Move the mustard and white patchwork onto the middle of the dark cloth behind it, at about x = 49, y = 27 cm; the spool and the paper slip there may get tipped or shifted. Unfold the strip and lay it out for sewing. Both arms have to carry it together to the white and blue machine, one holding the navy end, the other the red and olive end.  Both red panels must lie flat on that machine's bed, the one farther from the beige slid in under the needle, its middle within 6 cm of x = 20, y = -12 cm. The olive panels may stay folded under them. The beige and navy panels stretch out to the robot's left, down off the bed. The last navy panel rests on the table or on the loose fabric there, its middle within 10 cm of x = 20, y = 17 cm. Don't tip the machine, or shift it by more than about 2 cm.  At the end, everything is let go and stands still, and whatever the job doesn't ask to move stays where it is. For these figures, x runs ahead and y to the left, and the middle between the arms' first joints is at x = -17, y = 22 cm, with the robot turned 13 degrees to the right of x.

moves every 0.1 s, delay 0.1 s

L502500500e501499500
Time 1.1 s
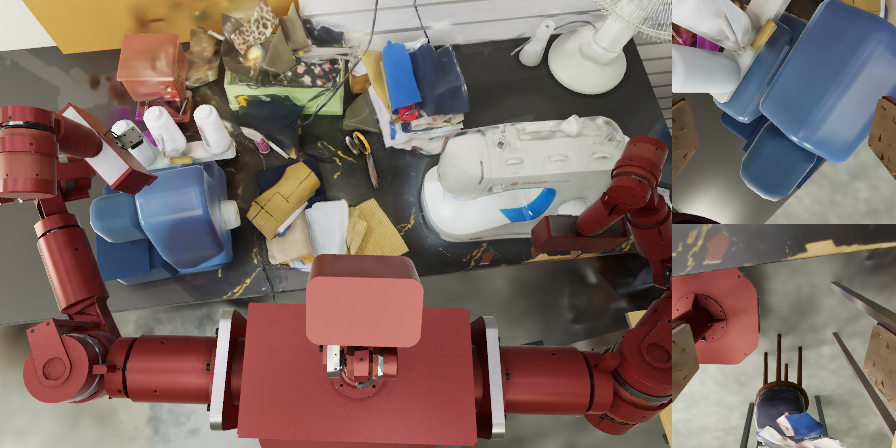C570 R608753325500600497600500499074e654731309 L408701351505596528570517431074e365688336

L507504498498502501500e502498501
L515506497496505502500e505495503
L523508496494507502500e507492504
L530510495493508502500e510489505
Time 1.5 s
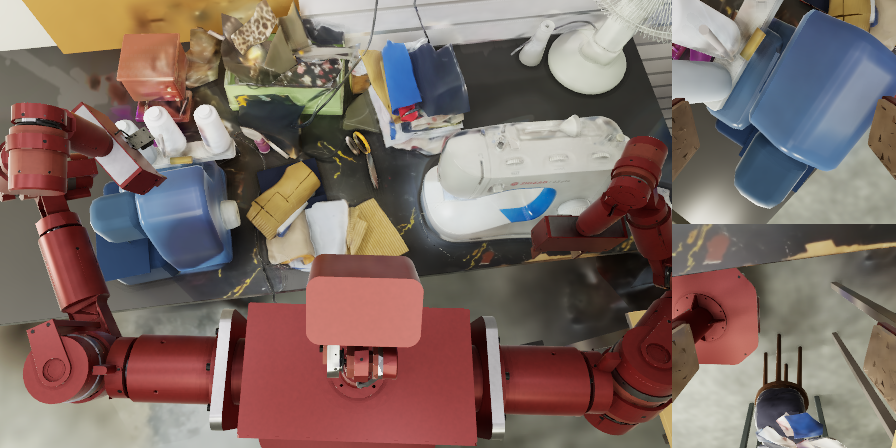C570 R608753325500600497600500499074e654731309 L415702350506597525566515426074e367686338

L535513494492509502500e513487506
L539516491490509503500e515484506
L541520489489509503500e518482507
L542523487489508503500e519482506
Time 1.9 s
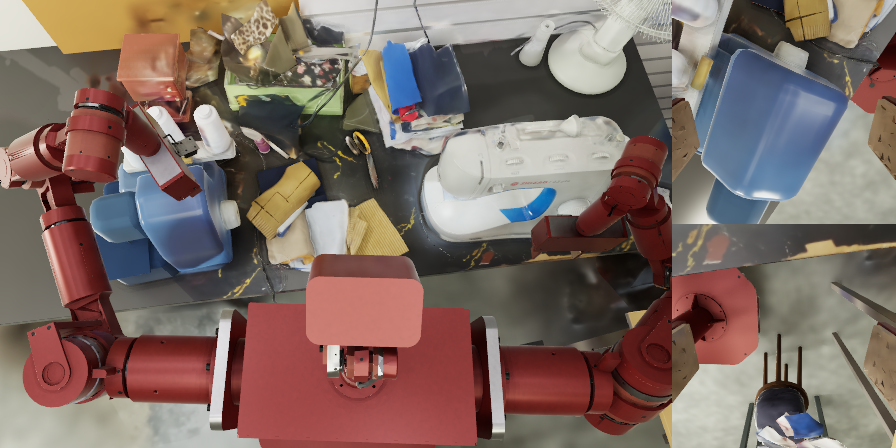C570 R608753325500600497600500499074e654731309 L433709347505599511554506416074e374679340

L542526486488506503500e522480506
L541528486488505502500e523479505
L539531487488503502500e525479505
L536535489488501503500e527479504
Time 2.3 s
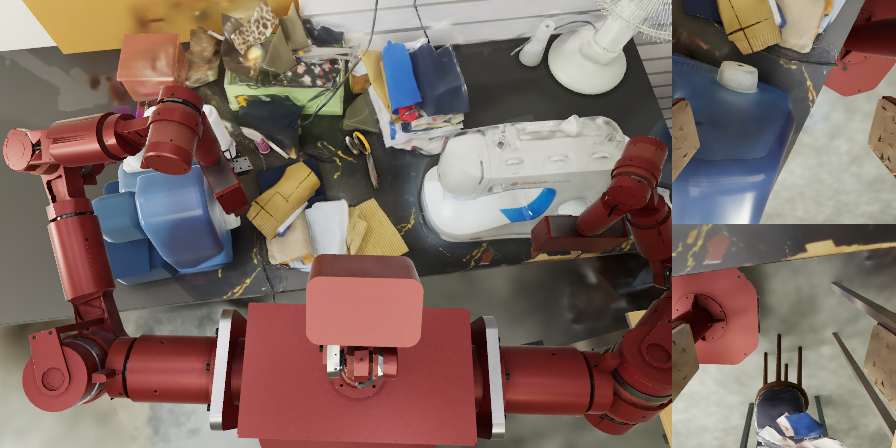C570 R608753325500600497600500499074e654731309 L452721341502600494547493412074e384670342

L532536491490499503500e528479503
L528537496492496502500e528480501
L523539502494494502500e528481500
L518539508496493502500e528483499
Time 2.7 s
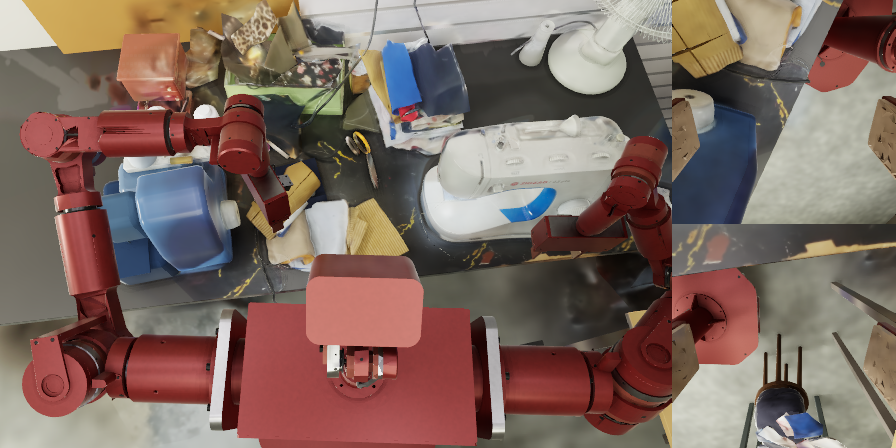C570 R608753325500600497600500499074e654731309 L466737340500598482551485415074e396661342

L513540514498492502500e528484499
L507538520500491502500e527486498
L503534525502490501500e524487497
L498530529504490501500e522488496
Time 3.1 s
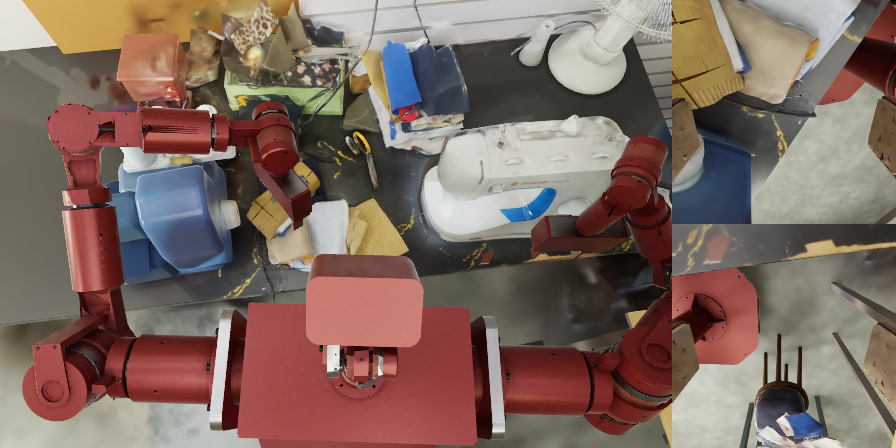C570 R608753325500600497600500499074e654731309 L471753350501599484561487422074e408655341

L492527532506491502500e520490496
L490522533506492501500e518492497
L489517531506493501500e515494497
L488513528506493501500e513495497
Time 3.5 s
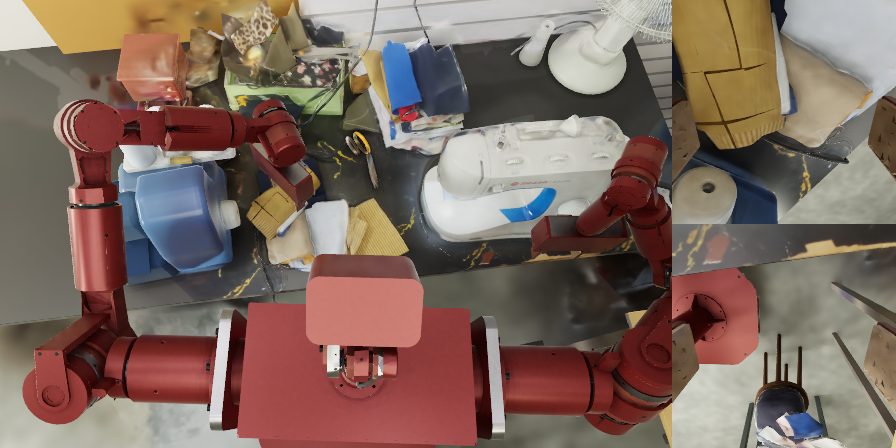C570 R608753325500600497600500499074e654731309 L468762365501600494570495429074e416651339

L490509523505495501500e510496498
L492506517504496501500e507497498
L494504508502497500500e503499499
L496502501e500500500
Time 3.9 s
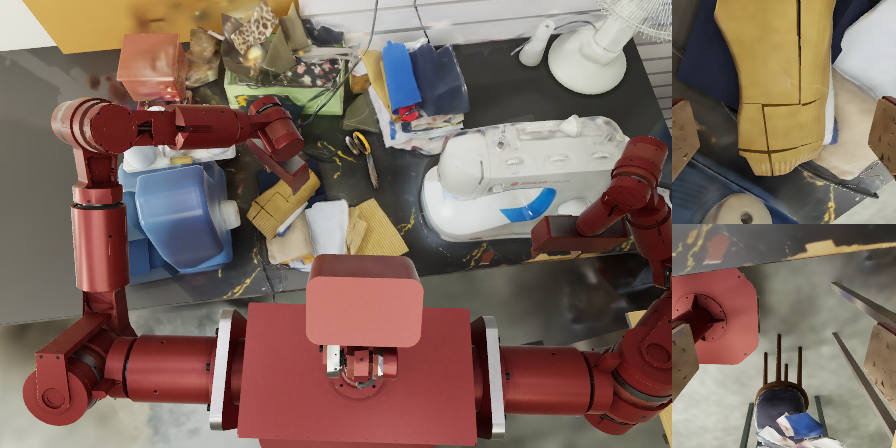C570 R608753325500600497600500499074e654731309 L465765374501600502573501432074e420649338

L498501497
L499502497
L498502497
L498501497
L498501498
L499501498
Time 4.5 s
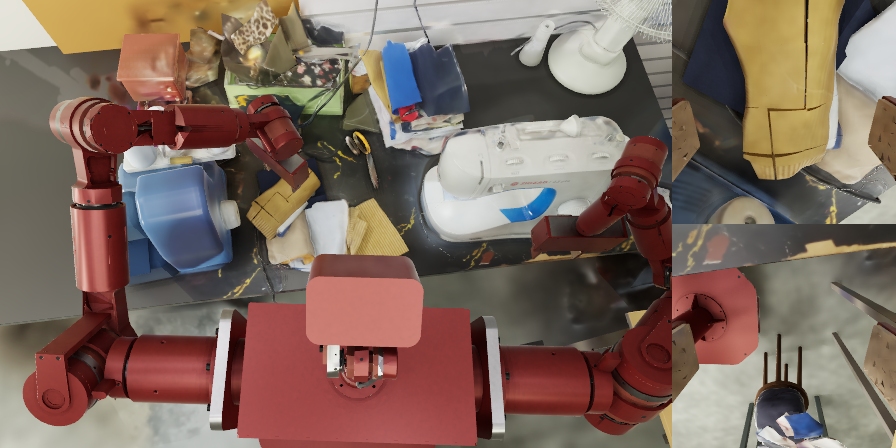C570 R608753325500600497600500499074e654731309 L465765374501600502574501432074e420649338

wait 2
L499506499499500500488
L498512498500499500488
L498514497
L498513497
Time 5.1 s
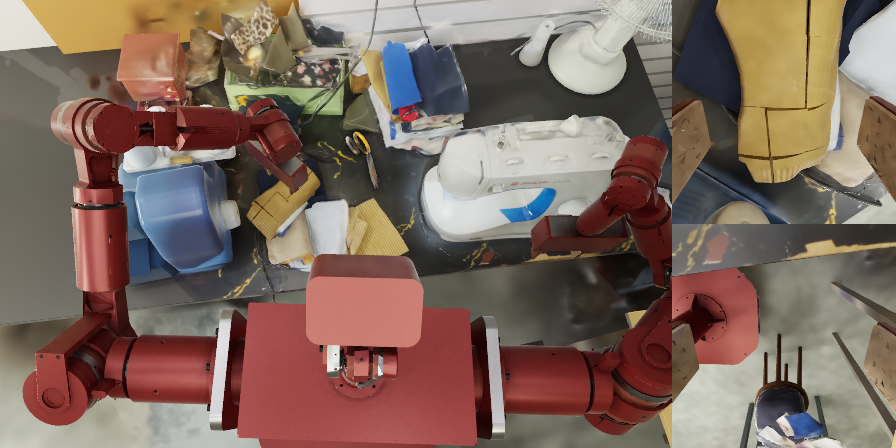C570 R608753325500600497600500499074e654731309 L465769373501600501574500433064e420650339

L498513497499499500500
L498513497
L499509498
L500508498500499500492
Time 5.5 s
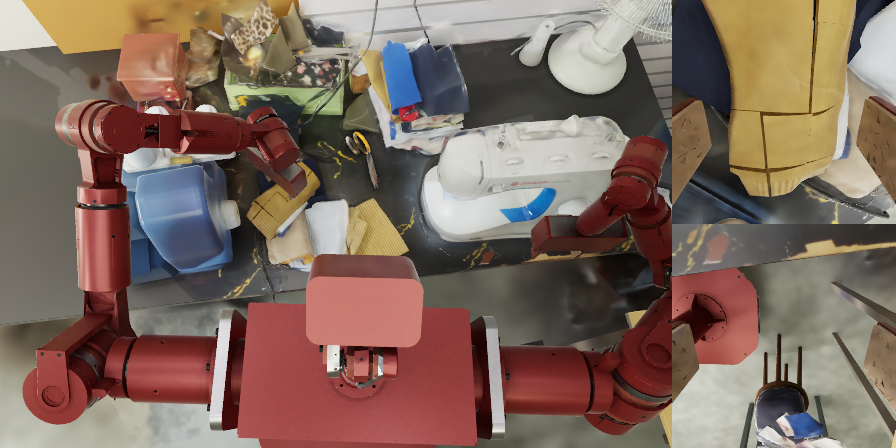C570 R608753325500600497600500499074e654731309 L464774372501600501575499434063e421653340

L500510498500499500493
L499510498
L499508498
L499508498
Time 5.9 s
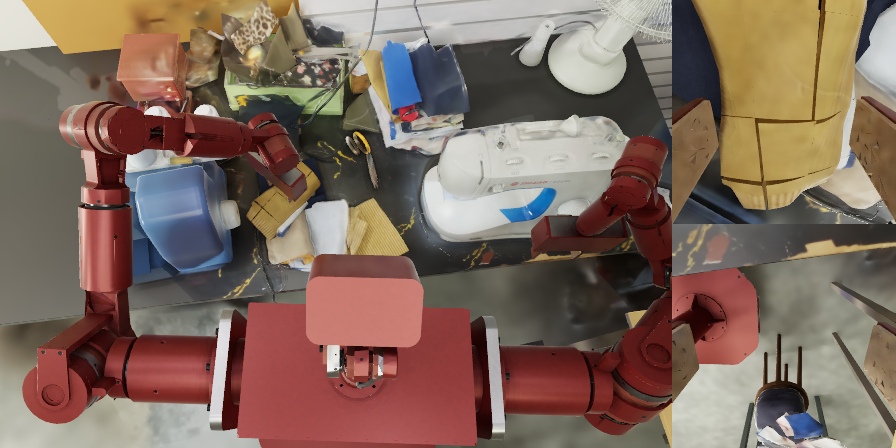C570 R608753325500600497600500499074e654731309 L463777371501600501576499434057e422655341

L499507498
L499506499
L500506499500499500500
L500506499
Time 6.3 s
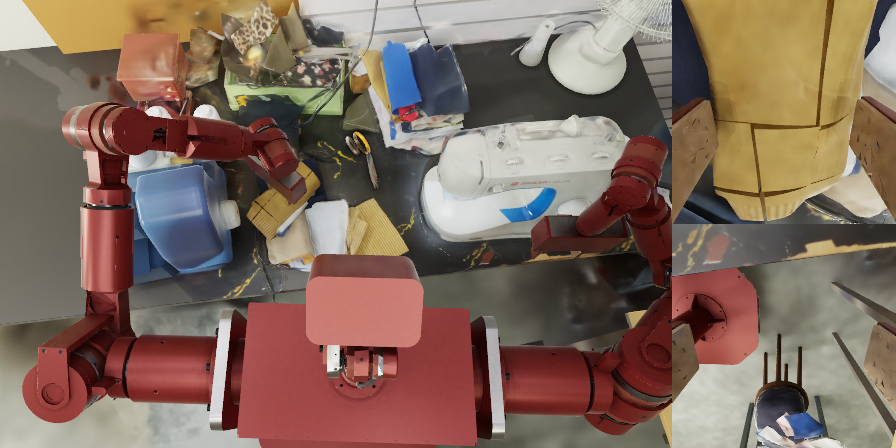C570 R608753325500600497600500499074e654731309 L463780371501600501576499435057e423656341

L500504499
L500503499
L500504500
L500504500
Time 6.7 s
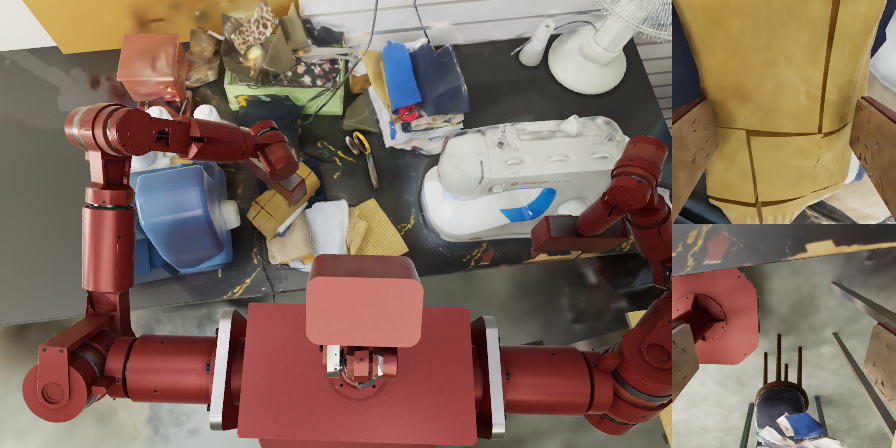C570 R608753325500600497600500499074e654731309 L463782370501600501576499435057e423657341

L500503499
L500503500
L500503500
L500502499
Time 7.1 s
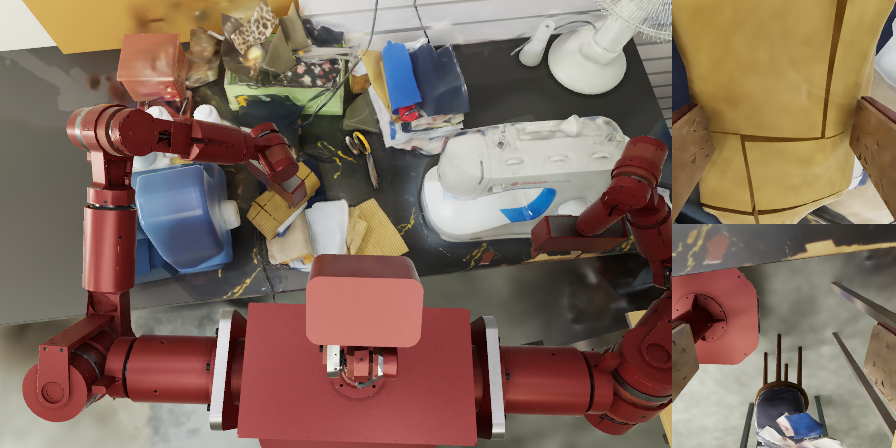C570 R608753325500600497600500499074e654731309 L463783370501600500576499435057e423658342

L500502499
L500502500
L500503500
L500503500
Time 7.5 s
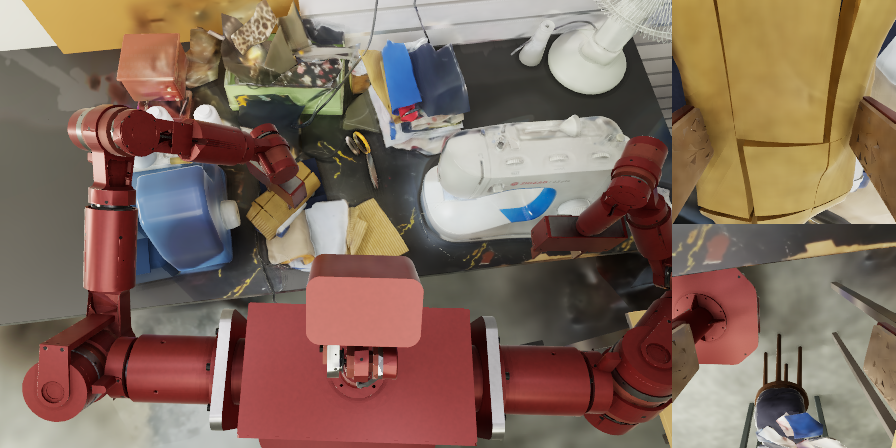C570 R608753325500600497600500499074e654731309 L463784370501600500576499435057e424658342

L501502500
L501502499
L500503499
L500503500
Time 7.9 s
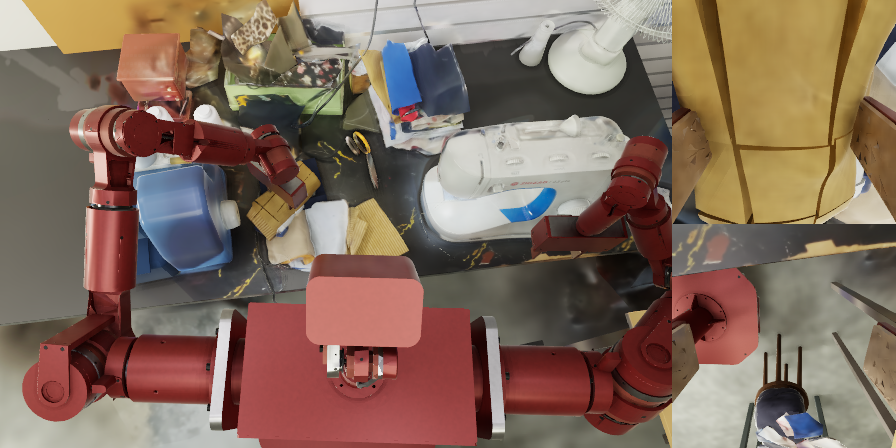C570 R608753325500600497600500499074e654731309 L463785370501600500576499435057e424659342

hold
L500501499500500500480
L500500499500500500480
L499500500500499500492
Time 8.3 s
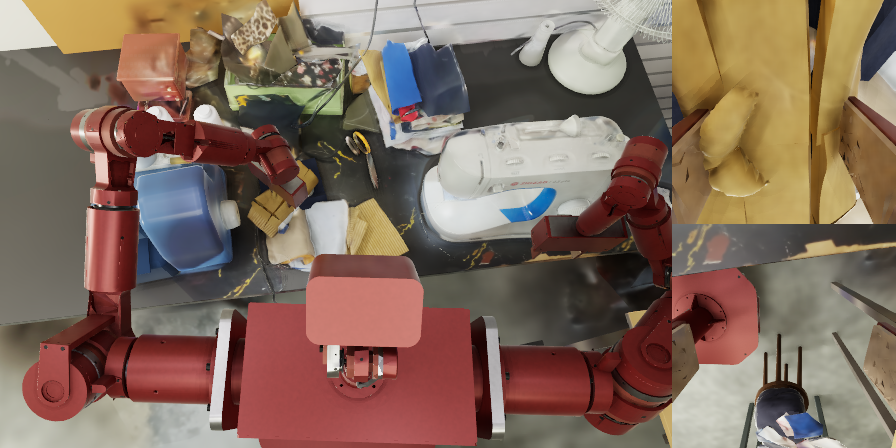C570 R608753325500600497600500499074e654731309 L463785371502600501576499435042e424659342

L500500500500500500495
hold
hold
L500501499500500500506
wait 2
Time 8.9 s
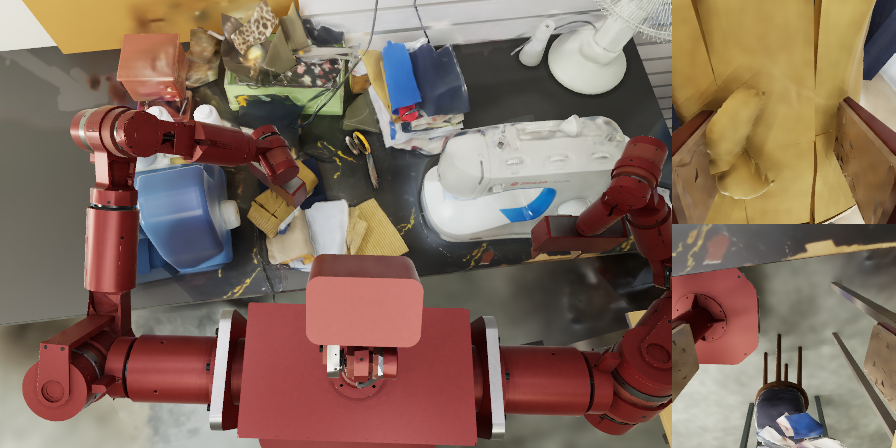C570 R608753325500600497600500499074e654731309 L463786371502600501576500435040e424659342

hold
L500500500500500500504
hold
hold
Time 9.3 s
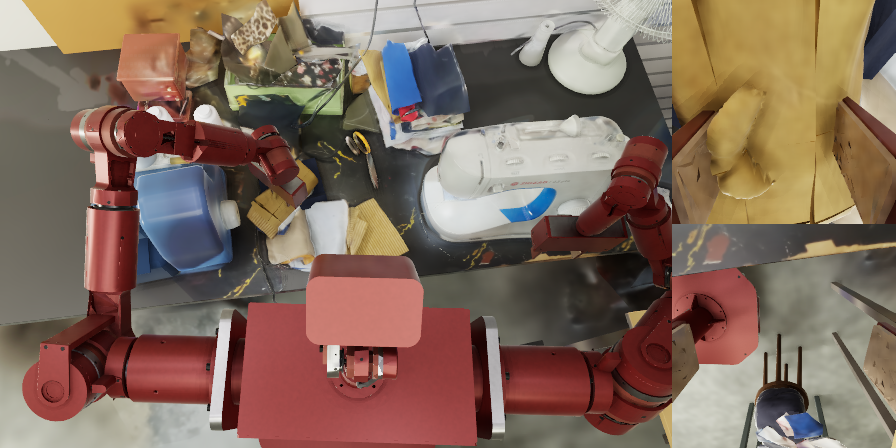C570 R608753325500600497600500499074e654731309 L463786371502600501576500435039e424659342

hold
hold
L500487500500500500504
L500474501
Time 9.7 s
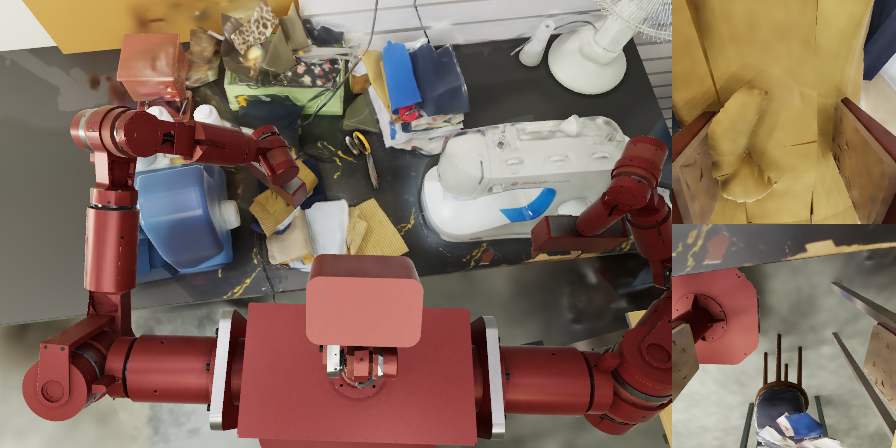C570 R608753325500600497600500499074e654731309 L463784370501600501576500435035e423658342

L499466506500503500504
L497462510500506500500
L496460513500509500504
L497459517501510500500
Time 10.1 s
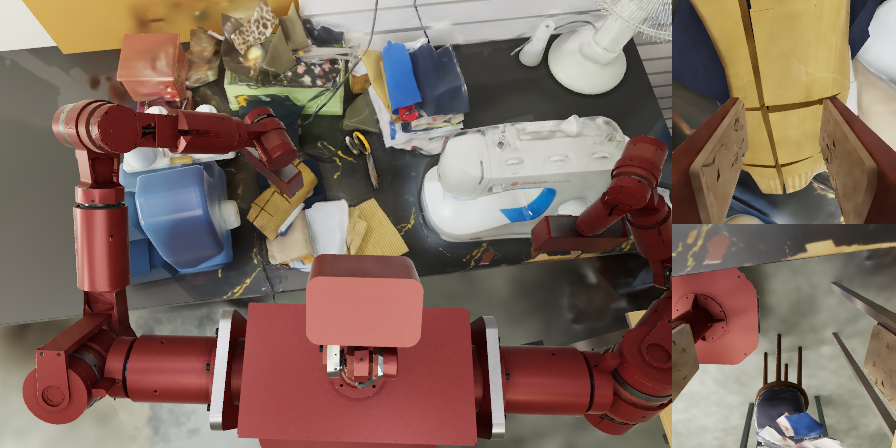C570 R608753325500600497600500499074e654731309 L462769373500600500570500428027e419652340

L498476511501505500504
L499494502
L500500499500500500504
hold
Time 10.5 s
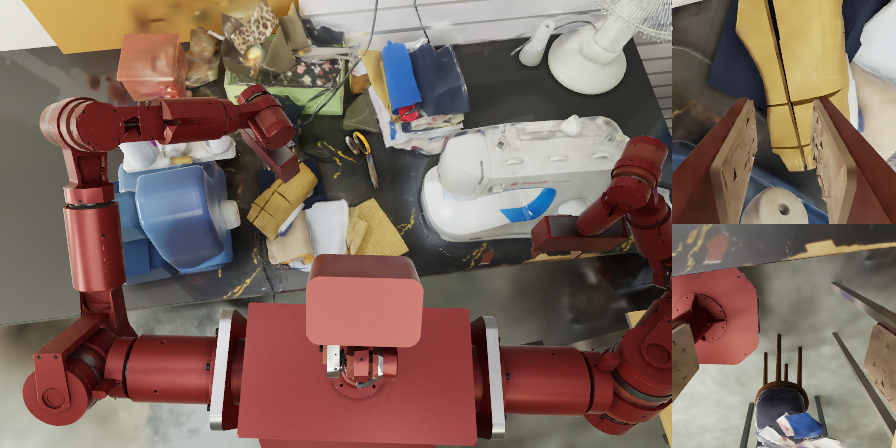C570 R608753325500600497600500499074e654731309 L461762377501600502567501425019e415649339

L501500500500501500504
hold
L500500500500500500504
hold
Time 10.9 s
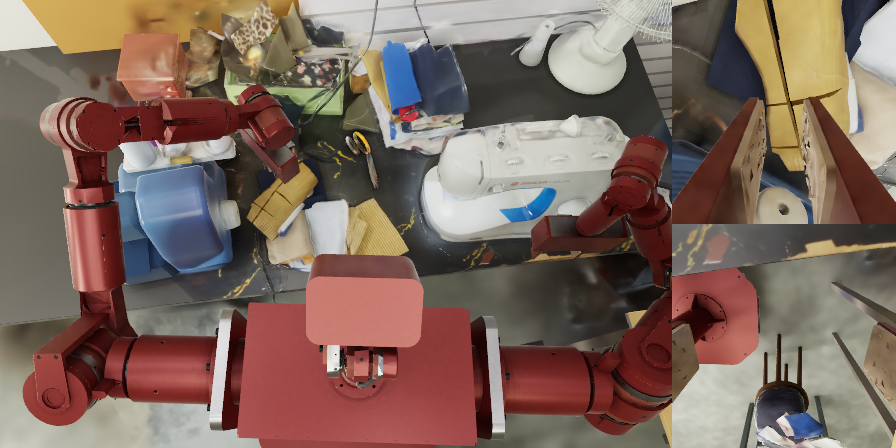C570 R608753325500600497600500499074e654731309 L461762377501600502567501425011e415649339

L500500501500500500504
hold
L500500500500500500504
hold
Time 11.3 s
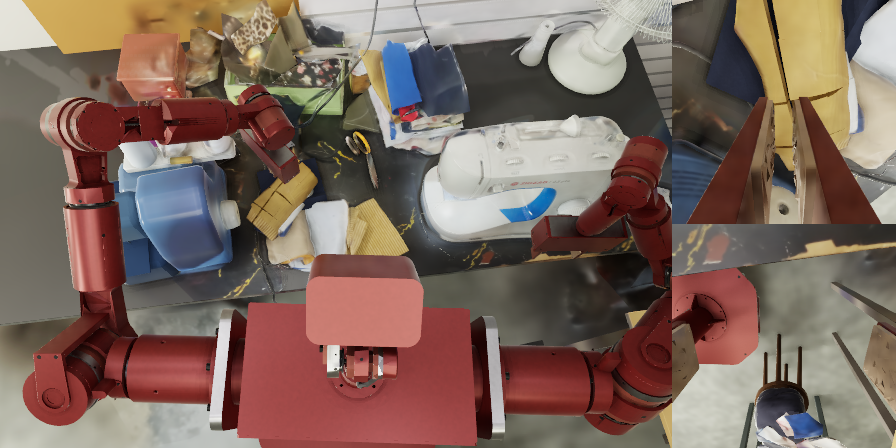C570 R608753325500600497600500499074e654731309 L461762377501600502567501425003e415649339

L500500500500500500504
hold
L500500500500500500504
hold
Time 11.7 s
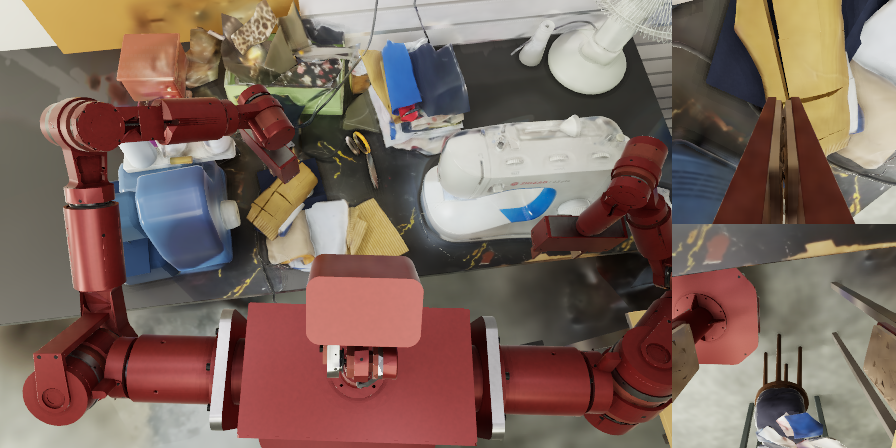C570 R608753325500600497600500499074e654731309 L461762377501600502567501425000e416649339

L501505498500498500514
L501511496500496500514
L501513496500496500505
L501508498
L501507498500498500514
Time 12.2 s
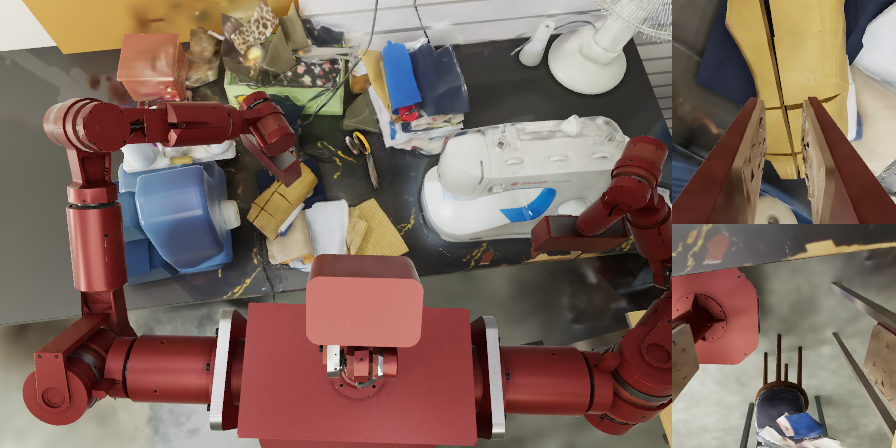C570 R608753325500600497600500499074e654731309 L462766375501600502570500428014e417650339

L501510497500496500513
L501510497500497500500
L502509497500498500500
L501508497500497500514
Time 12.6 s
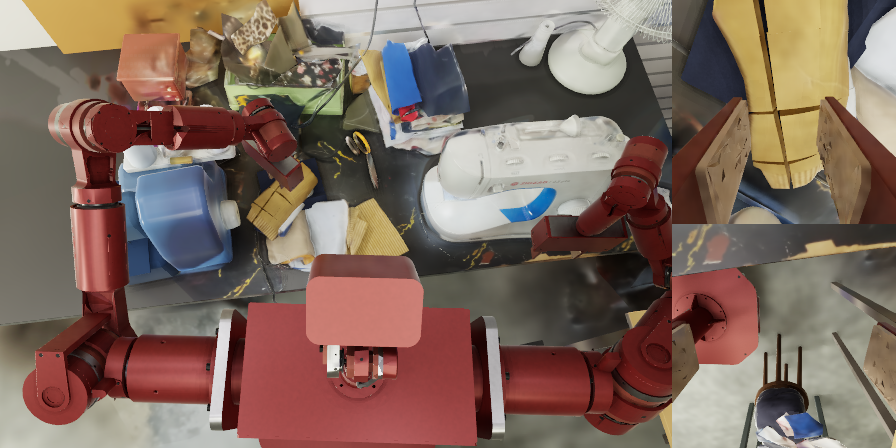C570 R608753325500600497600500499074e654731309 L463770374501600502573500432028e419652340

L501507497499497500514
L501507498
L501507498500498500500
L500506498
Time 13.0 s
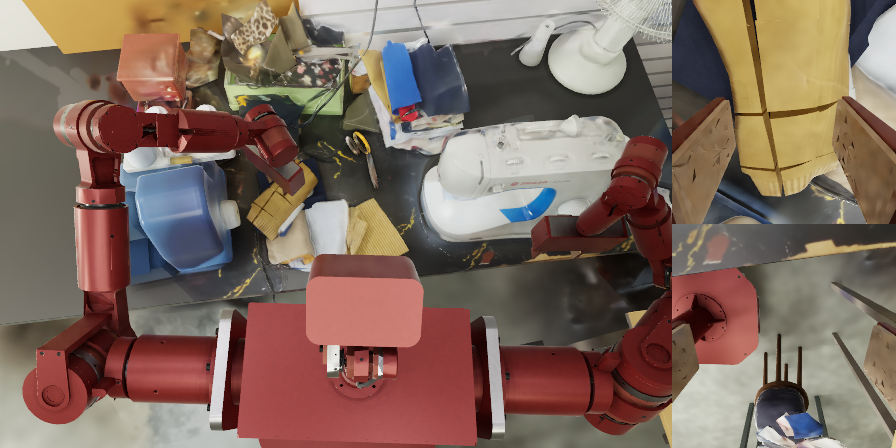C570 R608753325500600497600500499074e654731309 L463773373501600501576500435041e420653340

L500505499500498500500
L501503499
L501503498500499500514
L500504499500499500514
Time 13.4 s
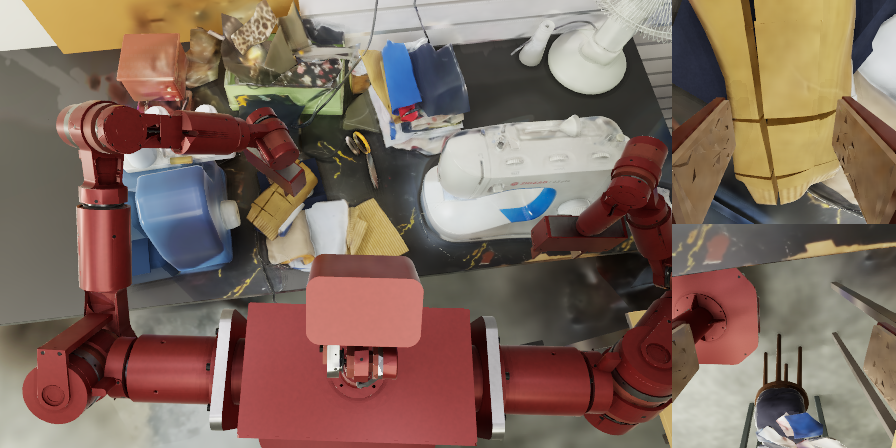C570 R608753325500600497600500499074e654731309 L463775373501600501577500436052e421654340

L500504499
L501503498500499500500
L501503499
L500503499
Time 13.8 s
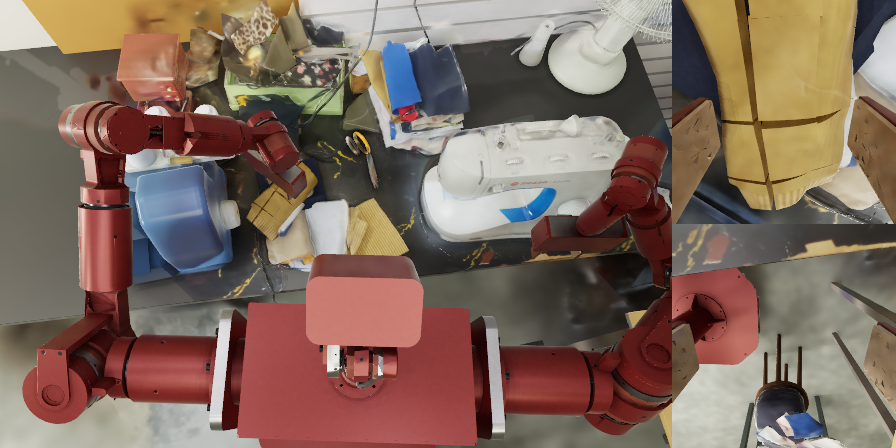C570 R608753325500600497600500499074e654731309 L463776372501600501578500437055e422654340

L500502499500499500500
L500502499
L501503500500499500500
L501503499
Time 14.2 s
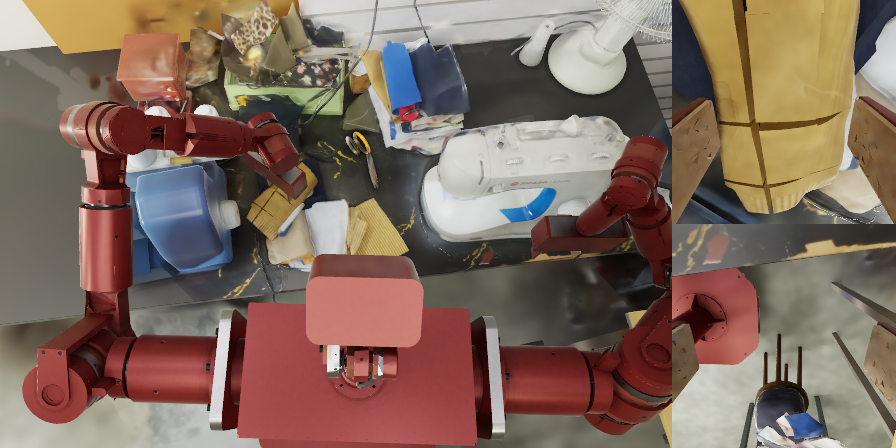C570 R608753325500600497600500499074e654731309 L463777372501600501578500438055e422654341

L500502499
L500502500500499500500
L500502499
L500502499
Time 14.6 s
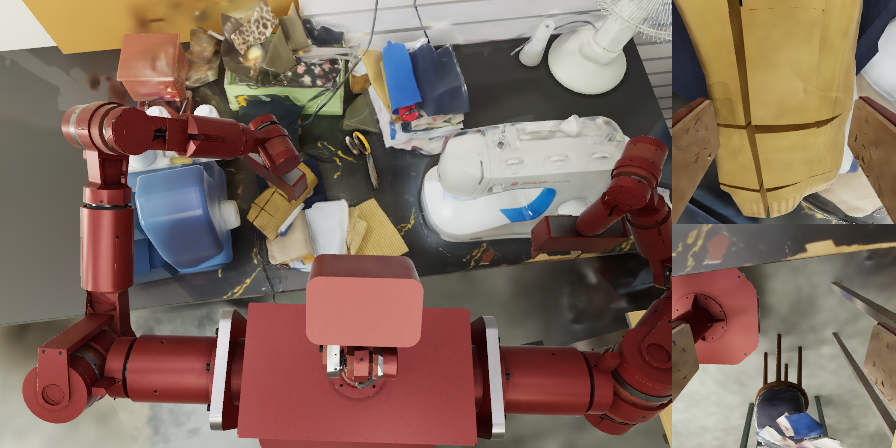C570 R608753325500600497600500499074e654731309 L463778372501600501579500439055e423655341

L500502500500499500500
L501502499
hold
hold
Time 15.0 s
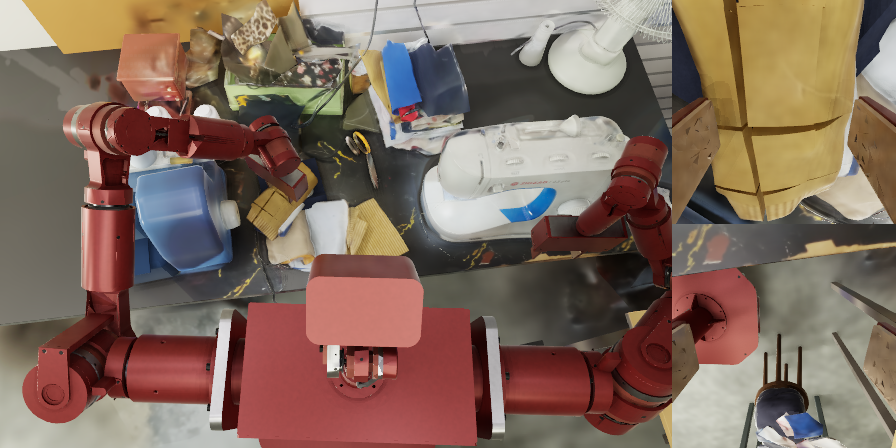C570 R608753325500600497600500499074e654731309 L463779371501600501580500439055e423655341

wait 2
L499503500500499500494
L499504500500499500494
L500504499500499500493
L500504499500499500494
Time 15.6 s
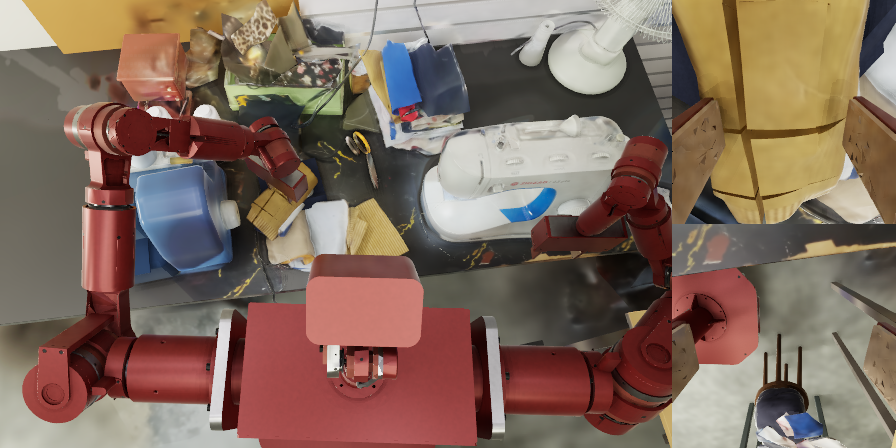C570 R608753325500600497600500499074e654731309 L463780371501600501581500441047e424656341

L499504500
L499504500
L500503499
L500503499
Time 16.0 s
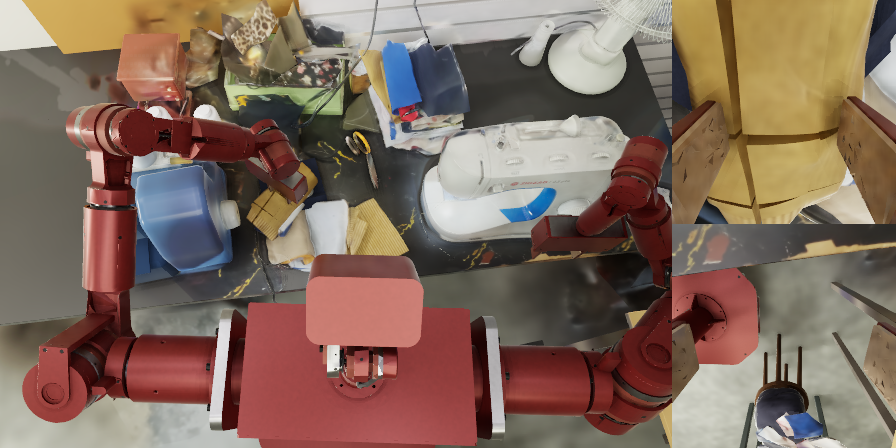C570 R608753325500600497600500499074e654731309 L463782371501600501581500441046e424657341

hold
L500502500
L500502500
L500502500
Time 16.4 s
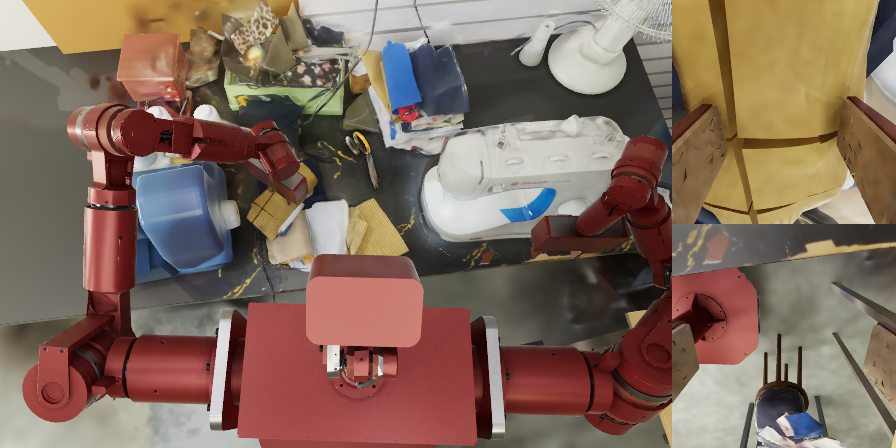C570 R608753325500600497600500499074e654731309 L463783371501600501581499441046e424657341

L500502500
L500502500
L500503500
L500503500
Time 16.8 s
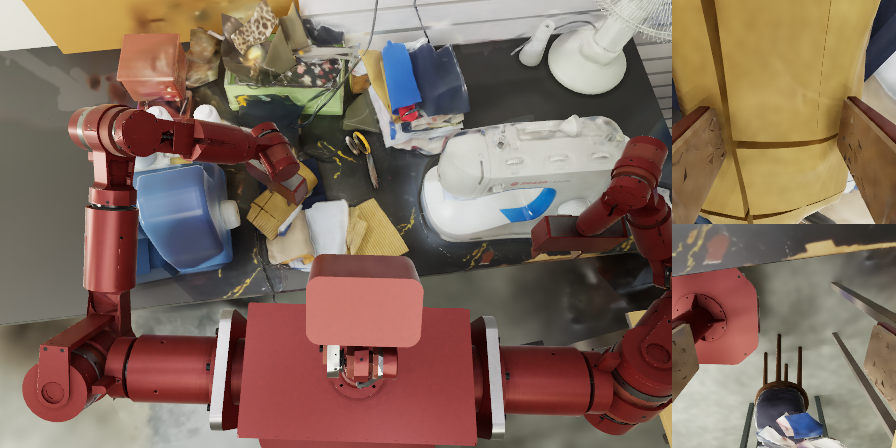C570 R608753325500600497600500499074e654731309 L463784370501600500581499441046e424658342

L500502500
L500502500
L500502500
hold
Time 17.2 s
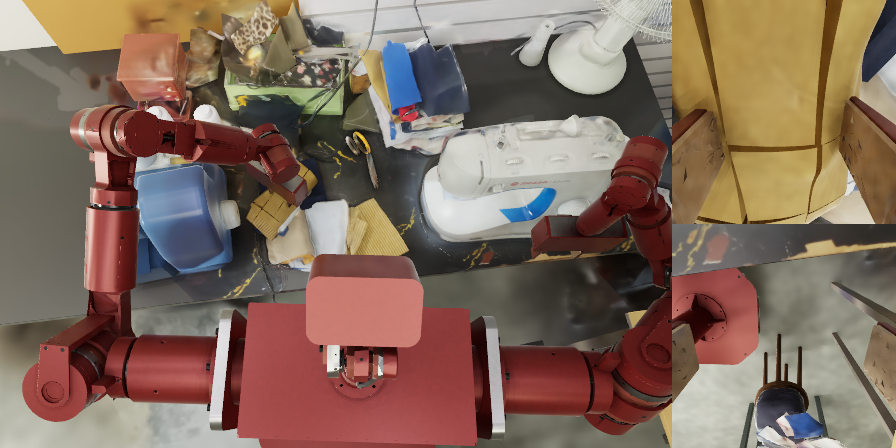C570 R608753325500600497600500499074e654731309 L463785370501600500581499441046e425659342

hold
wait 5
L499501500500500500494
L499501500500500500494
L498501500
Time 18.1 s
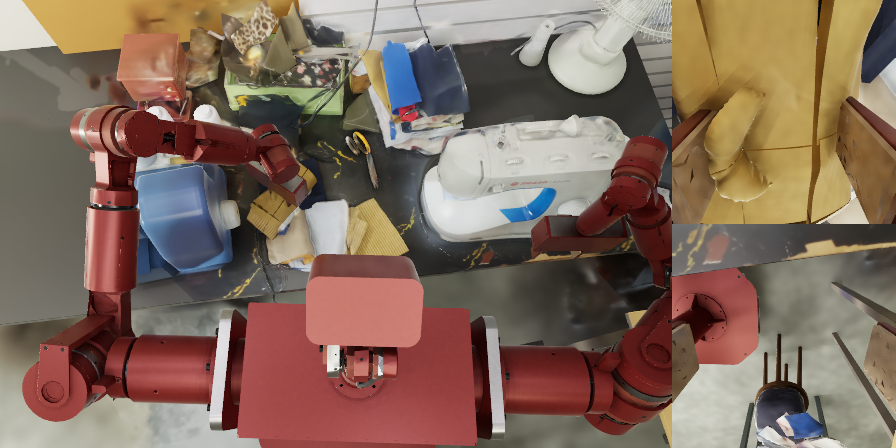C570 R608753325500600497600500499074e654731309 L463785370501600500581499441042e425659342

L498501501
L499500501500500500494
L499500500500500500494
hold
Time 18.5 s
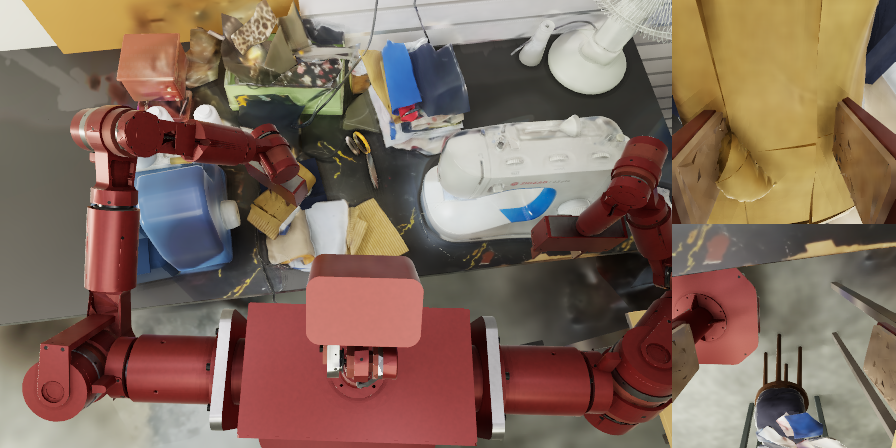C570 R608753325500600497600500499074e654731309 L463785371501600501581499441038e425659342

hold
hold
hold
hold
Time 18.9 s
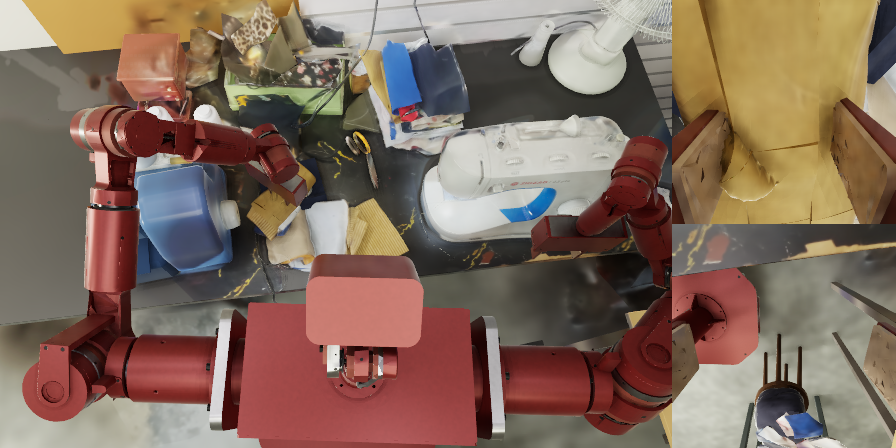C570 R608753325500600497600500499074e654731309 L462785371501600501581500441037e425659342

hold
hold
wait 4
L500501500
L500501501500500500494
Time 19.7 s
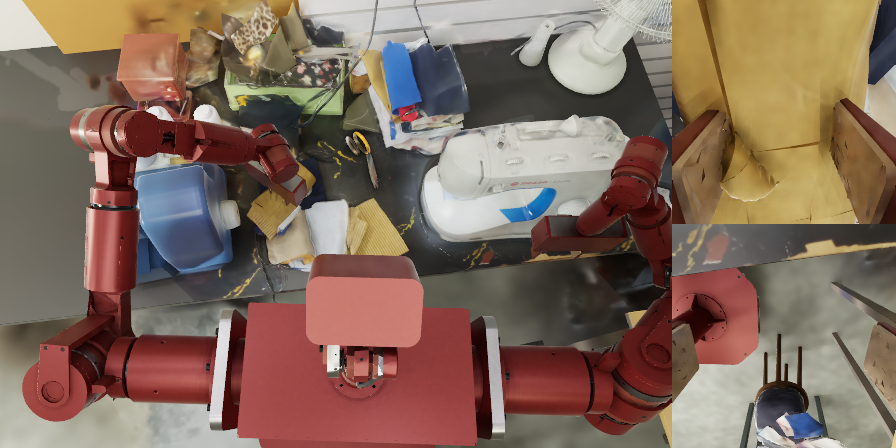C570 R608753325500600497600500499074e654731309 L462785371501600501581500441037e425659342

L499501501500500500494
L499500500500500500490
L500500499500500500491
L500500500500500500494
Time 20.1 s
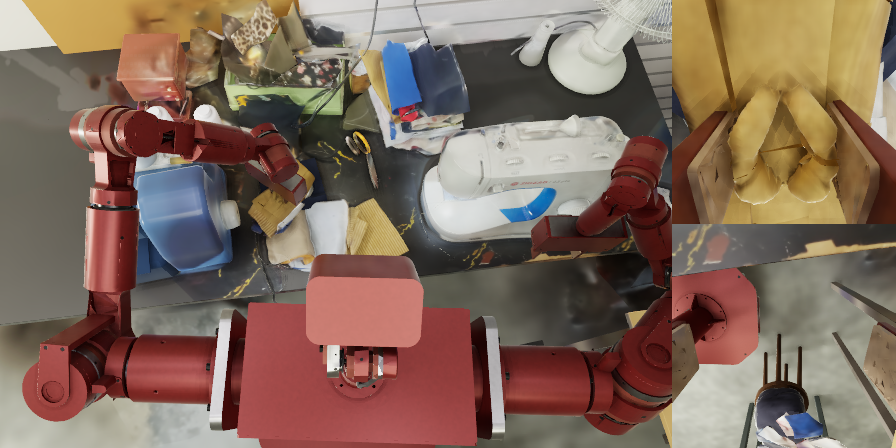C570 R608753325500600497600500499074e654731309 L462785371501600501581500442031e424659342

L500500500500500500495
L500501500500500500495
L500501500500500500505
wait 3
L500498500
L500496500
L500488500
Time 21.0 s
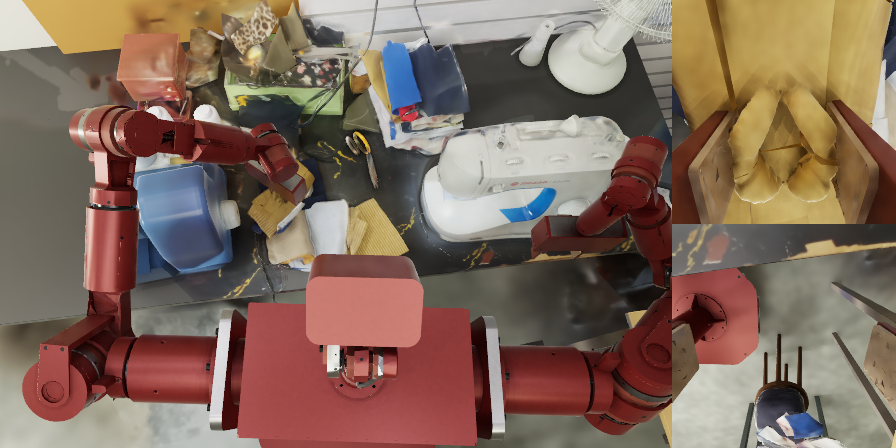C570 R608753325500600497600500499074e654731309 L462785371501600501581500441030e424658342

L500480500
L499470505500503500500
L498463509500507500500
L497460513500510500500
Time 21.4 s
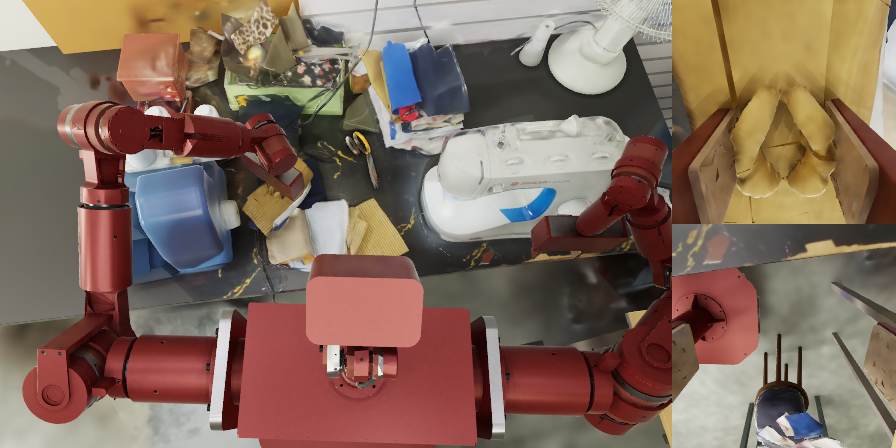C570 R608753325500600497600500499074e654731309 L461773372500600501578500437030e420653340

L496457517500513500500
L497475510500507500500
L500494503
hold
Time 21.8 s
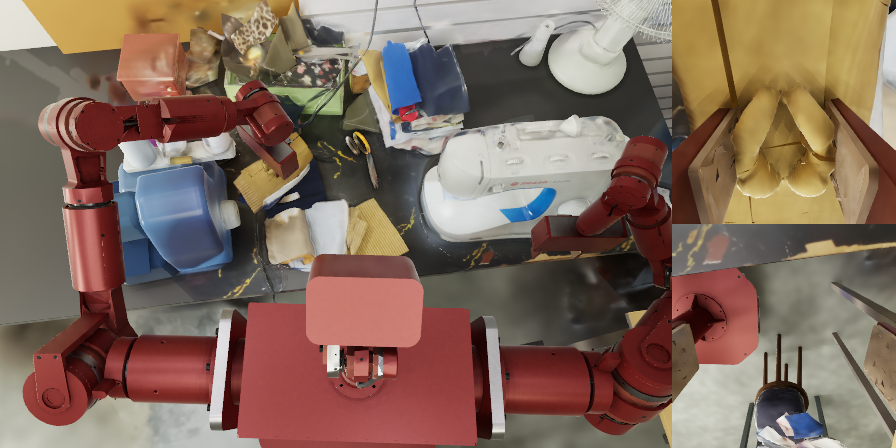C570 R608753325500600497600500499074e654731309 L460761378501600501570500428030e415649339

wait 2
L498501506502503500500e500500500
L495504521507510501500e502501501
L492507539513518502500e503503502
L490507553517526503500e504504502
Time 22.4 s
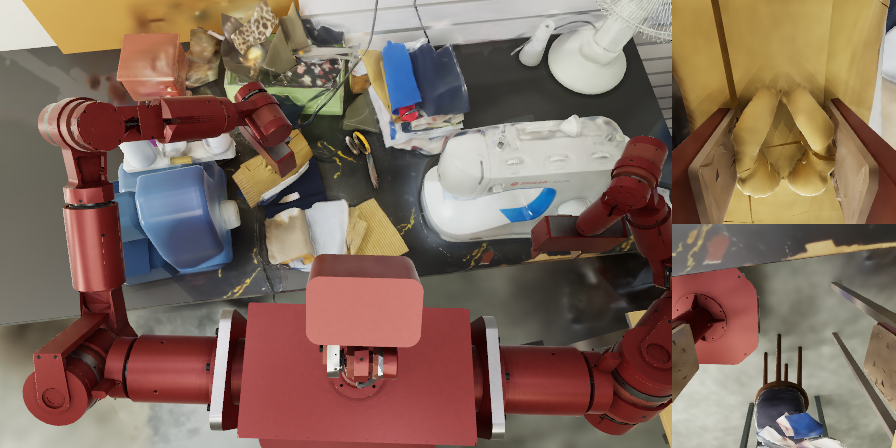C570 R608753325500600497600500499074e654731309 L459763387501599512559509420030e416650339

L490504557519532506500e505505502
L493502555519535508500e506505502
L496500550517535509500e505505503
L498498539514531509500e504505502
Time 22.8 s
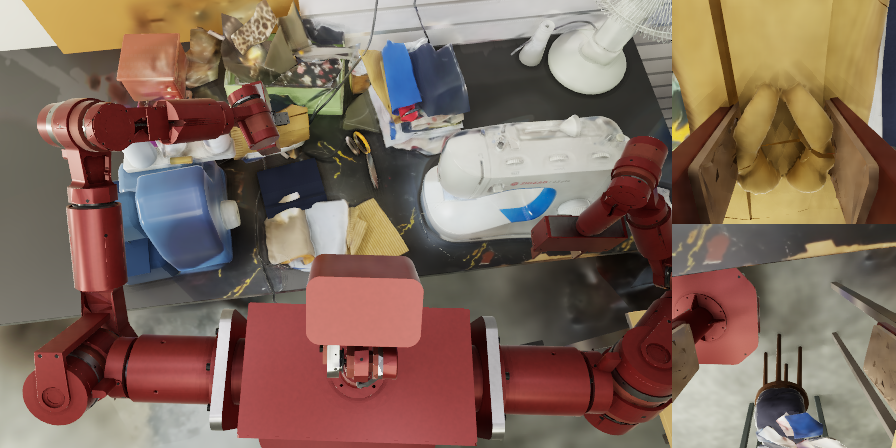C570 R608753325500600497600500499074e654731309 L456764410504592538509538408030e418652340

L500499527511525508500e503503501
L501500515506515505500e502502501
L501500505502506502504e501501500
hold
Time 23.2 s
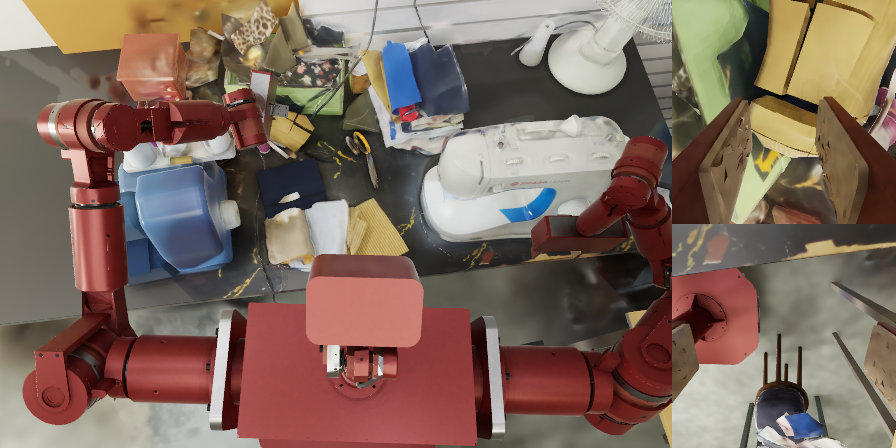C570 R608753325500600497600500499074e654731309 L457764418508588547482547414023e419653341

L500500500500500500504
hold
L500500500500500500504
hold
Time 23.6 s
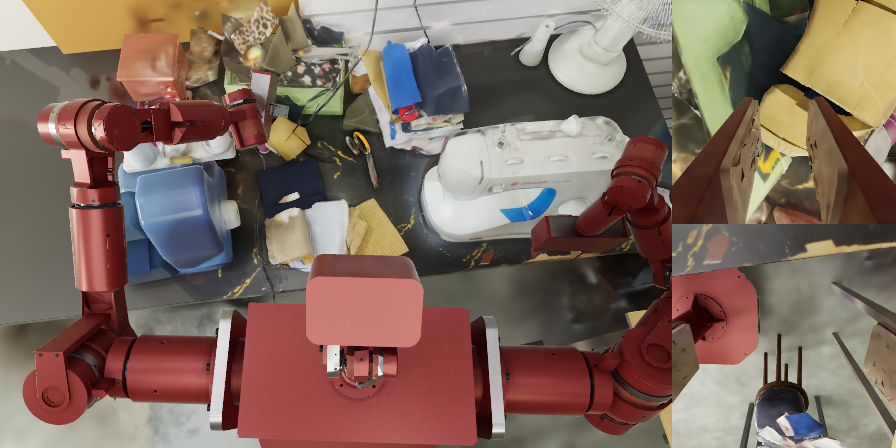C570 R608753325500600497600500499074e654731309 L457764418508588547482547414015e419653341

L500500500500500500504
hold
L500500500500500500504
hold
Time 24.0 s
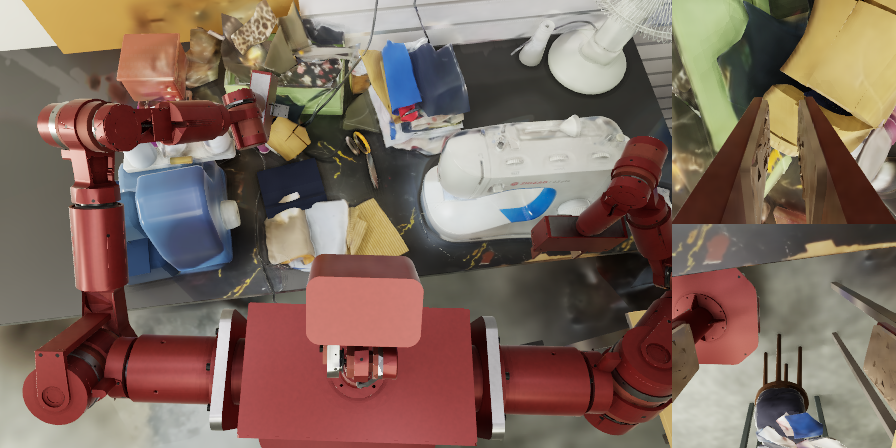C570 R608753325500600497600500499074e654731309 L457764418508588547482547414008e419653341

L500500500500500500504
hold
L500500500500500500504
hold
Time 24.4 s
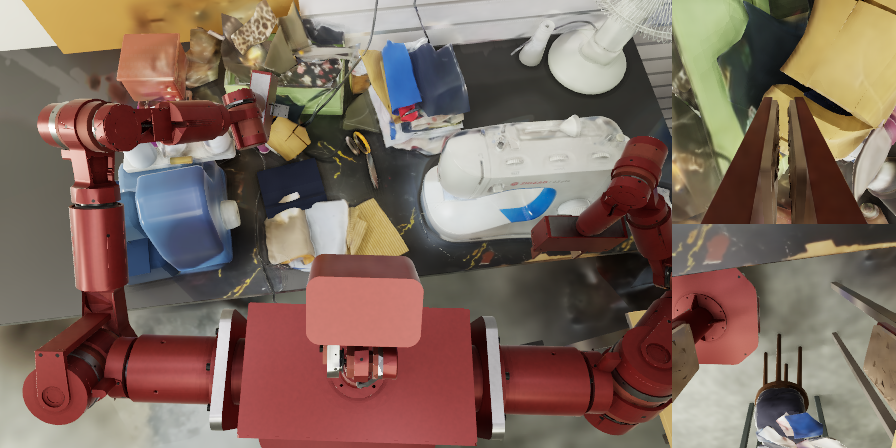C570 R608753325500600497600500499074e654731309 L457764418508588547482547414000e419653341

L500500500500500500504
hold
L501502501499505501514
L502504503498510502513
L500505503498509502500
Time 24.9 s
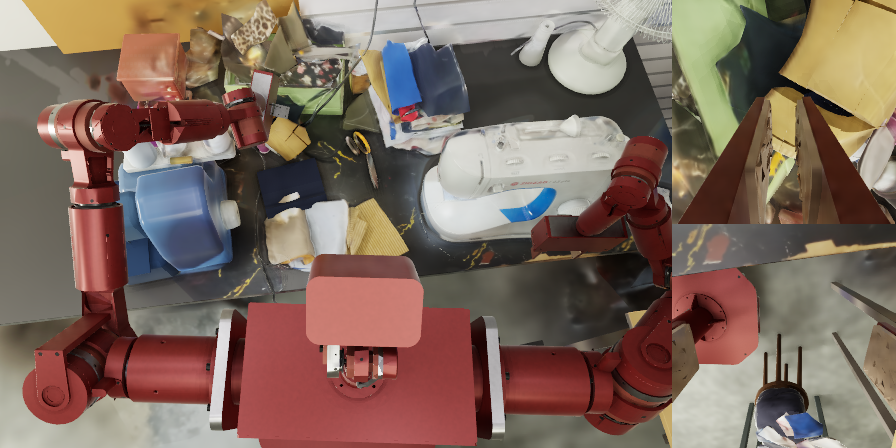C570 R608753325500600497600500499074e654731309 L457764419509589545474546415014e416655342

L500505502498508502511
L501504502498508502511
L501504502498507502500
L501503501498506502500
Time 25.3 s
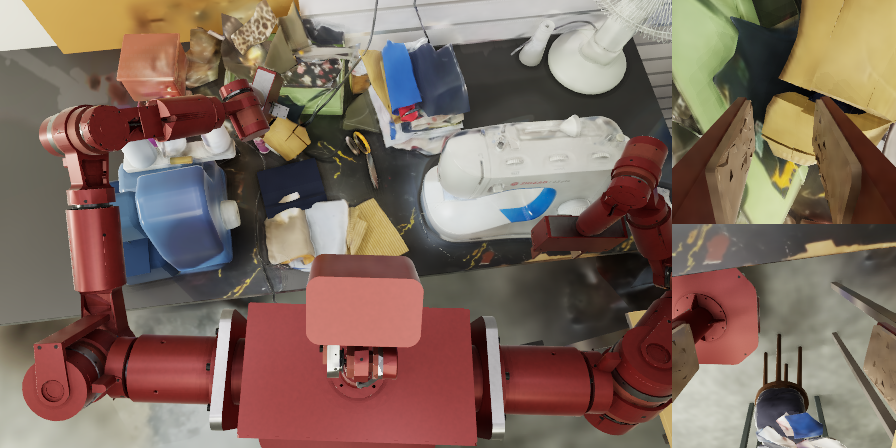C570 R608753325500600497600500499074e654731309 L458766420511590542462543418024e411660344

L501503501498505502513
L501503502499505501513
L501503501499505501500
L500502501499505501500
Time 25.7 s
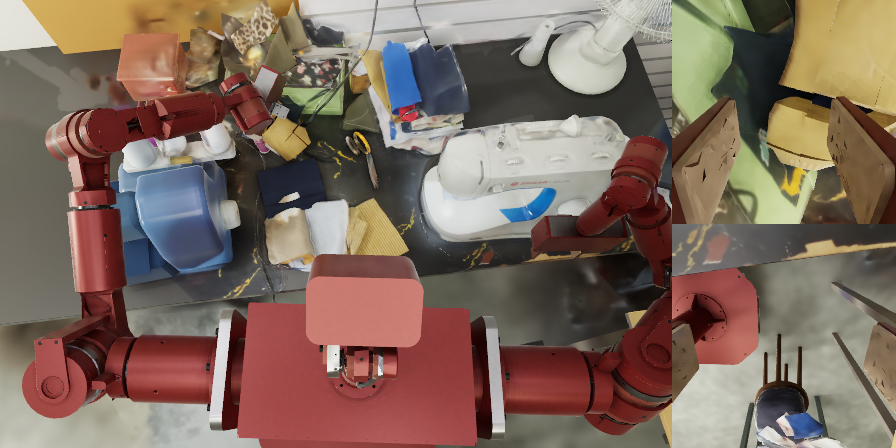C570 R608753325500600497600500499074e654731309 L458767421512591539455541421037e410664345

L500502501499504501500
L500503501499504501500
L501502500499503501500
L500502500499503501513
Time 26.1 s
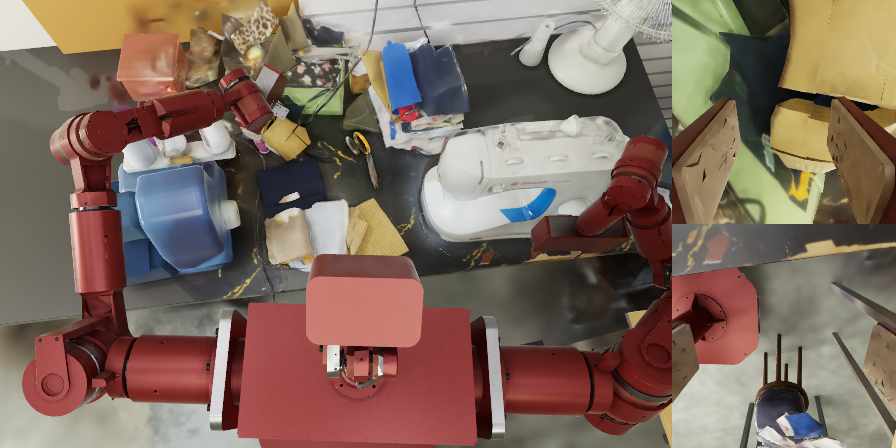C570 R608753325500600497600500499074e654731309 L458767421513592537450539423037e409667346

L501502501499504501513
L501502501499504501500
L501502501499504501500
L501502501499504501500
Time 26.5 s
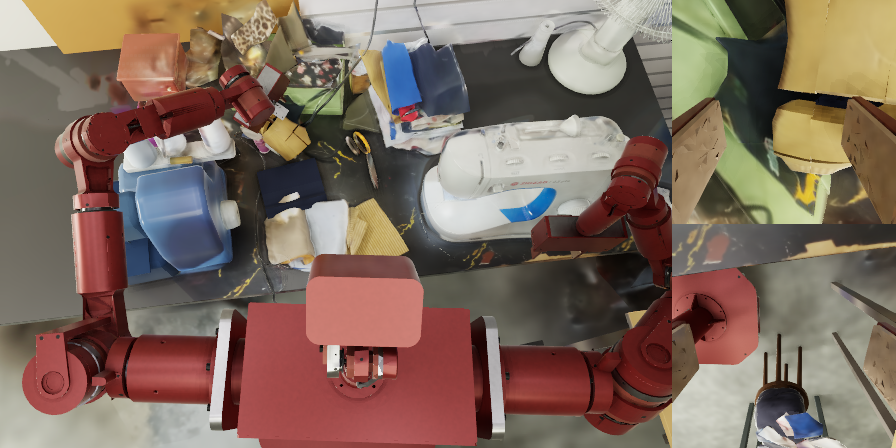C570 R608753325500600497600500499074e654731309 L458768422514592536444537426050e408669346

L500502501499504501500
L500502501499504501500
hold
hold
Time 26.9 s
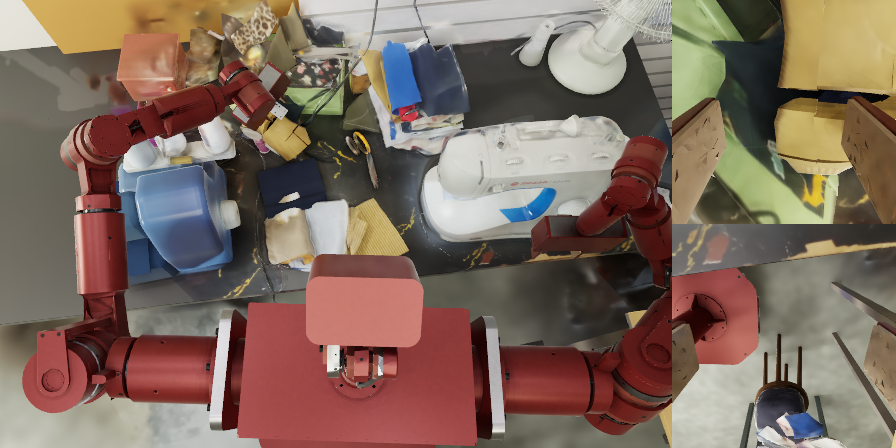C570 R608753325500600497600500499074e654731309 L458769423514593534440535428050e408671347

hold
hold
L500501500500500500495
L500502500500500500495
L501503500
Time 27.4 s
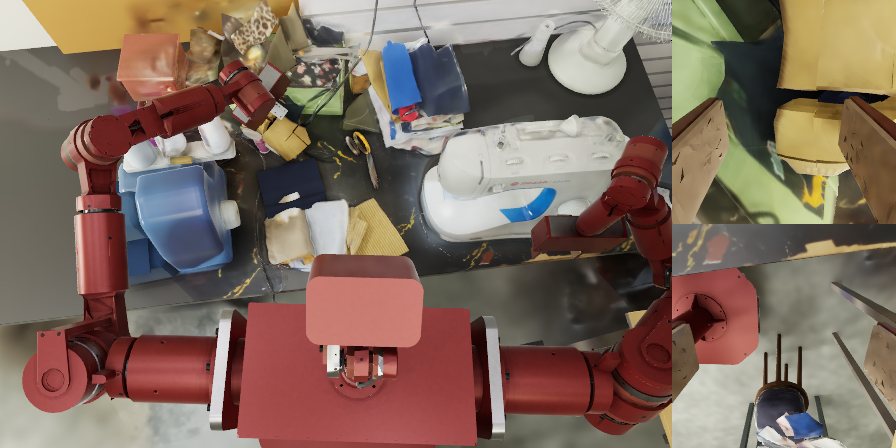C570 R608753325500600497600500499074e654731309 L458769423514593534440535428046e408672347

L501503500
L500502500
L500502500
L501503500
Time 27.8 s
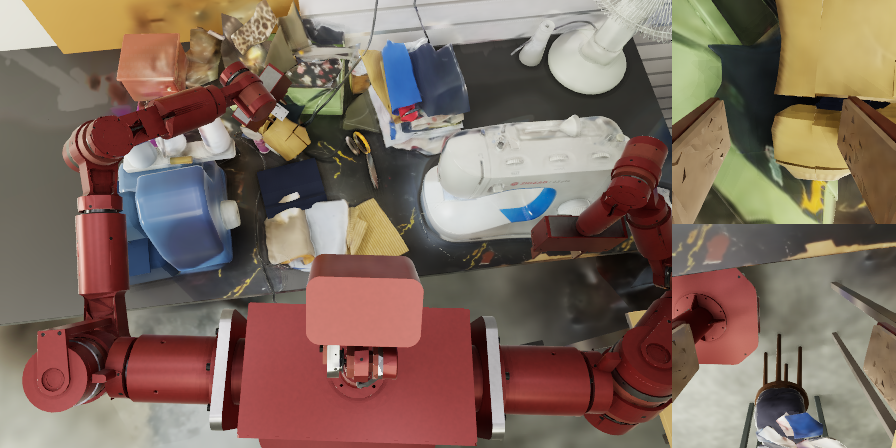C570 R608753325500600497600500499074e654731309 L459770422514593534440535428046e408672347

L501502500
L500502500500500500494
L500503500500500500494
L500503500
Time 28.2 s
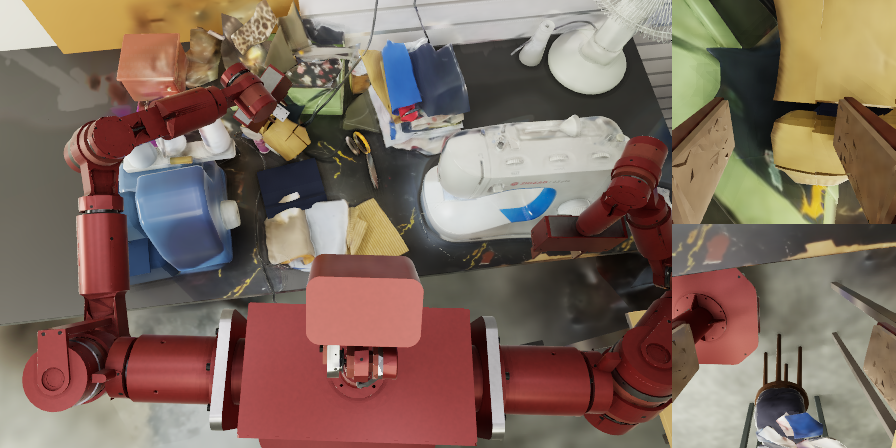C570 R608753325500600497600500499074e654731309 L459771422515593533440535428041e409673347

L501502500
L501502500
L500503500
L500503500
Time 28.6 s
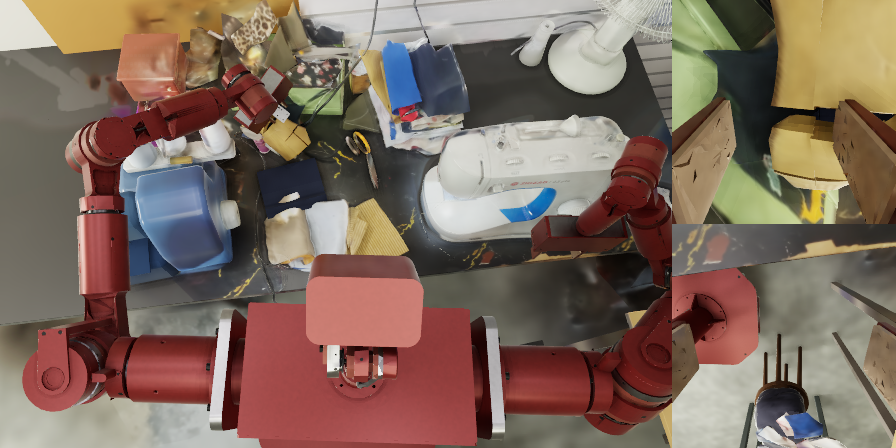C570 R608753325500600497600500499074e654731309 L459772422515593533440535428041e409674347

L501502500
L501502500
L500503501
L500503500
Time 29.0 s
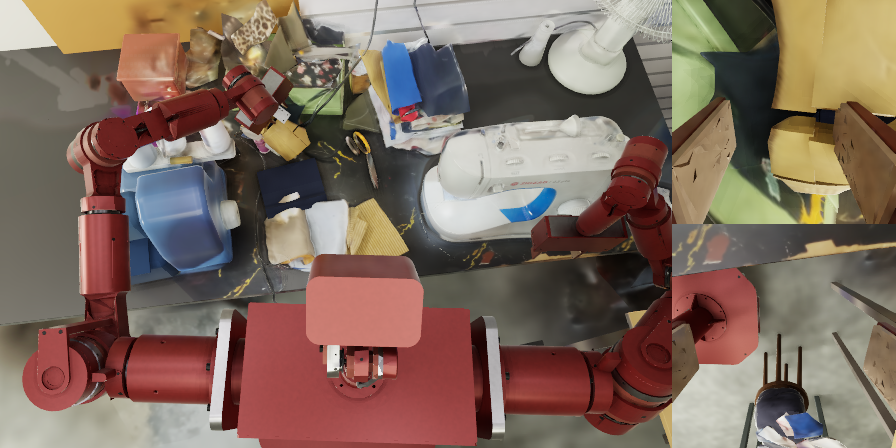C570 R608753325500600497600500499074e654731309 L460773423515593533440535428041e409674347

L500502500
L500502500
L500503500
L500503500
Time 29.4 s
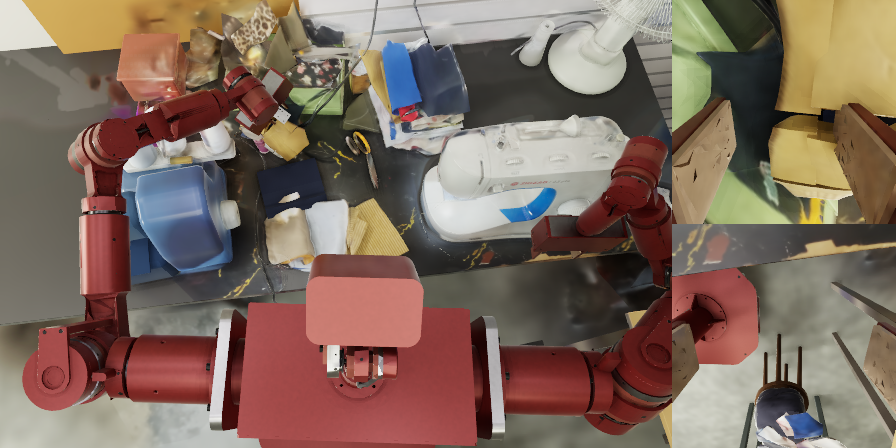C570 R608753325500600497600500499074e654731309 L460774422515593533440535428041e410675347

L500502500
L500502500
L500503500
L500503500
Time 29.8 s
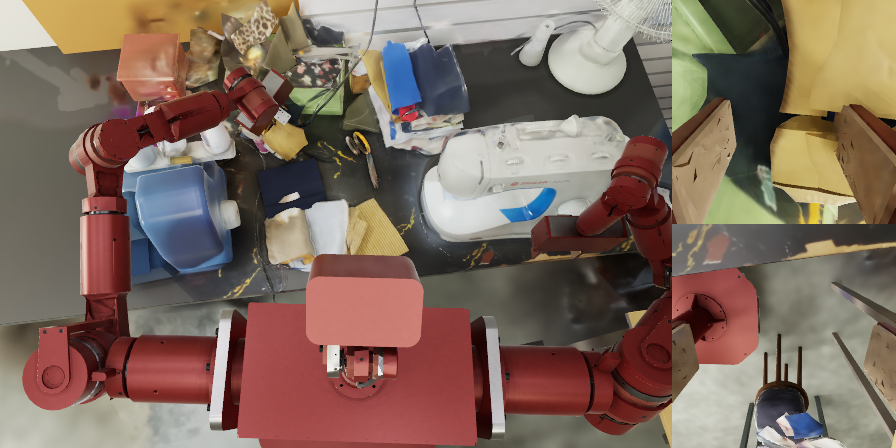C570 R608753325500600497600500499074e654731309 L460775422515593533440535428041e410676347

L500503500
L500502500
L500502500
L500503500
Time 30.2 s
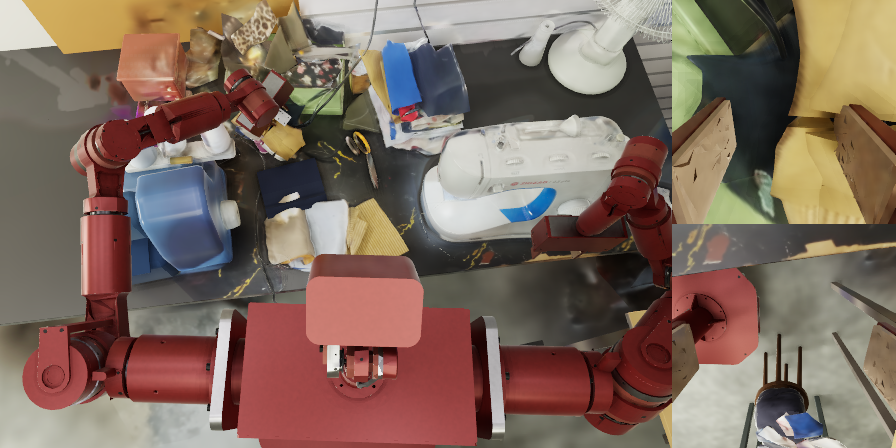C570 R608753325500600497600500499074e654731309 L460776422515593533440535428041e410676347

L500503500
L500502500
L500503500
L500503500
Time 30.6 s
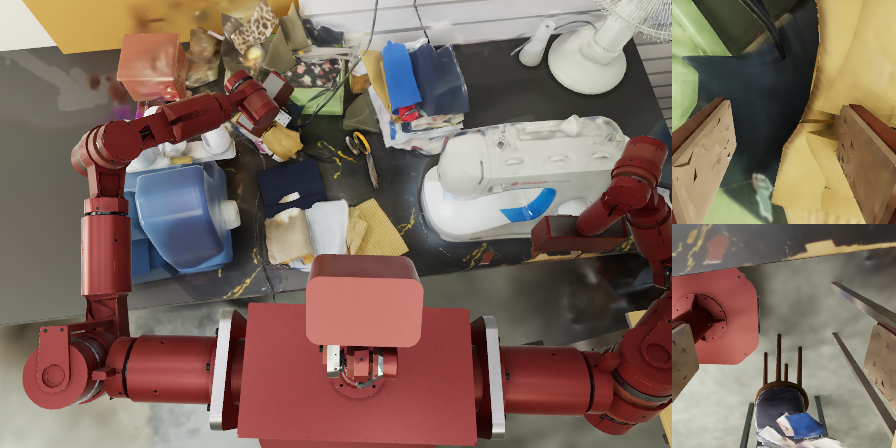C570 R608753325500600497600500499074e654731309 L460777422515593533440535428041e410677347

L500502500
L500502500
L500503500
L500503500
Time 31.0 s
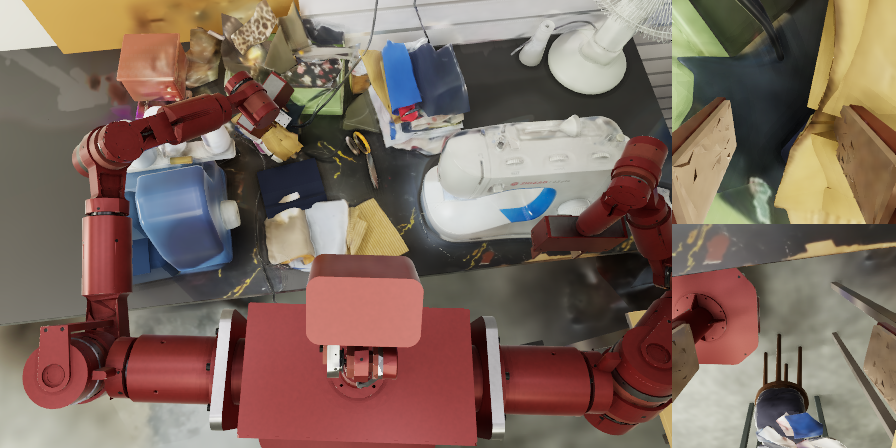C570 R608753325500600497600500499074e654731309 L460778423515593533440535428041e410678348

L500502500
L500502500
L500503500
L500503500
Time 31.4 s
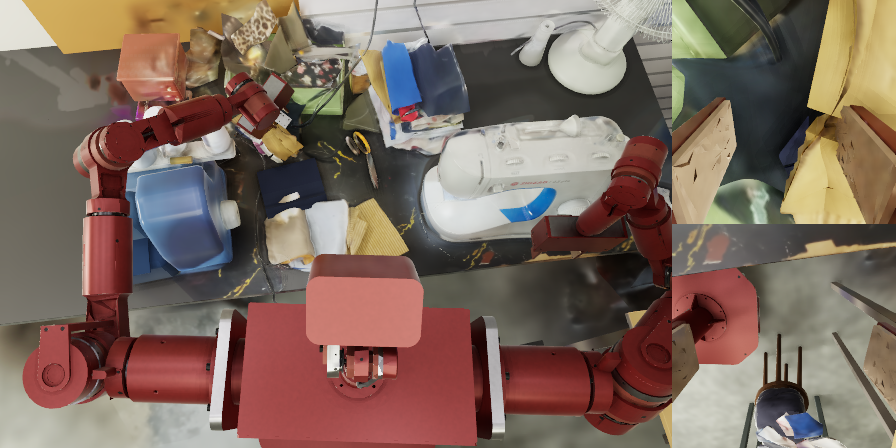C570 R608753325500600497600500499074e654731309 L460779423515593533441535428041e410678348

L500503499
L500502500
L500502500
L500503500
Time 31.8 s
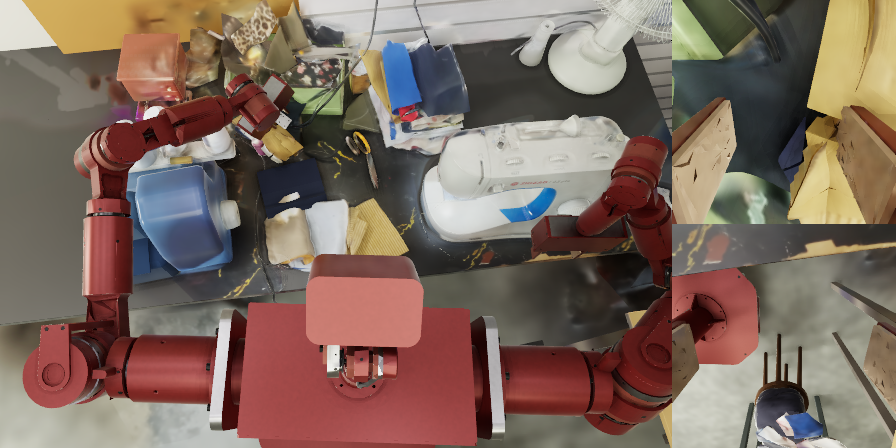C570 R608753325500600497600500499074e654731309 L460779423515593533440535428041e411679348

L500503500
hold
hold
hold
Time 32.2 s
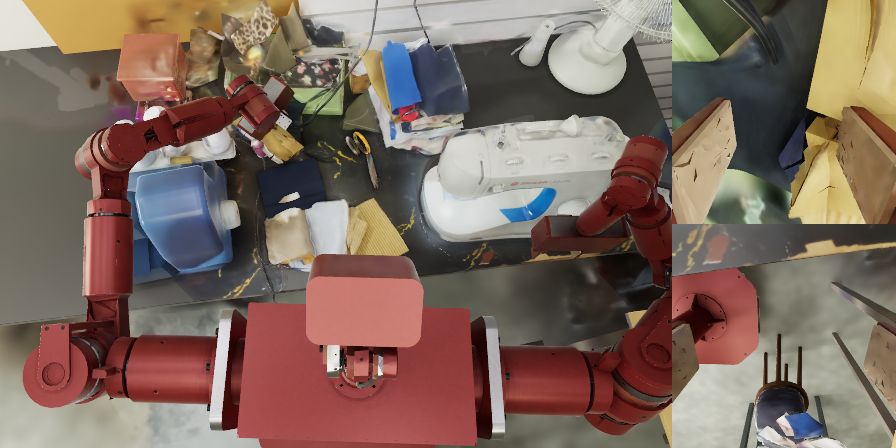C570 R608753325500600497600500499074e654731309 L460780423515593533441535428041e411679348

hold
L499501499499500501494
L499501498498500502494
L499501497497500502500
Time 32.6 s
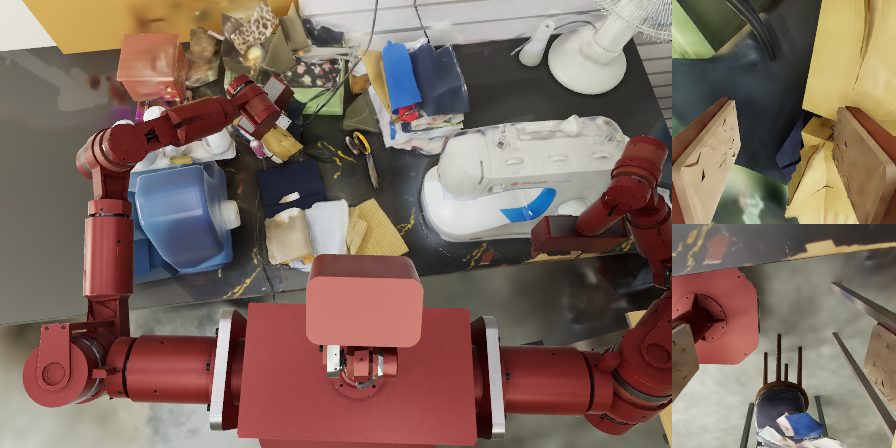C570 R608753325500600497600500499074e654731309 L459780423513594533440533428036e411680348

L499501498
L499501499498500500494
L499501498498500501494
L499501498498500502493
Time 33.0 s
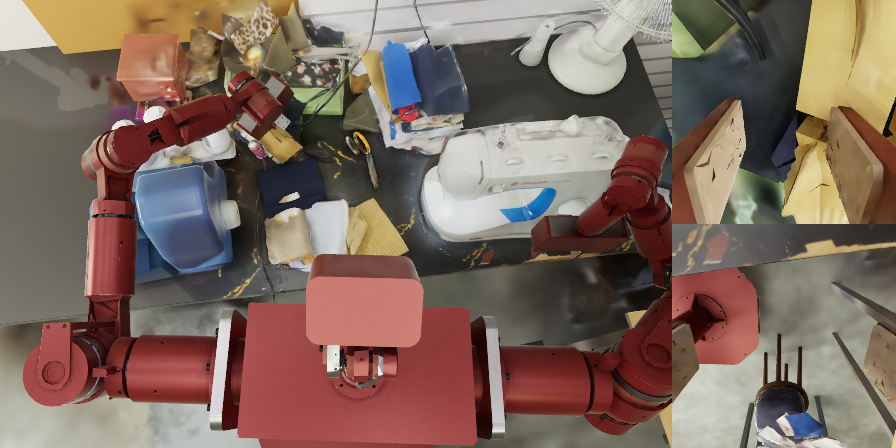C570 R608753325500600497600500499074e654731309 L458781422512595530439530427031e413681348

L499501498498500501494
L499501498498500501490
L498501498497500501491
L499501498497500501500
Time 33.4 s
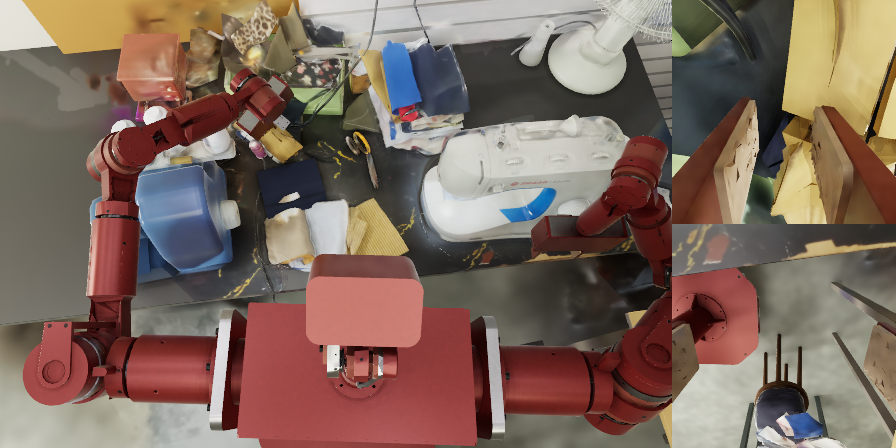C570 R608753325500600497600500499074e654731309 L458781421510596527438527426019e414683348

L499501498
L499501498498500501494
L499501498498500501494
L500501498
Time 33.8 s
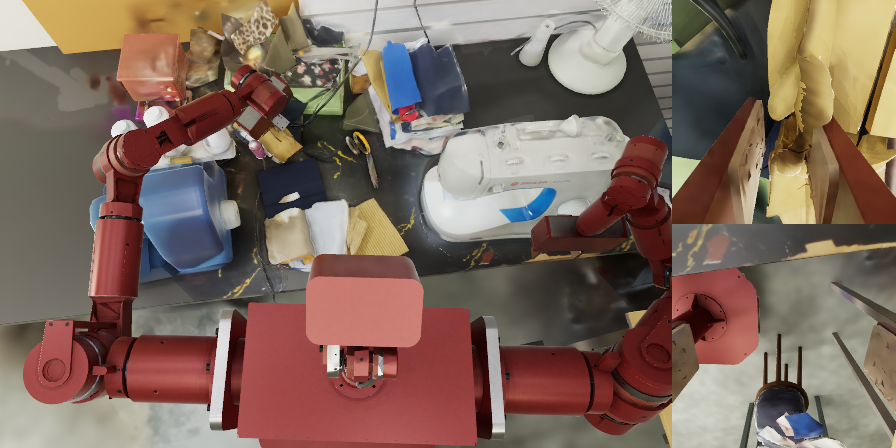C570 R608753325500600497600500499074e654731309 L457782421508597524438524425014e415684348

L500500499500500500492
L500499500500500500495
L500499500500500501494
L500500500500500500495
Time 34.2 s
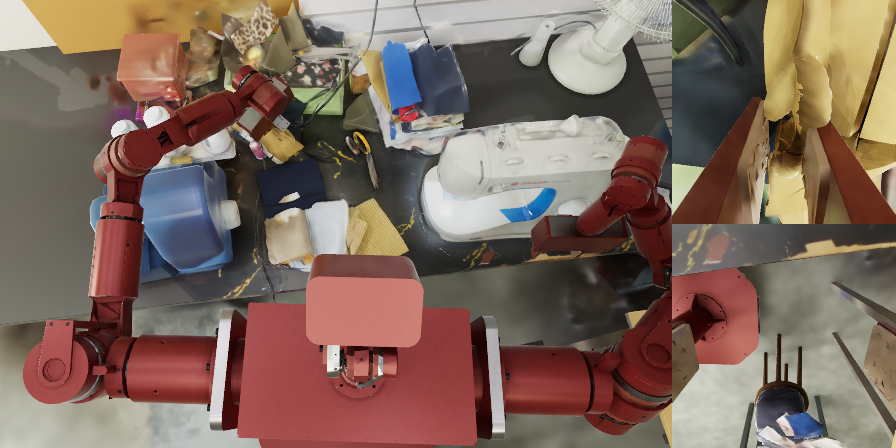C570 R608753325500600497600500499074e654731309 L457782420508597524438524425011e415684348

L500500500500500500494
L500500500500500500495
L500500500500500500495
L500500500500499500504
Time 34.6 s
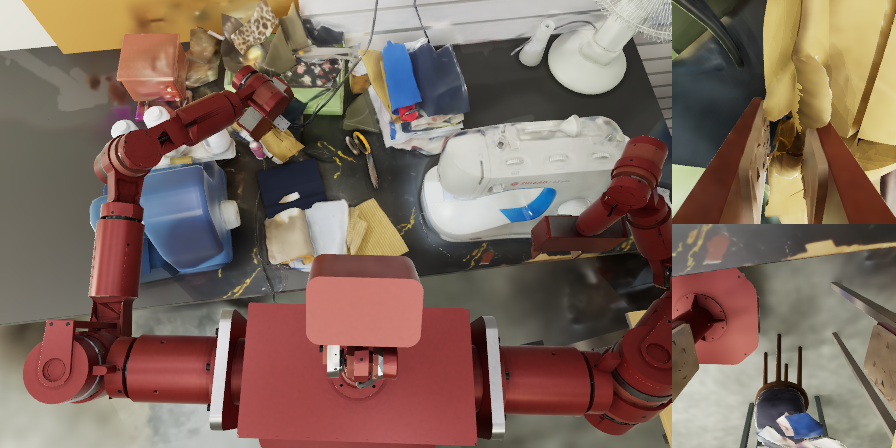C570 R608753325500600497600500499074e654731309 L457782420508597524438524425011e415684348

hold
hold
hold
L501492501
L502484503
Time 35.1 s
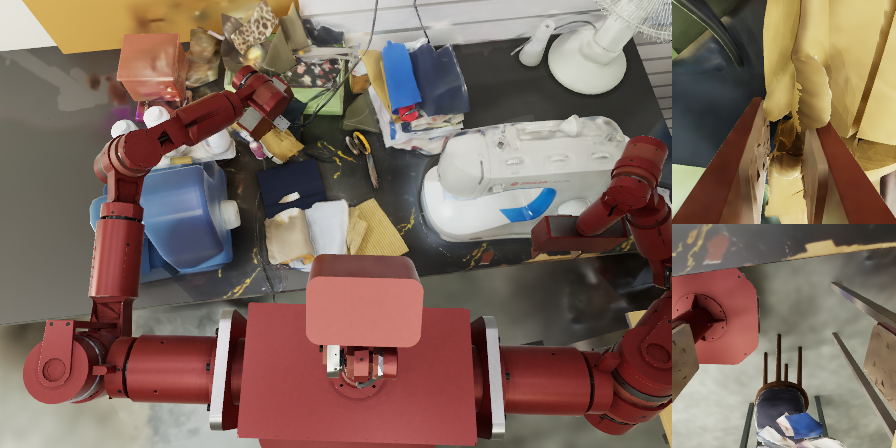C570 R608753325500600497600500499074e654731309 L457781420508597524438524425011e415683348

L502480504501497499500
L503480503502494498500
L502480503503490497500
L501482503504487496500
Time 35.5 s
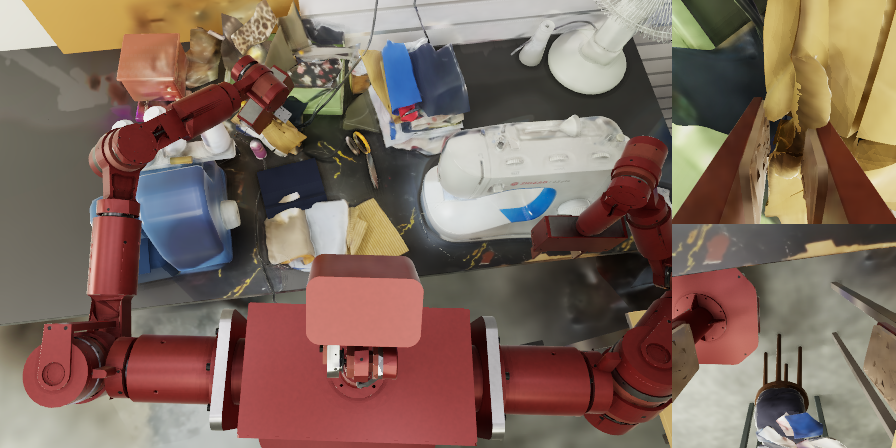C570 R608753325500600497600500499074e654731309 L459772421509596527447527420011e415677347

L501483503505487496500
L502483503505487497500
L501490503503493498500
L500497501
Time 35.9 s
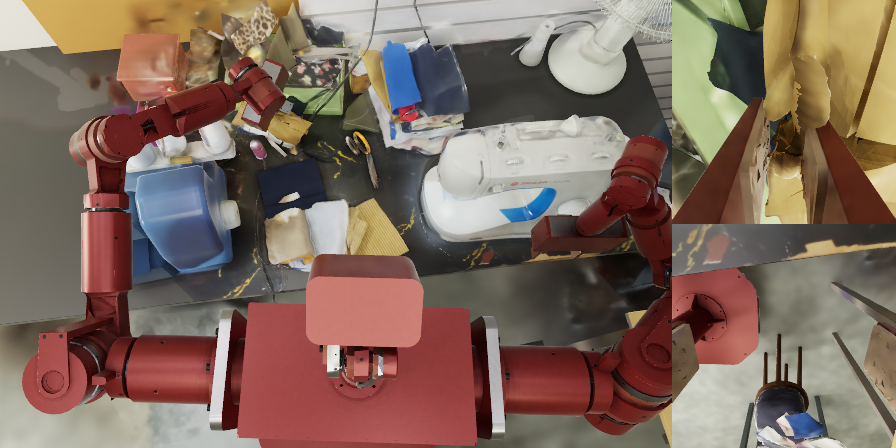C570 R608753325500600497600500499074e654731309 L460766423509594534463535414011e414669346

hold
hold
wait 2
L500505504503494498500
L500509506506488495500
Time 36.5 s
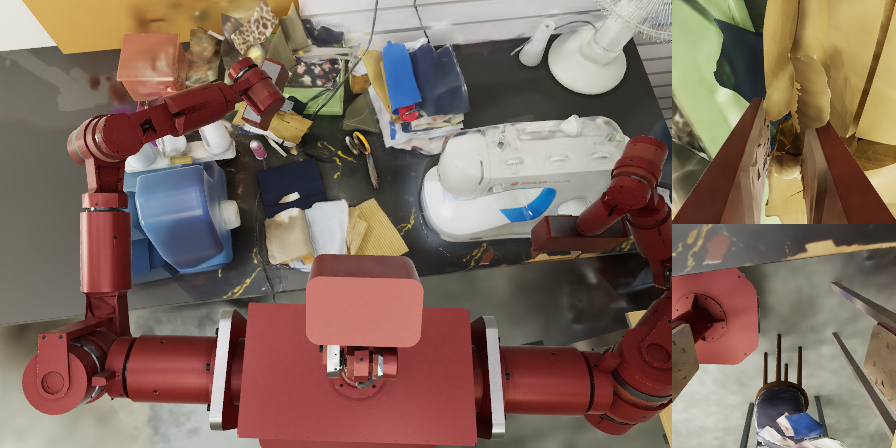C570 R608753325500600497600500499074e654731309 L459767423509593536467537413011e414668346

L500506503504493497500
L500505504503495497500
L501507505505492496500
L500507504505492497500
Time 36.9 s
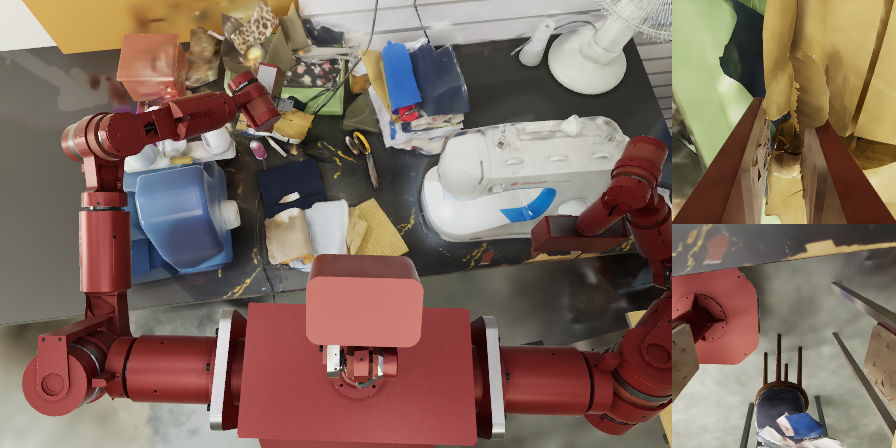C570 R608753325500600497600500499074e654731309 L459771425510590543482544412010e416667346

L501507503503495498500
L500507502502497498500
L500506501502497498500
L500506501501497499500
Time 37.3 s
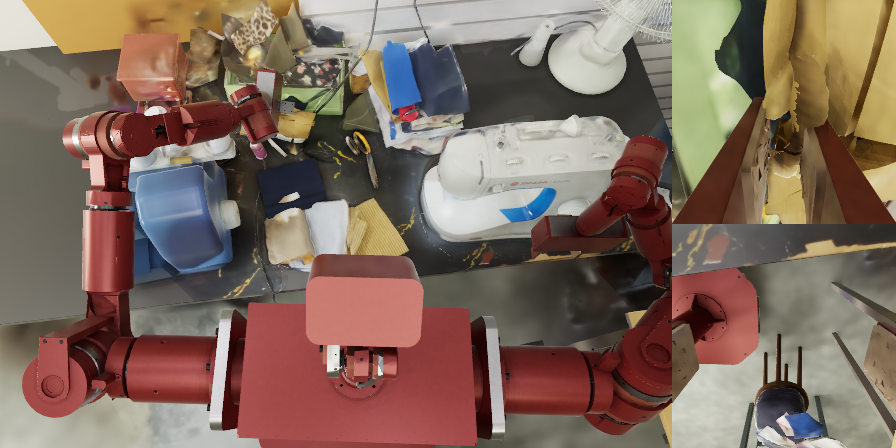C570 R608753325500600497600500499074e654731309 L459773426510587547489548413010e420666345

L501504501
L501504500
L500505499
L500505500
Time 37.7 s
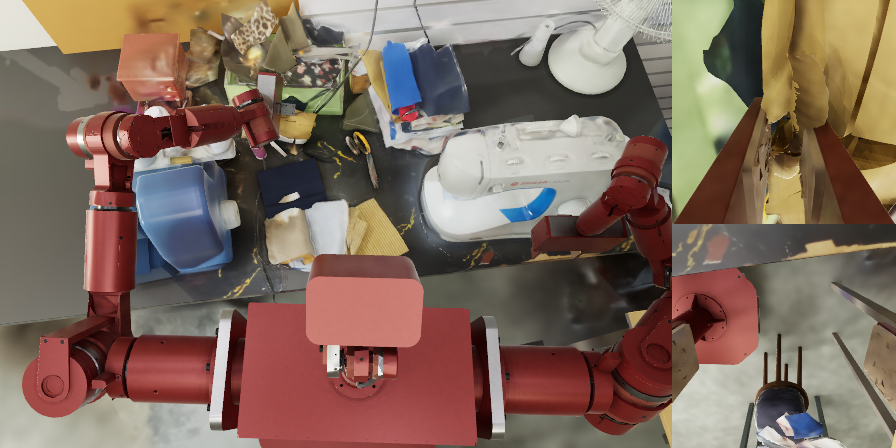C570 R608753325500600497600500499074e654731309 L460775426510587547490548413010e421667345

L500504500
L500504499
L500503500
L500502500
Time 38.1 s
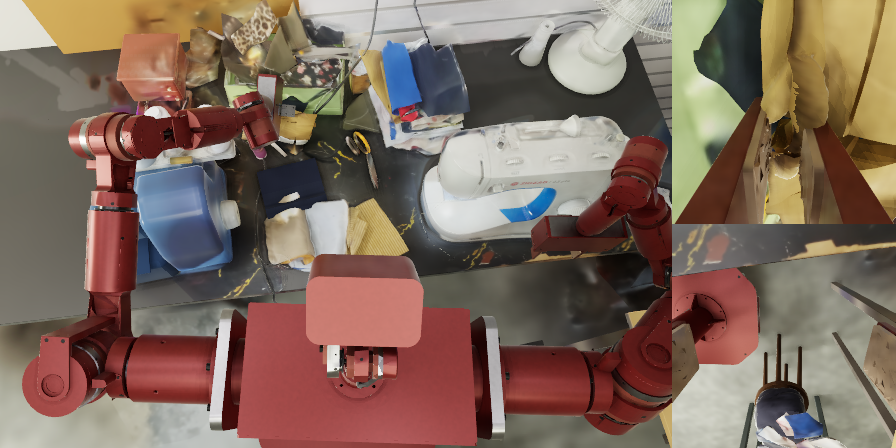C570 R608753325500600497600500499074e654731309 L460777426510587547490548413009e422668345

L500502499
L500503499
L500503500
L500503500
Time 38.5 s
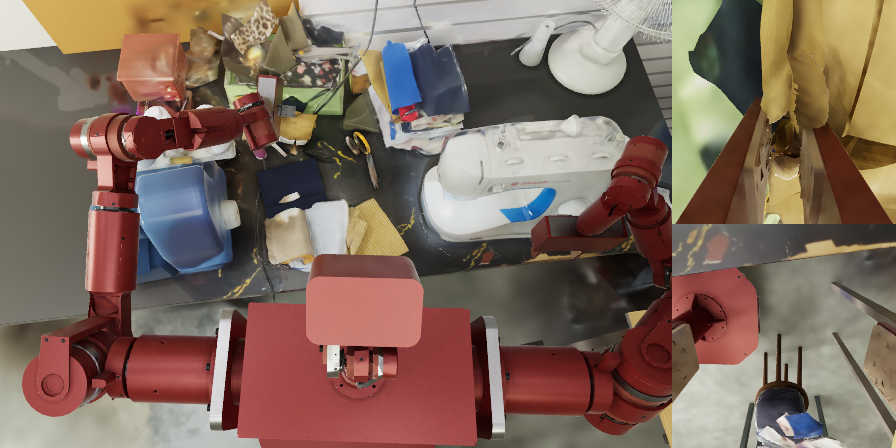C570 R608753325500600497600500499074e654731309 L460778426510587548490549413009e422668345

L500503499
L500503499
L500502500
L500503499
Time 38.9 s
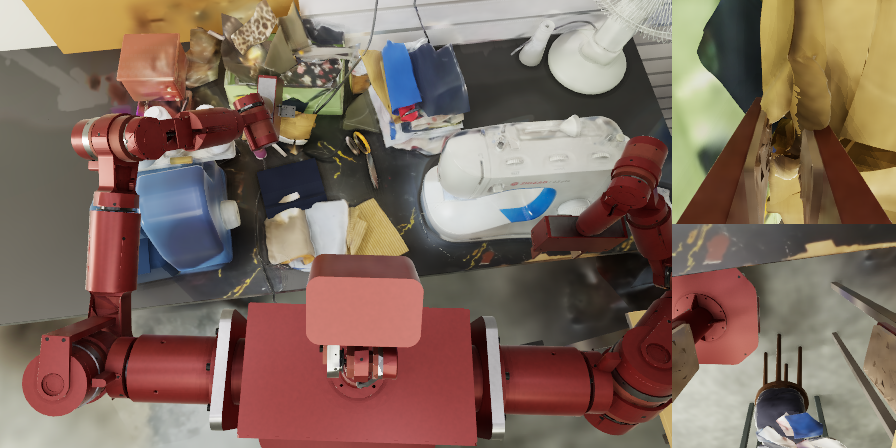C570 R608753325500600497600500499074e654731309 L460778426510587548490549413009e422669345

L500503499
L500503500
L500502500
hold
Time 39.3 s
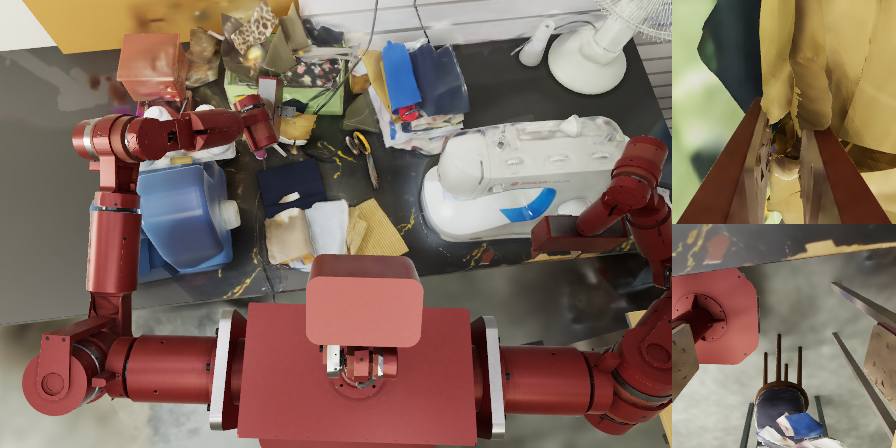C570 R608753325500600497600500499074e654731309 L460779426510587548490549413009e423670346

hold
hold
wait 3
L500500500501500500514
L500499500
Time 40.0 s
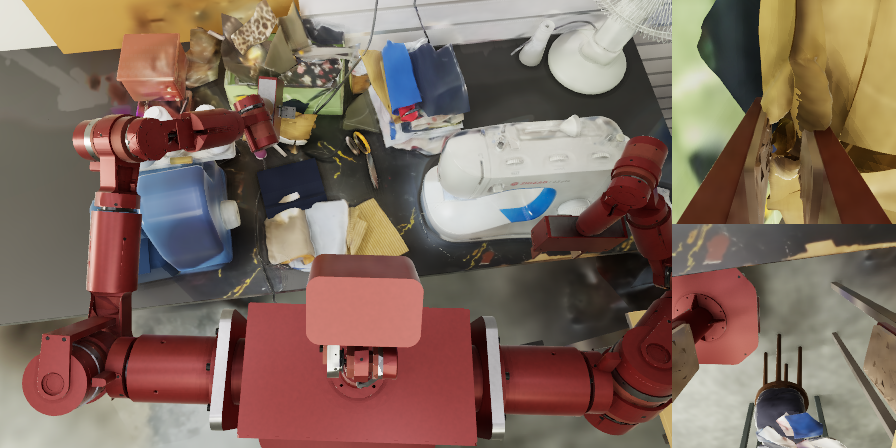C570 R608753325500600497600500499074e654731309 L459779426510587548491549413018e423670346

L501497500500500500495
L500497500500500500491
L499497501500500500504
L500497501
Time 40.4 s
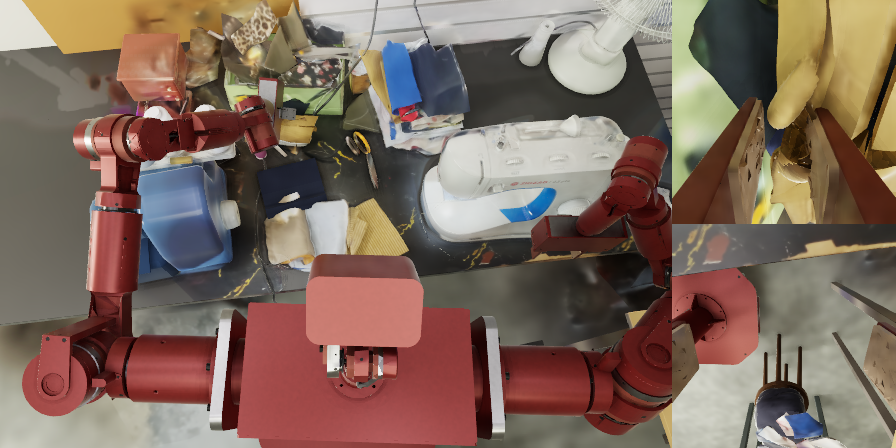C570 R608753325500600497600500499074e654731309 L460779426509587548489549413018e423669345

L500498500500500500505
L500497500
L499492497
L499487493
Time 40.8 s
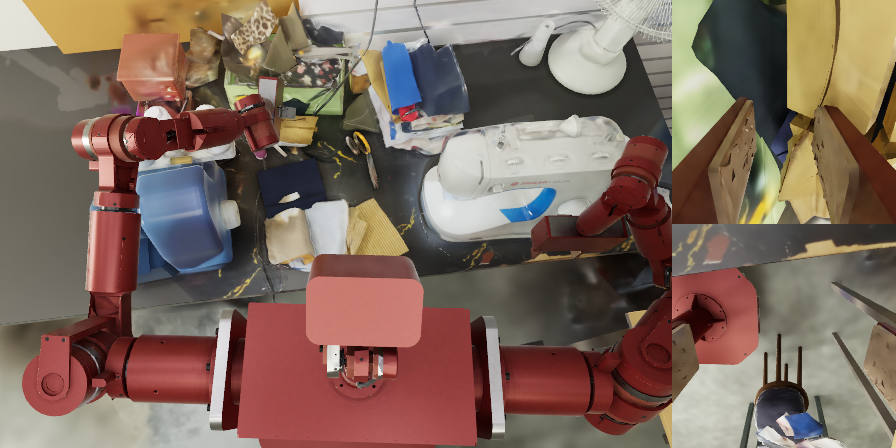C570 R608753325500600497600500499074e654731309 L460777425510587548489548413023e422667345

L498482491501499500507
L498480490501500500507
L497472486501500500526
L496465482500500500525
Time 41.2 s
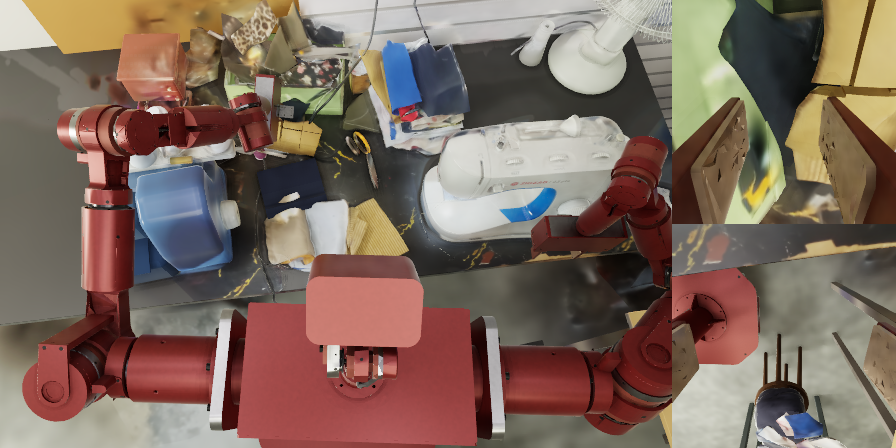C570 R608753325500600497600500499074e654731309 L459768420510587548491549413049e422658342

L498477490501500500505
L499494499
hold
hold
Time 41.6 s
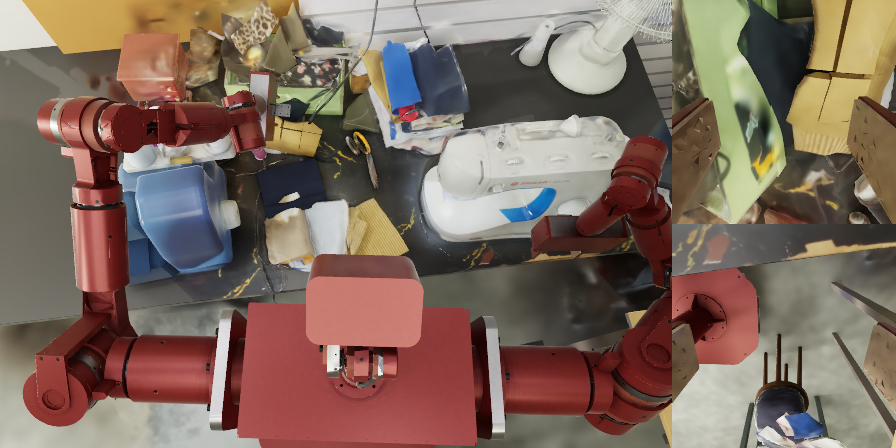C570 R608753325500600497600500499074e654731309 L458762417510587548491549413055e422650339

hold
L503503491497497499500e500500500
L514511468491491497500e503500499
L524520438483484496500e509500498
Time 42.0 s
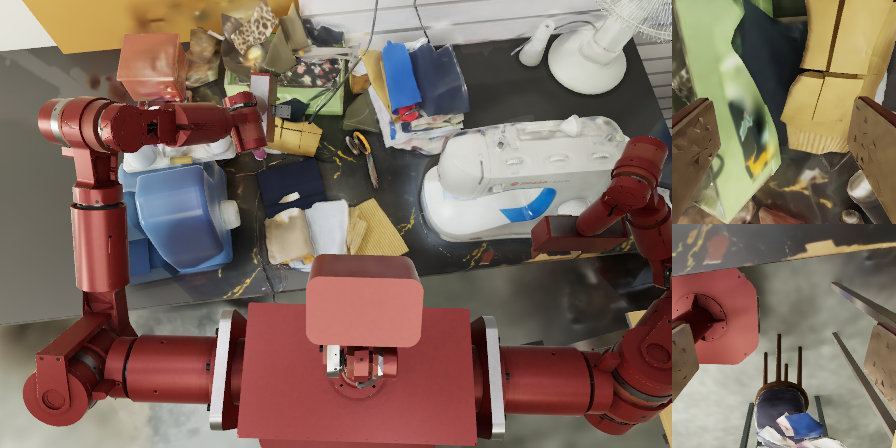C570 R608753325500600497600500499074e654731309 L461764412508589544497544410055e423650339

L528523415477481498500e513501497
L527519405476481500500e514501497
L521512412479485503500e512501497
L511506442486492503500e508501498
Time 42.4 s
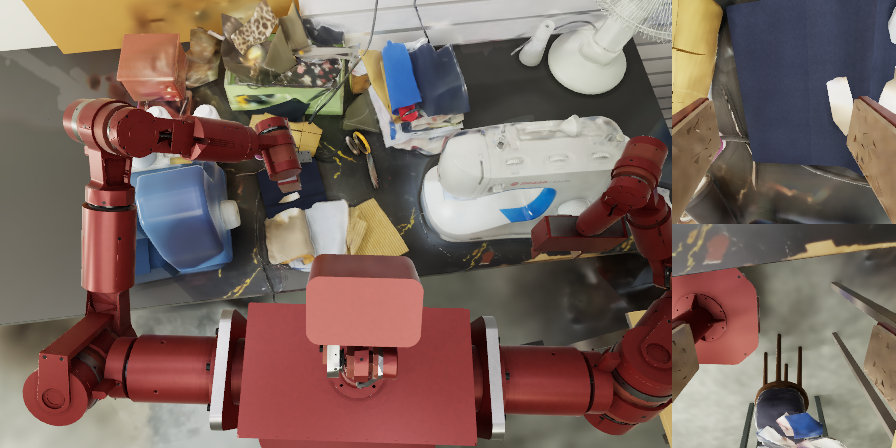C570 R608753325500600497600500499074e654731309 L471773374500599513523512403055e427650338

L503502479495497501500e503500499
L500501497
hold
hold
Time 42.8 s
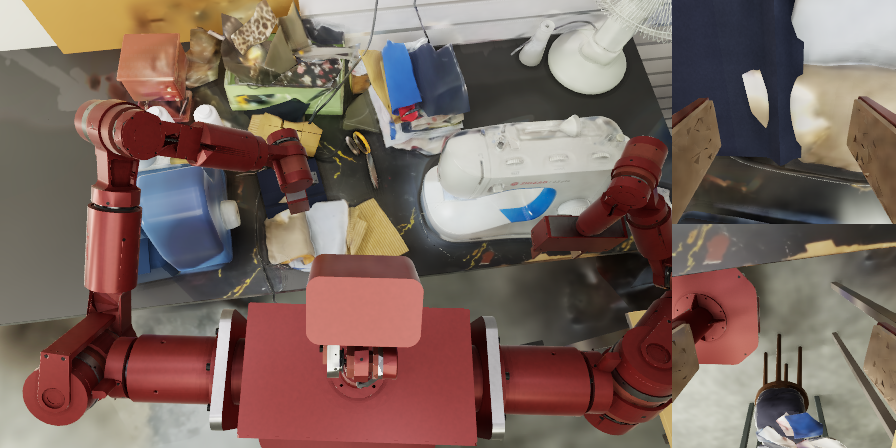C570 R608753325500600497600500499074e654731309 L472773367499600507525507403055e429651337

hold
L499506501500500500495
L499512501500500500495
L499514500
L499514501
L499513501
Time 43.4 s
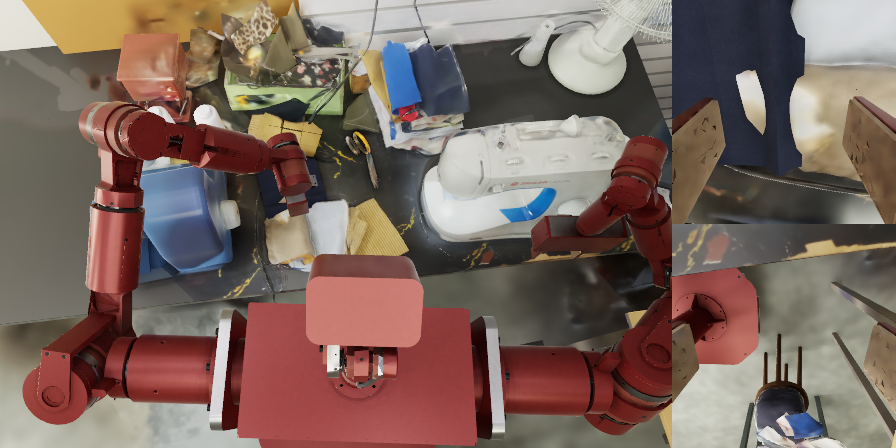C570 R608753325500600497600500499074e654731309 L471779367499600507525507403051e429654339

L499512500e497511505
L499511500e496511505
L499507500
L499506500
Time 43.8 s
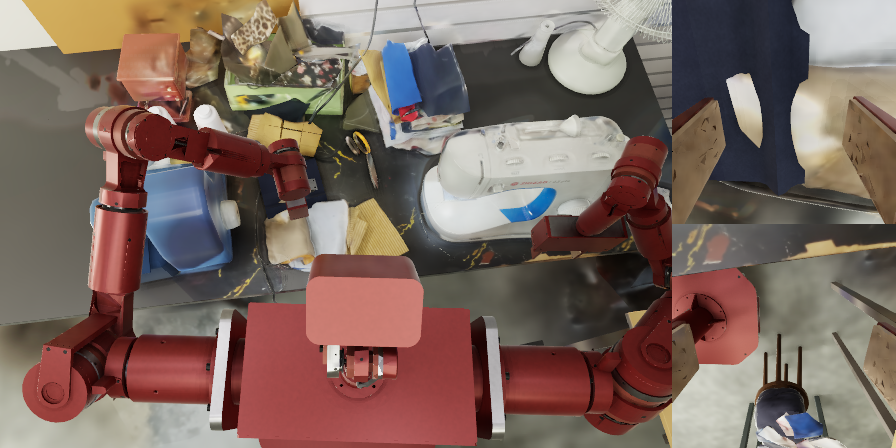C570 R608753325500600497600500499074e654731309 L471783367499600507525507403051e430658340

L499507500
L500508500
L500508500
L500507500e496508504
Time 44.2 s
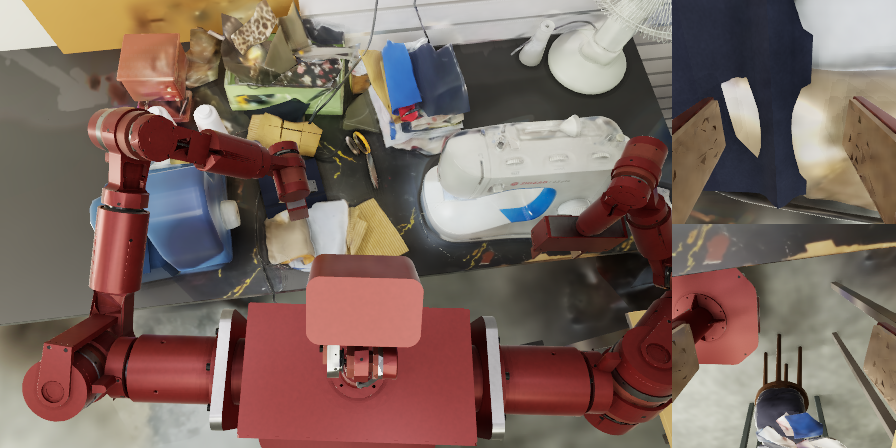C570 R608753325500600497600500499074e654731309 L471786368499600507525507403051e430660341

L500506500e495508504
L499505500
L500504500
L500505500
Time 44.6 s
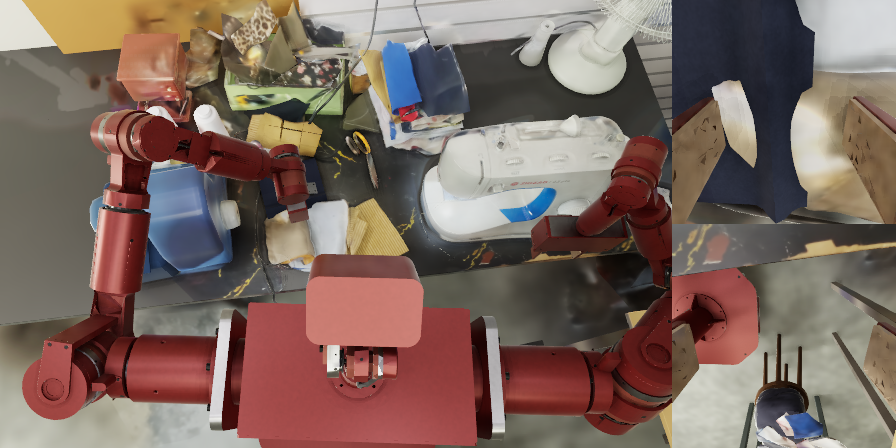C570 R608753325500600497600500499074e654731309 L471788368499600507525507403051e429662342

L500504500
L500503500
L500503500e495506503
L499503500e494506503
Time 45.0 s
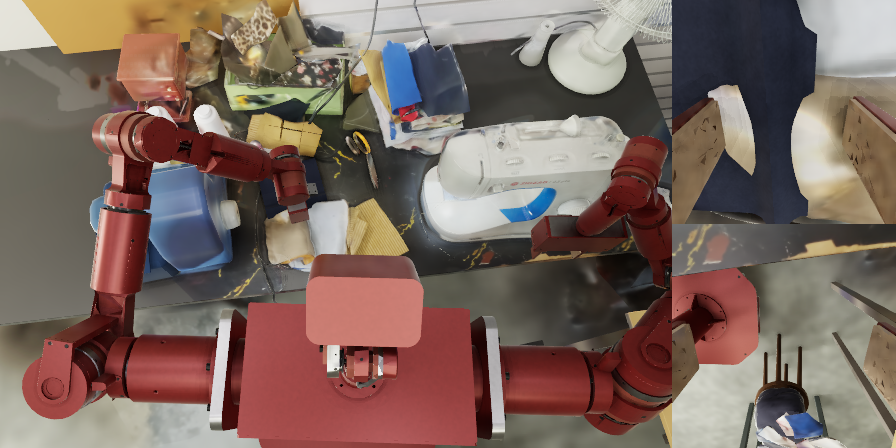C570 R608753325500600497600500499074e654731309 L471790368499600507525507403051e429664342

L499503500
L500503501
L500503500
hold
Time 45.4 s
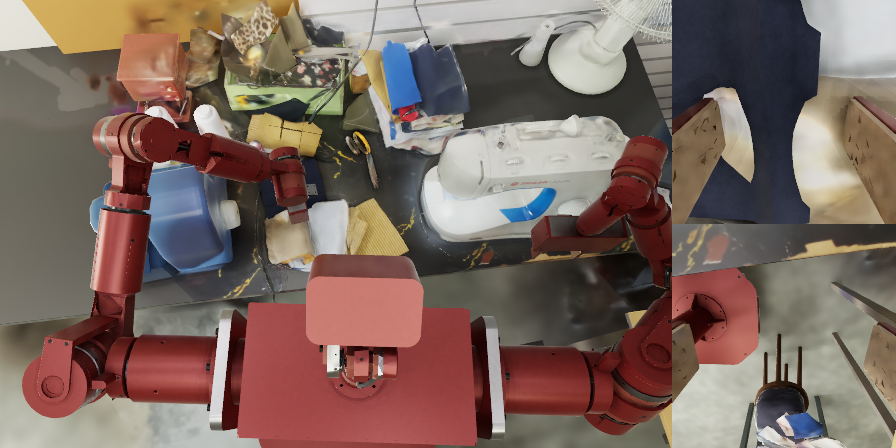C570 R608753325500600497600500499074e654731309 L471791368499600507525507403051e428665343

L500501500
L500502500
L500503500
L500503500e495507503
L500503500e494507503
L500503500
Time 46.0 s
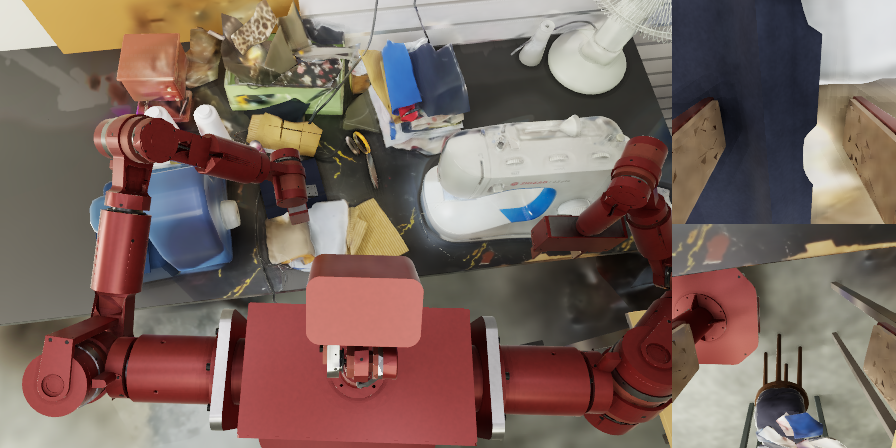C570 R608753325500600497600500499074e654731309 L471792368499600507525507403050e428667343

L500502500
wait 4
L500499499
L500496500
L500497500500499500490
L500500500500499500490
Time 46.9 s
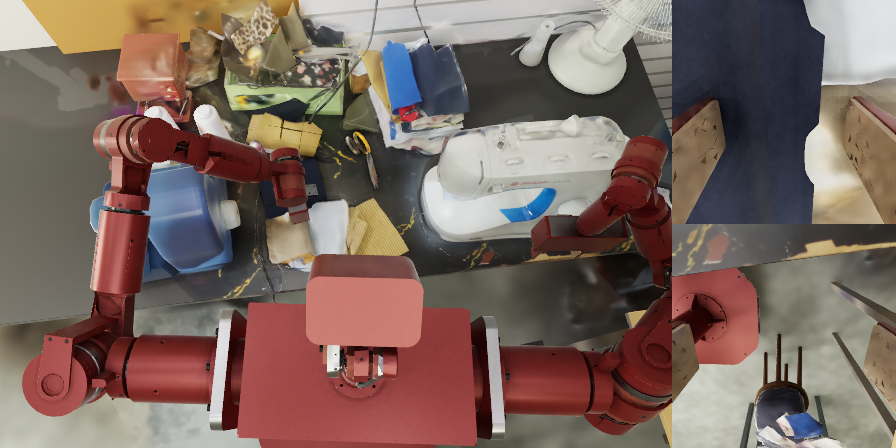C570 R608753325500600497600500499074e654731309 L471792368499600507526507404044e427667344

hold
hold
hold
hold
L499500500500500500492
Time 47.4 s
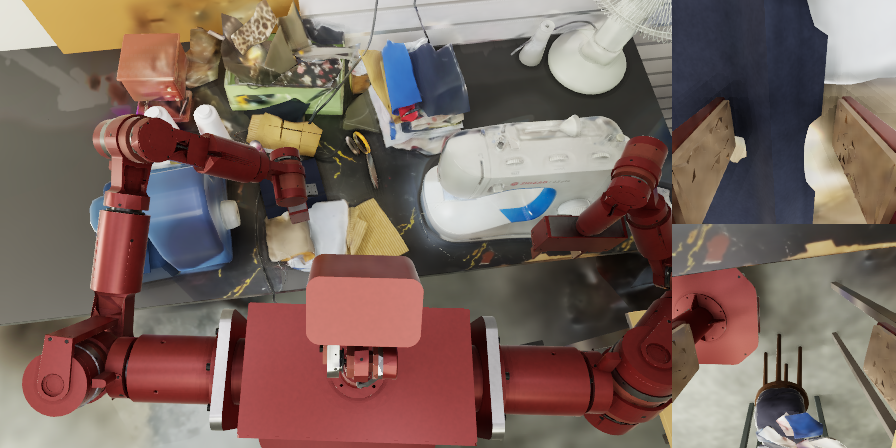C570 R608753325500600497600500499074e654731309 L471791368499600507526507404041e427667344

L500500499500500500492
hold
hold
hold
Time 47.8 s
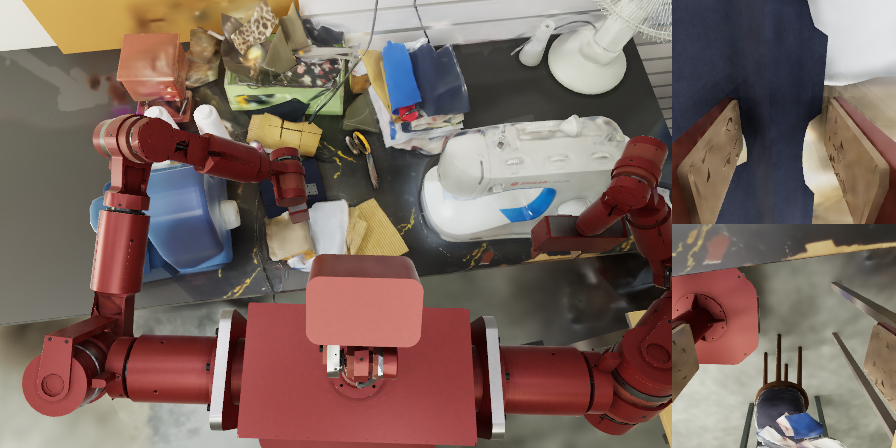C570 R608753325500600497600500499074e654731309 L471791368499600507526507404034e427667344

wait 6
L500503500
L500504500
L500502500
hold
hold
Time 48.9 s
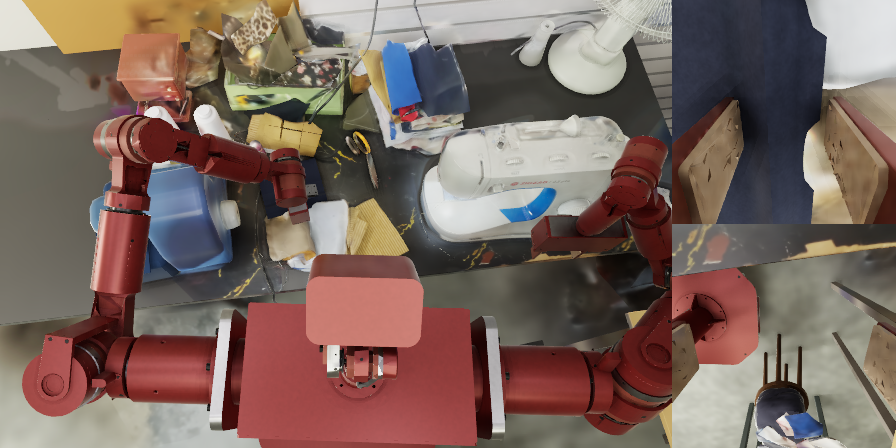C570 R608753325500600497600500499074e654731309 L471792368499600507526507404034e427667344

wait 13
L500500500500500500466
L500500500500500500466
L500500500500500500482
L500500500500500500482
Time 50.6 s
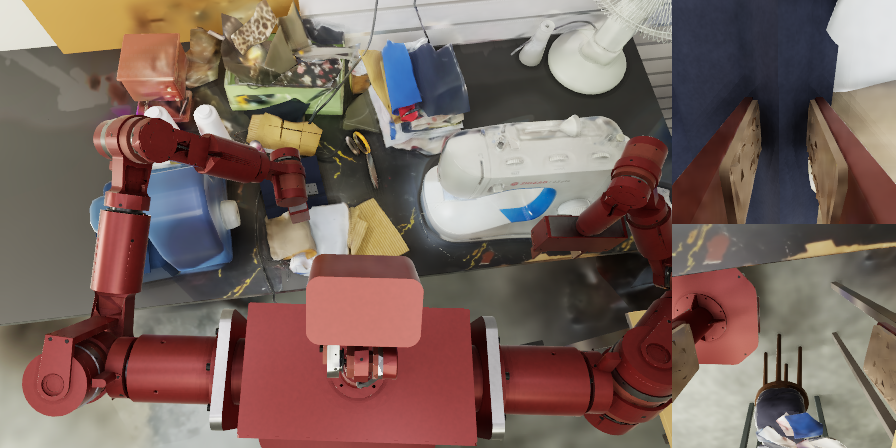C570 R608753325500600497600500499074e654731309 L471792369499600508526508404019e427667344

L500500500500500500482
hold
hold
hold
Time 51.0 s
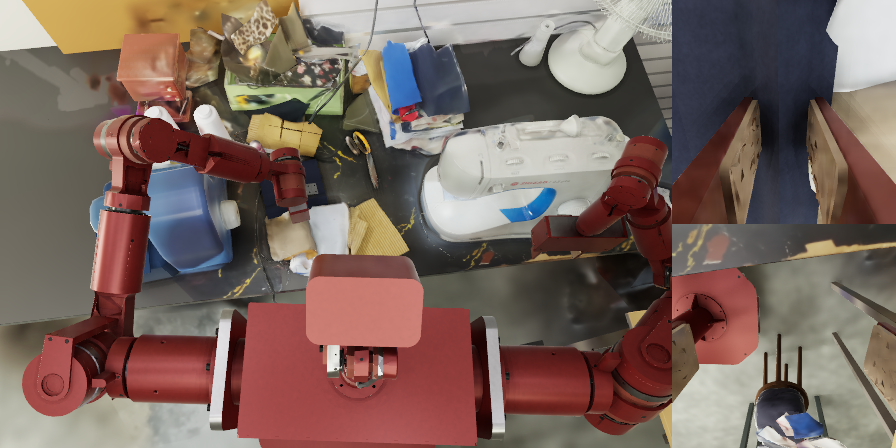C570 R608753325500600497600500499074e654731309 L471792369499600508526508404019e427667344

hold
L501500502
L501500504500502500490
L502500504
L502499504
L502499503500502500490
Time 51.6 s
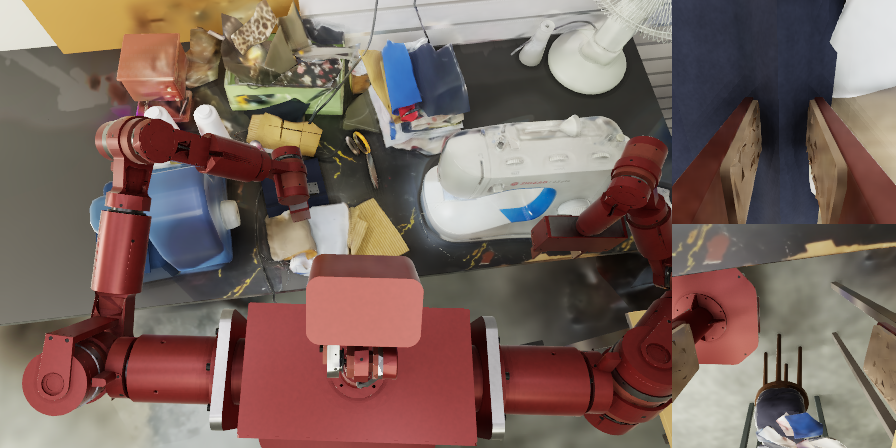C570 R608753325500600497600500499074e654731309 L472792370499600508524508403018e427668344

L502500502
L502501502500502500490
L501501502e495507502
L501500502500502500490e495507502
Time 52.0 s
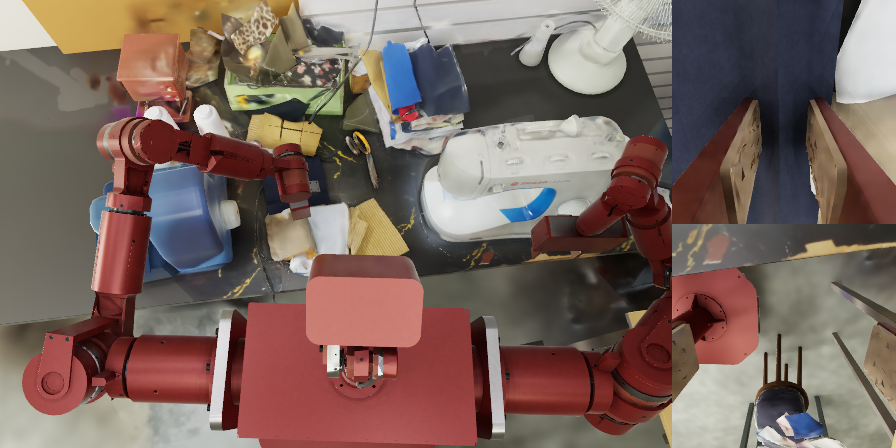C570 R608753325500600497600500499074e654731309 L472792371499600507522508403018e427669344

L502500502
L502500502500502500490
hold
L500501500499500500520
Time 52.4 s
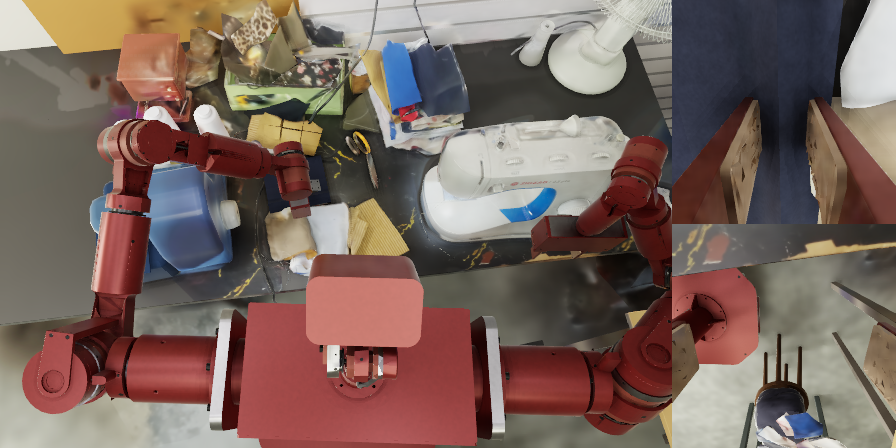C570 R608753325500600497600500499074e654731309 L472792372499600507520507402018e425671345

L500501500499500500520
L500500500500500500509
hold
hold
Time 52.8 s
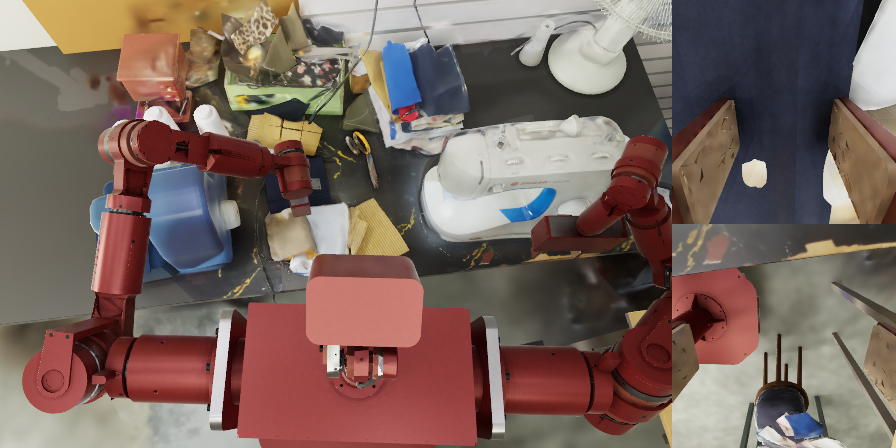C570 R608753325500600497600500499074e654731309 L473792373499600508519508402038e425671345

hold
L501500499
L502500499
L502499499
L502499499
L502499499
L502499499
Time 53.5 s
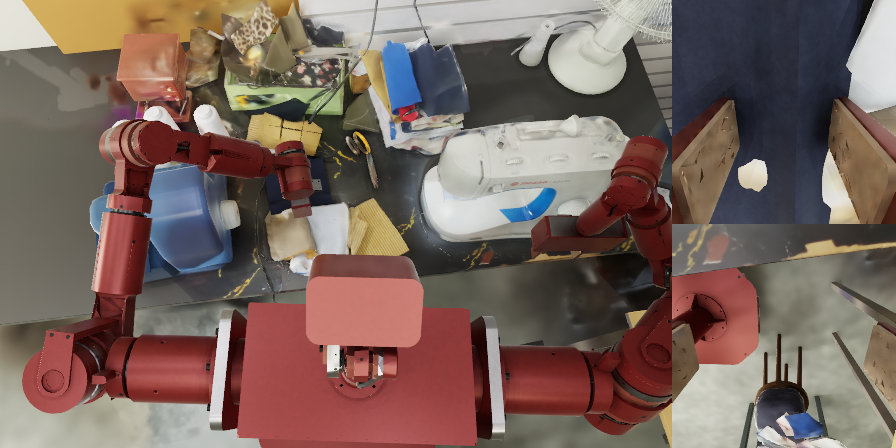C570 R608753325500600497600500499074e654731309 L473792372499600507519507402038e426671345

L502499498
L502499499
L501500500e497503501
Le496503501
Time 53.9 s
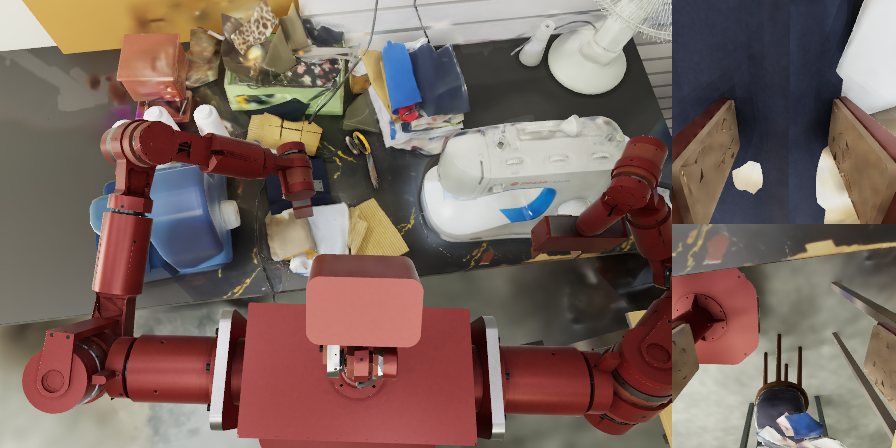C570 R608753325500600497600500499074e654731309 L474792371499600507519507402038e426671345

hold
hold
hold
L500500500500500500487
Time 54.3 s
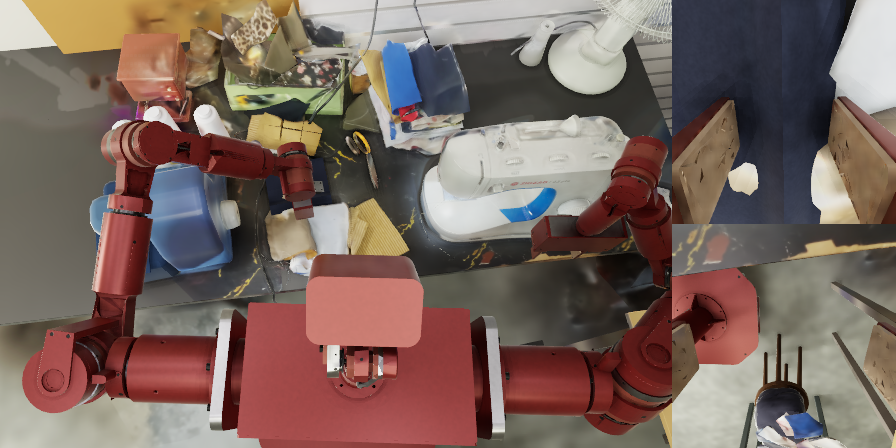C570 R608753325500600497600500499074e654731309 L474792371499600507519507402038e426672345

L500501500500500500487
L500502500500500500492
L500501499500500500494
hold
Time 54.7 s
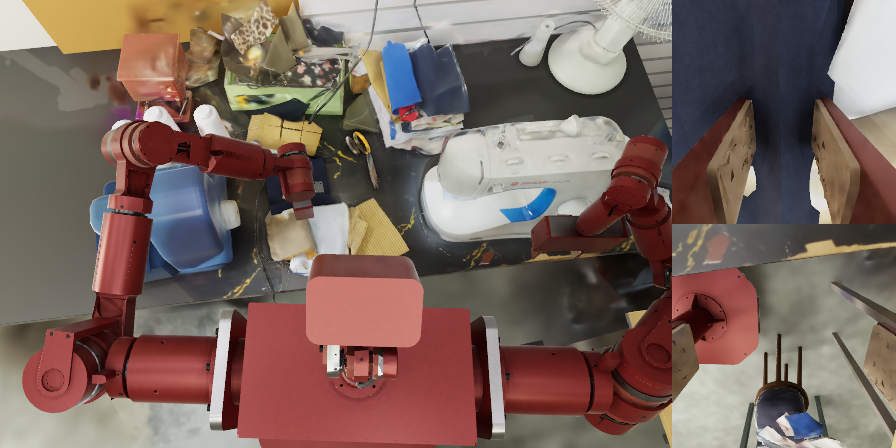C570 R608753325500600497600500499074e654731309 L474792371499600507520507402022e426672345

hold
hold
hold
L500502501
L500502501
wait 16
L500500500
hold
L500500500500500500479
L500500500500500500479
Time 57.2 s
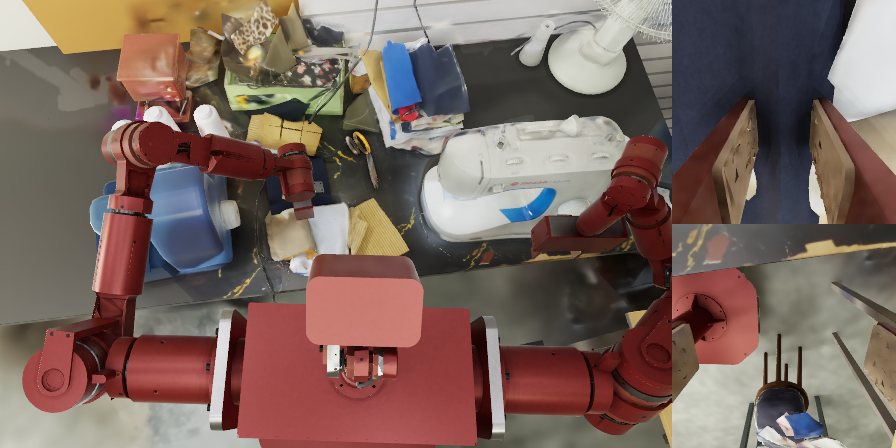C570 R608753325500600497600500499074e654731309 L474792371500600507520507402019e426672345

L500500499500500500481
L500500499500500500481
L500500500500500500481
L502500504
L505500506
L506500505
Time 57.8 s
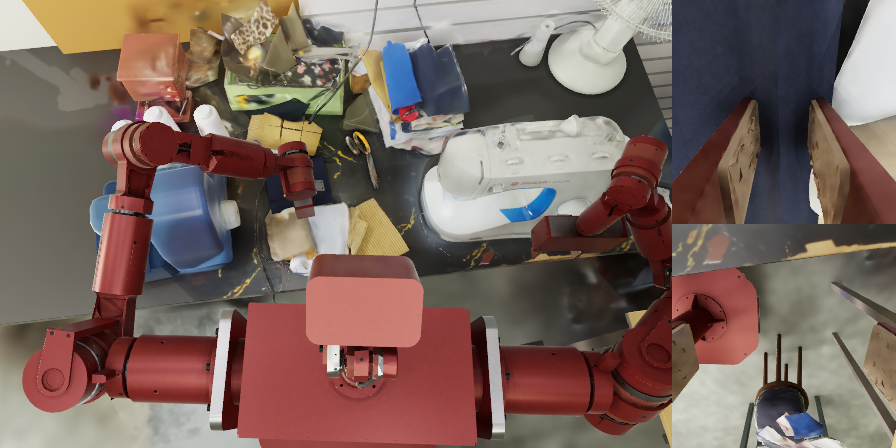C570 R608753325500600497600500499074e654731309 L475792373499600507520507402019e426673345

L507500503
L507500502
L504500501
L504501501e498507501
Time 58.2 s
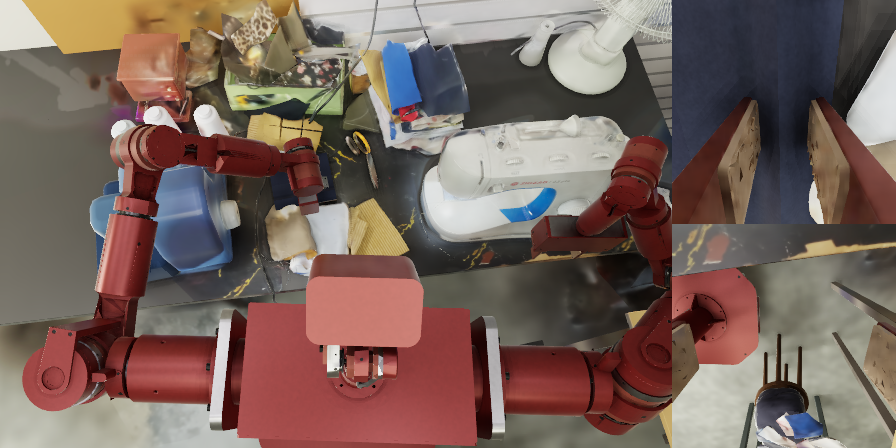C570 R608753325500600497600500499074e654731309 L477792374499600508520508402019e428675345

L505501502e499508501
L504501501
L504500501
L504500501
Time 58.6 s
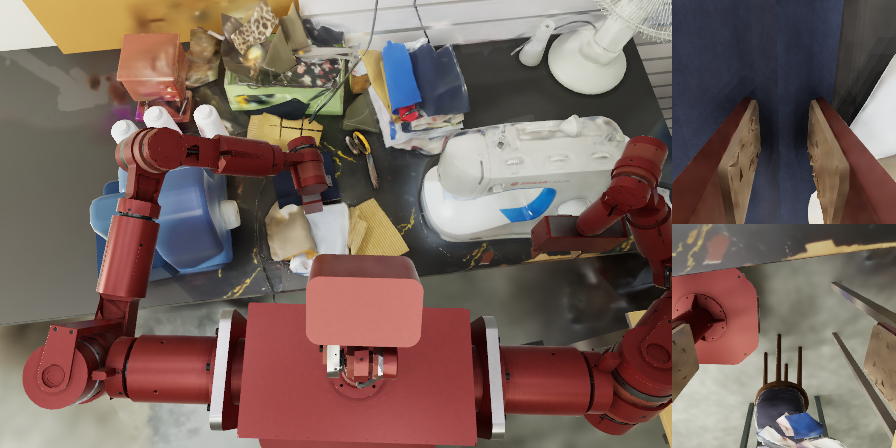C570 R608753325500600497600500499074e654731309 L479792375499600507520507402019e428677345

L503500501
L503500501
L503500501
L503500500e498506501
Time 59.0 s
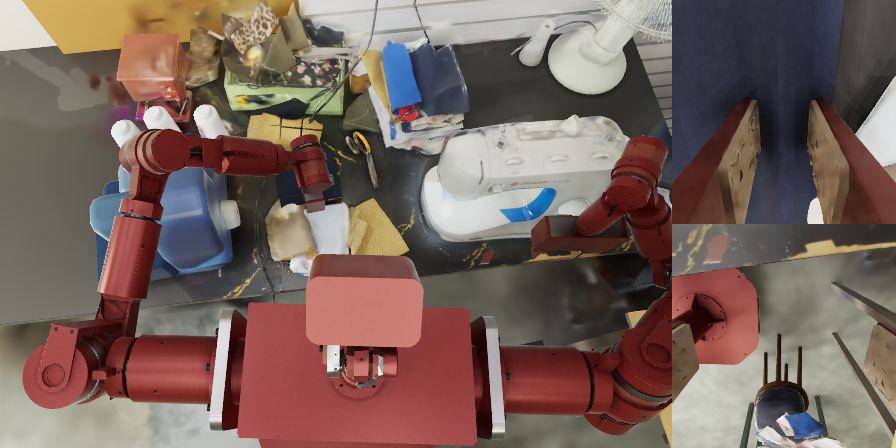C570 R608753325500600497600500499074e654731309 L480792376499600508520508402019e429678345

L503500500e497507501
L502501501
L502500501
L502500500
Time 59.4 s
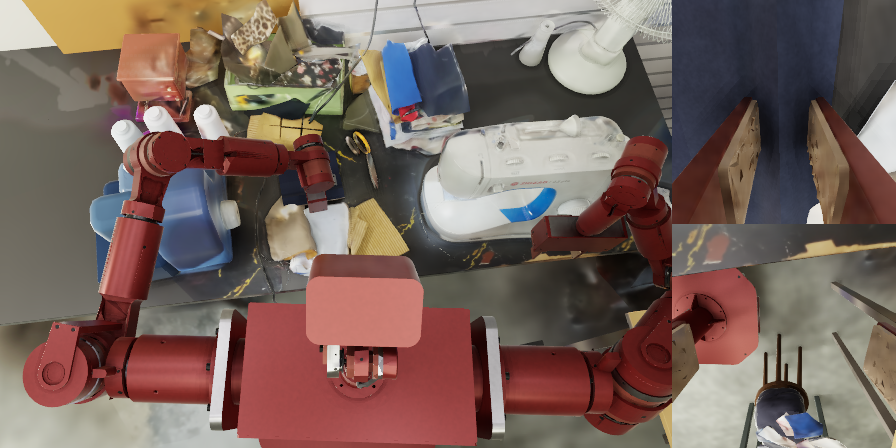C570 R608753325500600497600500499074e654731309 L482792376499600507520507402019e429680345

L502500500
L501500500500500500514
L500500500500500500506
hold
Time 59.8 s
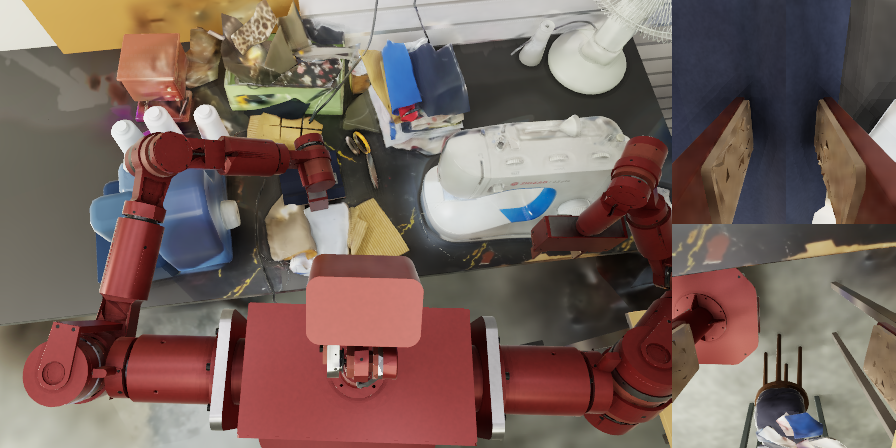C570 R608753325500600497600500499074e654731309 L482792377499600508520508402028e429680345

hold
hold
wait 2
L500499499500500500505
L500498498500500500505
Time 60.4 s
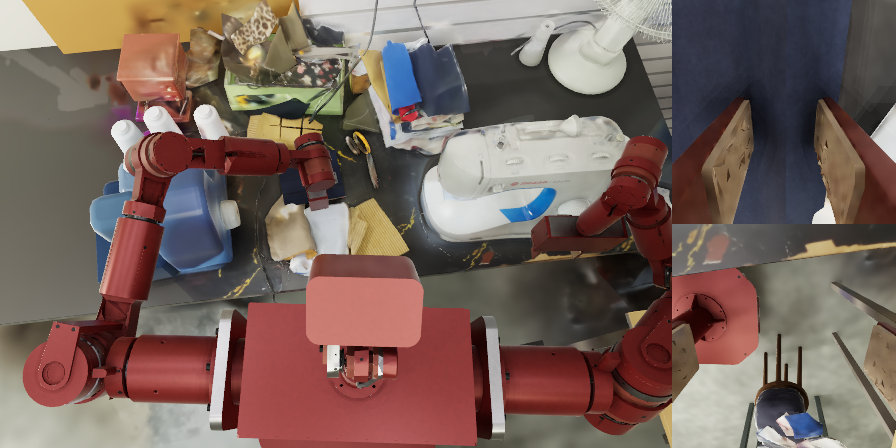C570 R608753325500600497600500499074e654731309 L482792376499600508520508402028e429680345

L501499498500500500507
L501499497500500500505e496504501
L500500498e494505501
hold
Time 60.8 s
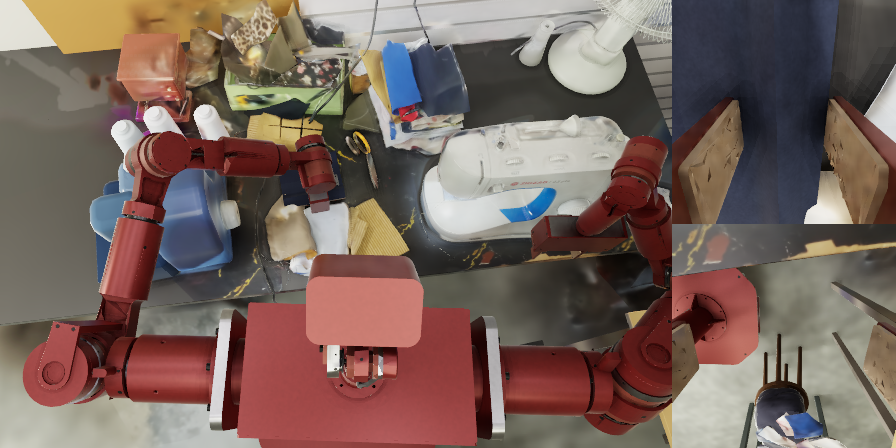C570 R608753325500600497600500499074e654731309 L483792375499600507520507402034e429681345

hold
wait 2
L500499499
L500500498
L501502498
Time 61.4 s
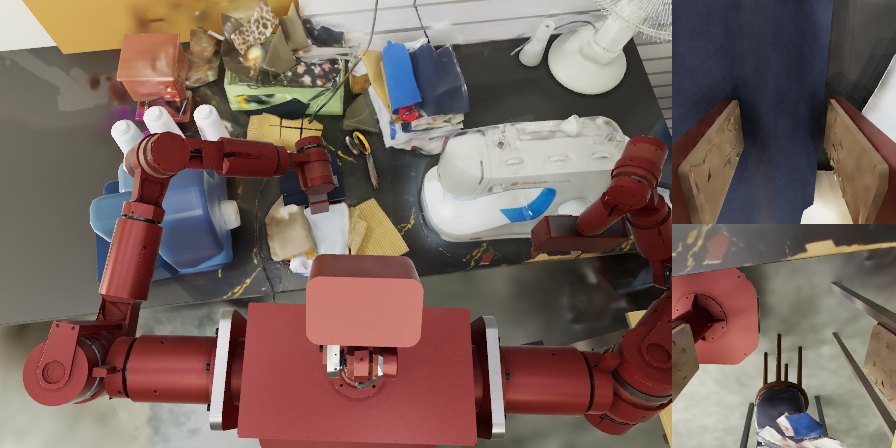C570 R608753325500600497600500499074e654731309 L483792374499600507520507402034e428681345

L501503499
L500503500
L500502500
L500502499
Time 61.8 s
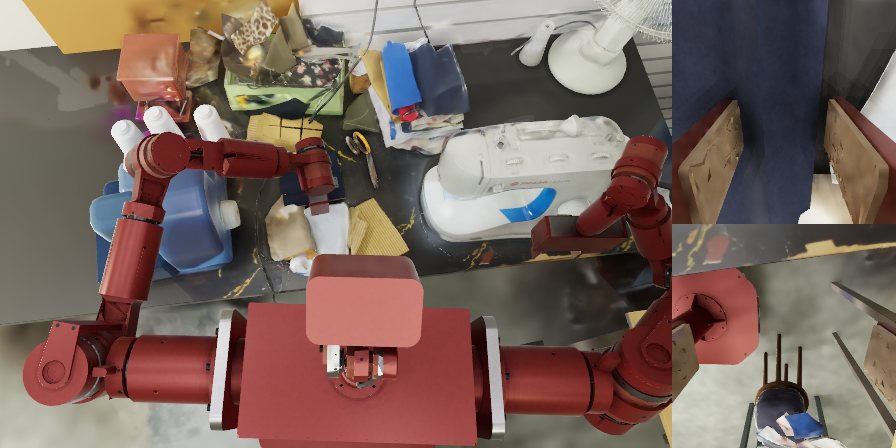C570 R608753325500600497600500499074e654731309 L483793374500600507520507402034e428681345

hold
hold
hold
hold
L500500500
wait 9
L500500500500500500465
L500500500500500500465
L500500500500500500471
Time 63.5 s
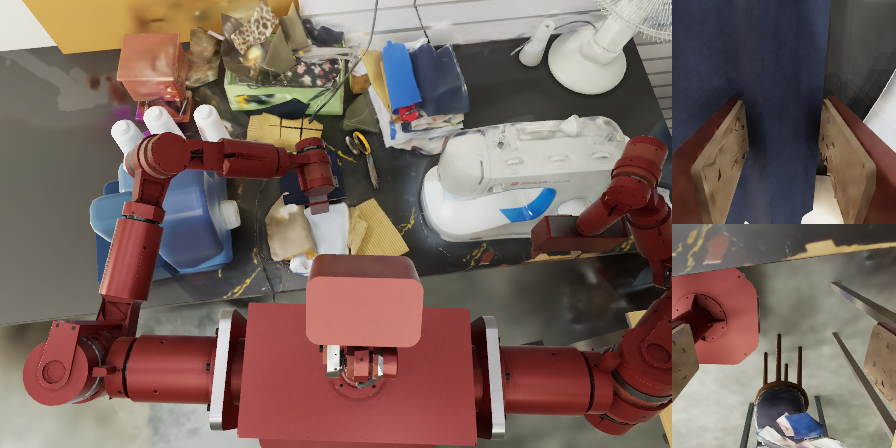C570 R608753325500600497600500499074e654731309 L483793374500600508519508402029e428681345

L500500500500500500471
L500500499500500500471
L499488502
L499476505
L499465507
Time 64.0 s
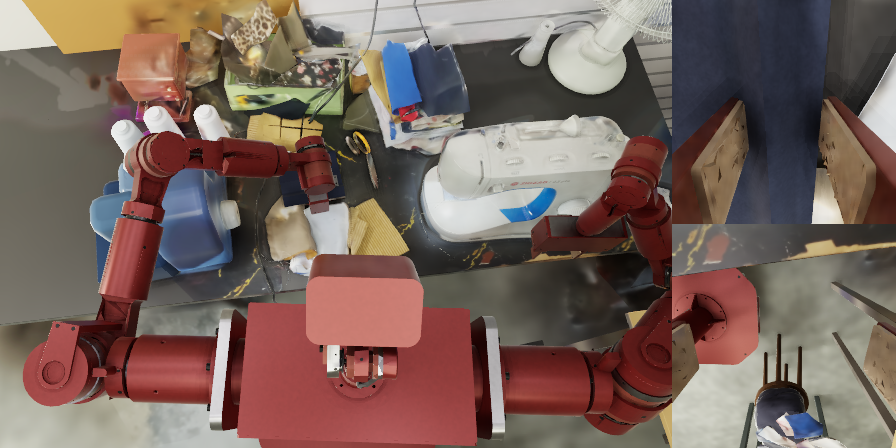C570 R608753325500600497600500499074e654731309 L483788375499600508520508402029e427678345

L498459507
L496455505501500498490
L494455503501500496490
L487459499502501491490
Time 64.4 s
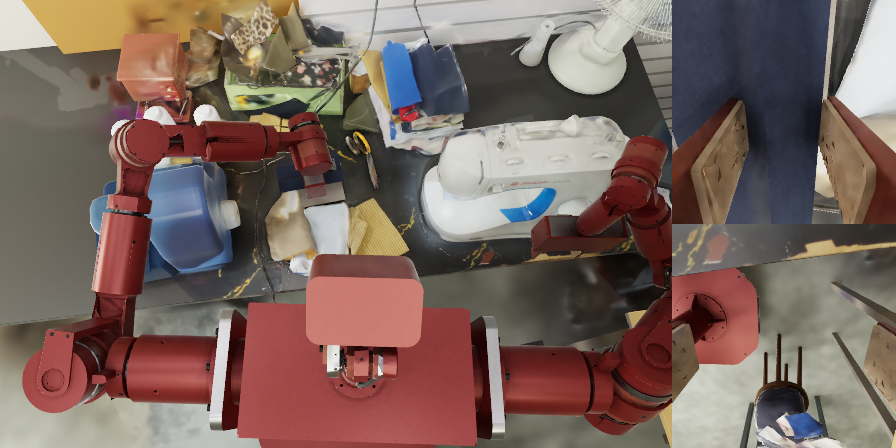C570 R608753325500600497600500499074e654731309 L481770377502600508520508402029e418668344

L480464494503501486490
L477466493504501483490
L477467491504502483490
L480475493502507486490
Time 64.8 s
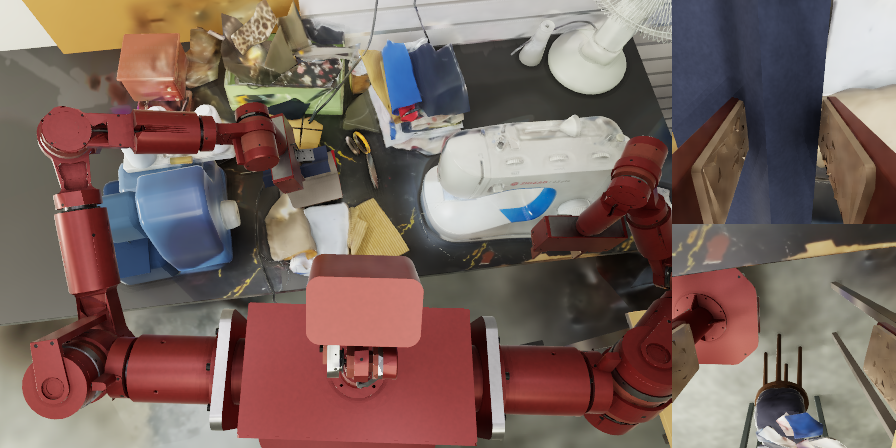C570 R608753325500600497600500499074e654731309 L472756373525596511519506402029e394661342

L484482498502511488490
L488490498500513490490
L491494499499513493490
L495497499499508496490
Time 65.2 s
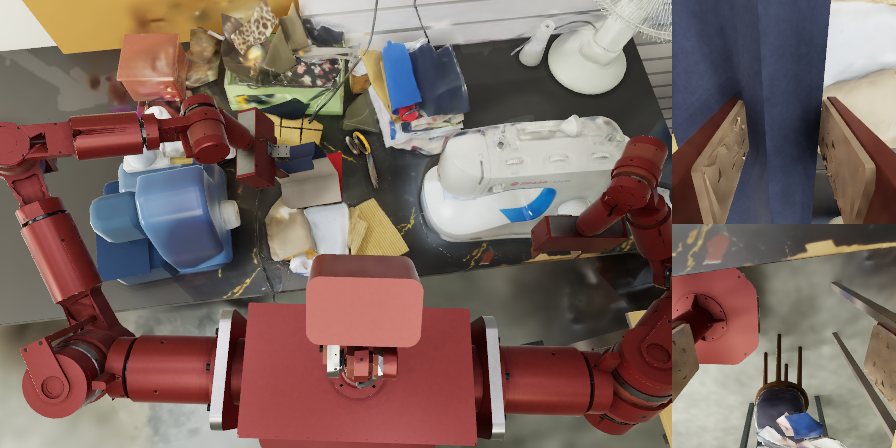C570 R608753325500600497600500499074e654731309 L467750373540591506499507400029e376665338

L496498500500509497490
L496498501500515496490
L497499502499516496490
L498499502499516497490
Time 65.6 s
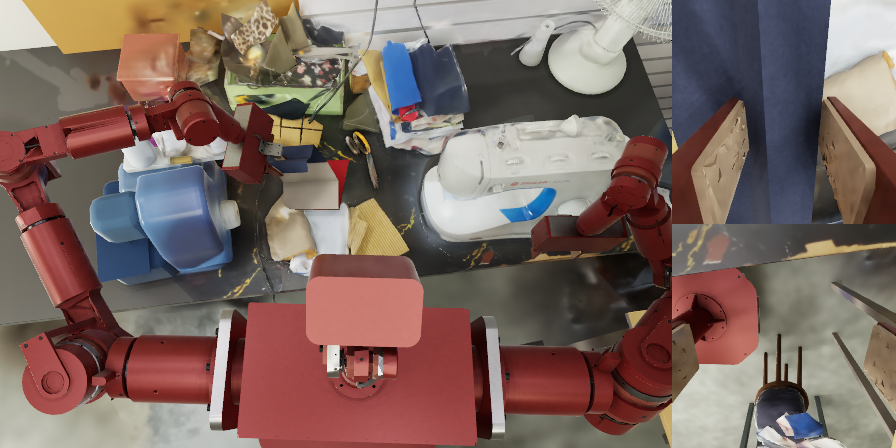C570 R608753325500600497600500499074e654731309 L465749374545589497479507402029e374671339

L499499503499515498490
L501499503499514499490
L501500502500510499490
L502500502500508500490
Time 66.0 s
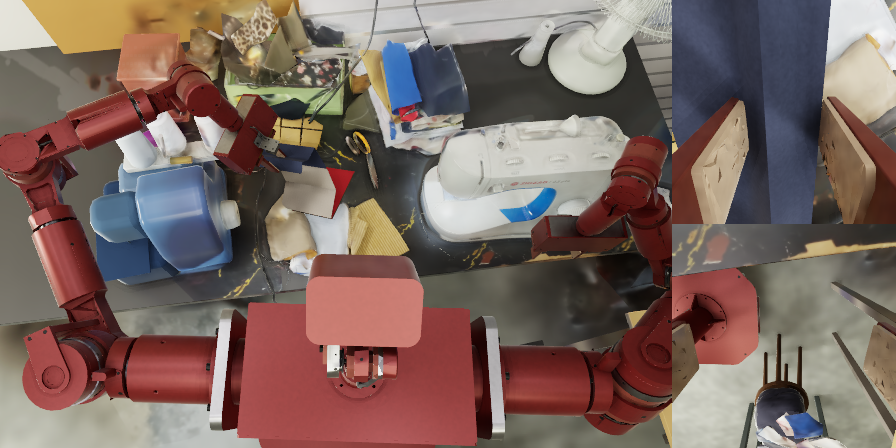C570 R608753325500600497600500499074e654731309 L465749376545588488460508409029e377675341

L501500503500508500490
L501499503500507500490
L502499502499507500490
L502500501499505500490
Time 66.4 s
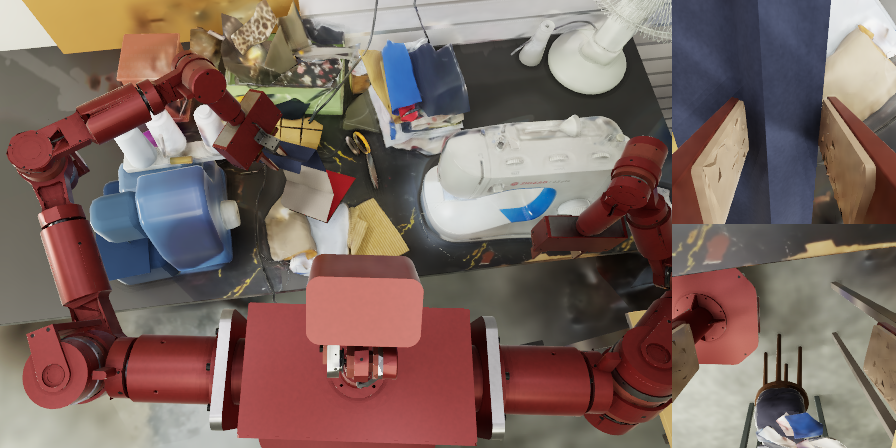C570 R608753325500600497600500499074e654731309 L465748377543588482450507414029e381676342

L500496503500507500490
L498491506500511500490
L499494504500507500490
hold
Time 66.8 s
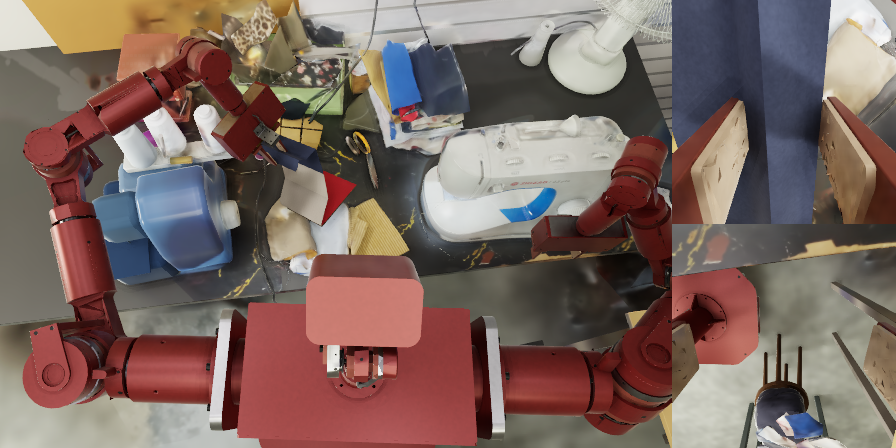C570 R608753325500600497600500499074e654731309 L465746379541588477440507420029e386677344

hold
hold
hold
R495502501500500501500e498502500
R480509503501499504500e492509501
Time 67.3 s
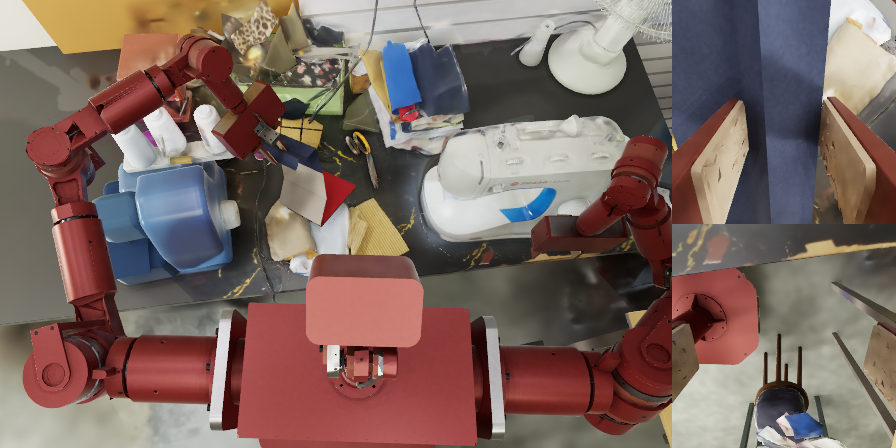C570 R608753325499600497600501500074e652733309 L465746379541588477440507420029e386677344

R460518506501499509500e484517500
R441524506501499514500e476525499
R425527504501499517500e468532496
R413526501501499520500e462536492
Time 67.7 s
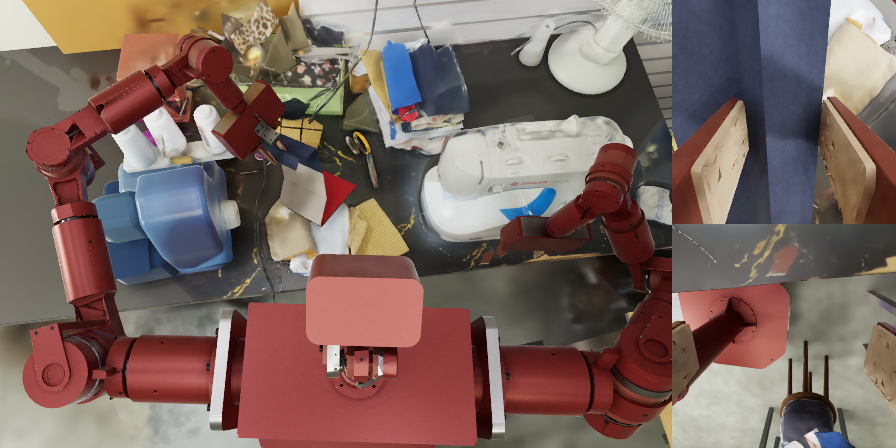C570 R583763328480598499598520502074e643742308 L465746379541588477440507420029e386677344

R404522496501500522500e458538486
R398516490501501524500e454539480
R396507486501502526500e451539472
R401496484500504526500e450534468
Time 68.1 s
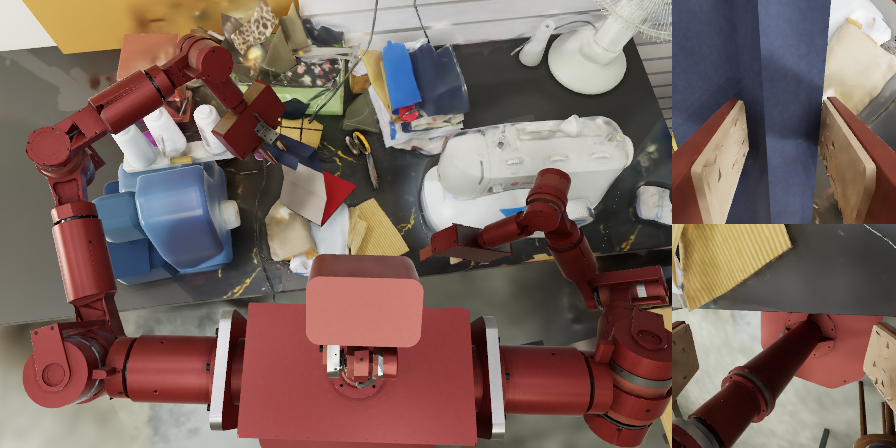C570 R540769327446584503584554501074e624757301 L465746379541588477440507420029e386677344

R408488483500505525500e451530465
R420480484500506523500e456523465
R434476486499506521500e461517467
R449477490499505517500e468512471
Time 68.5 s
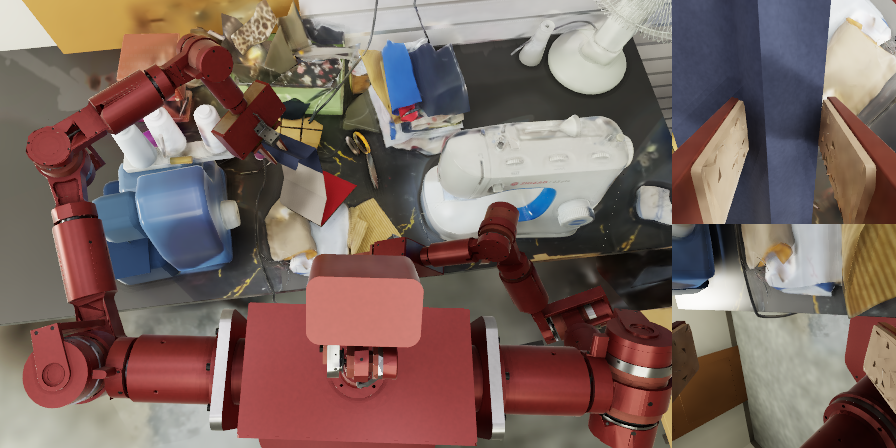C570 R505762321421560509560580495074e606768288 L465746379541588477440507420029e386677344

R464481493499504512500e475507478
R480488496500503507500e486504487
R493495498e495501494
hold
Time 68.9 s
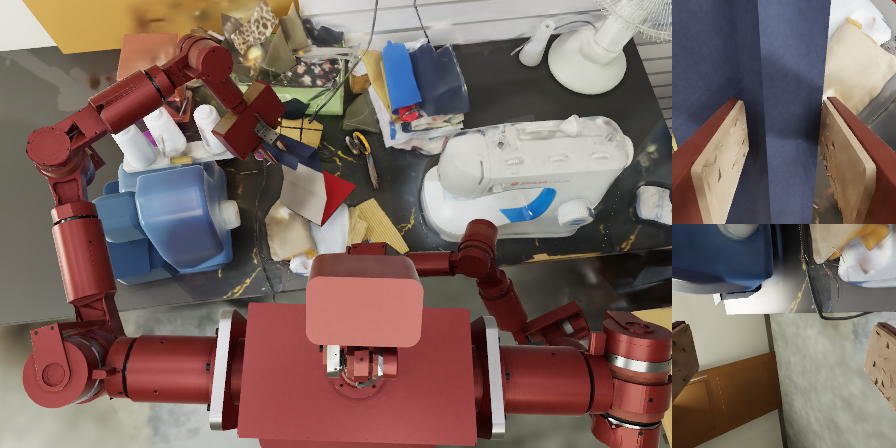C570 R494756320415551513550586493074e598770281 L465746379541588477440507420029e386677344

hold
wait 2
R499503509499503501500e501500498
R500512532498513501500e502502493
R506523556498523501500e504503486
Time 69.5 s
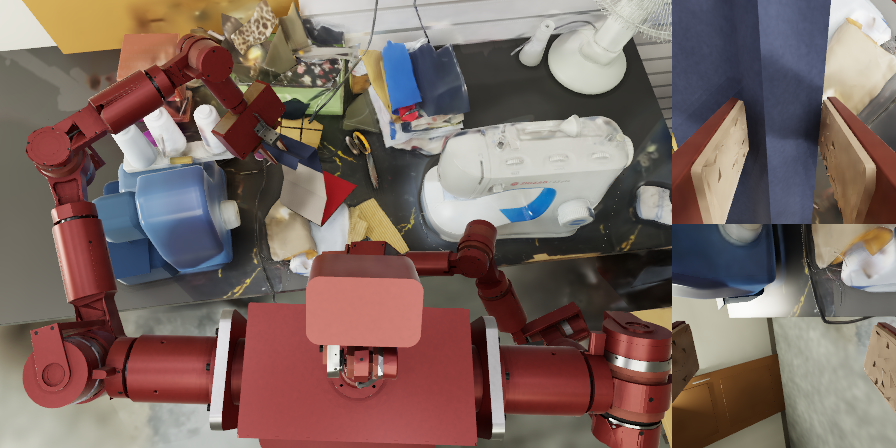C570 R494758326415550520548587487074e598771279 L465746379541588477440507420029e386677344

R513530567500528502500e506504482
R520533564502527501500e507504481
R522529550503521500500e505503484
R516518531502513500500e503502490
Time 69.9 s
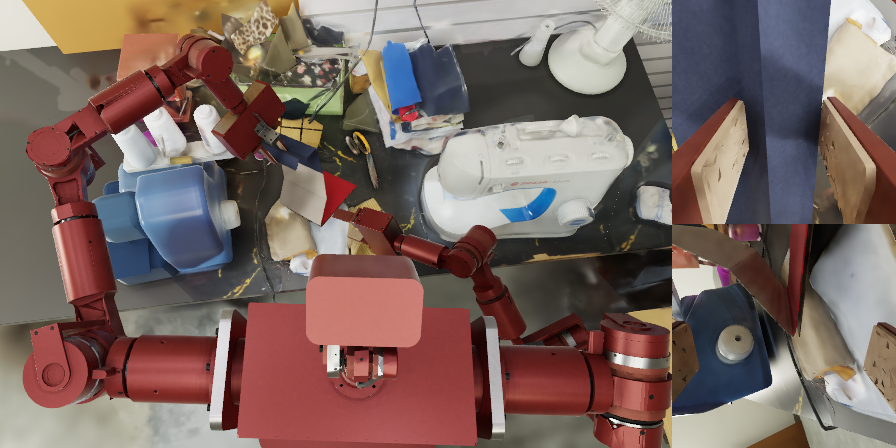C570 R502771353428547551538588472074e599772273 L465746379541588477440507420029e386677344

R506507510501505500500e501501496
R501501501
hold
hold
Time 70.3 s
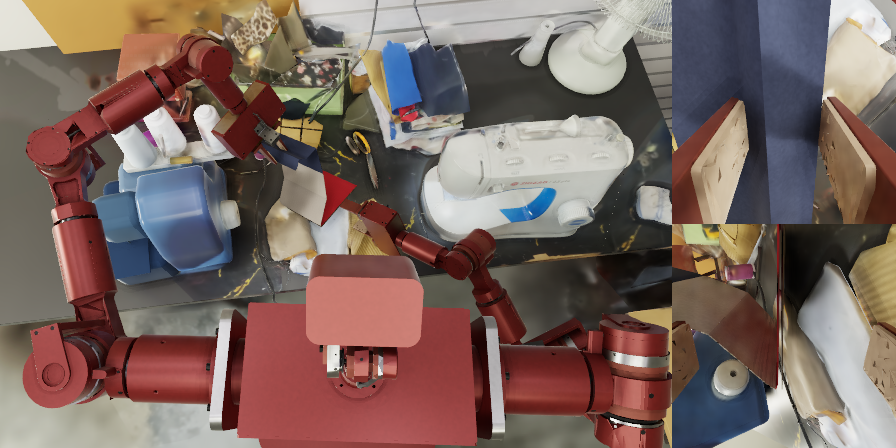C570 R504773355431547555537588471074e600772271 L465746379541588477440507420029e386677344

hold
R496503504500500500483
R492506508500500500483
R491506509500500500494
R495503506
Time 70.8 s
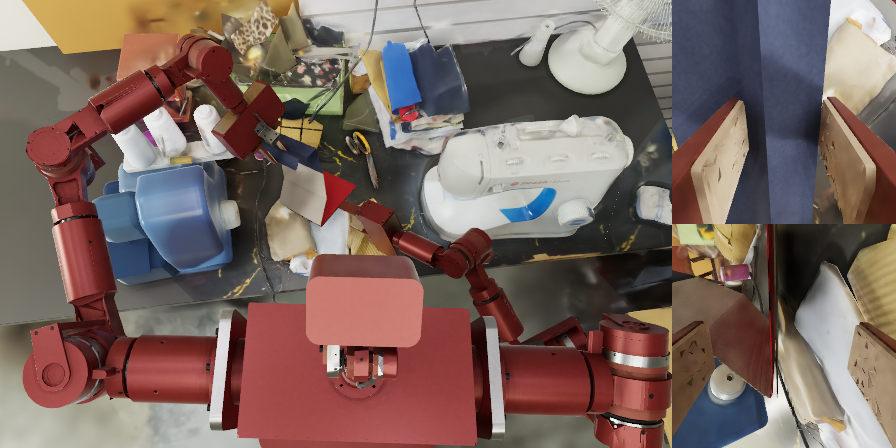C570 R502776357431548555537588470058e598772272 L465746379541588477440507420029e386677344

R494503505500500500485
R491505507500500500485
R490505508500500500495
R494503505
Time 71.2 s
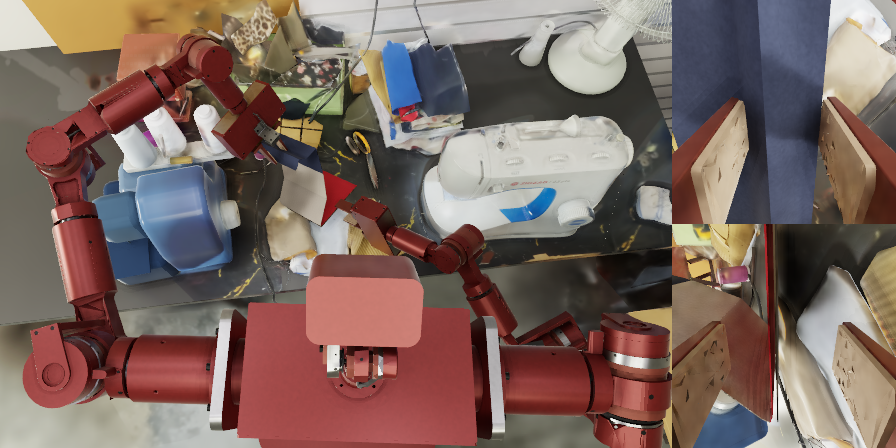C570 R499778360431548555537588469044e596772274 L465746379541588477440507420029e386677344

R494503505500500500488
R492505507500500500488
R490506507
R494503503500500500467
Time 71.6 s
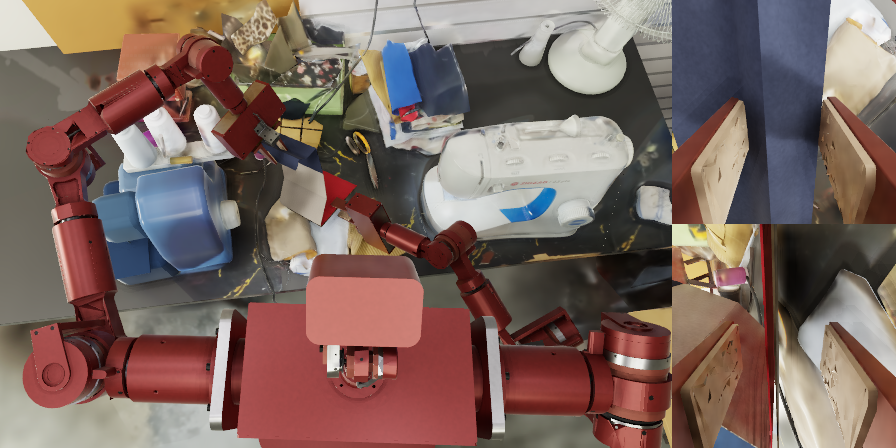C570 R496780363431548555537588469033e594771276 L465746379541588477440507420029e386677344

R499500501500500500467
R500499501501500500493
R500501500500500500495
R500501500500500500495
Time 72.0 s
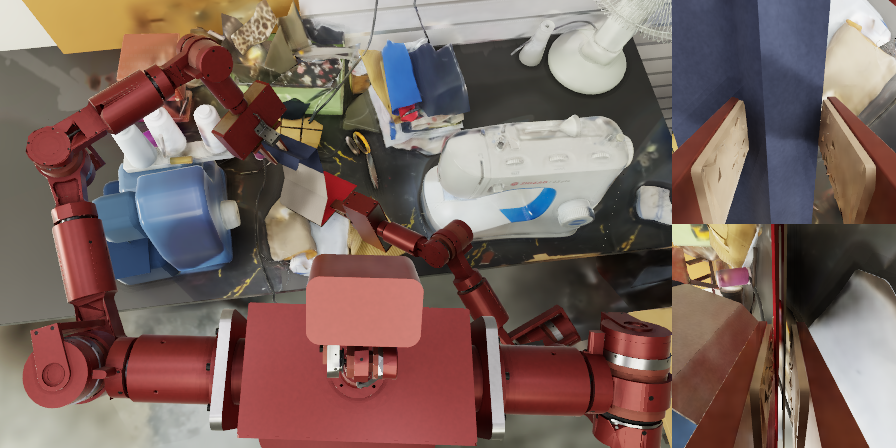C570 R495779363431547555536588470006e593771276 L465746379541588477440507420029e386676344

R500500500500499500495
R501495499501500501495 L502493496501500502490
R502491499502500503495 L503486493502500503490
R502489498503500504495 L504484493503501503490
R504490498503501503495 L504485492503501503490
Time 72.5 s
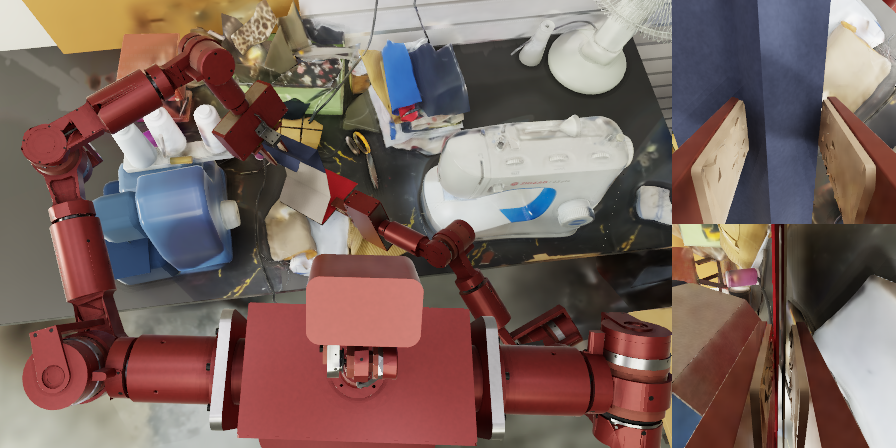C570 R496776364430543557534590473006e594772275 L466742376538590479440507421029e386673343

R504492498502502503495 L503486493503501503490
R504494499502502503495 L503488493503502503490
R503495499502501503495 L503491494502502502490
R503495499502501503495 L503491494502502502490
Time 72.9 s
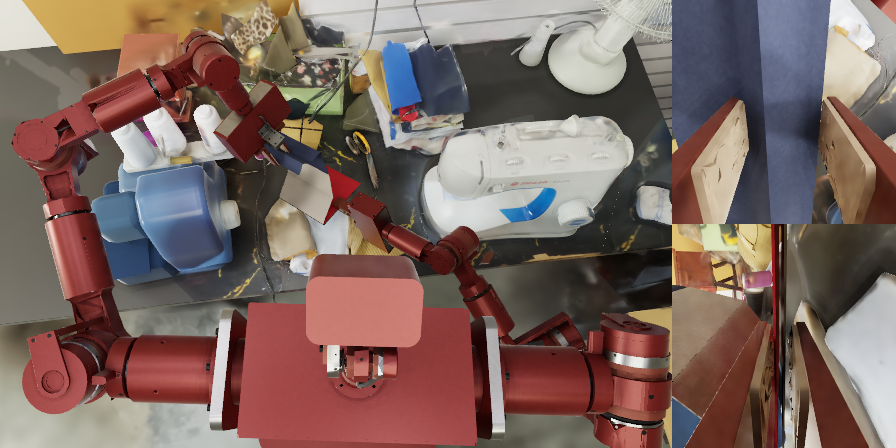C570 R497773363429538560530592476006e596772272 L467737373534592482438507422029e387667342

R504495498502502503495 L503489493502502503490
R504495498502502503495 L503490493502502503490
R503496498502502502495 L503491493502502503490
R503496499502502502495 L503491494502502502490
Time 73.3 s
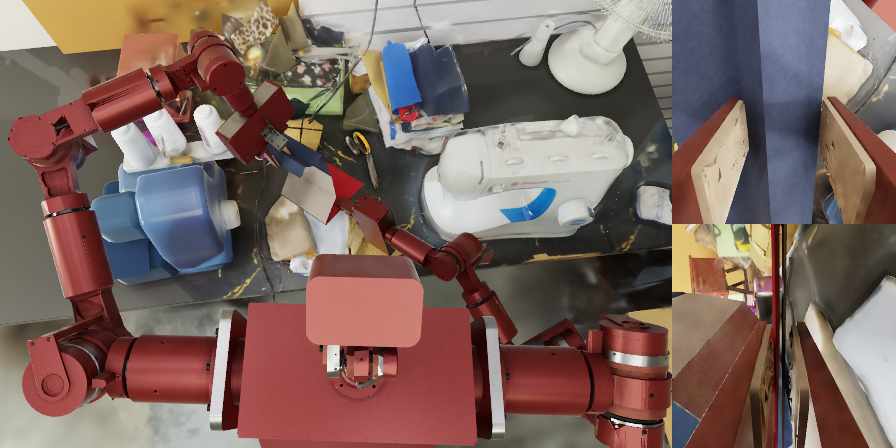C570 R499771362430533563525594478006e597773269 L468733370529594484435507424029e388663342

R503496499 L503492495502502502490
R502496499501501502495 L502493495
R502496499502501502495 L502494495502501501490
R502498499501501502495 L501494496502501502490
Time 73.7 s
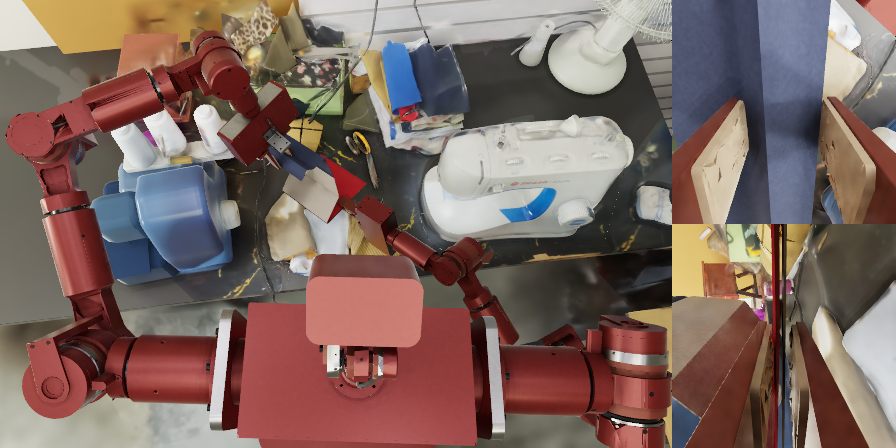C570 R500769362430530565522596480006e598773266 L469730368527595486433507426029e389660341

R502499499 L501495497
R501498499501501501495 L502496497501501501490
R501498499 L501496497
R501498499501500501495 L501496497501501501490
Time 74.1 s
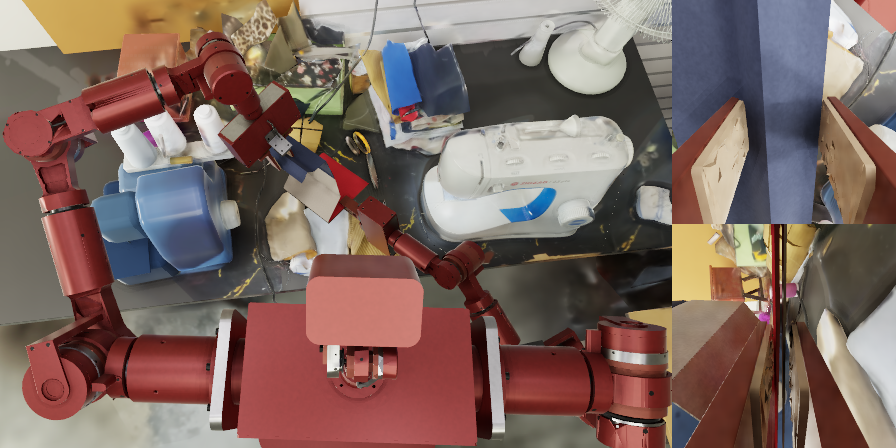C570 R500768361431528567520596481006e598773264 L470728367525596487432508427029e390658340

R502498500501501501495 L501496497
R502498500 L501497497
R501499499501500501495 L501497498501501501490
R500499499 L501497498
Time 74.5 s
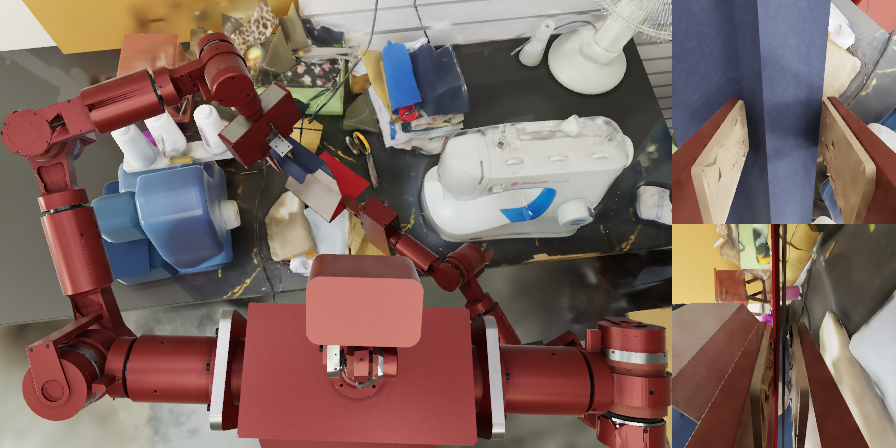C570 R501767361431526568519597482006e598773263 L470726365524596488431508428029e391657340

R501499500 L501498498
R501499500500501501495 L501498498
R501499500 L501498498501501501490
L501498499
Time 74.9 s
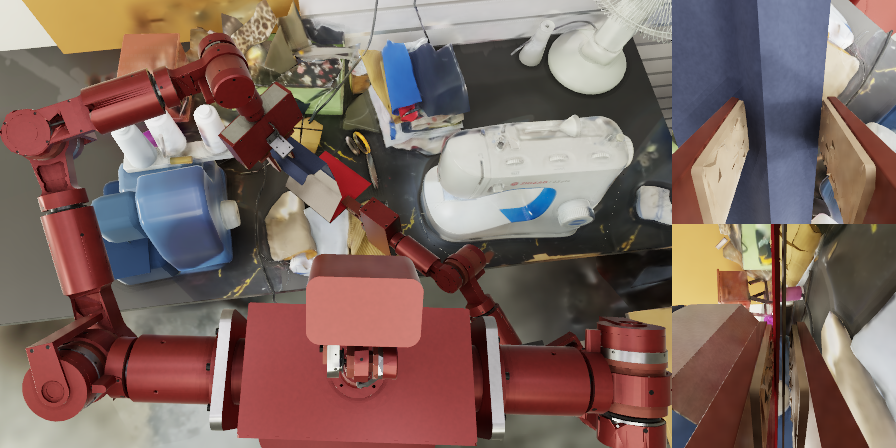C570 R501767361431525568518597483006e599773262 L470726365523597489431508428029e391656340

R500499499501500501495 L501498499
R500499499 L500498498
R501499500 L500498498
L501498499501500501490
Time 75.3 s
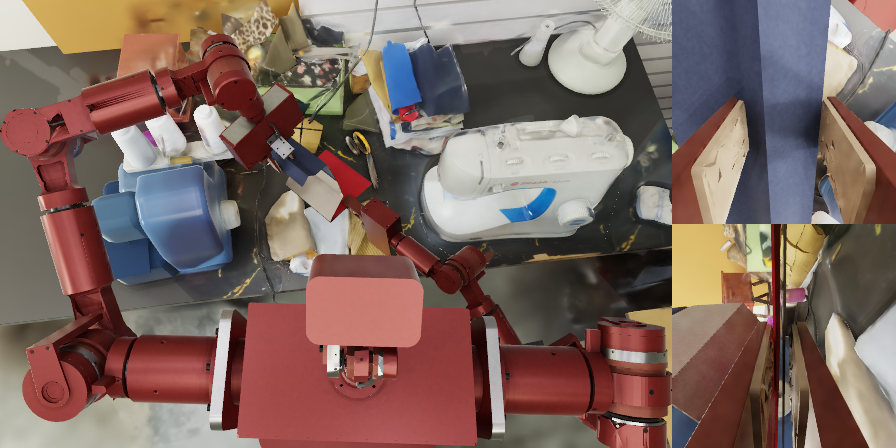C570 R502766361431524569517597484006e599773262 L470725364522597489431507428029e392655339

R501499500500501501495 L501498499
L501498498
R501499500 L501498498
hold
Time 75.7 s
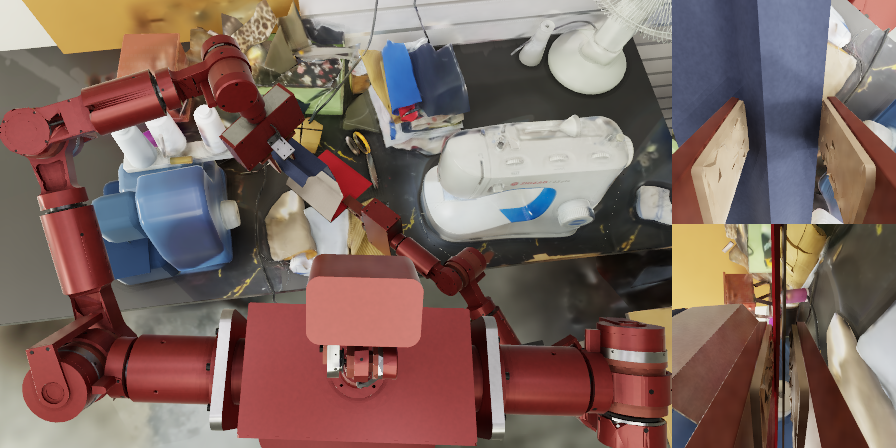C570 R502766361432523569516597484006e599773261 L471724363521597490430508429029e392654339

hold
hold
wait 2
R504499497502502501495 L500502494501503501490
R508500495502504501495 L500504488502505501490
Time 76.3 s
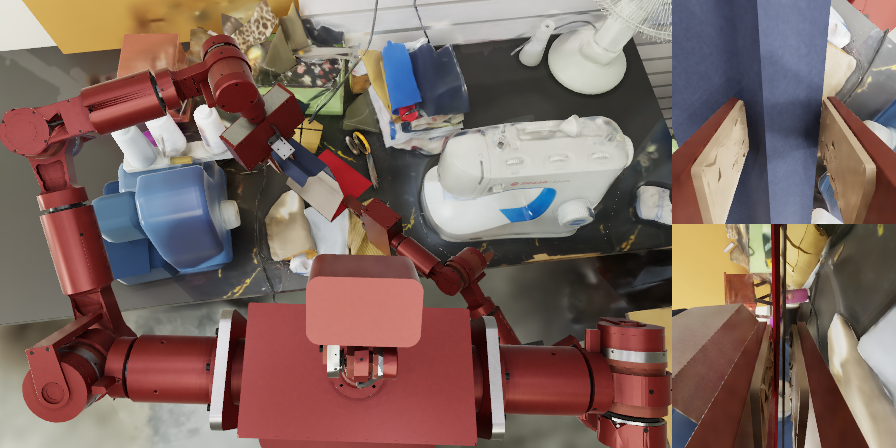C570 R503766360432522570515598484006e599773259 L471724362520597490429507430029e392654339

R509501494501504501495 L501504488502505501490
R509500494501504501496 L501504488501505501490
R509500494501505501496 L501504487501505502490
R509500494502505502496 L500504487502504502490
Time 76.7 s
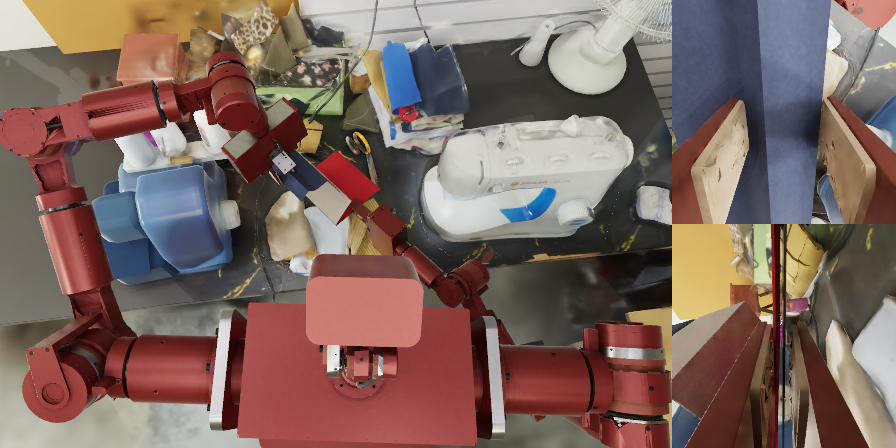C570 R507765358437519575513598485006e598773251 L471726356518598490424507435029e391653339

R508500493502504502496 L500504488502504501490
R506501495 L501503492501504500490
R507500495501504501496 L500504491501504501490
R510500494501505501496 L498505489502505501490
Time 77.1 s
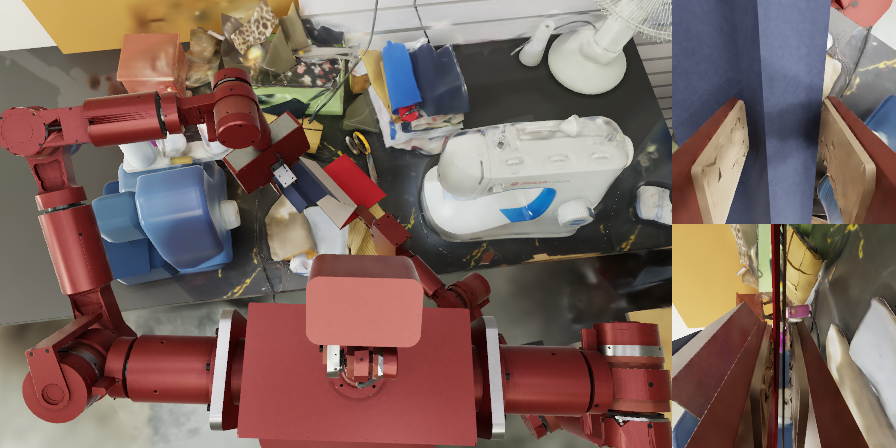C570 R510765356441516579510599487006e597772243 L471728352515598492421507440029e391652338

R511500492501505501496 L498506488502505501490
R511500493502506501496 L498506488502506502490
R511500493502506502496 L498506489502506502490
R511500493502505502496 L498505489502505501490
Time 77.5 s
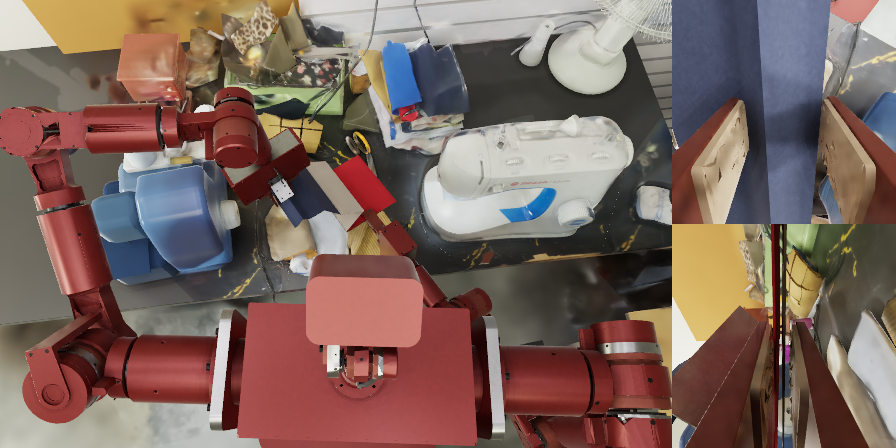C570 R514765352448513584507599489006e595770234 L470730346513599493416507446029e391652338

R507500495501503501496 L498503493501503500490
R507500495501503501496 L498505495501504500490
R510500493502505501496 L497507493502505501490
R511501492502506501496 L496508492502506501490
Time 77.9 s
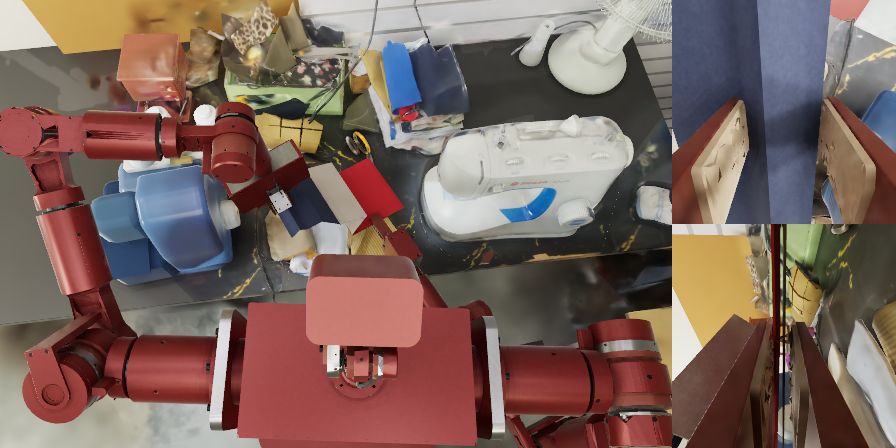C570 R518765350453510588504599491006e593767227 L469733343511599495413507452029e391652338

R511501492501506501496 L497508493502506501490
R512501492501506501496 L497508493502506501490
R511501493501505501496 L497507493502506501490
R510502493501505501496 L498509496502505501490
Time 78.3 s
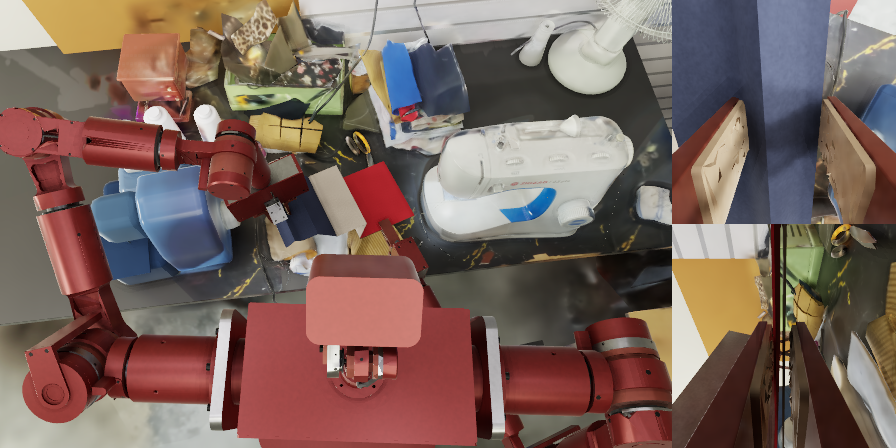C570 R523765346461507592501600493006e590763218 L468736340510599497409508460029e390653339

R511502493501506501496 L499512499501506500490
R512502493501506501496 L499512499501506500490
R512503493501505501496 L499512499501506501490
R511503492501505501496 L498512499501506501490e500513505
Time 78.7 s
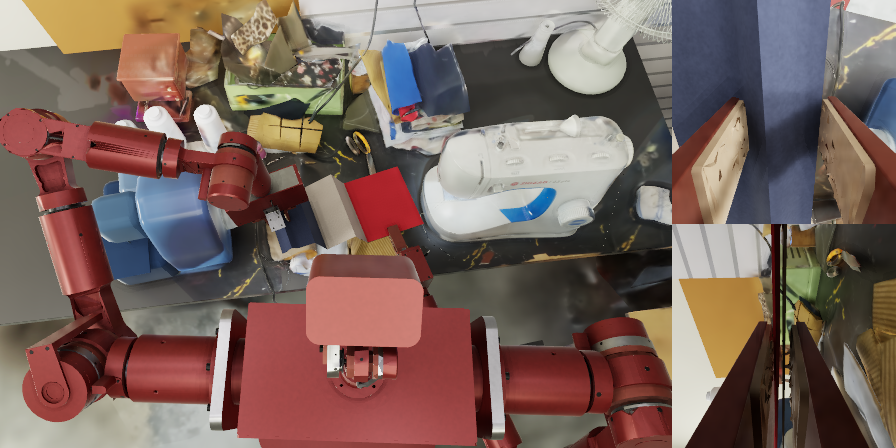C570 R528766343468505595499600494006e587758212 L467741339509600498406508468029e391656340

R512503492501506501496 L498512499502506500490e499515505
R507501495501504501496 L500508499501504500490
R506502496500503501496 L501508500500503500490
R509504496500504501496 L502512502500504500490
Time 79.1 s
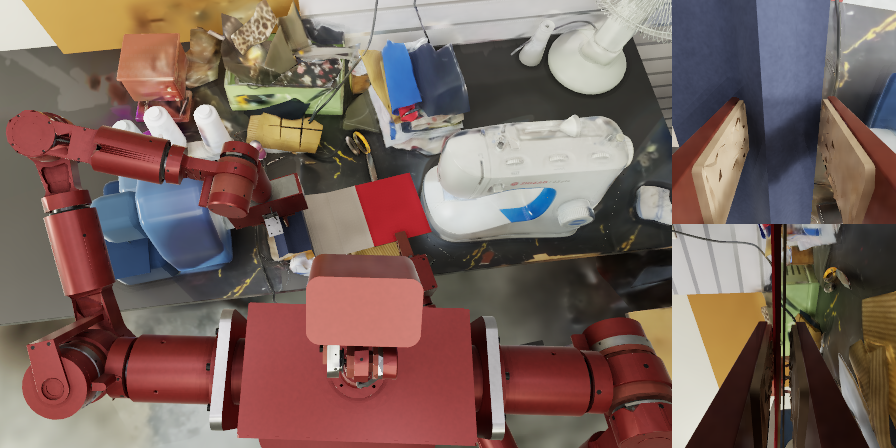C570 R532767341475504597497600495006e585755207 L467745339509600499404508474029e391660341

R510504495500504501496 L503514503500505500490
R510504495500504501496 L503514503501505500490
R509504495500504501495 L502513502501505500490
R509503494500504501495 L502513503501504500490e503517505
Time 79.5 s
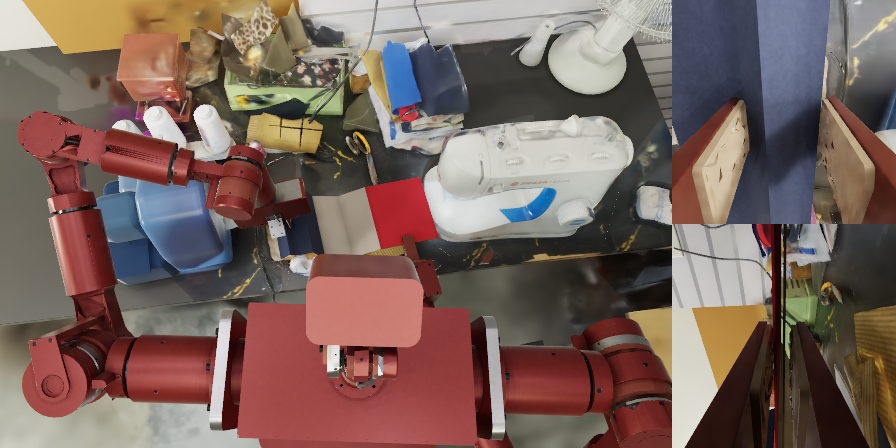C570 R536769339481503598496600496006e583752204 L468751340508600499402508480029e392664343

R508503495500503500495 L502511502500503500490e502517505
R507503498 L503511500
R507504499500501500495 L504512500500502500490
R508505499 L505513500
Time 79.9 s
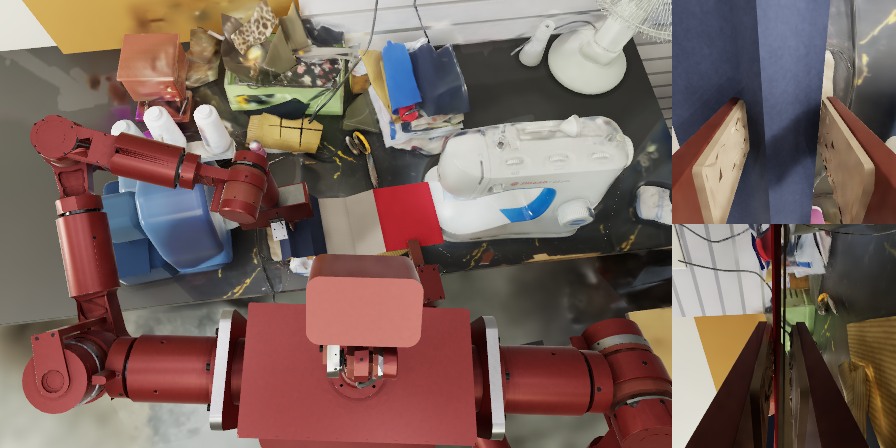C570 R539770337484503599496600496006e583751203 L469756340508600499402508483029e394669344

R508505498500501501495 L505513500
R507503499 L504510500500502500490
R507503500 L505510500
R509503500 L507511500e507515504
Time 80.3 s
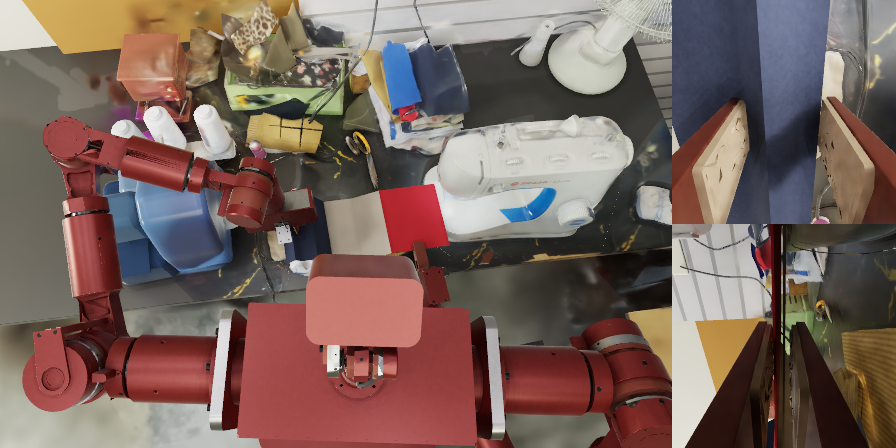C570 R542771337485502599495600497006e585751202 L471760340508600499402508484029e396672345

R510503501 L507512500e507516504
R506502501 L504508499
R508501501 L506505500
R512501502 L511507502
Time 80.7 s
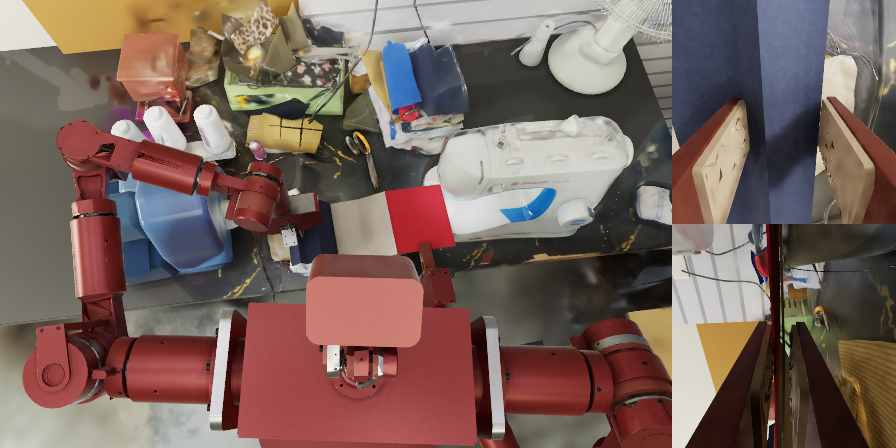C570 R546772337485502599495600497006e588751202 L474764340508600498402508484029e399676346

R513501502 L512508502
R509500501 L508505501
R509500501 L508505501
R511500502501500499495 L511507502e511510502
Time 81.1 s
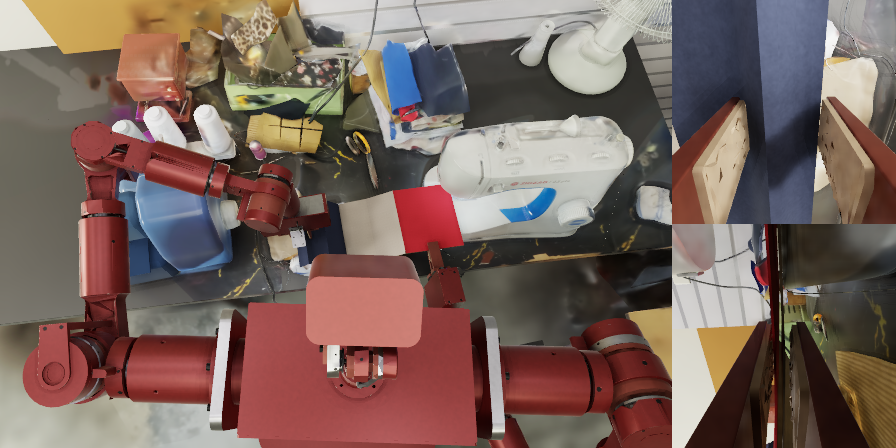C570 R551772337485503599495600497006e592752202 L478767340508600498401508485029e403678347

R512501503 L512507502e512510502
R509500502 L507505501
R509500501 L507504501
R510500502 L510505502501500501490
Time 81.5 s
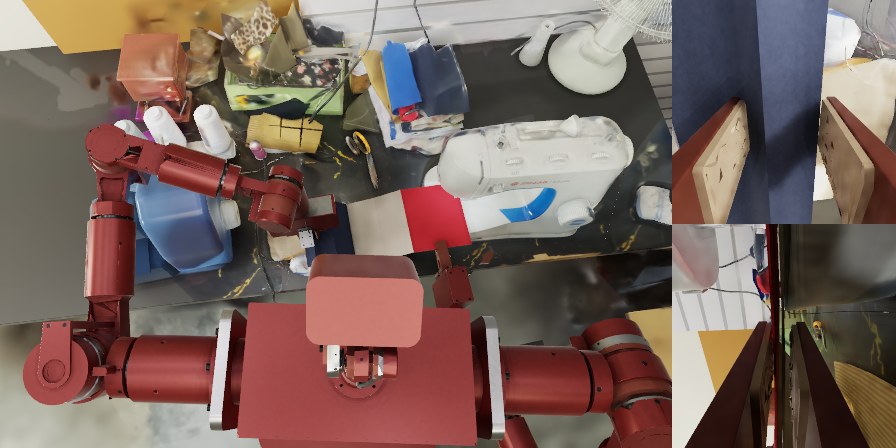C570 R555773338485502599496600497006e596752203 L482769341508600498401508485029e407680347

R510501502500500499495 L511505502
R509501502 L509504502
R508500502501500499495 L508504502
R507500501 L508504501
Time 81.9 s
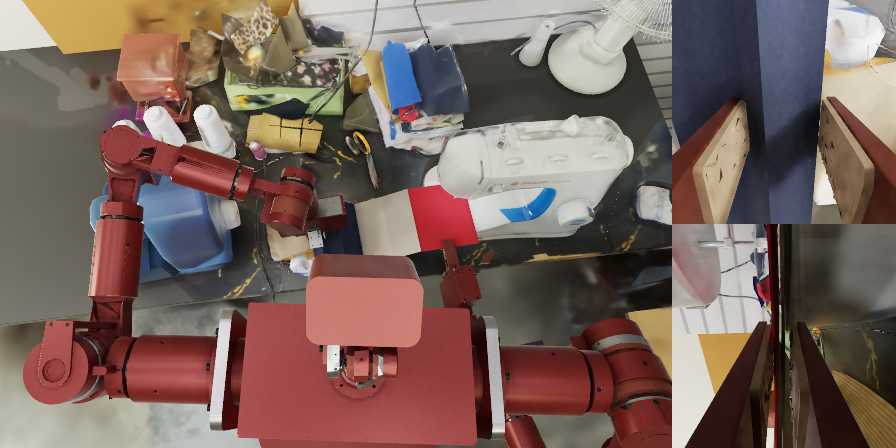C570 R559773338485502599497600498006e599753203 L486771342507600499401507485029e412681347

R507500501 L507504501
R507500501500500499495 L506503501
R506500501 L505503501
R505500501 L505503501
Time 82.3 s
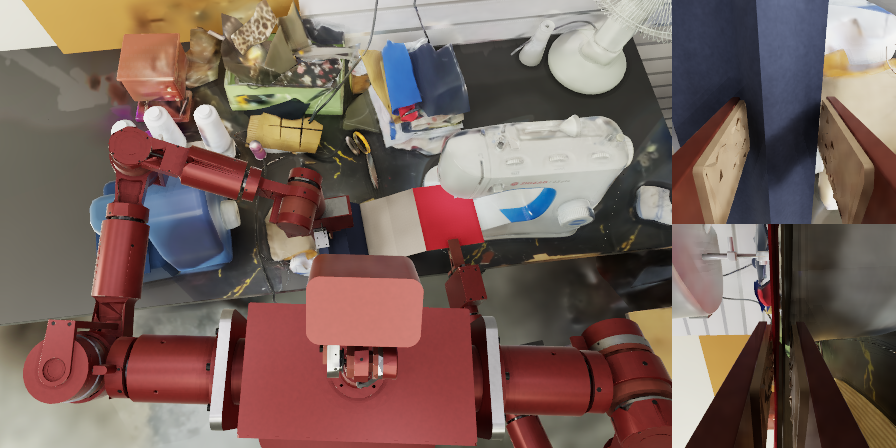C570 R562773339485502599499600498006e601753203 L489772342507600499401507485029e415682347

R503500501 L504502501
R503500501 L503502501
R504500501 L503502501
R504500500500500499495 L504502501
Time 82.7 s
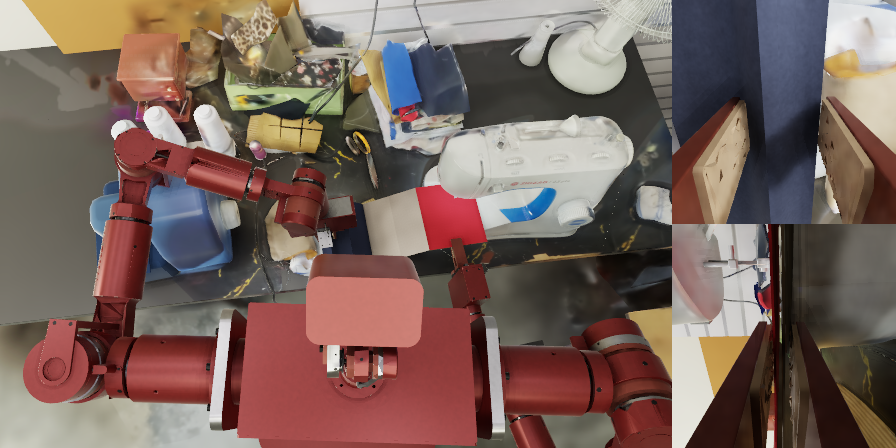C570 R564773339485502599499600498006e603753203 L491773342507600499401507485029e417683347

R503501500 L503501501
R503501501 L503501500501500500490
R503500501 L503502500
R502500500 L502501501
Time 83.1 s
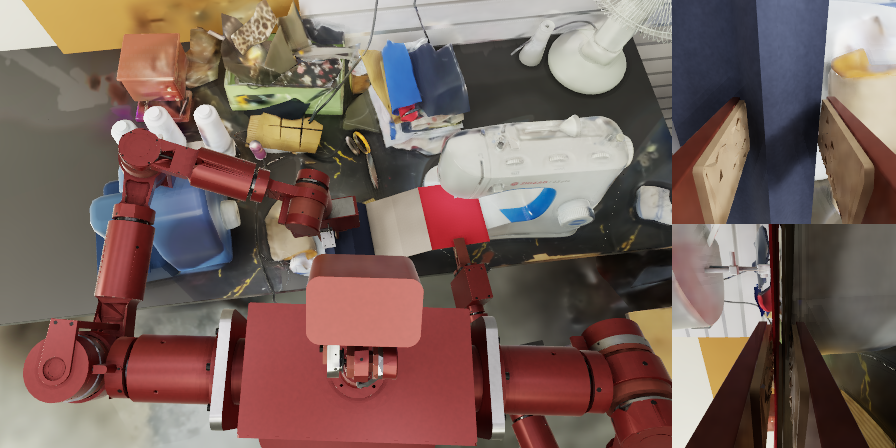C570 R565773339485502599499600498006e604753203 L492774342507600500401507485029e418683347

R502500500 L502501501
R502500500 L502501501
R502500501501500499496 L502501501
R502500501 L502501500
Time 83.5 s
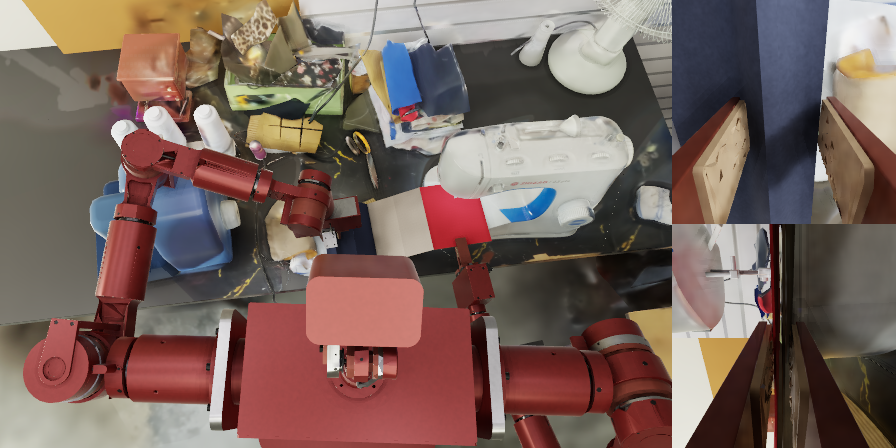C570 R566773340485501599500600499006e604753203 L493774343507600500401507485029e419683347

R502500500 L502501500
R502500500 L502501501
R502501500 L502502501
R503500501 L502502501
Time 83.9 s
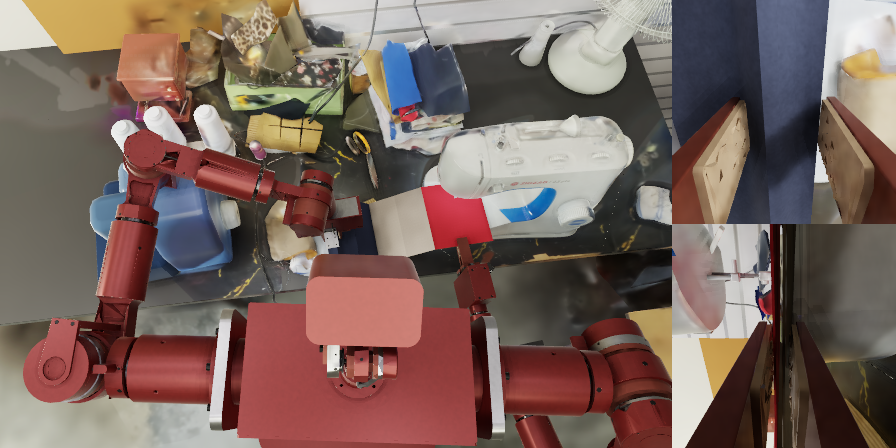C570 R566773340485501599500600499006e605753204 L494775343507600500401507485029e420684347

R503500501 L502501500
hold
hold
hold
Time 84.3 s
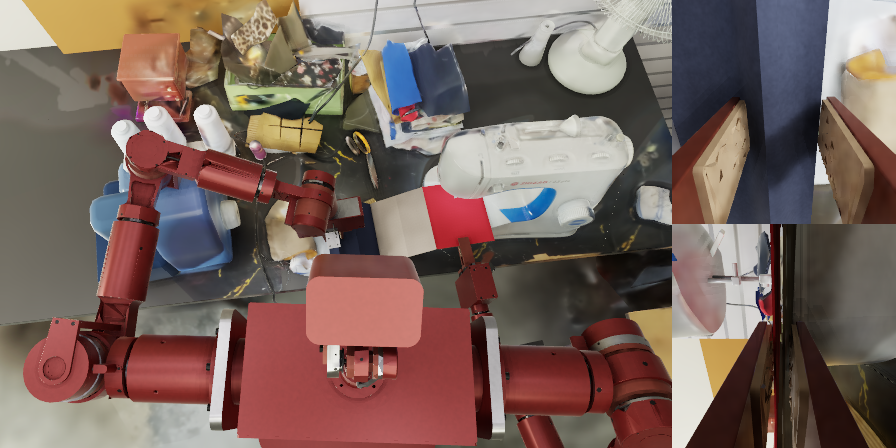C570 R567773340485501599500600499006e606753204 L494775343507600500401507485029e421682346

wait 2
Le504486499
Le509472497
L500499502e512467495
Le510474495
hold
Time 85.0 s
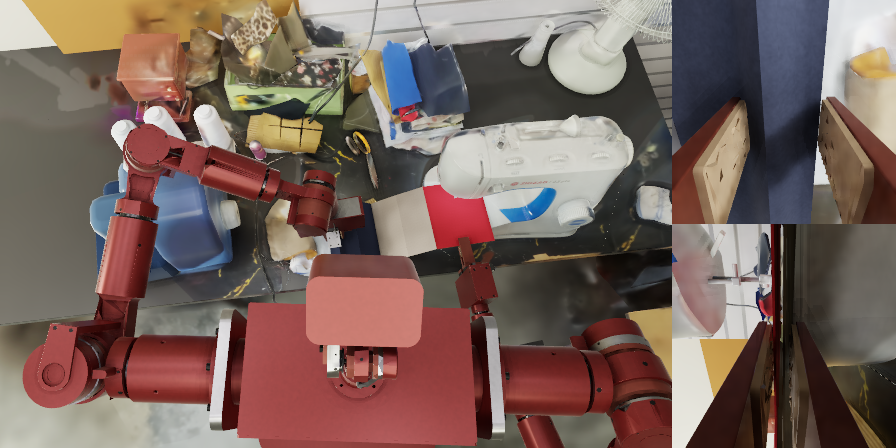C570 R567773340485501599500600499006e606753204 L495775343507600500401507485029e423676345

hold
hold
hold
R500500500500500500520
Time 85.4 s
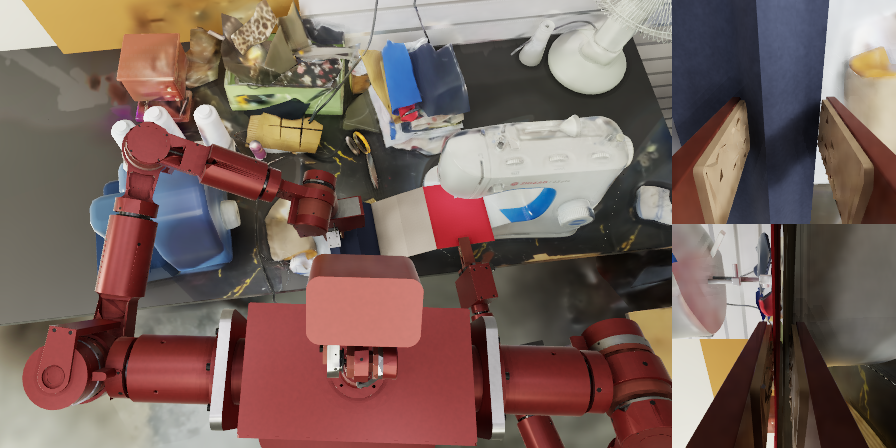C570 R567773340485501599500600499006e606753204 L495775343507600500401507485028e424674345

R500500500500500500520
R500500500500500500506
hold
hold
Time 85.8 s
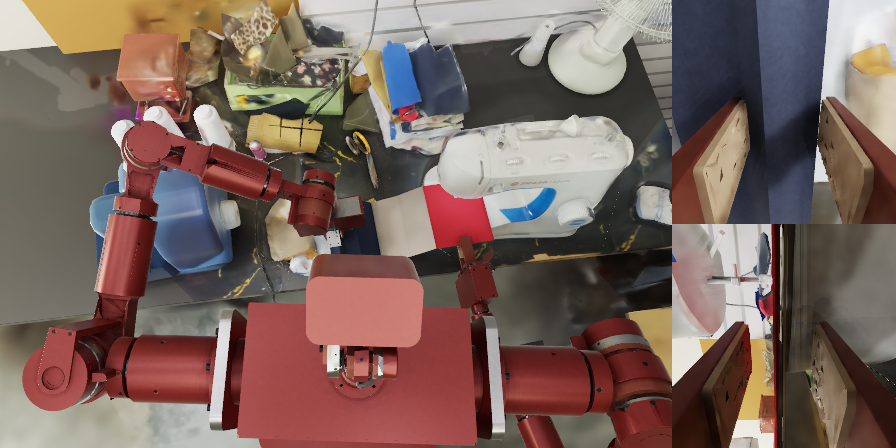C570 R567773340485501599500600499025e606753204 L495775344507600501401508485028e425673345

hold
R501500495 L499501506
R502500490 L498502512
R502500488 L498502513
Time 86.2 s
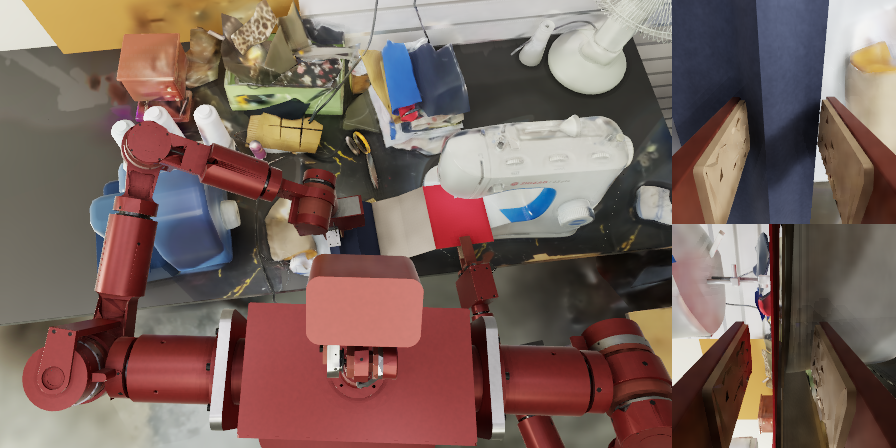C570 R568773338485501599500600499025e606752203 L495775345508600501401508486028e424673345

R501500491 L498502510
R501500491 L498502510
R502500489 L498503512
R502500488 L498504512
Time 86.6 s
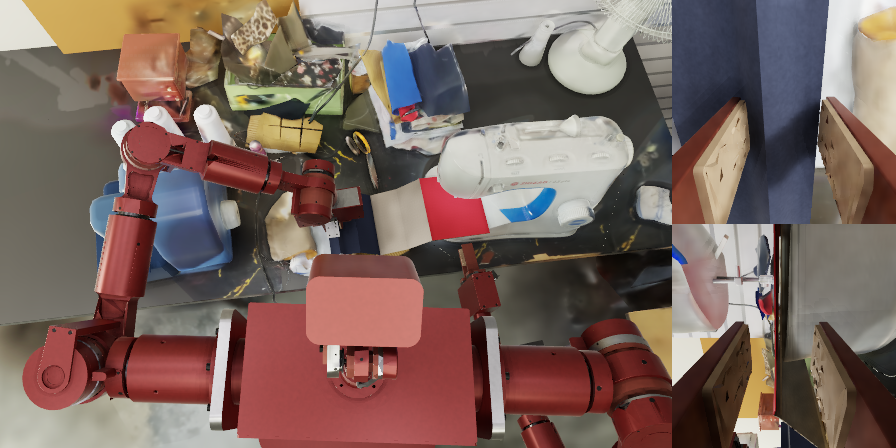C570 R569773334485501599500600499025e607749200 L494776351507600501401508486028e424675345

R502500491 L498503509
R501497495 L499507507
R500493498 L499511507
R500491499 L500512506
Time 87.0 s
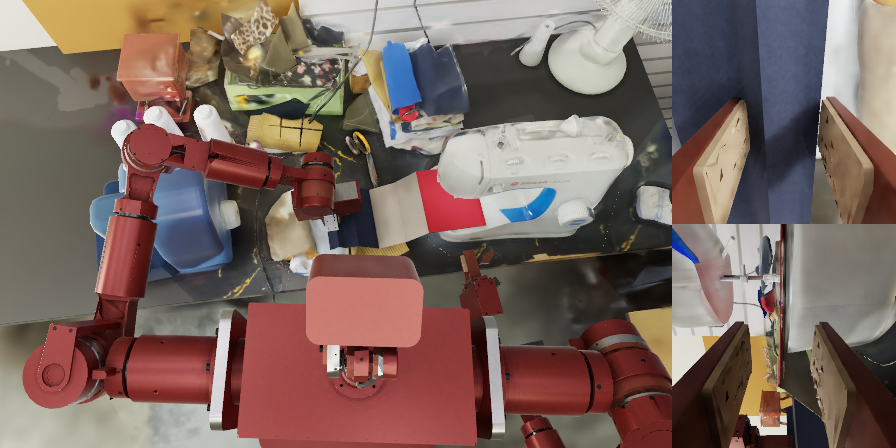C570 R569771331485500599500600499025e608747197 L493779354507600500401507485028e424677346

R500494499 L500509504
R500495499 L500509502e499511501
R501493499 L501512501e500513501
R501492499 L501515499
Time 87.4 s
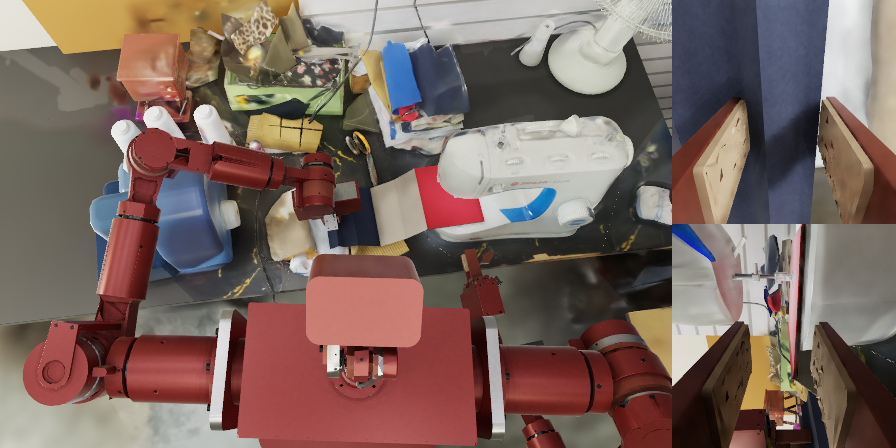C570 R569768331485501599500600499025e608746196 L493784355507600500401507485028e424681346

R500494499 L501511500
R500492499 L501504500500500500518
R500488499 L500501500500500500518
R500492499 L500500500500500500510
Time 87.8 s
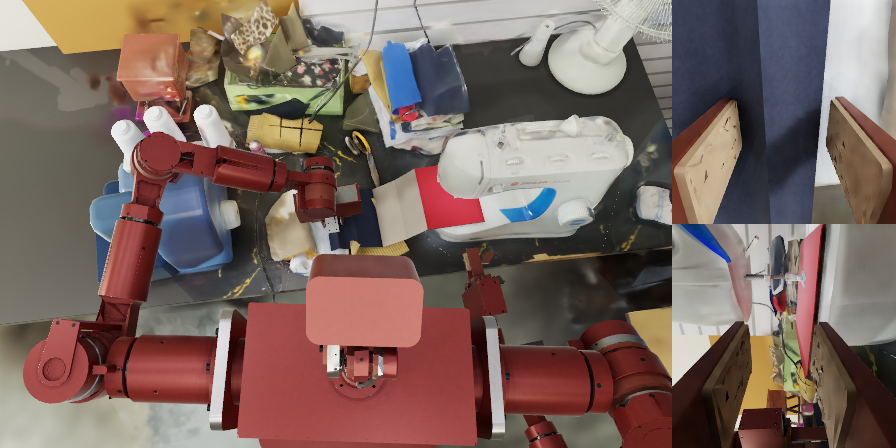C570 R569764330485501599500600499025e608744195 L494786355507600500401507485047e425683346

R500497499 L500494500
R500496499 L500488500
R500495499 L500486501
R500496499 L500487500
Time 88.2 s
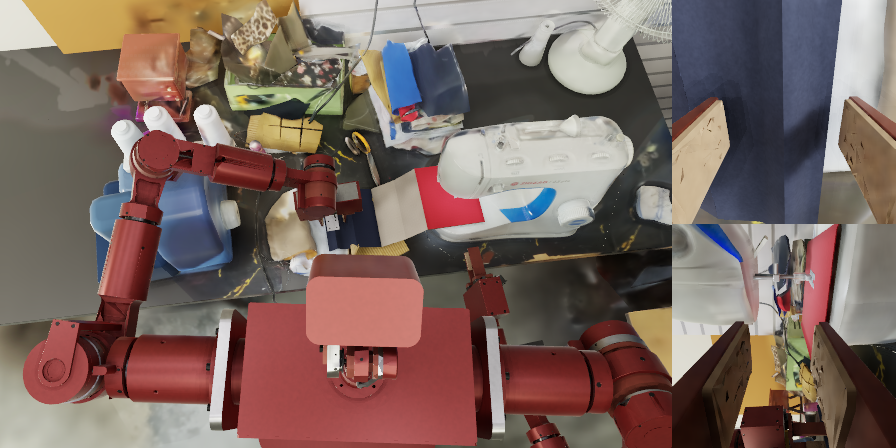C570 R569762330485501599500600499025e608743194 L494783356507600501401507485047e424681346

R501496500 L500488500
R501496500 L500490500
R500497499 L500492500e496499501
R500498499 L500492500e496500501
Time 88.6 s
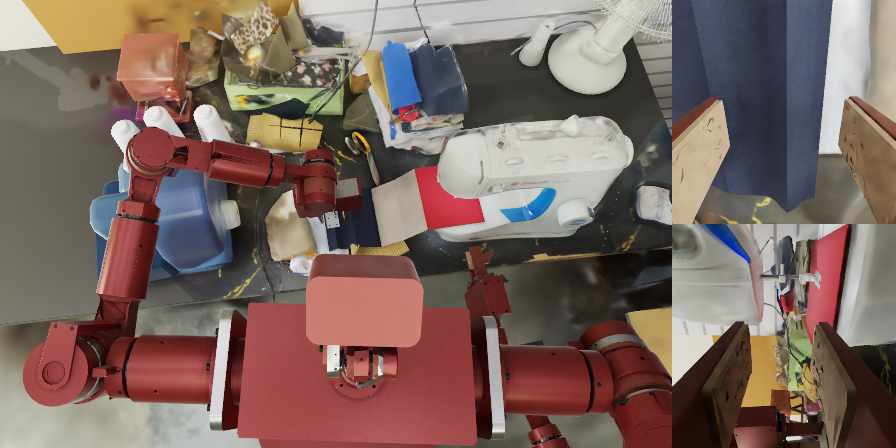C570 R569761330485501599500600499025e608743194 L494778356507600501401507485047e423679346

R500498500 L500492500
R500498500 L500493500
R500498500 L500494500
R500498500 L500494501
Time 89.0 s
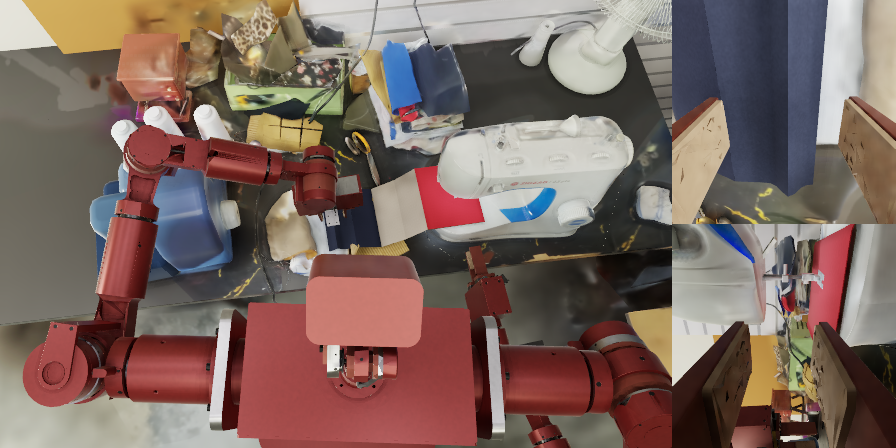C570 R569760330485501599500600499025e608742193 L494775356507600501401507485047e423678346

R500498500 L500494500
L500495500
R500499500 L500496500
R500499500 L500496500
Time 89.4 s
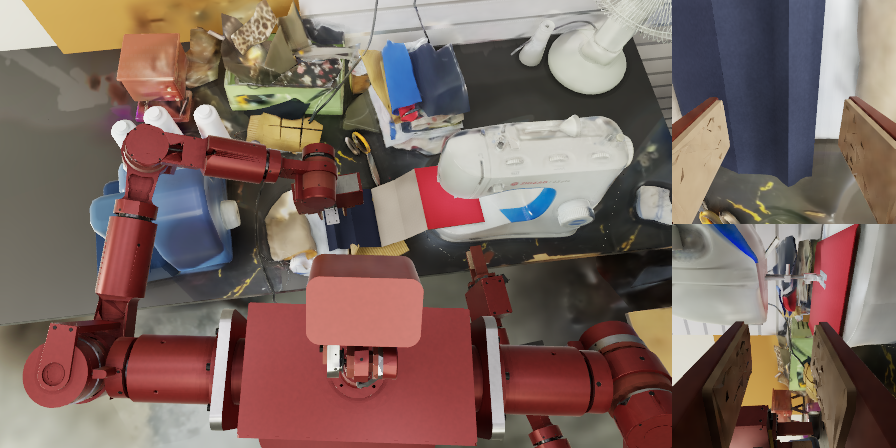C570 R569759330485501599500600499025e608742193 L494773356507600501401507485047e422677346

R500498500 L500496500
Re505501501 L500497500
R500499499e505501502 L500497501
L500498500
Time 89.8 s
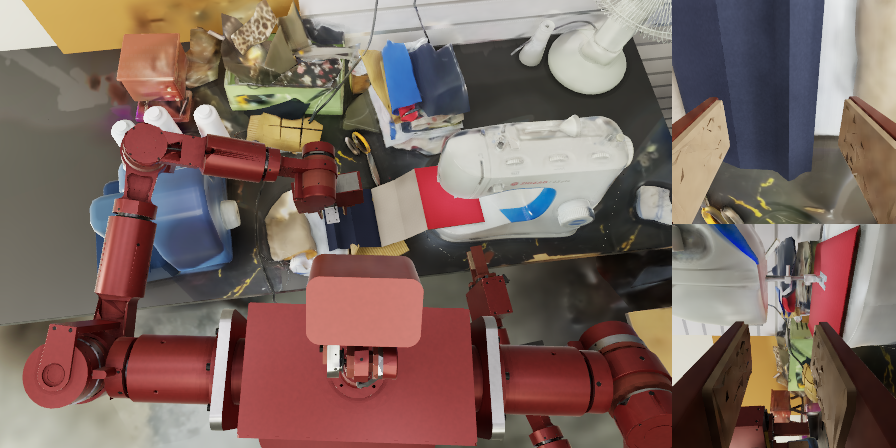C570 R569759329485502599500600498025e609742193 L494772356507600501401507485047e422676346

R500499500 L500498500
L500497500
L499497500
R500499500 L499498500
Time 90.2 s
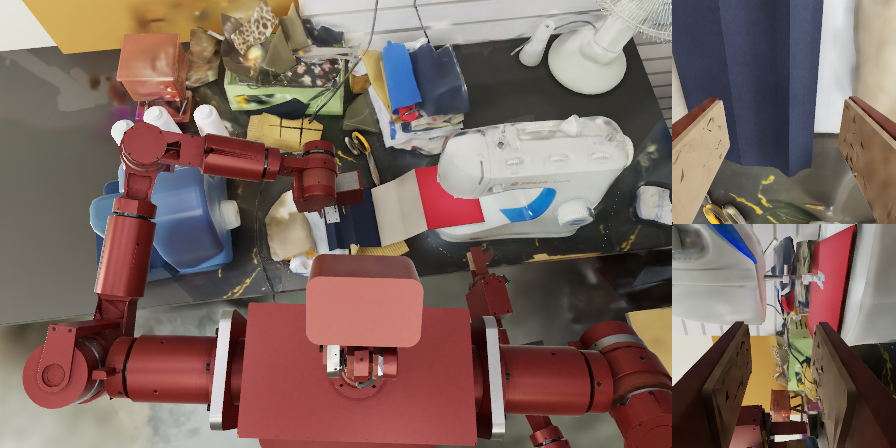C570 R569759329485502599500600498025e609742193 L494771356507600501401507485047e422675346

L500498500
R500499500 L500497500
R500498500 L500497500
L500498500
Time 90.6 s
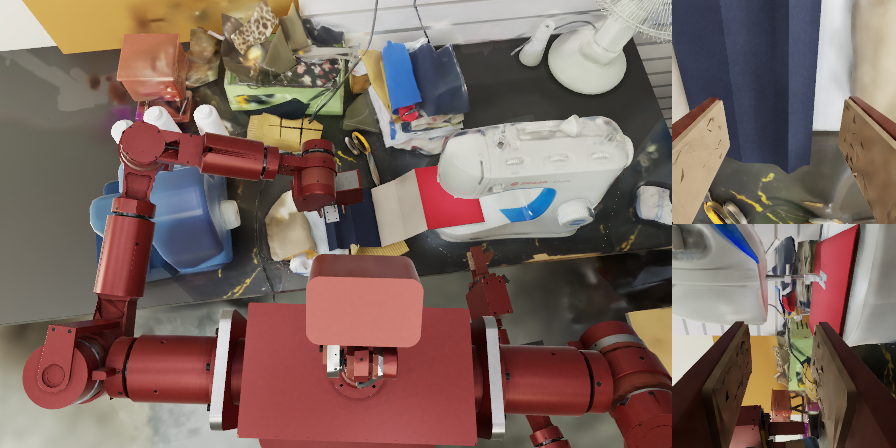C570 R569758329485501599500600499025e609742193 L494770356507600501401507485047e422675346

L500498500
hold
hold
hold
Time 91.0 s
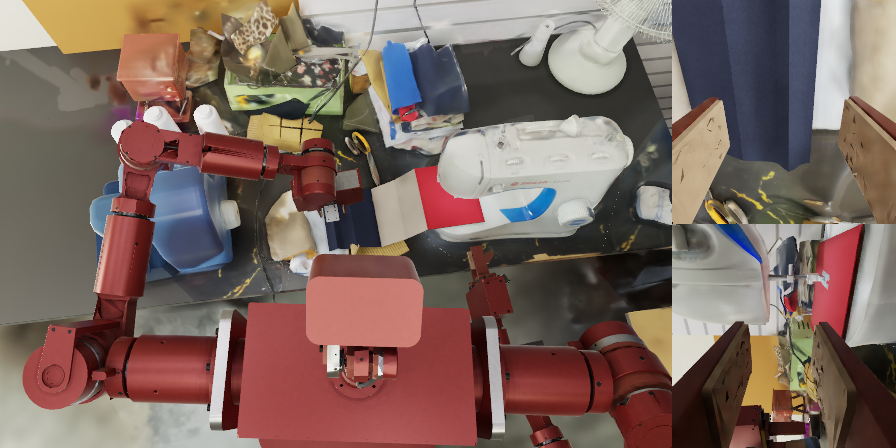C570 R569758329485501599500600499025e609742193 L494769356507600501401507485047e422675346

hold
hold
hold
hold
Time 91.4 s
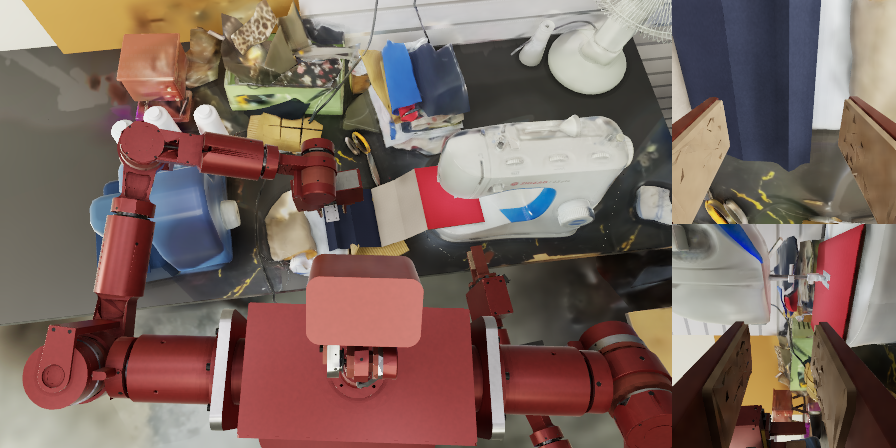C570 R569758329485501599500600499025e609742193 L494769356507600501401507485047e422675346

hold
hold
hold
hold
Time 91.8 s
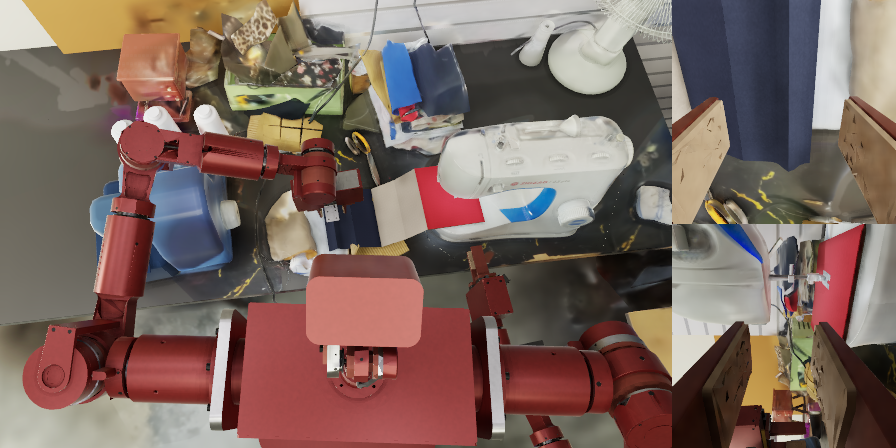C570 R569758329485501599500600499025e609742193 L494769356507600501401507485047e422674346

hold
hold
hold
hold
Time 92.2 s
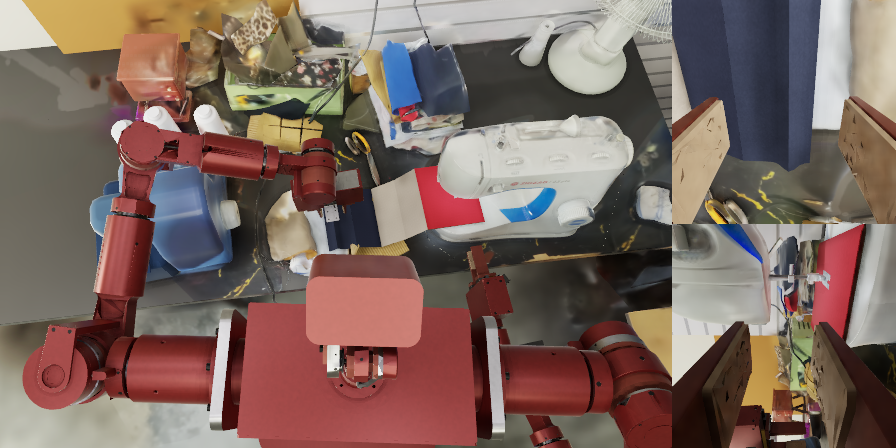C570 R569758329485501599500600499025e609742193 L494769356507600501401507485047e422674346

done
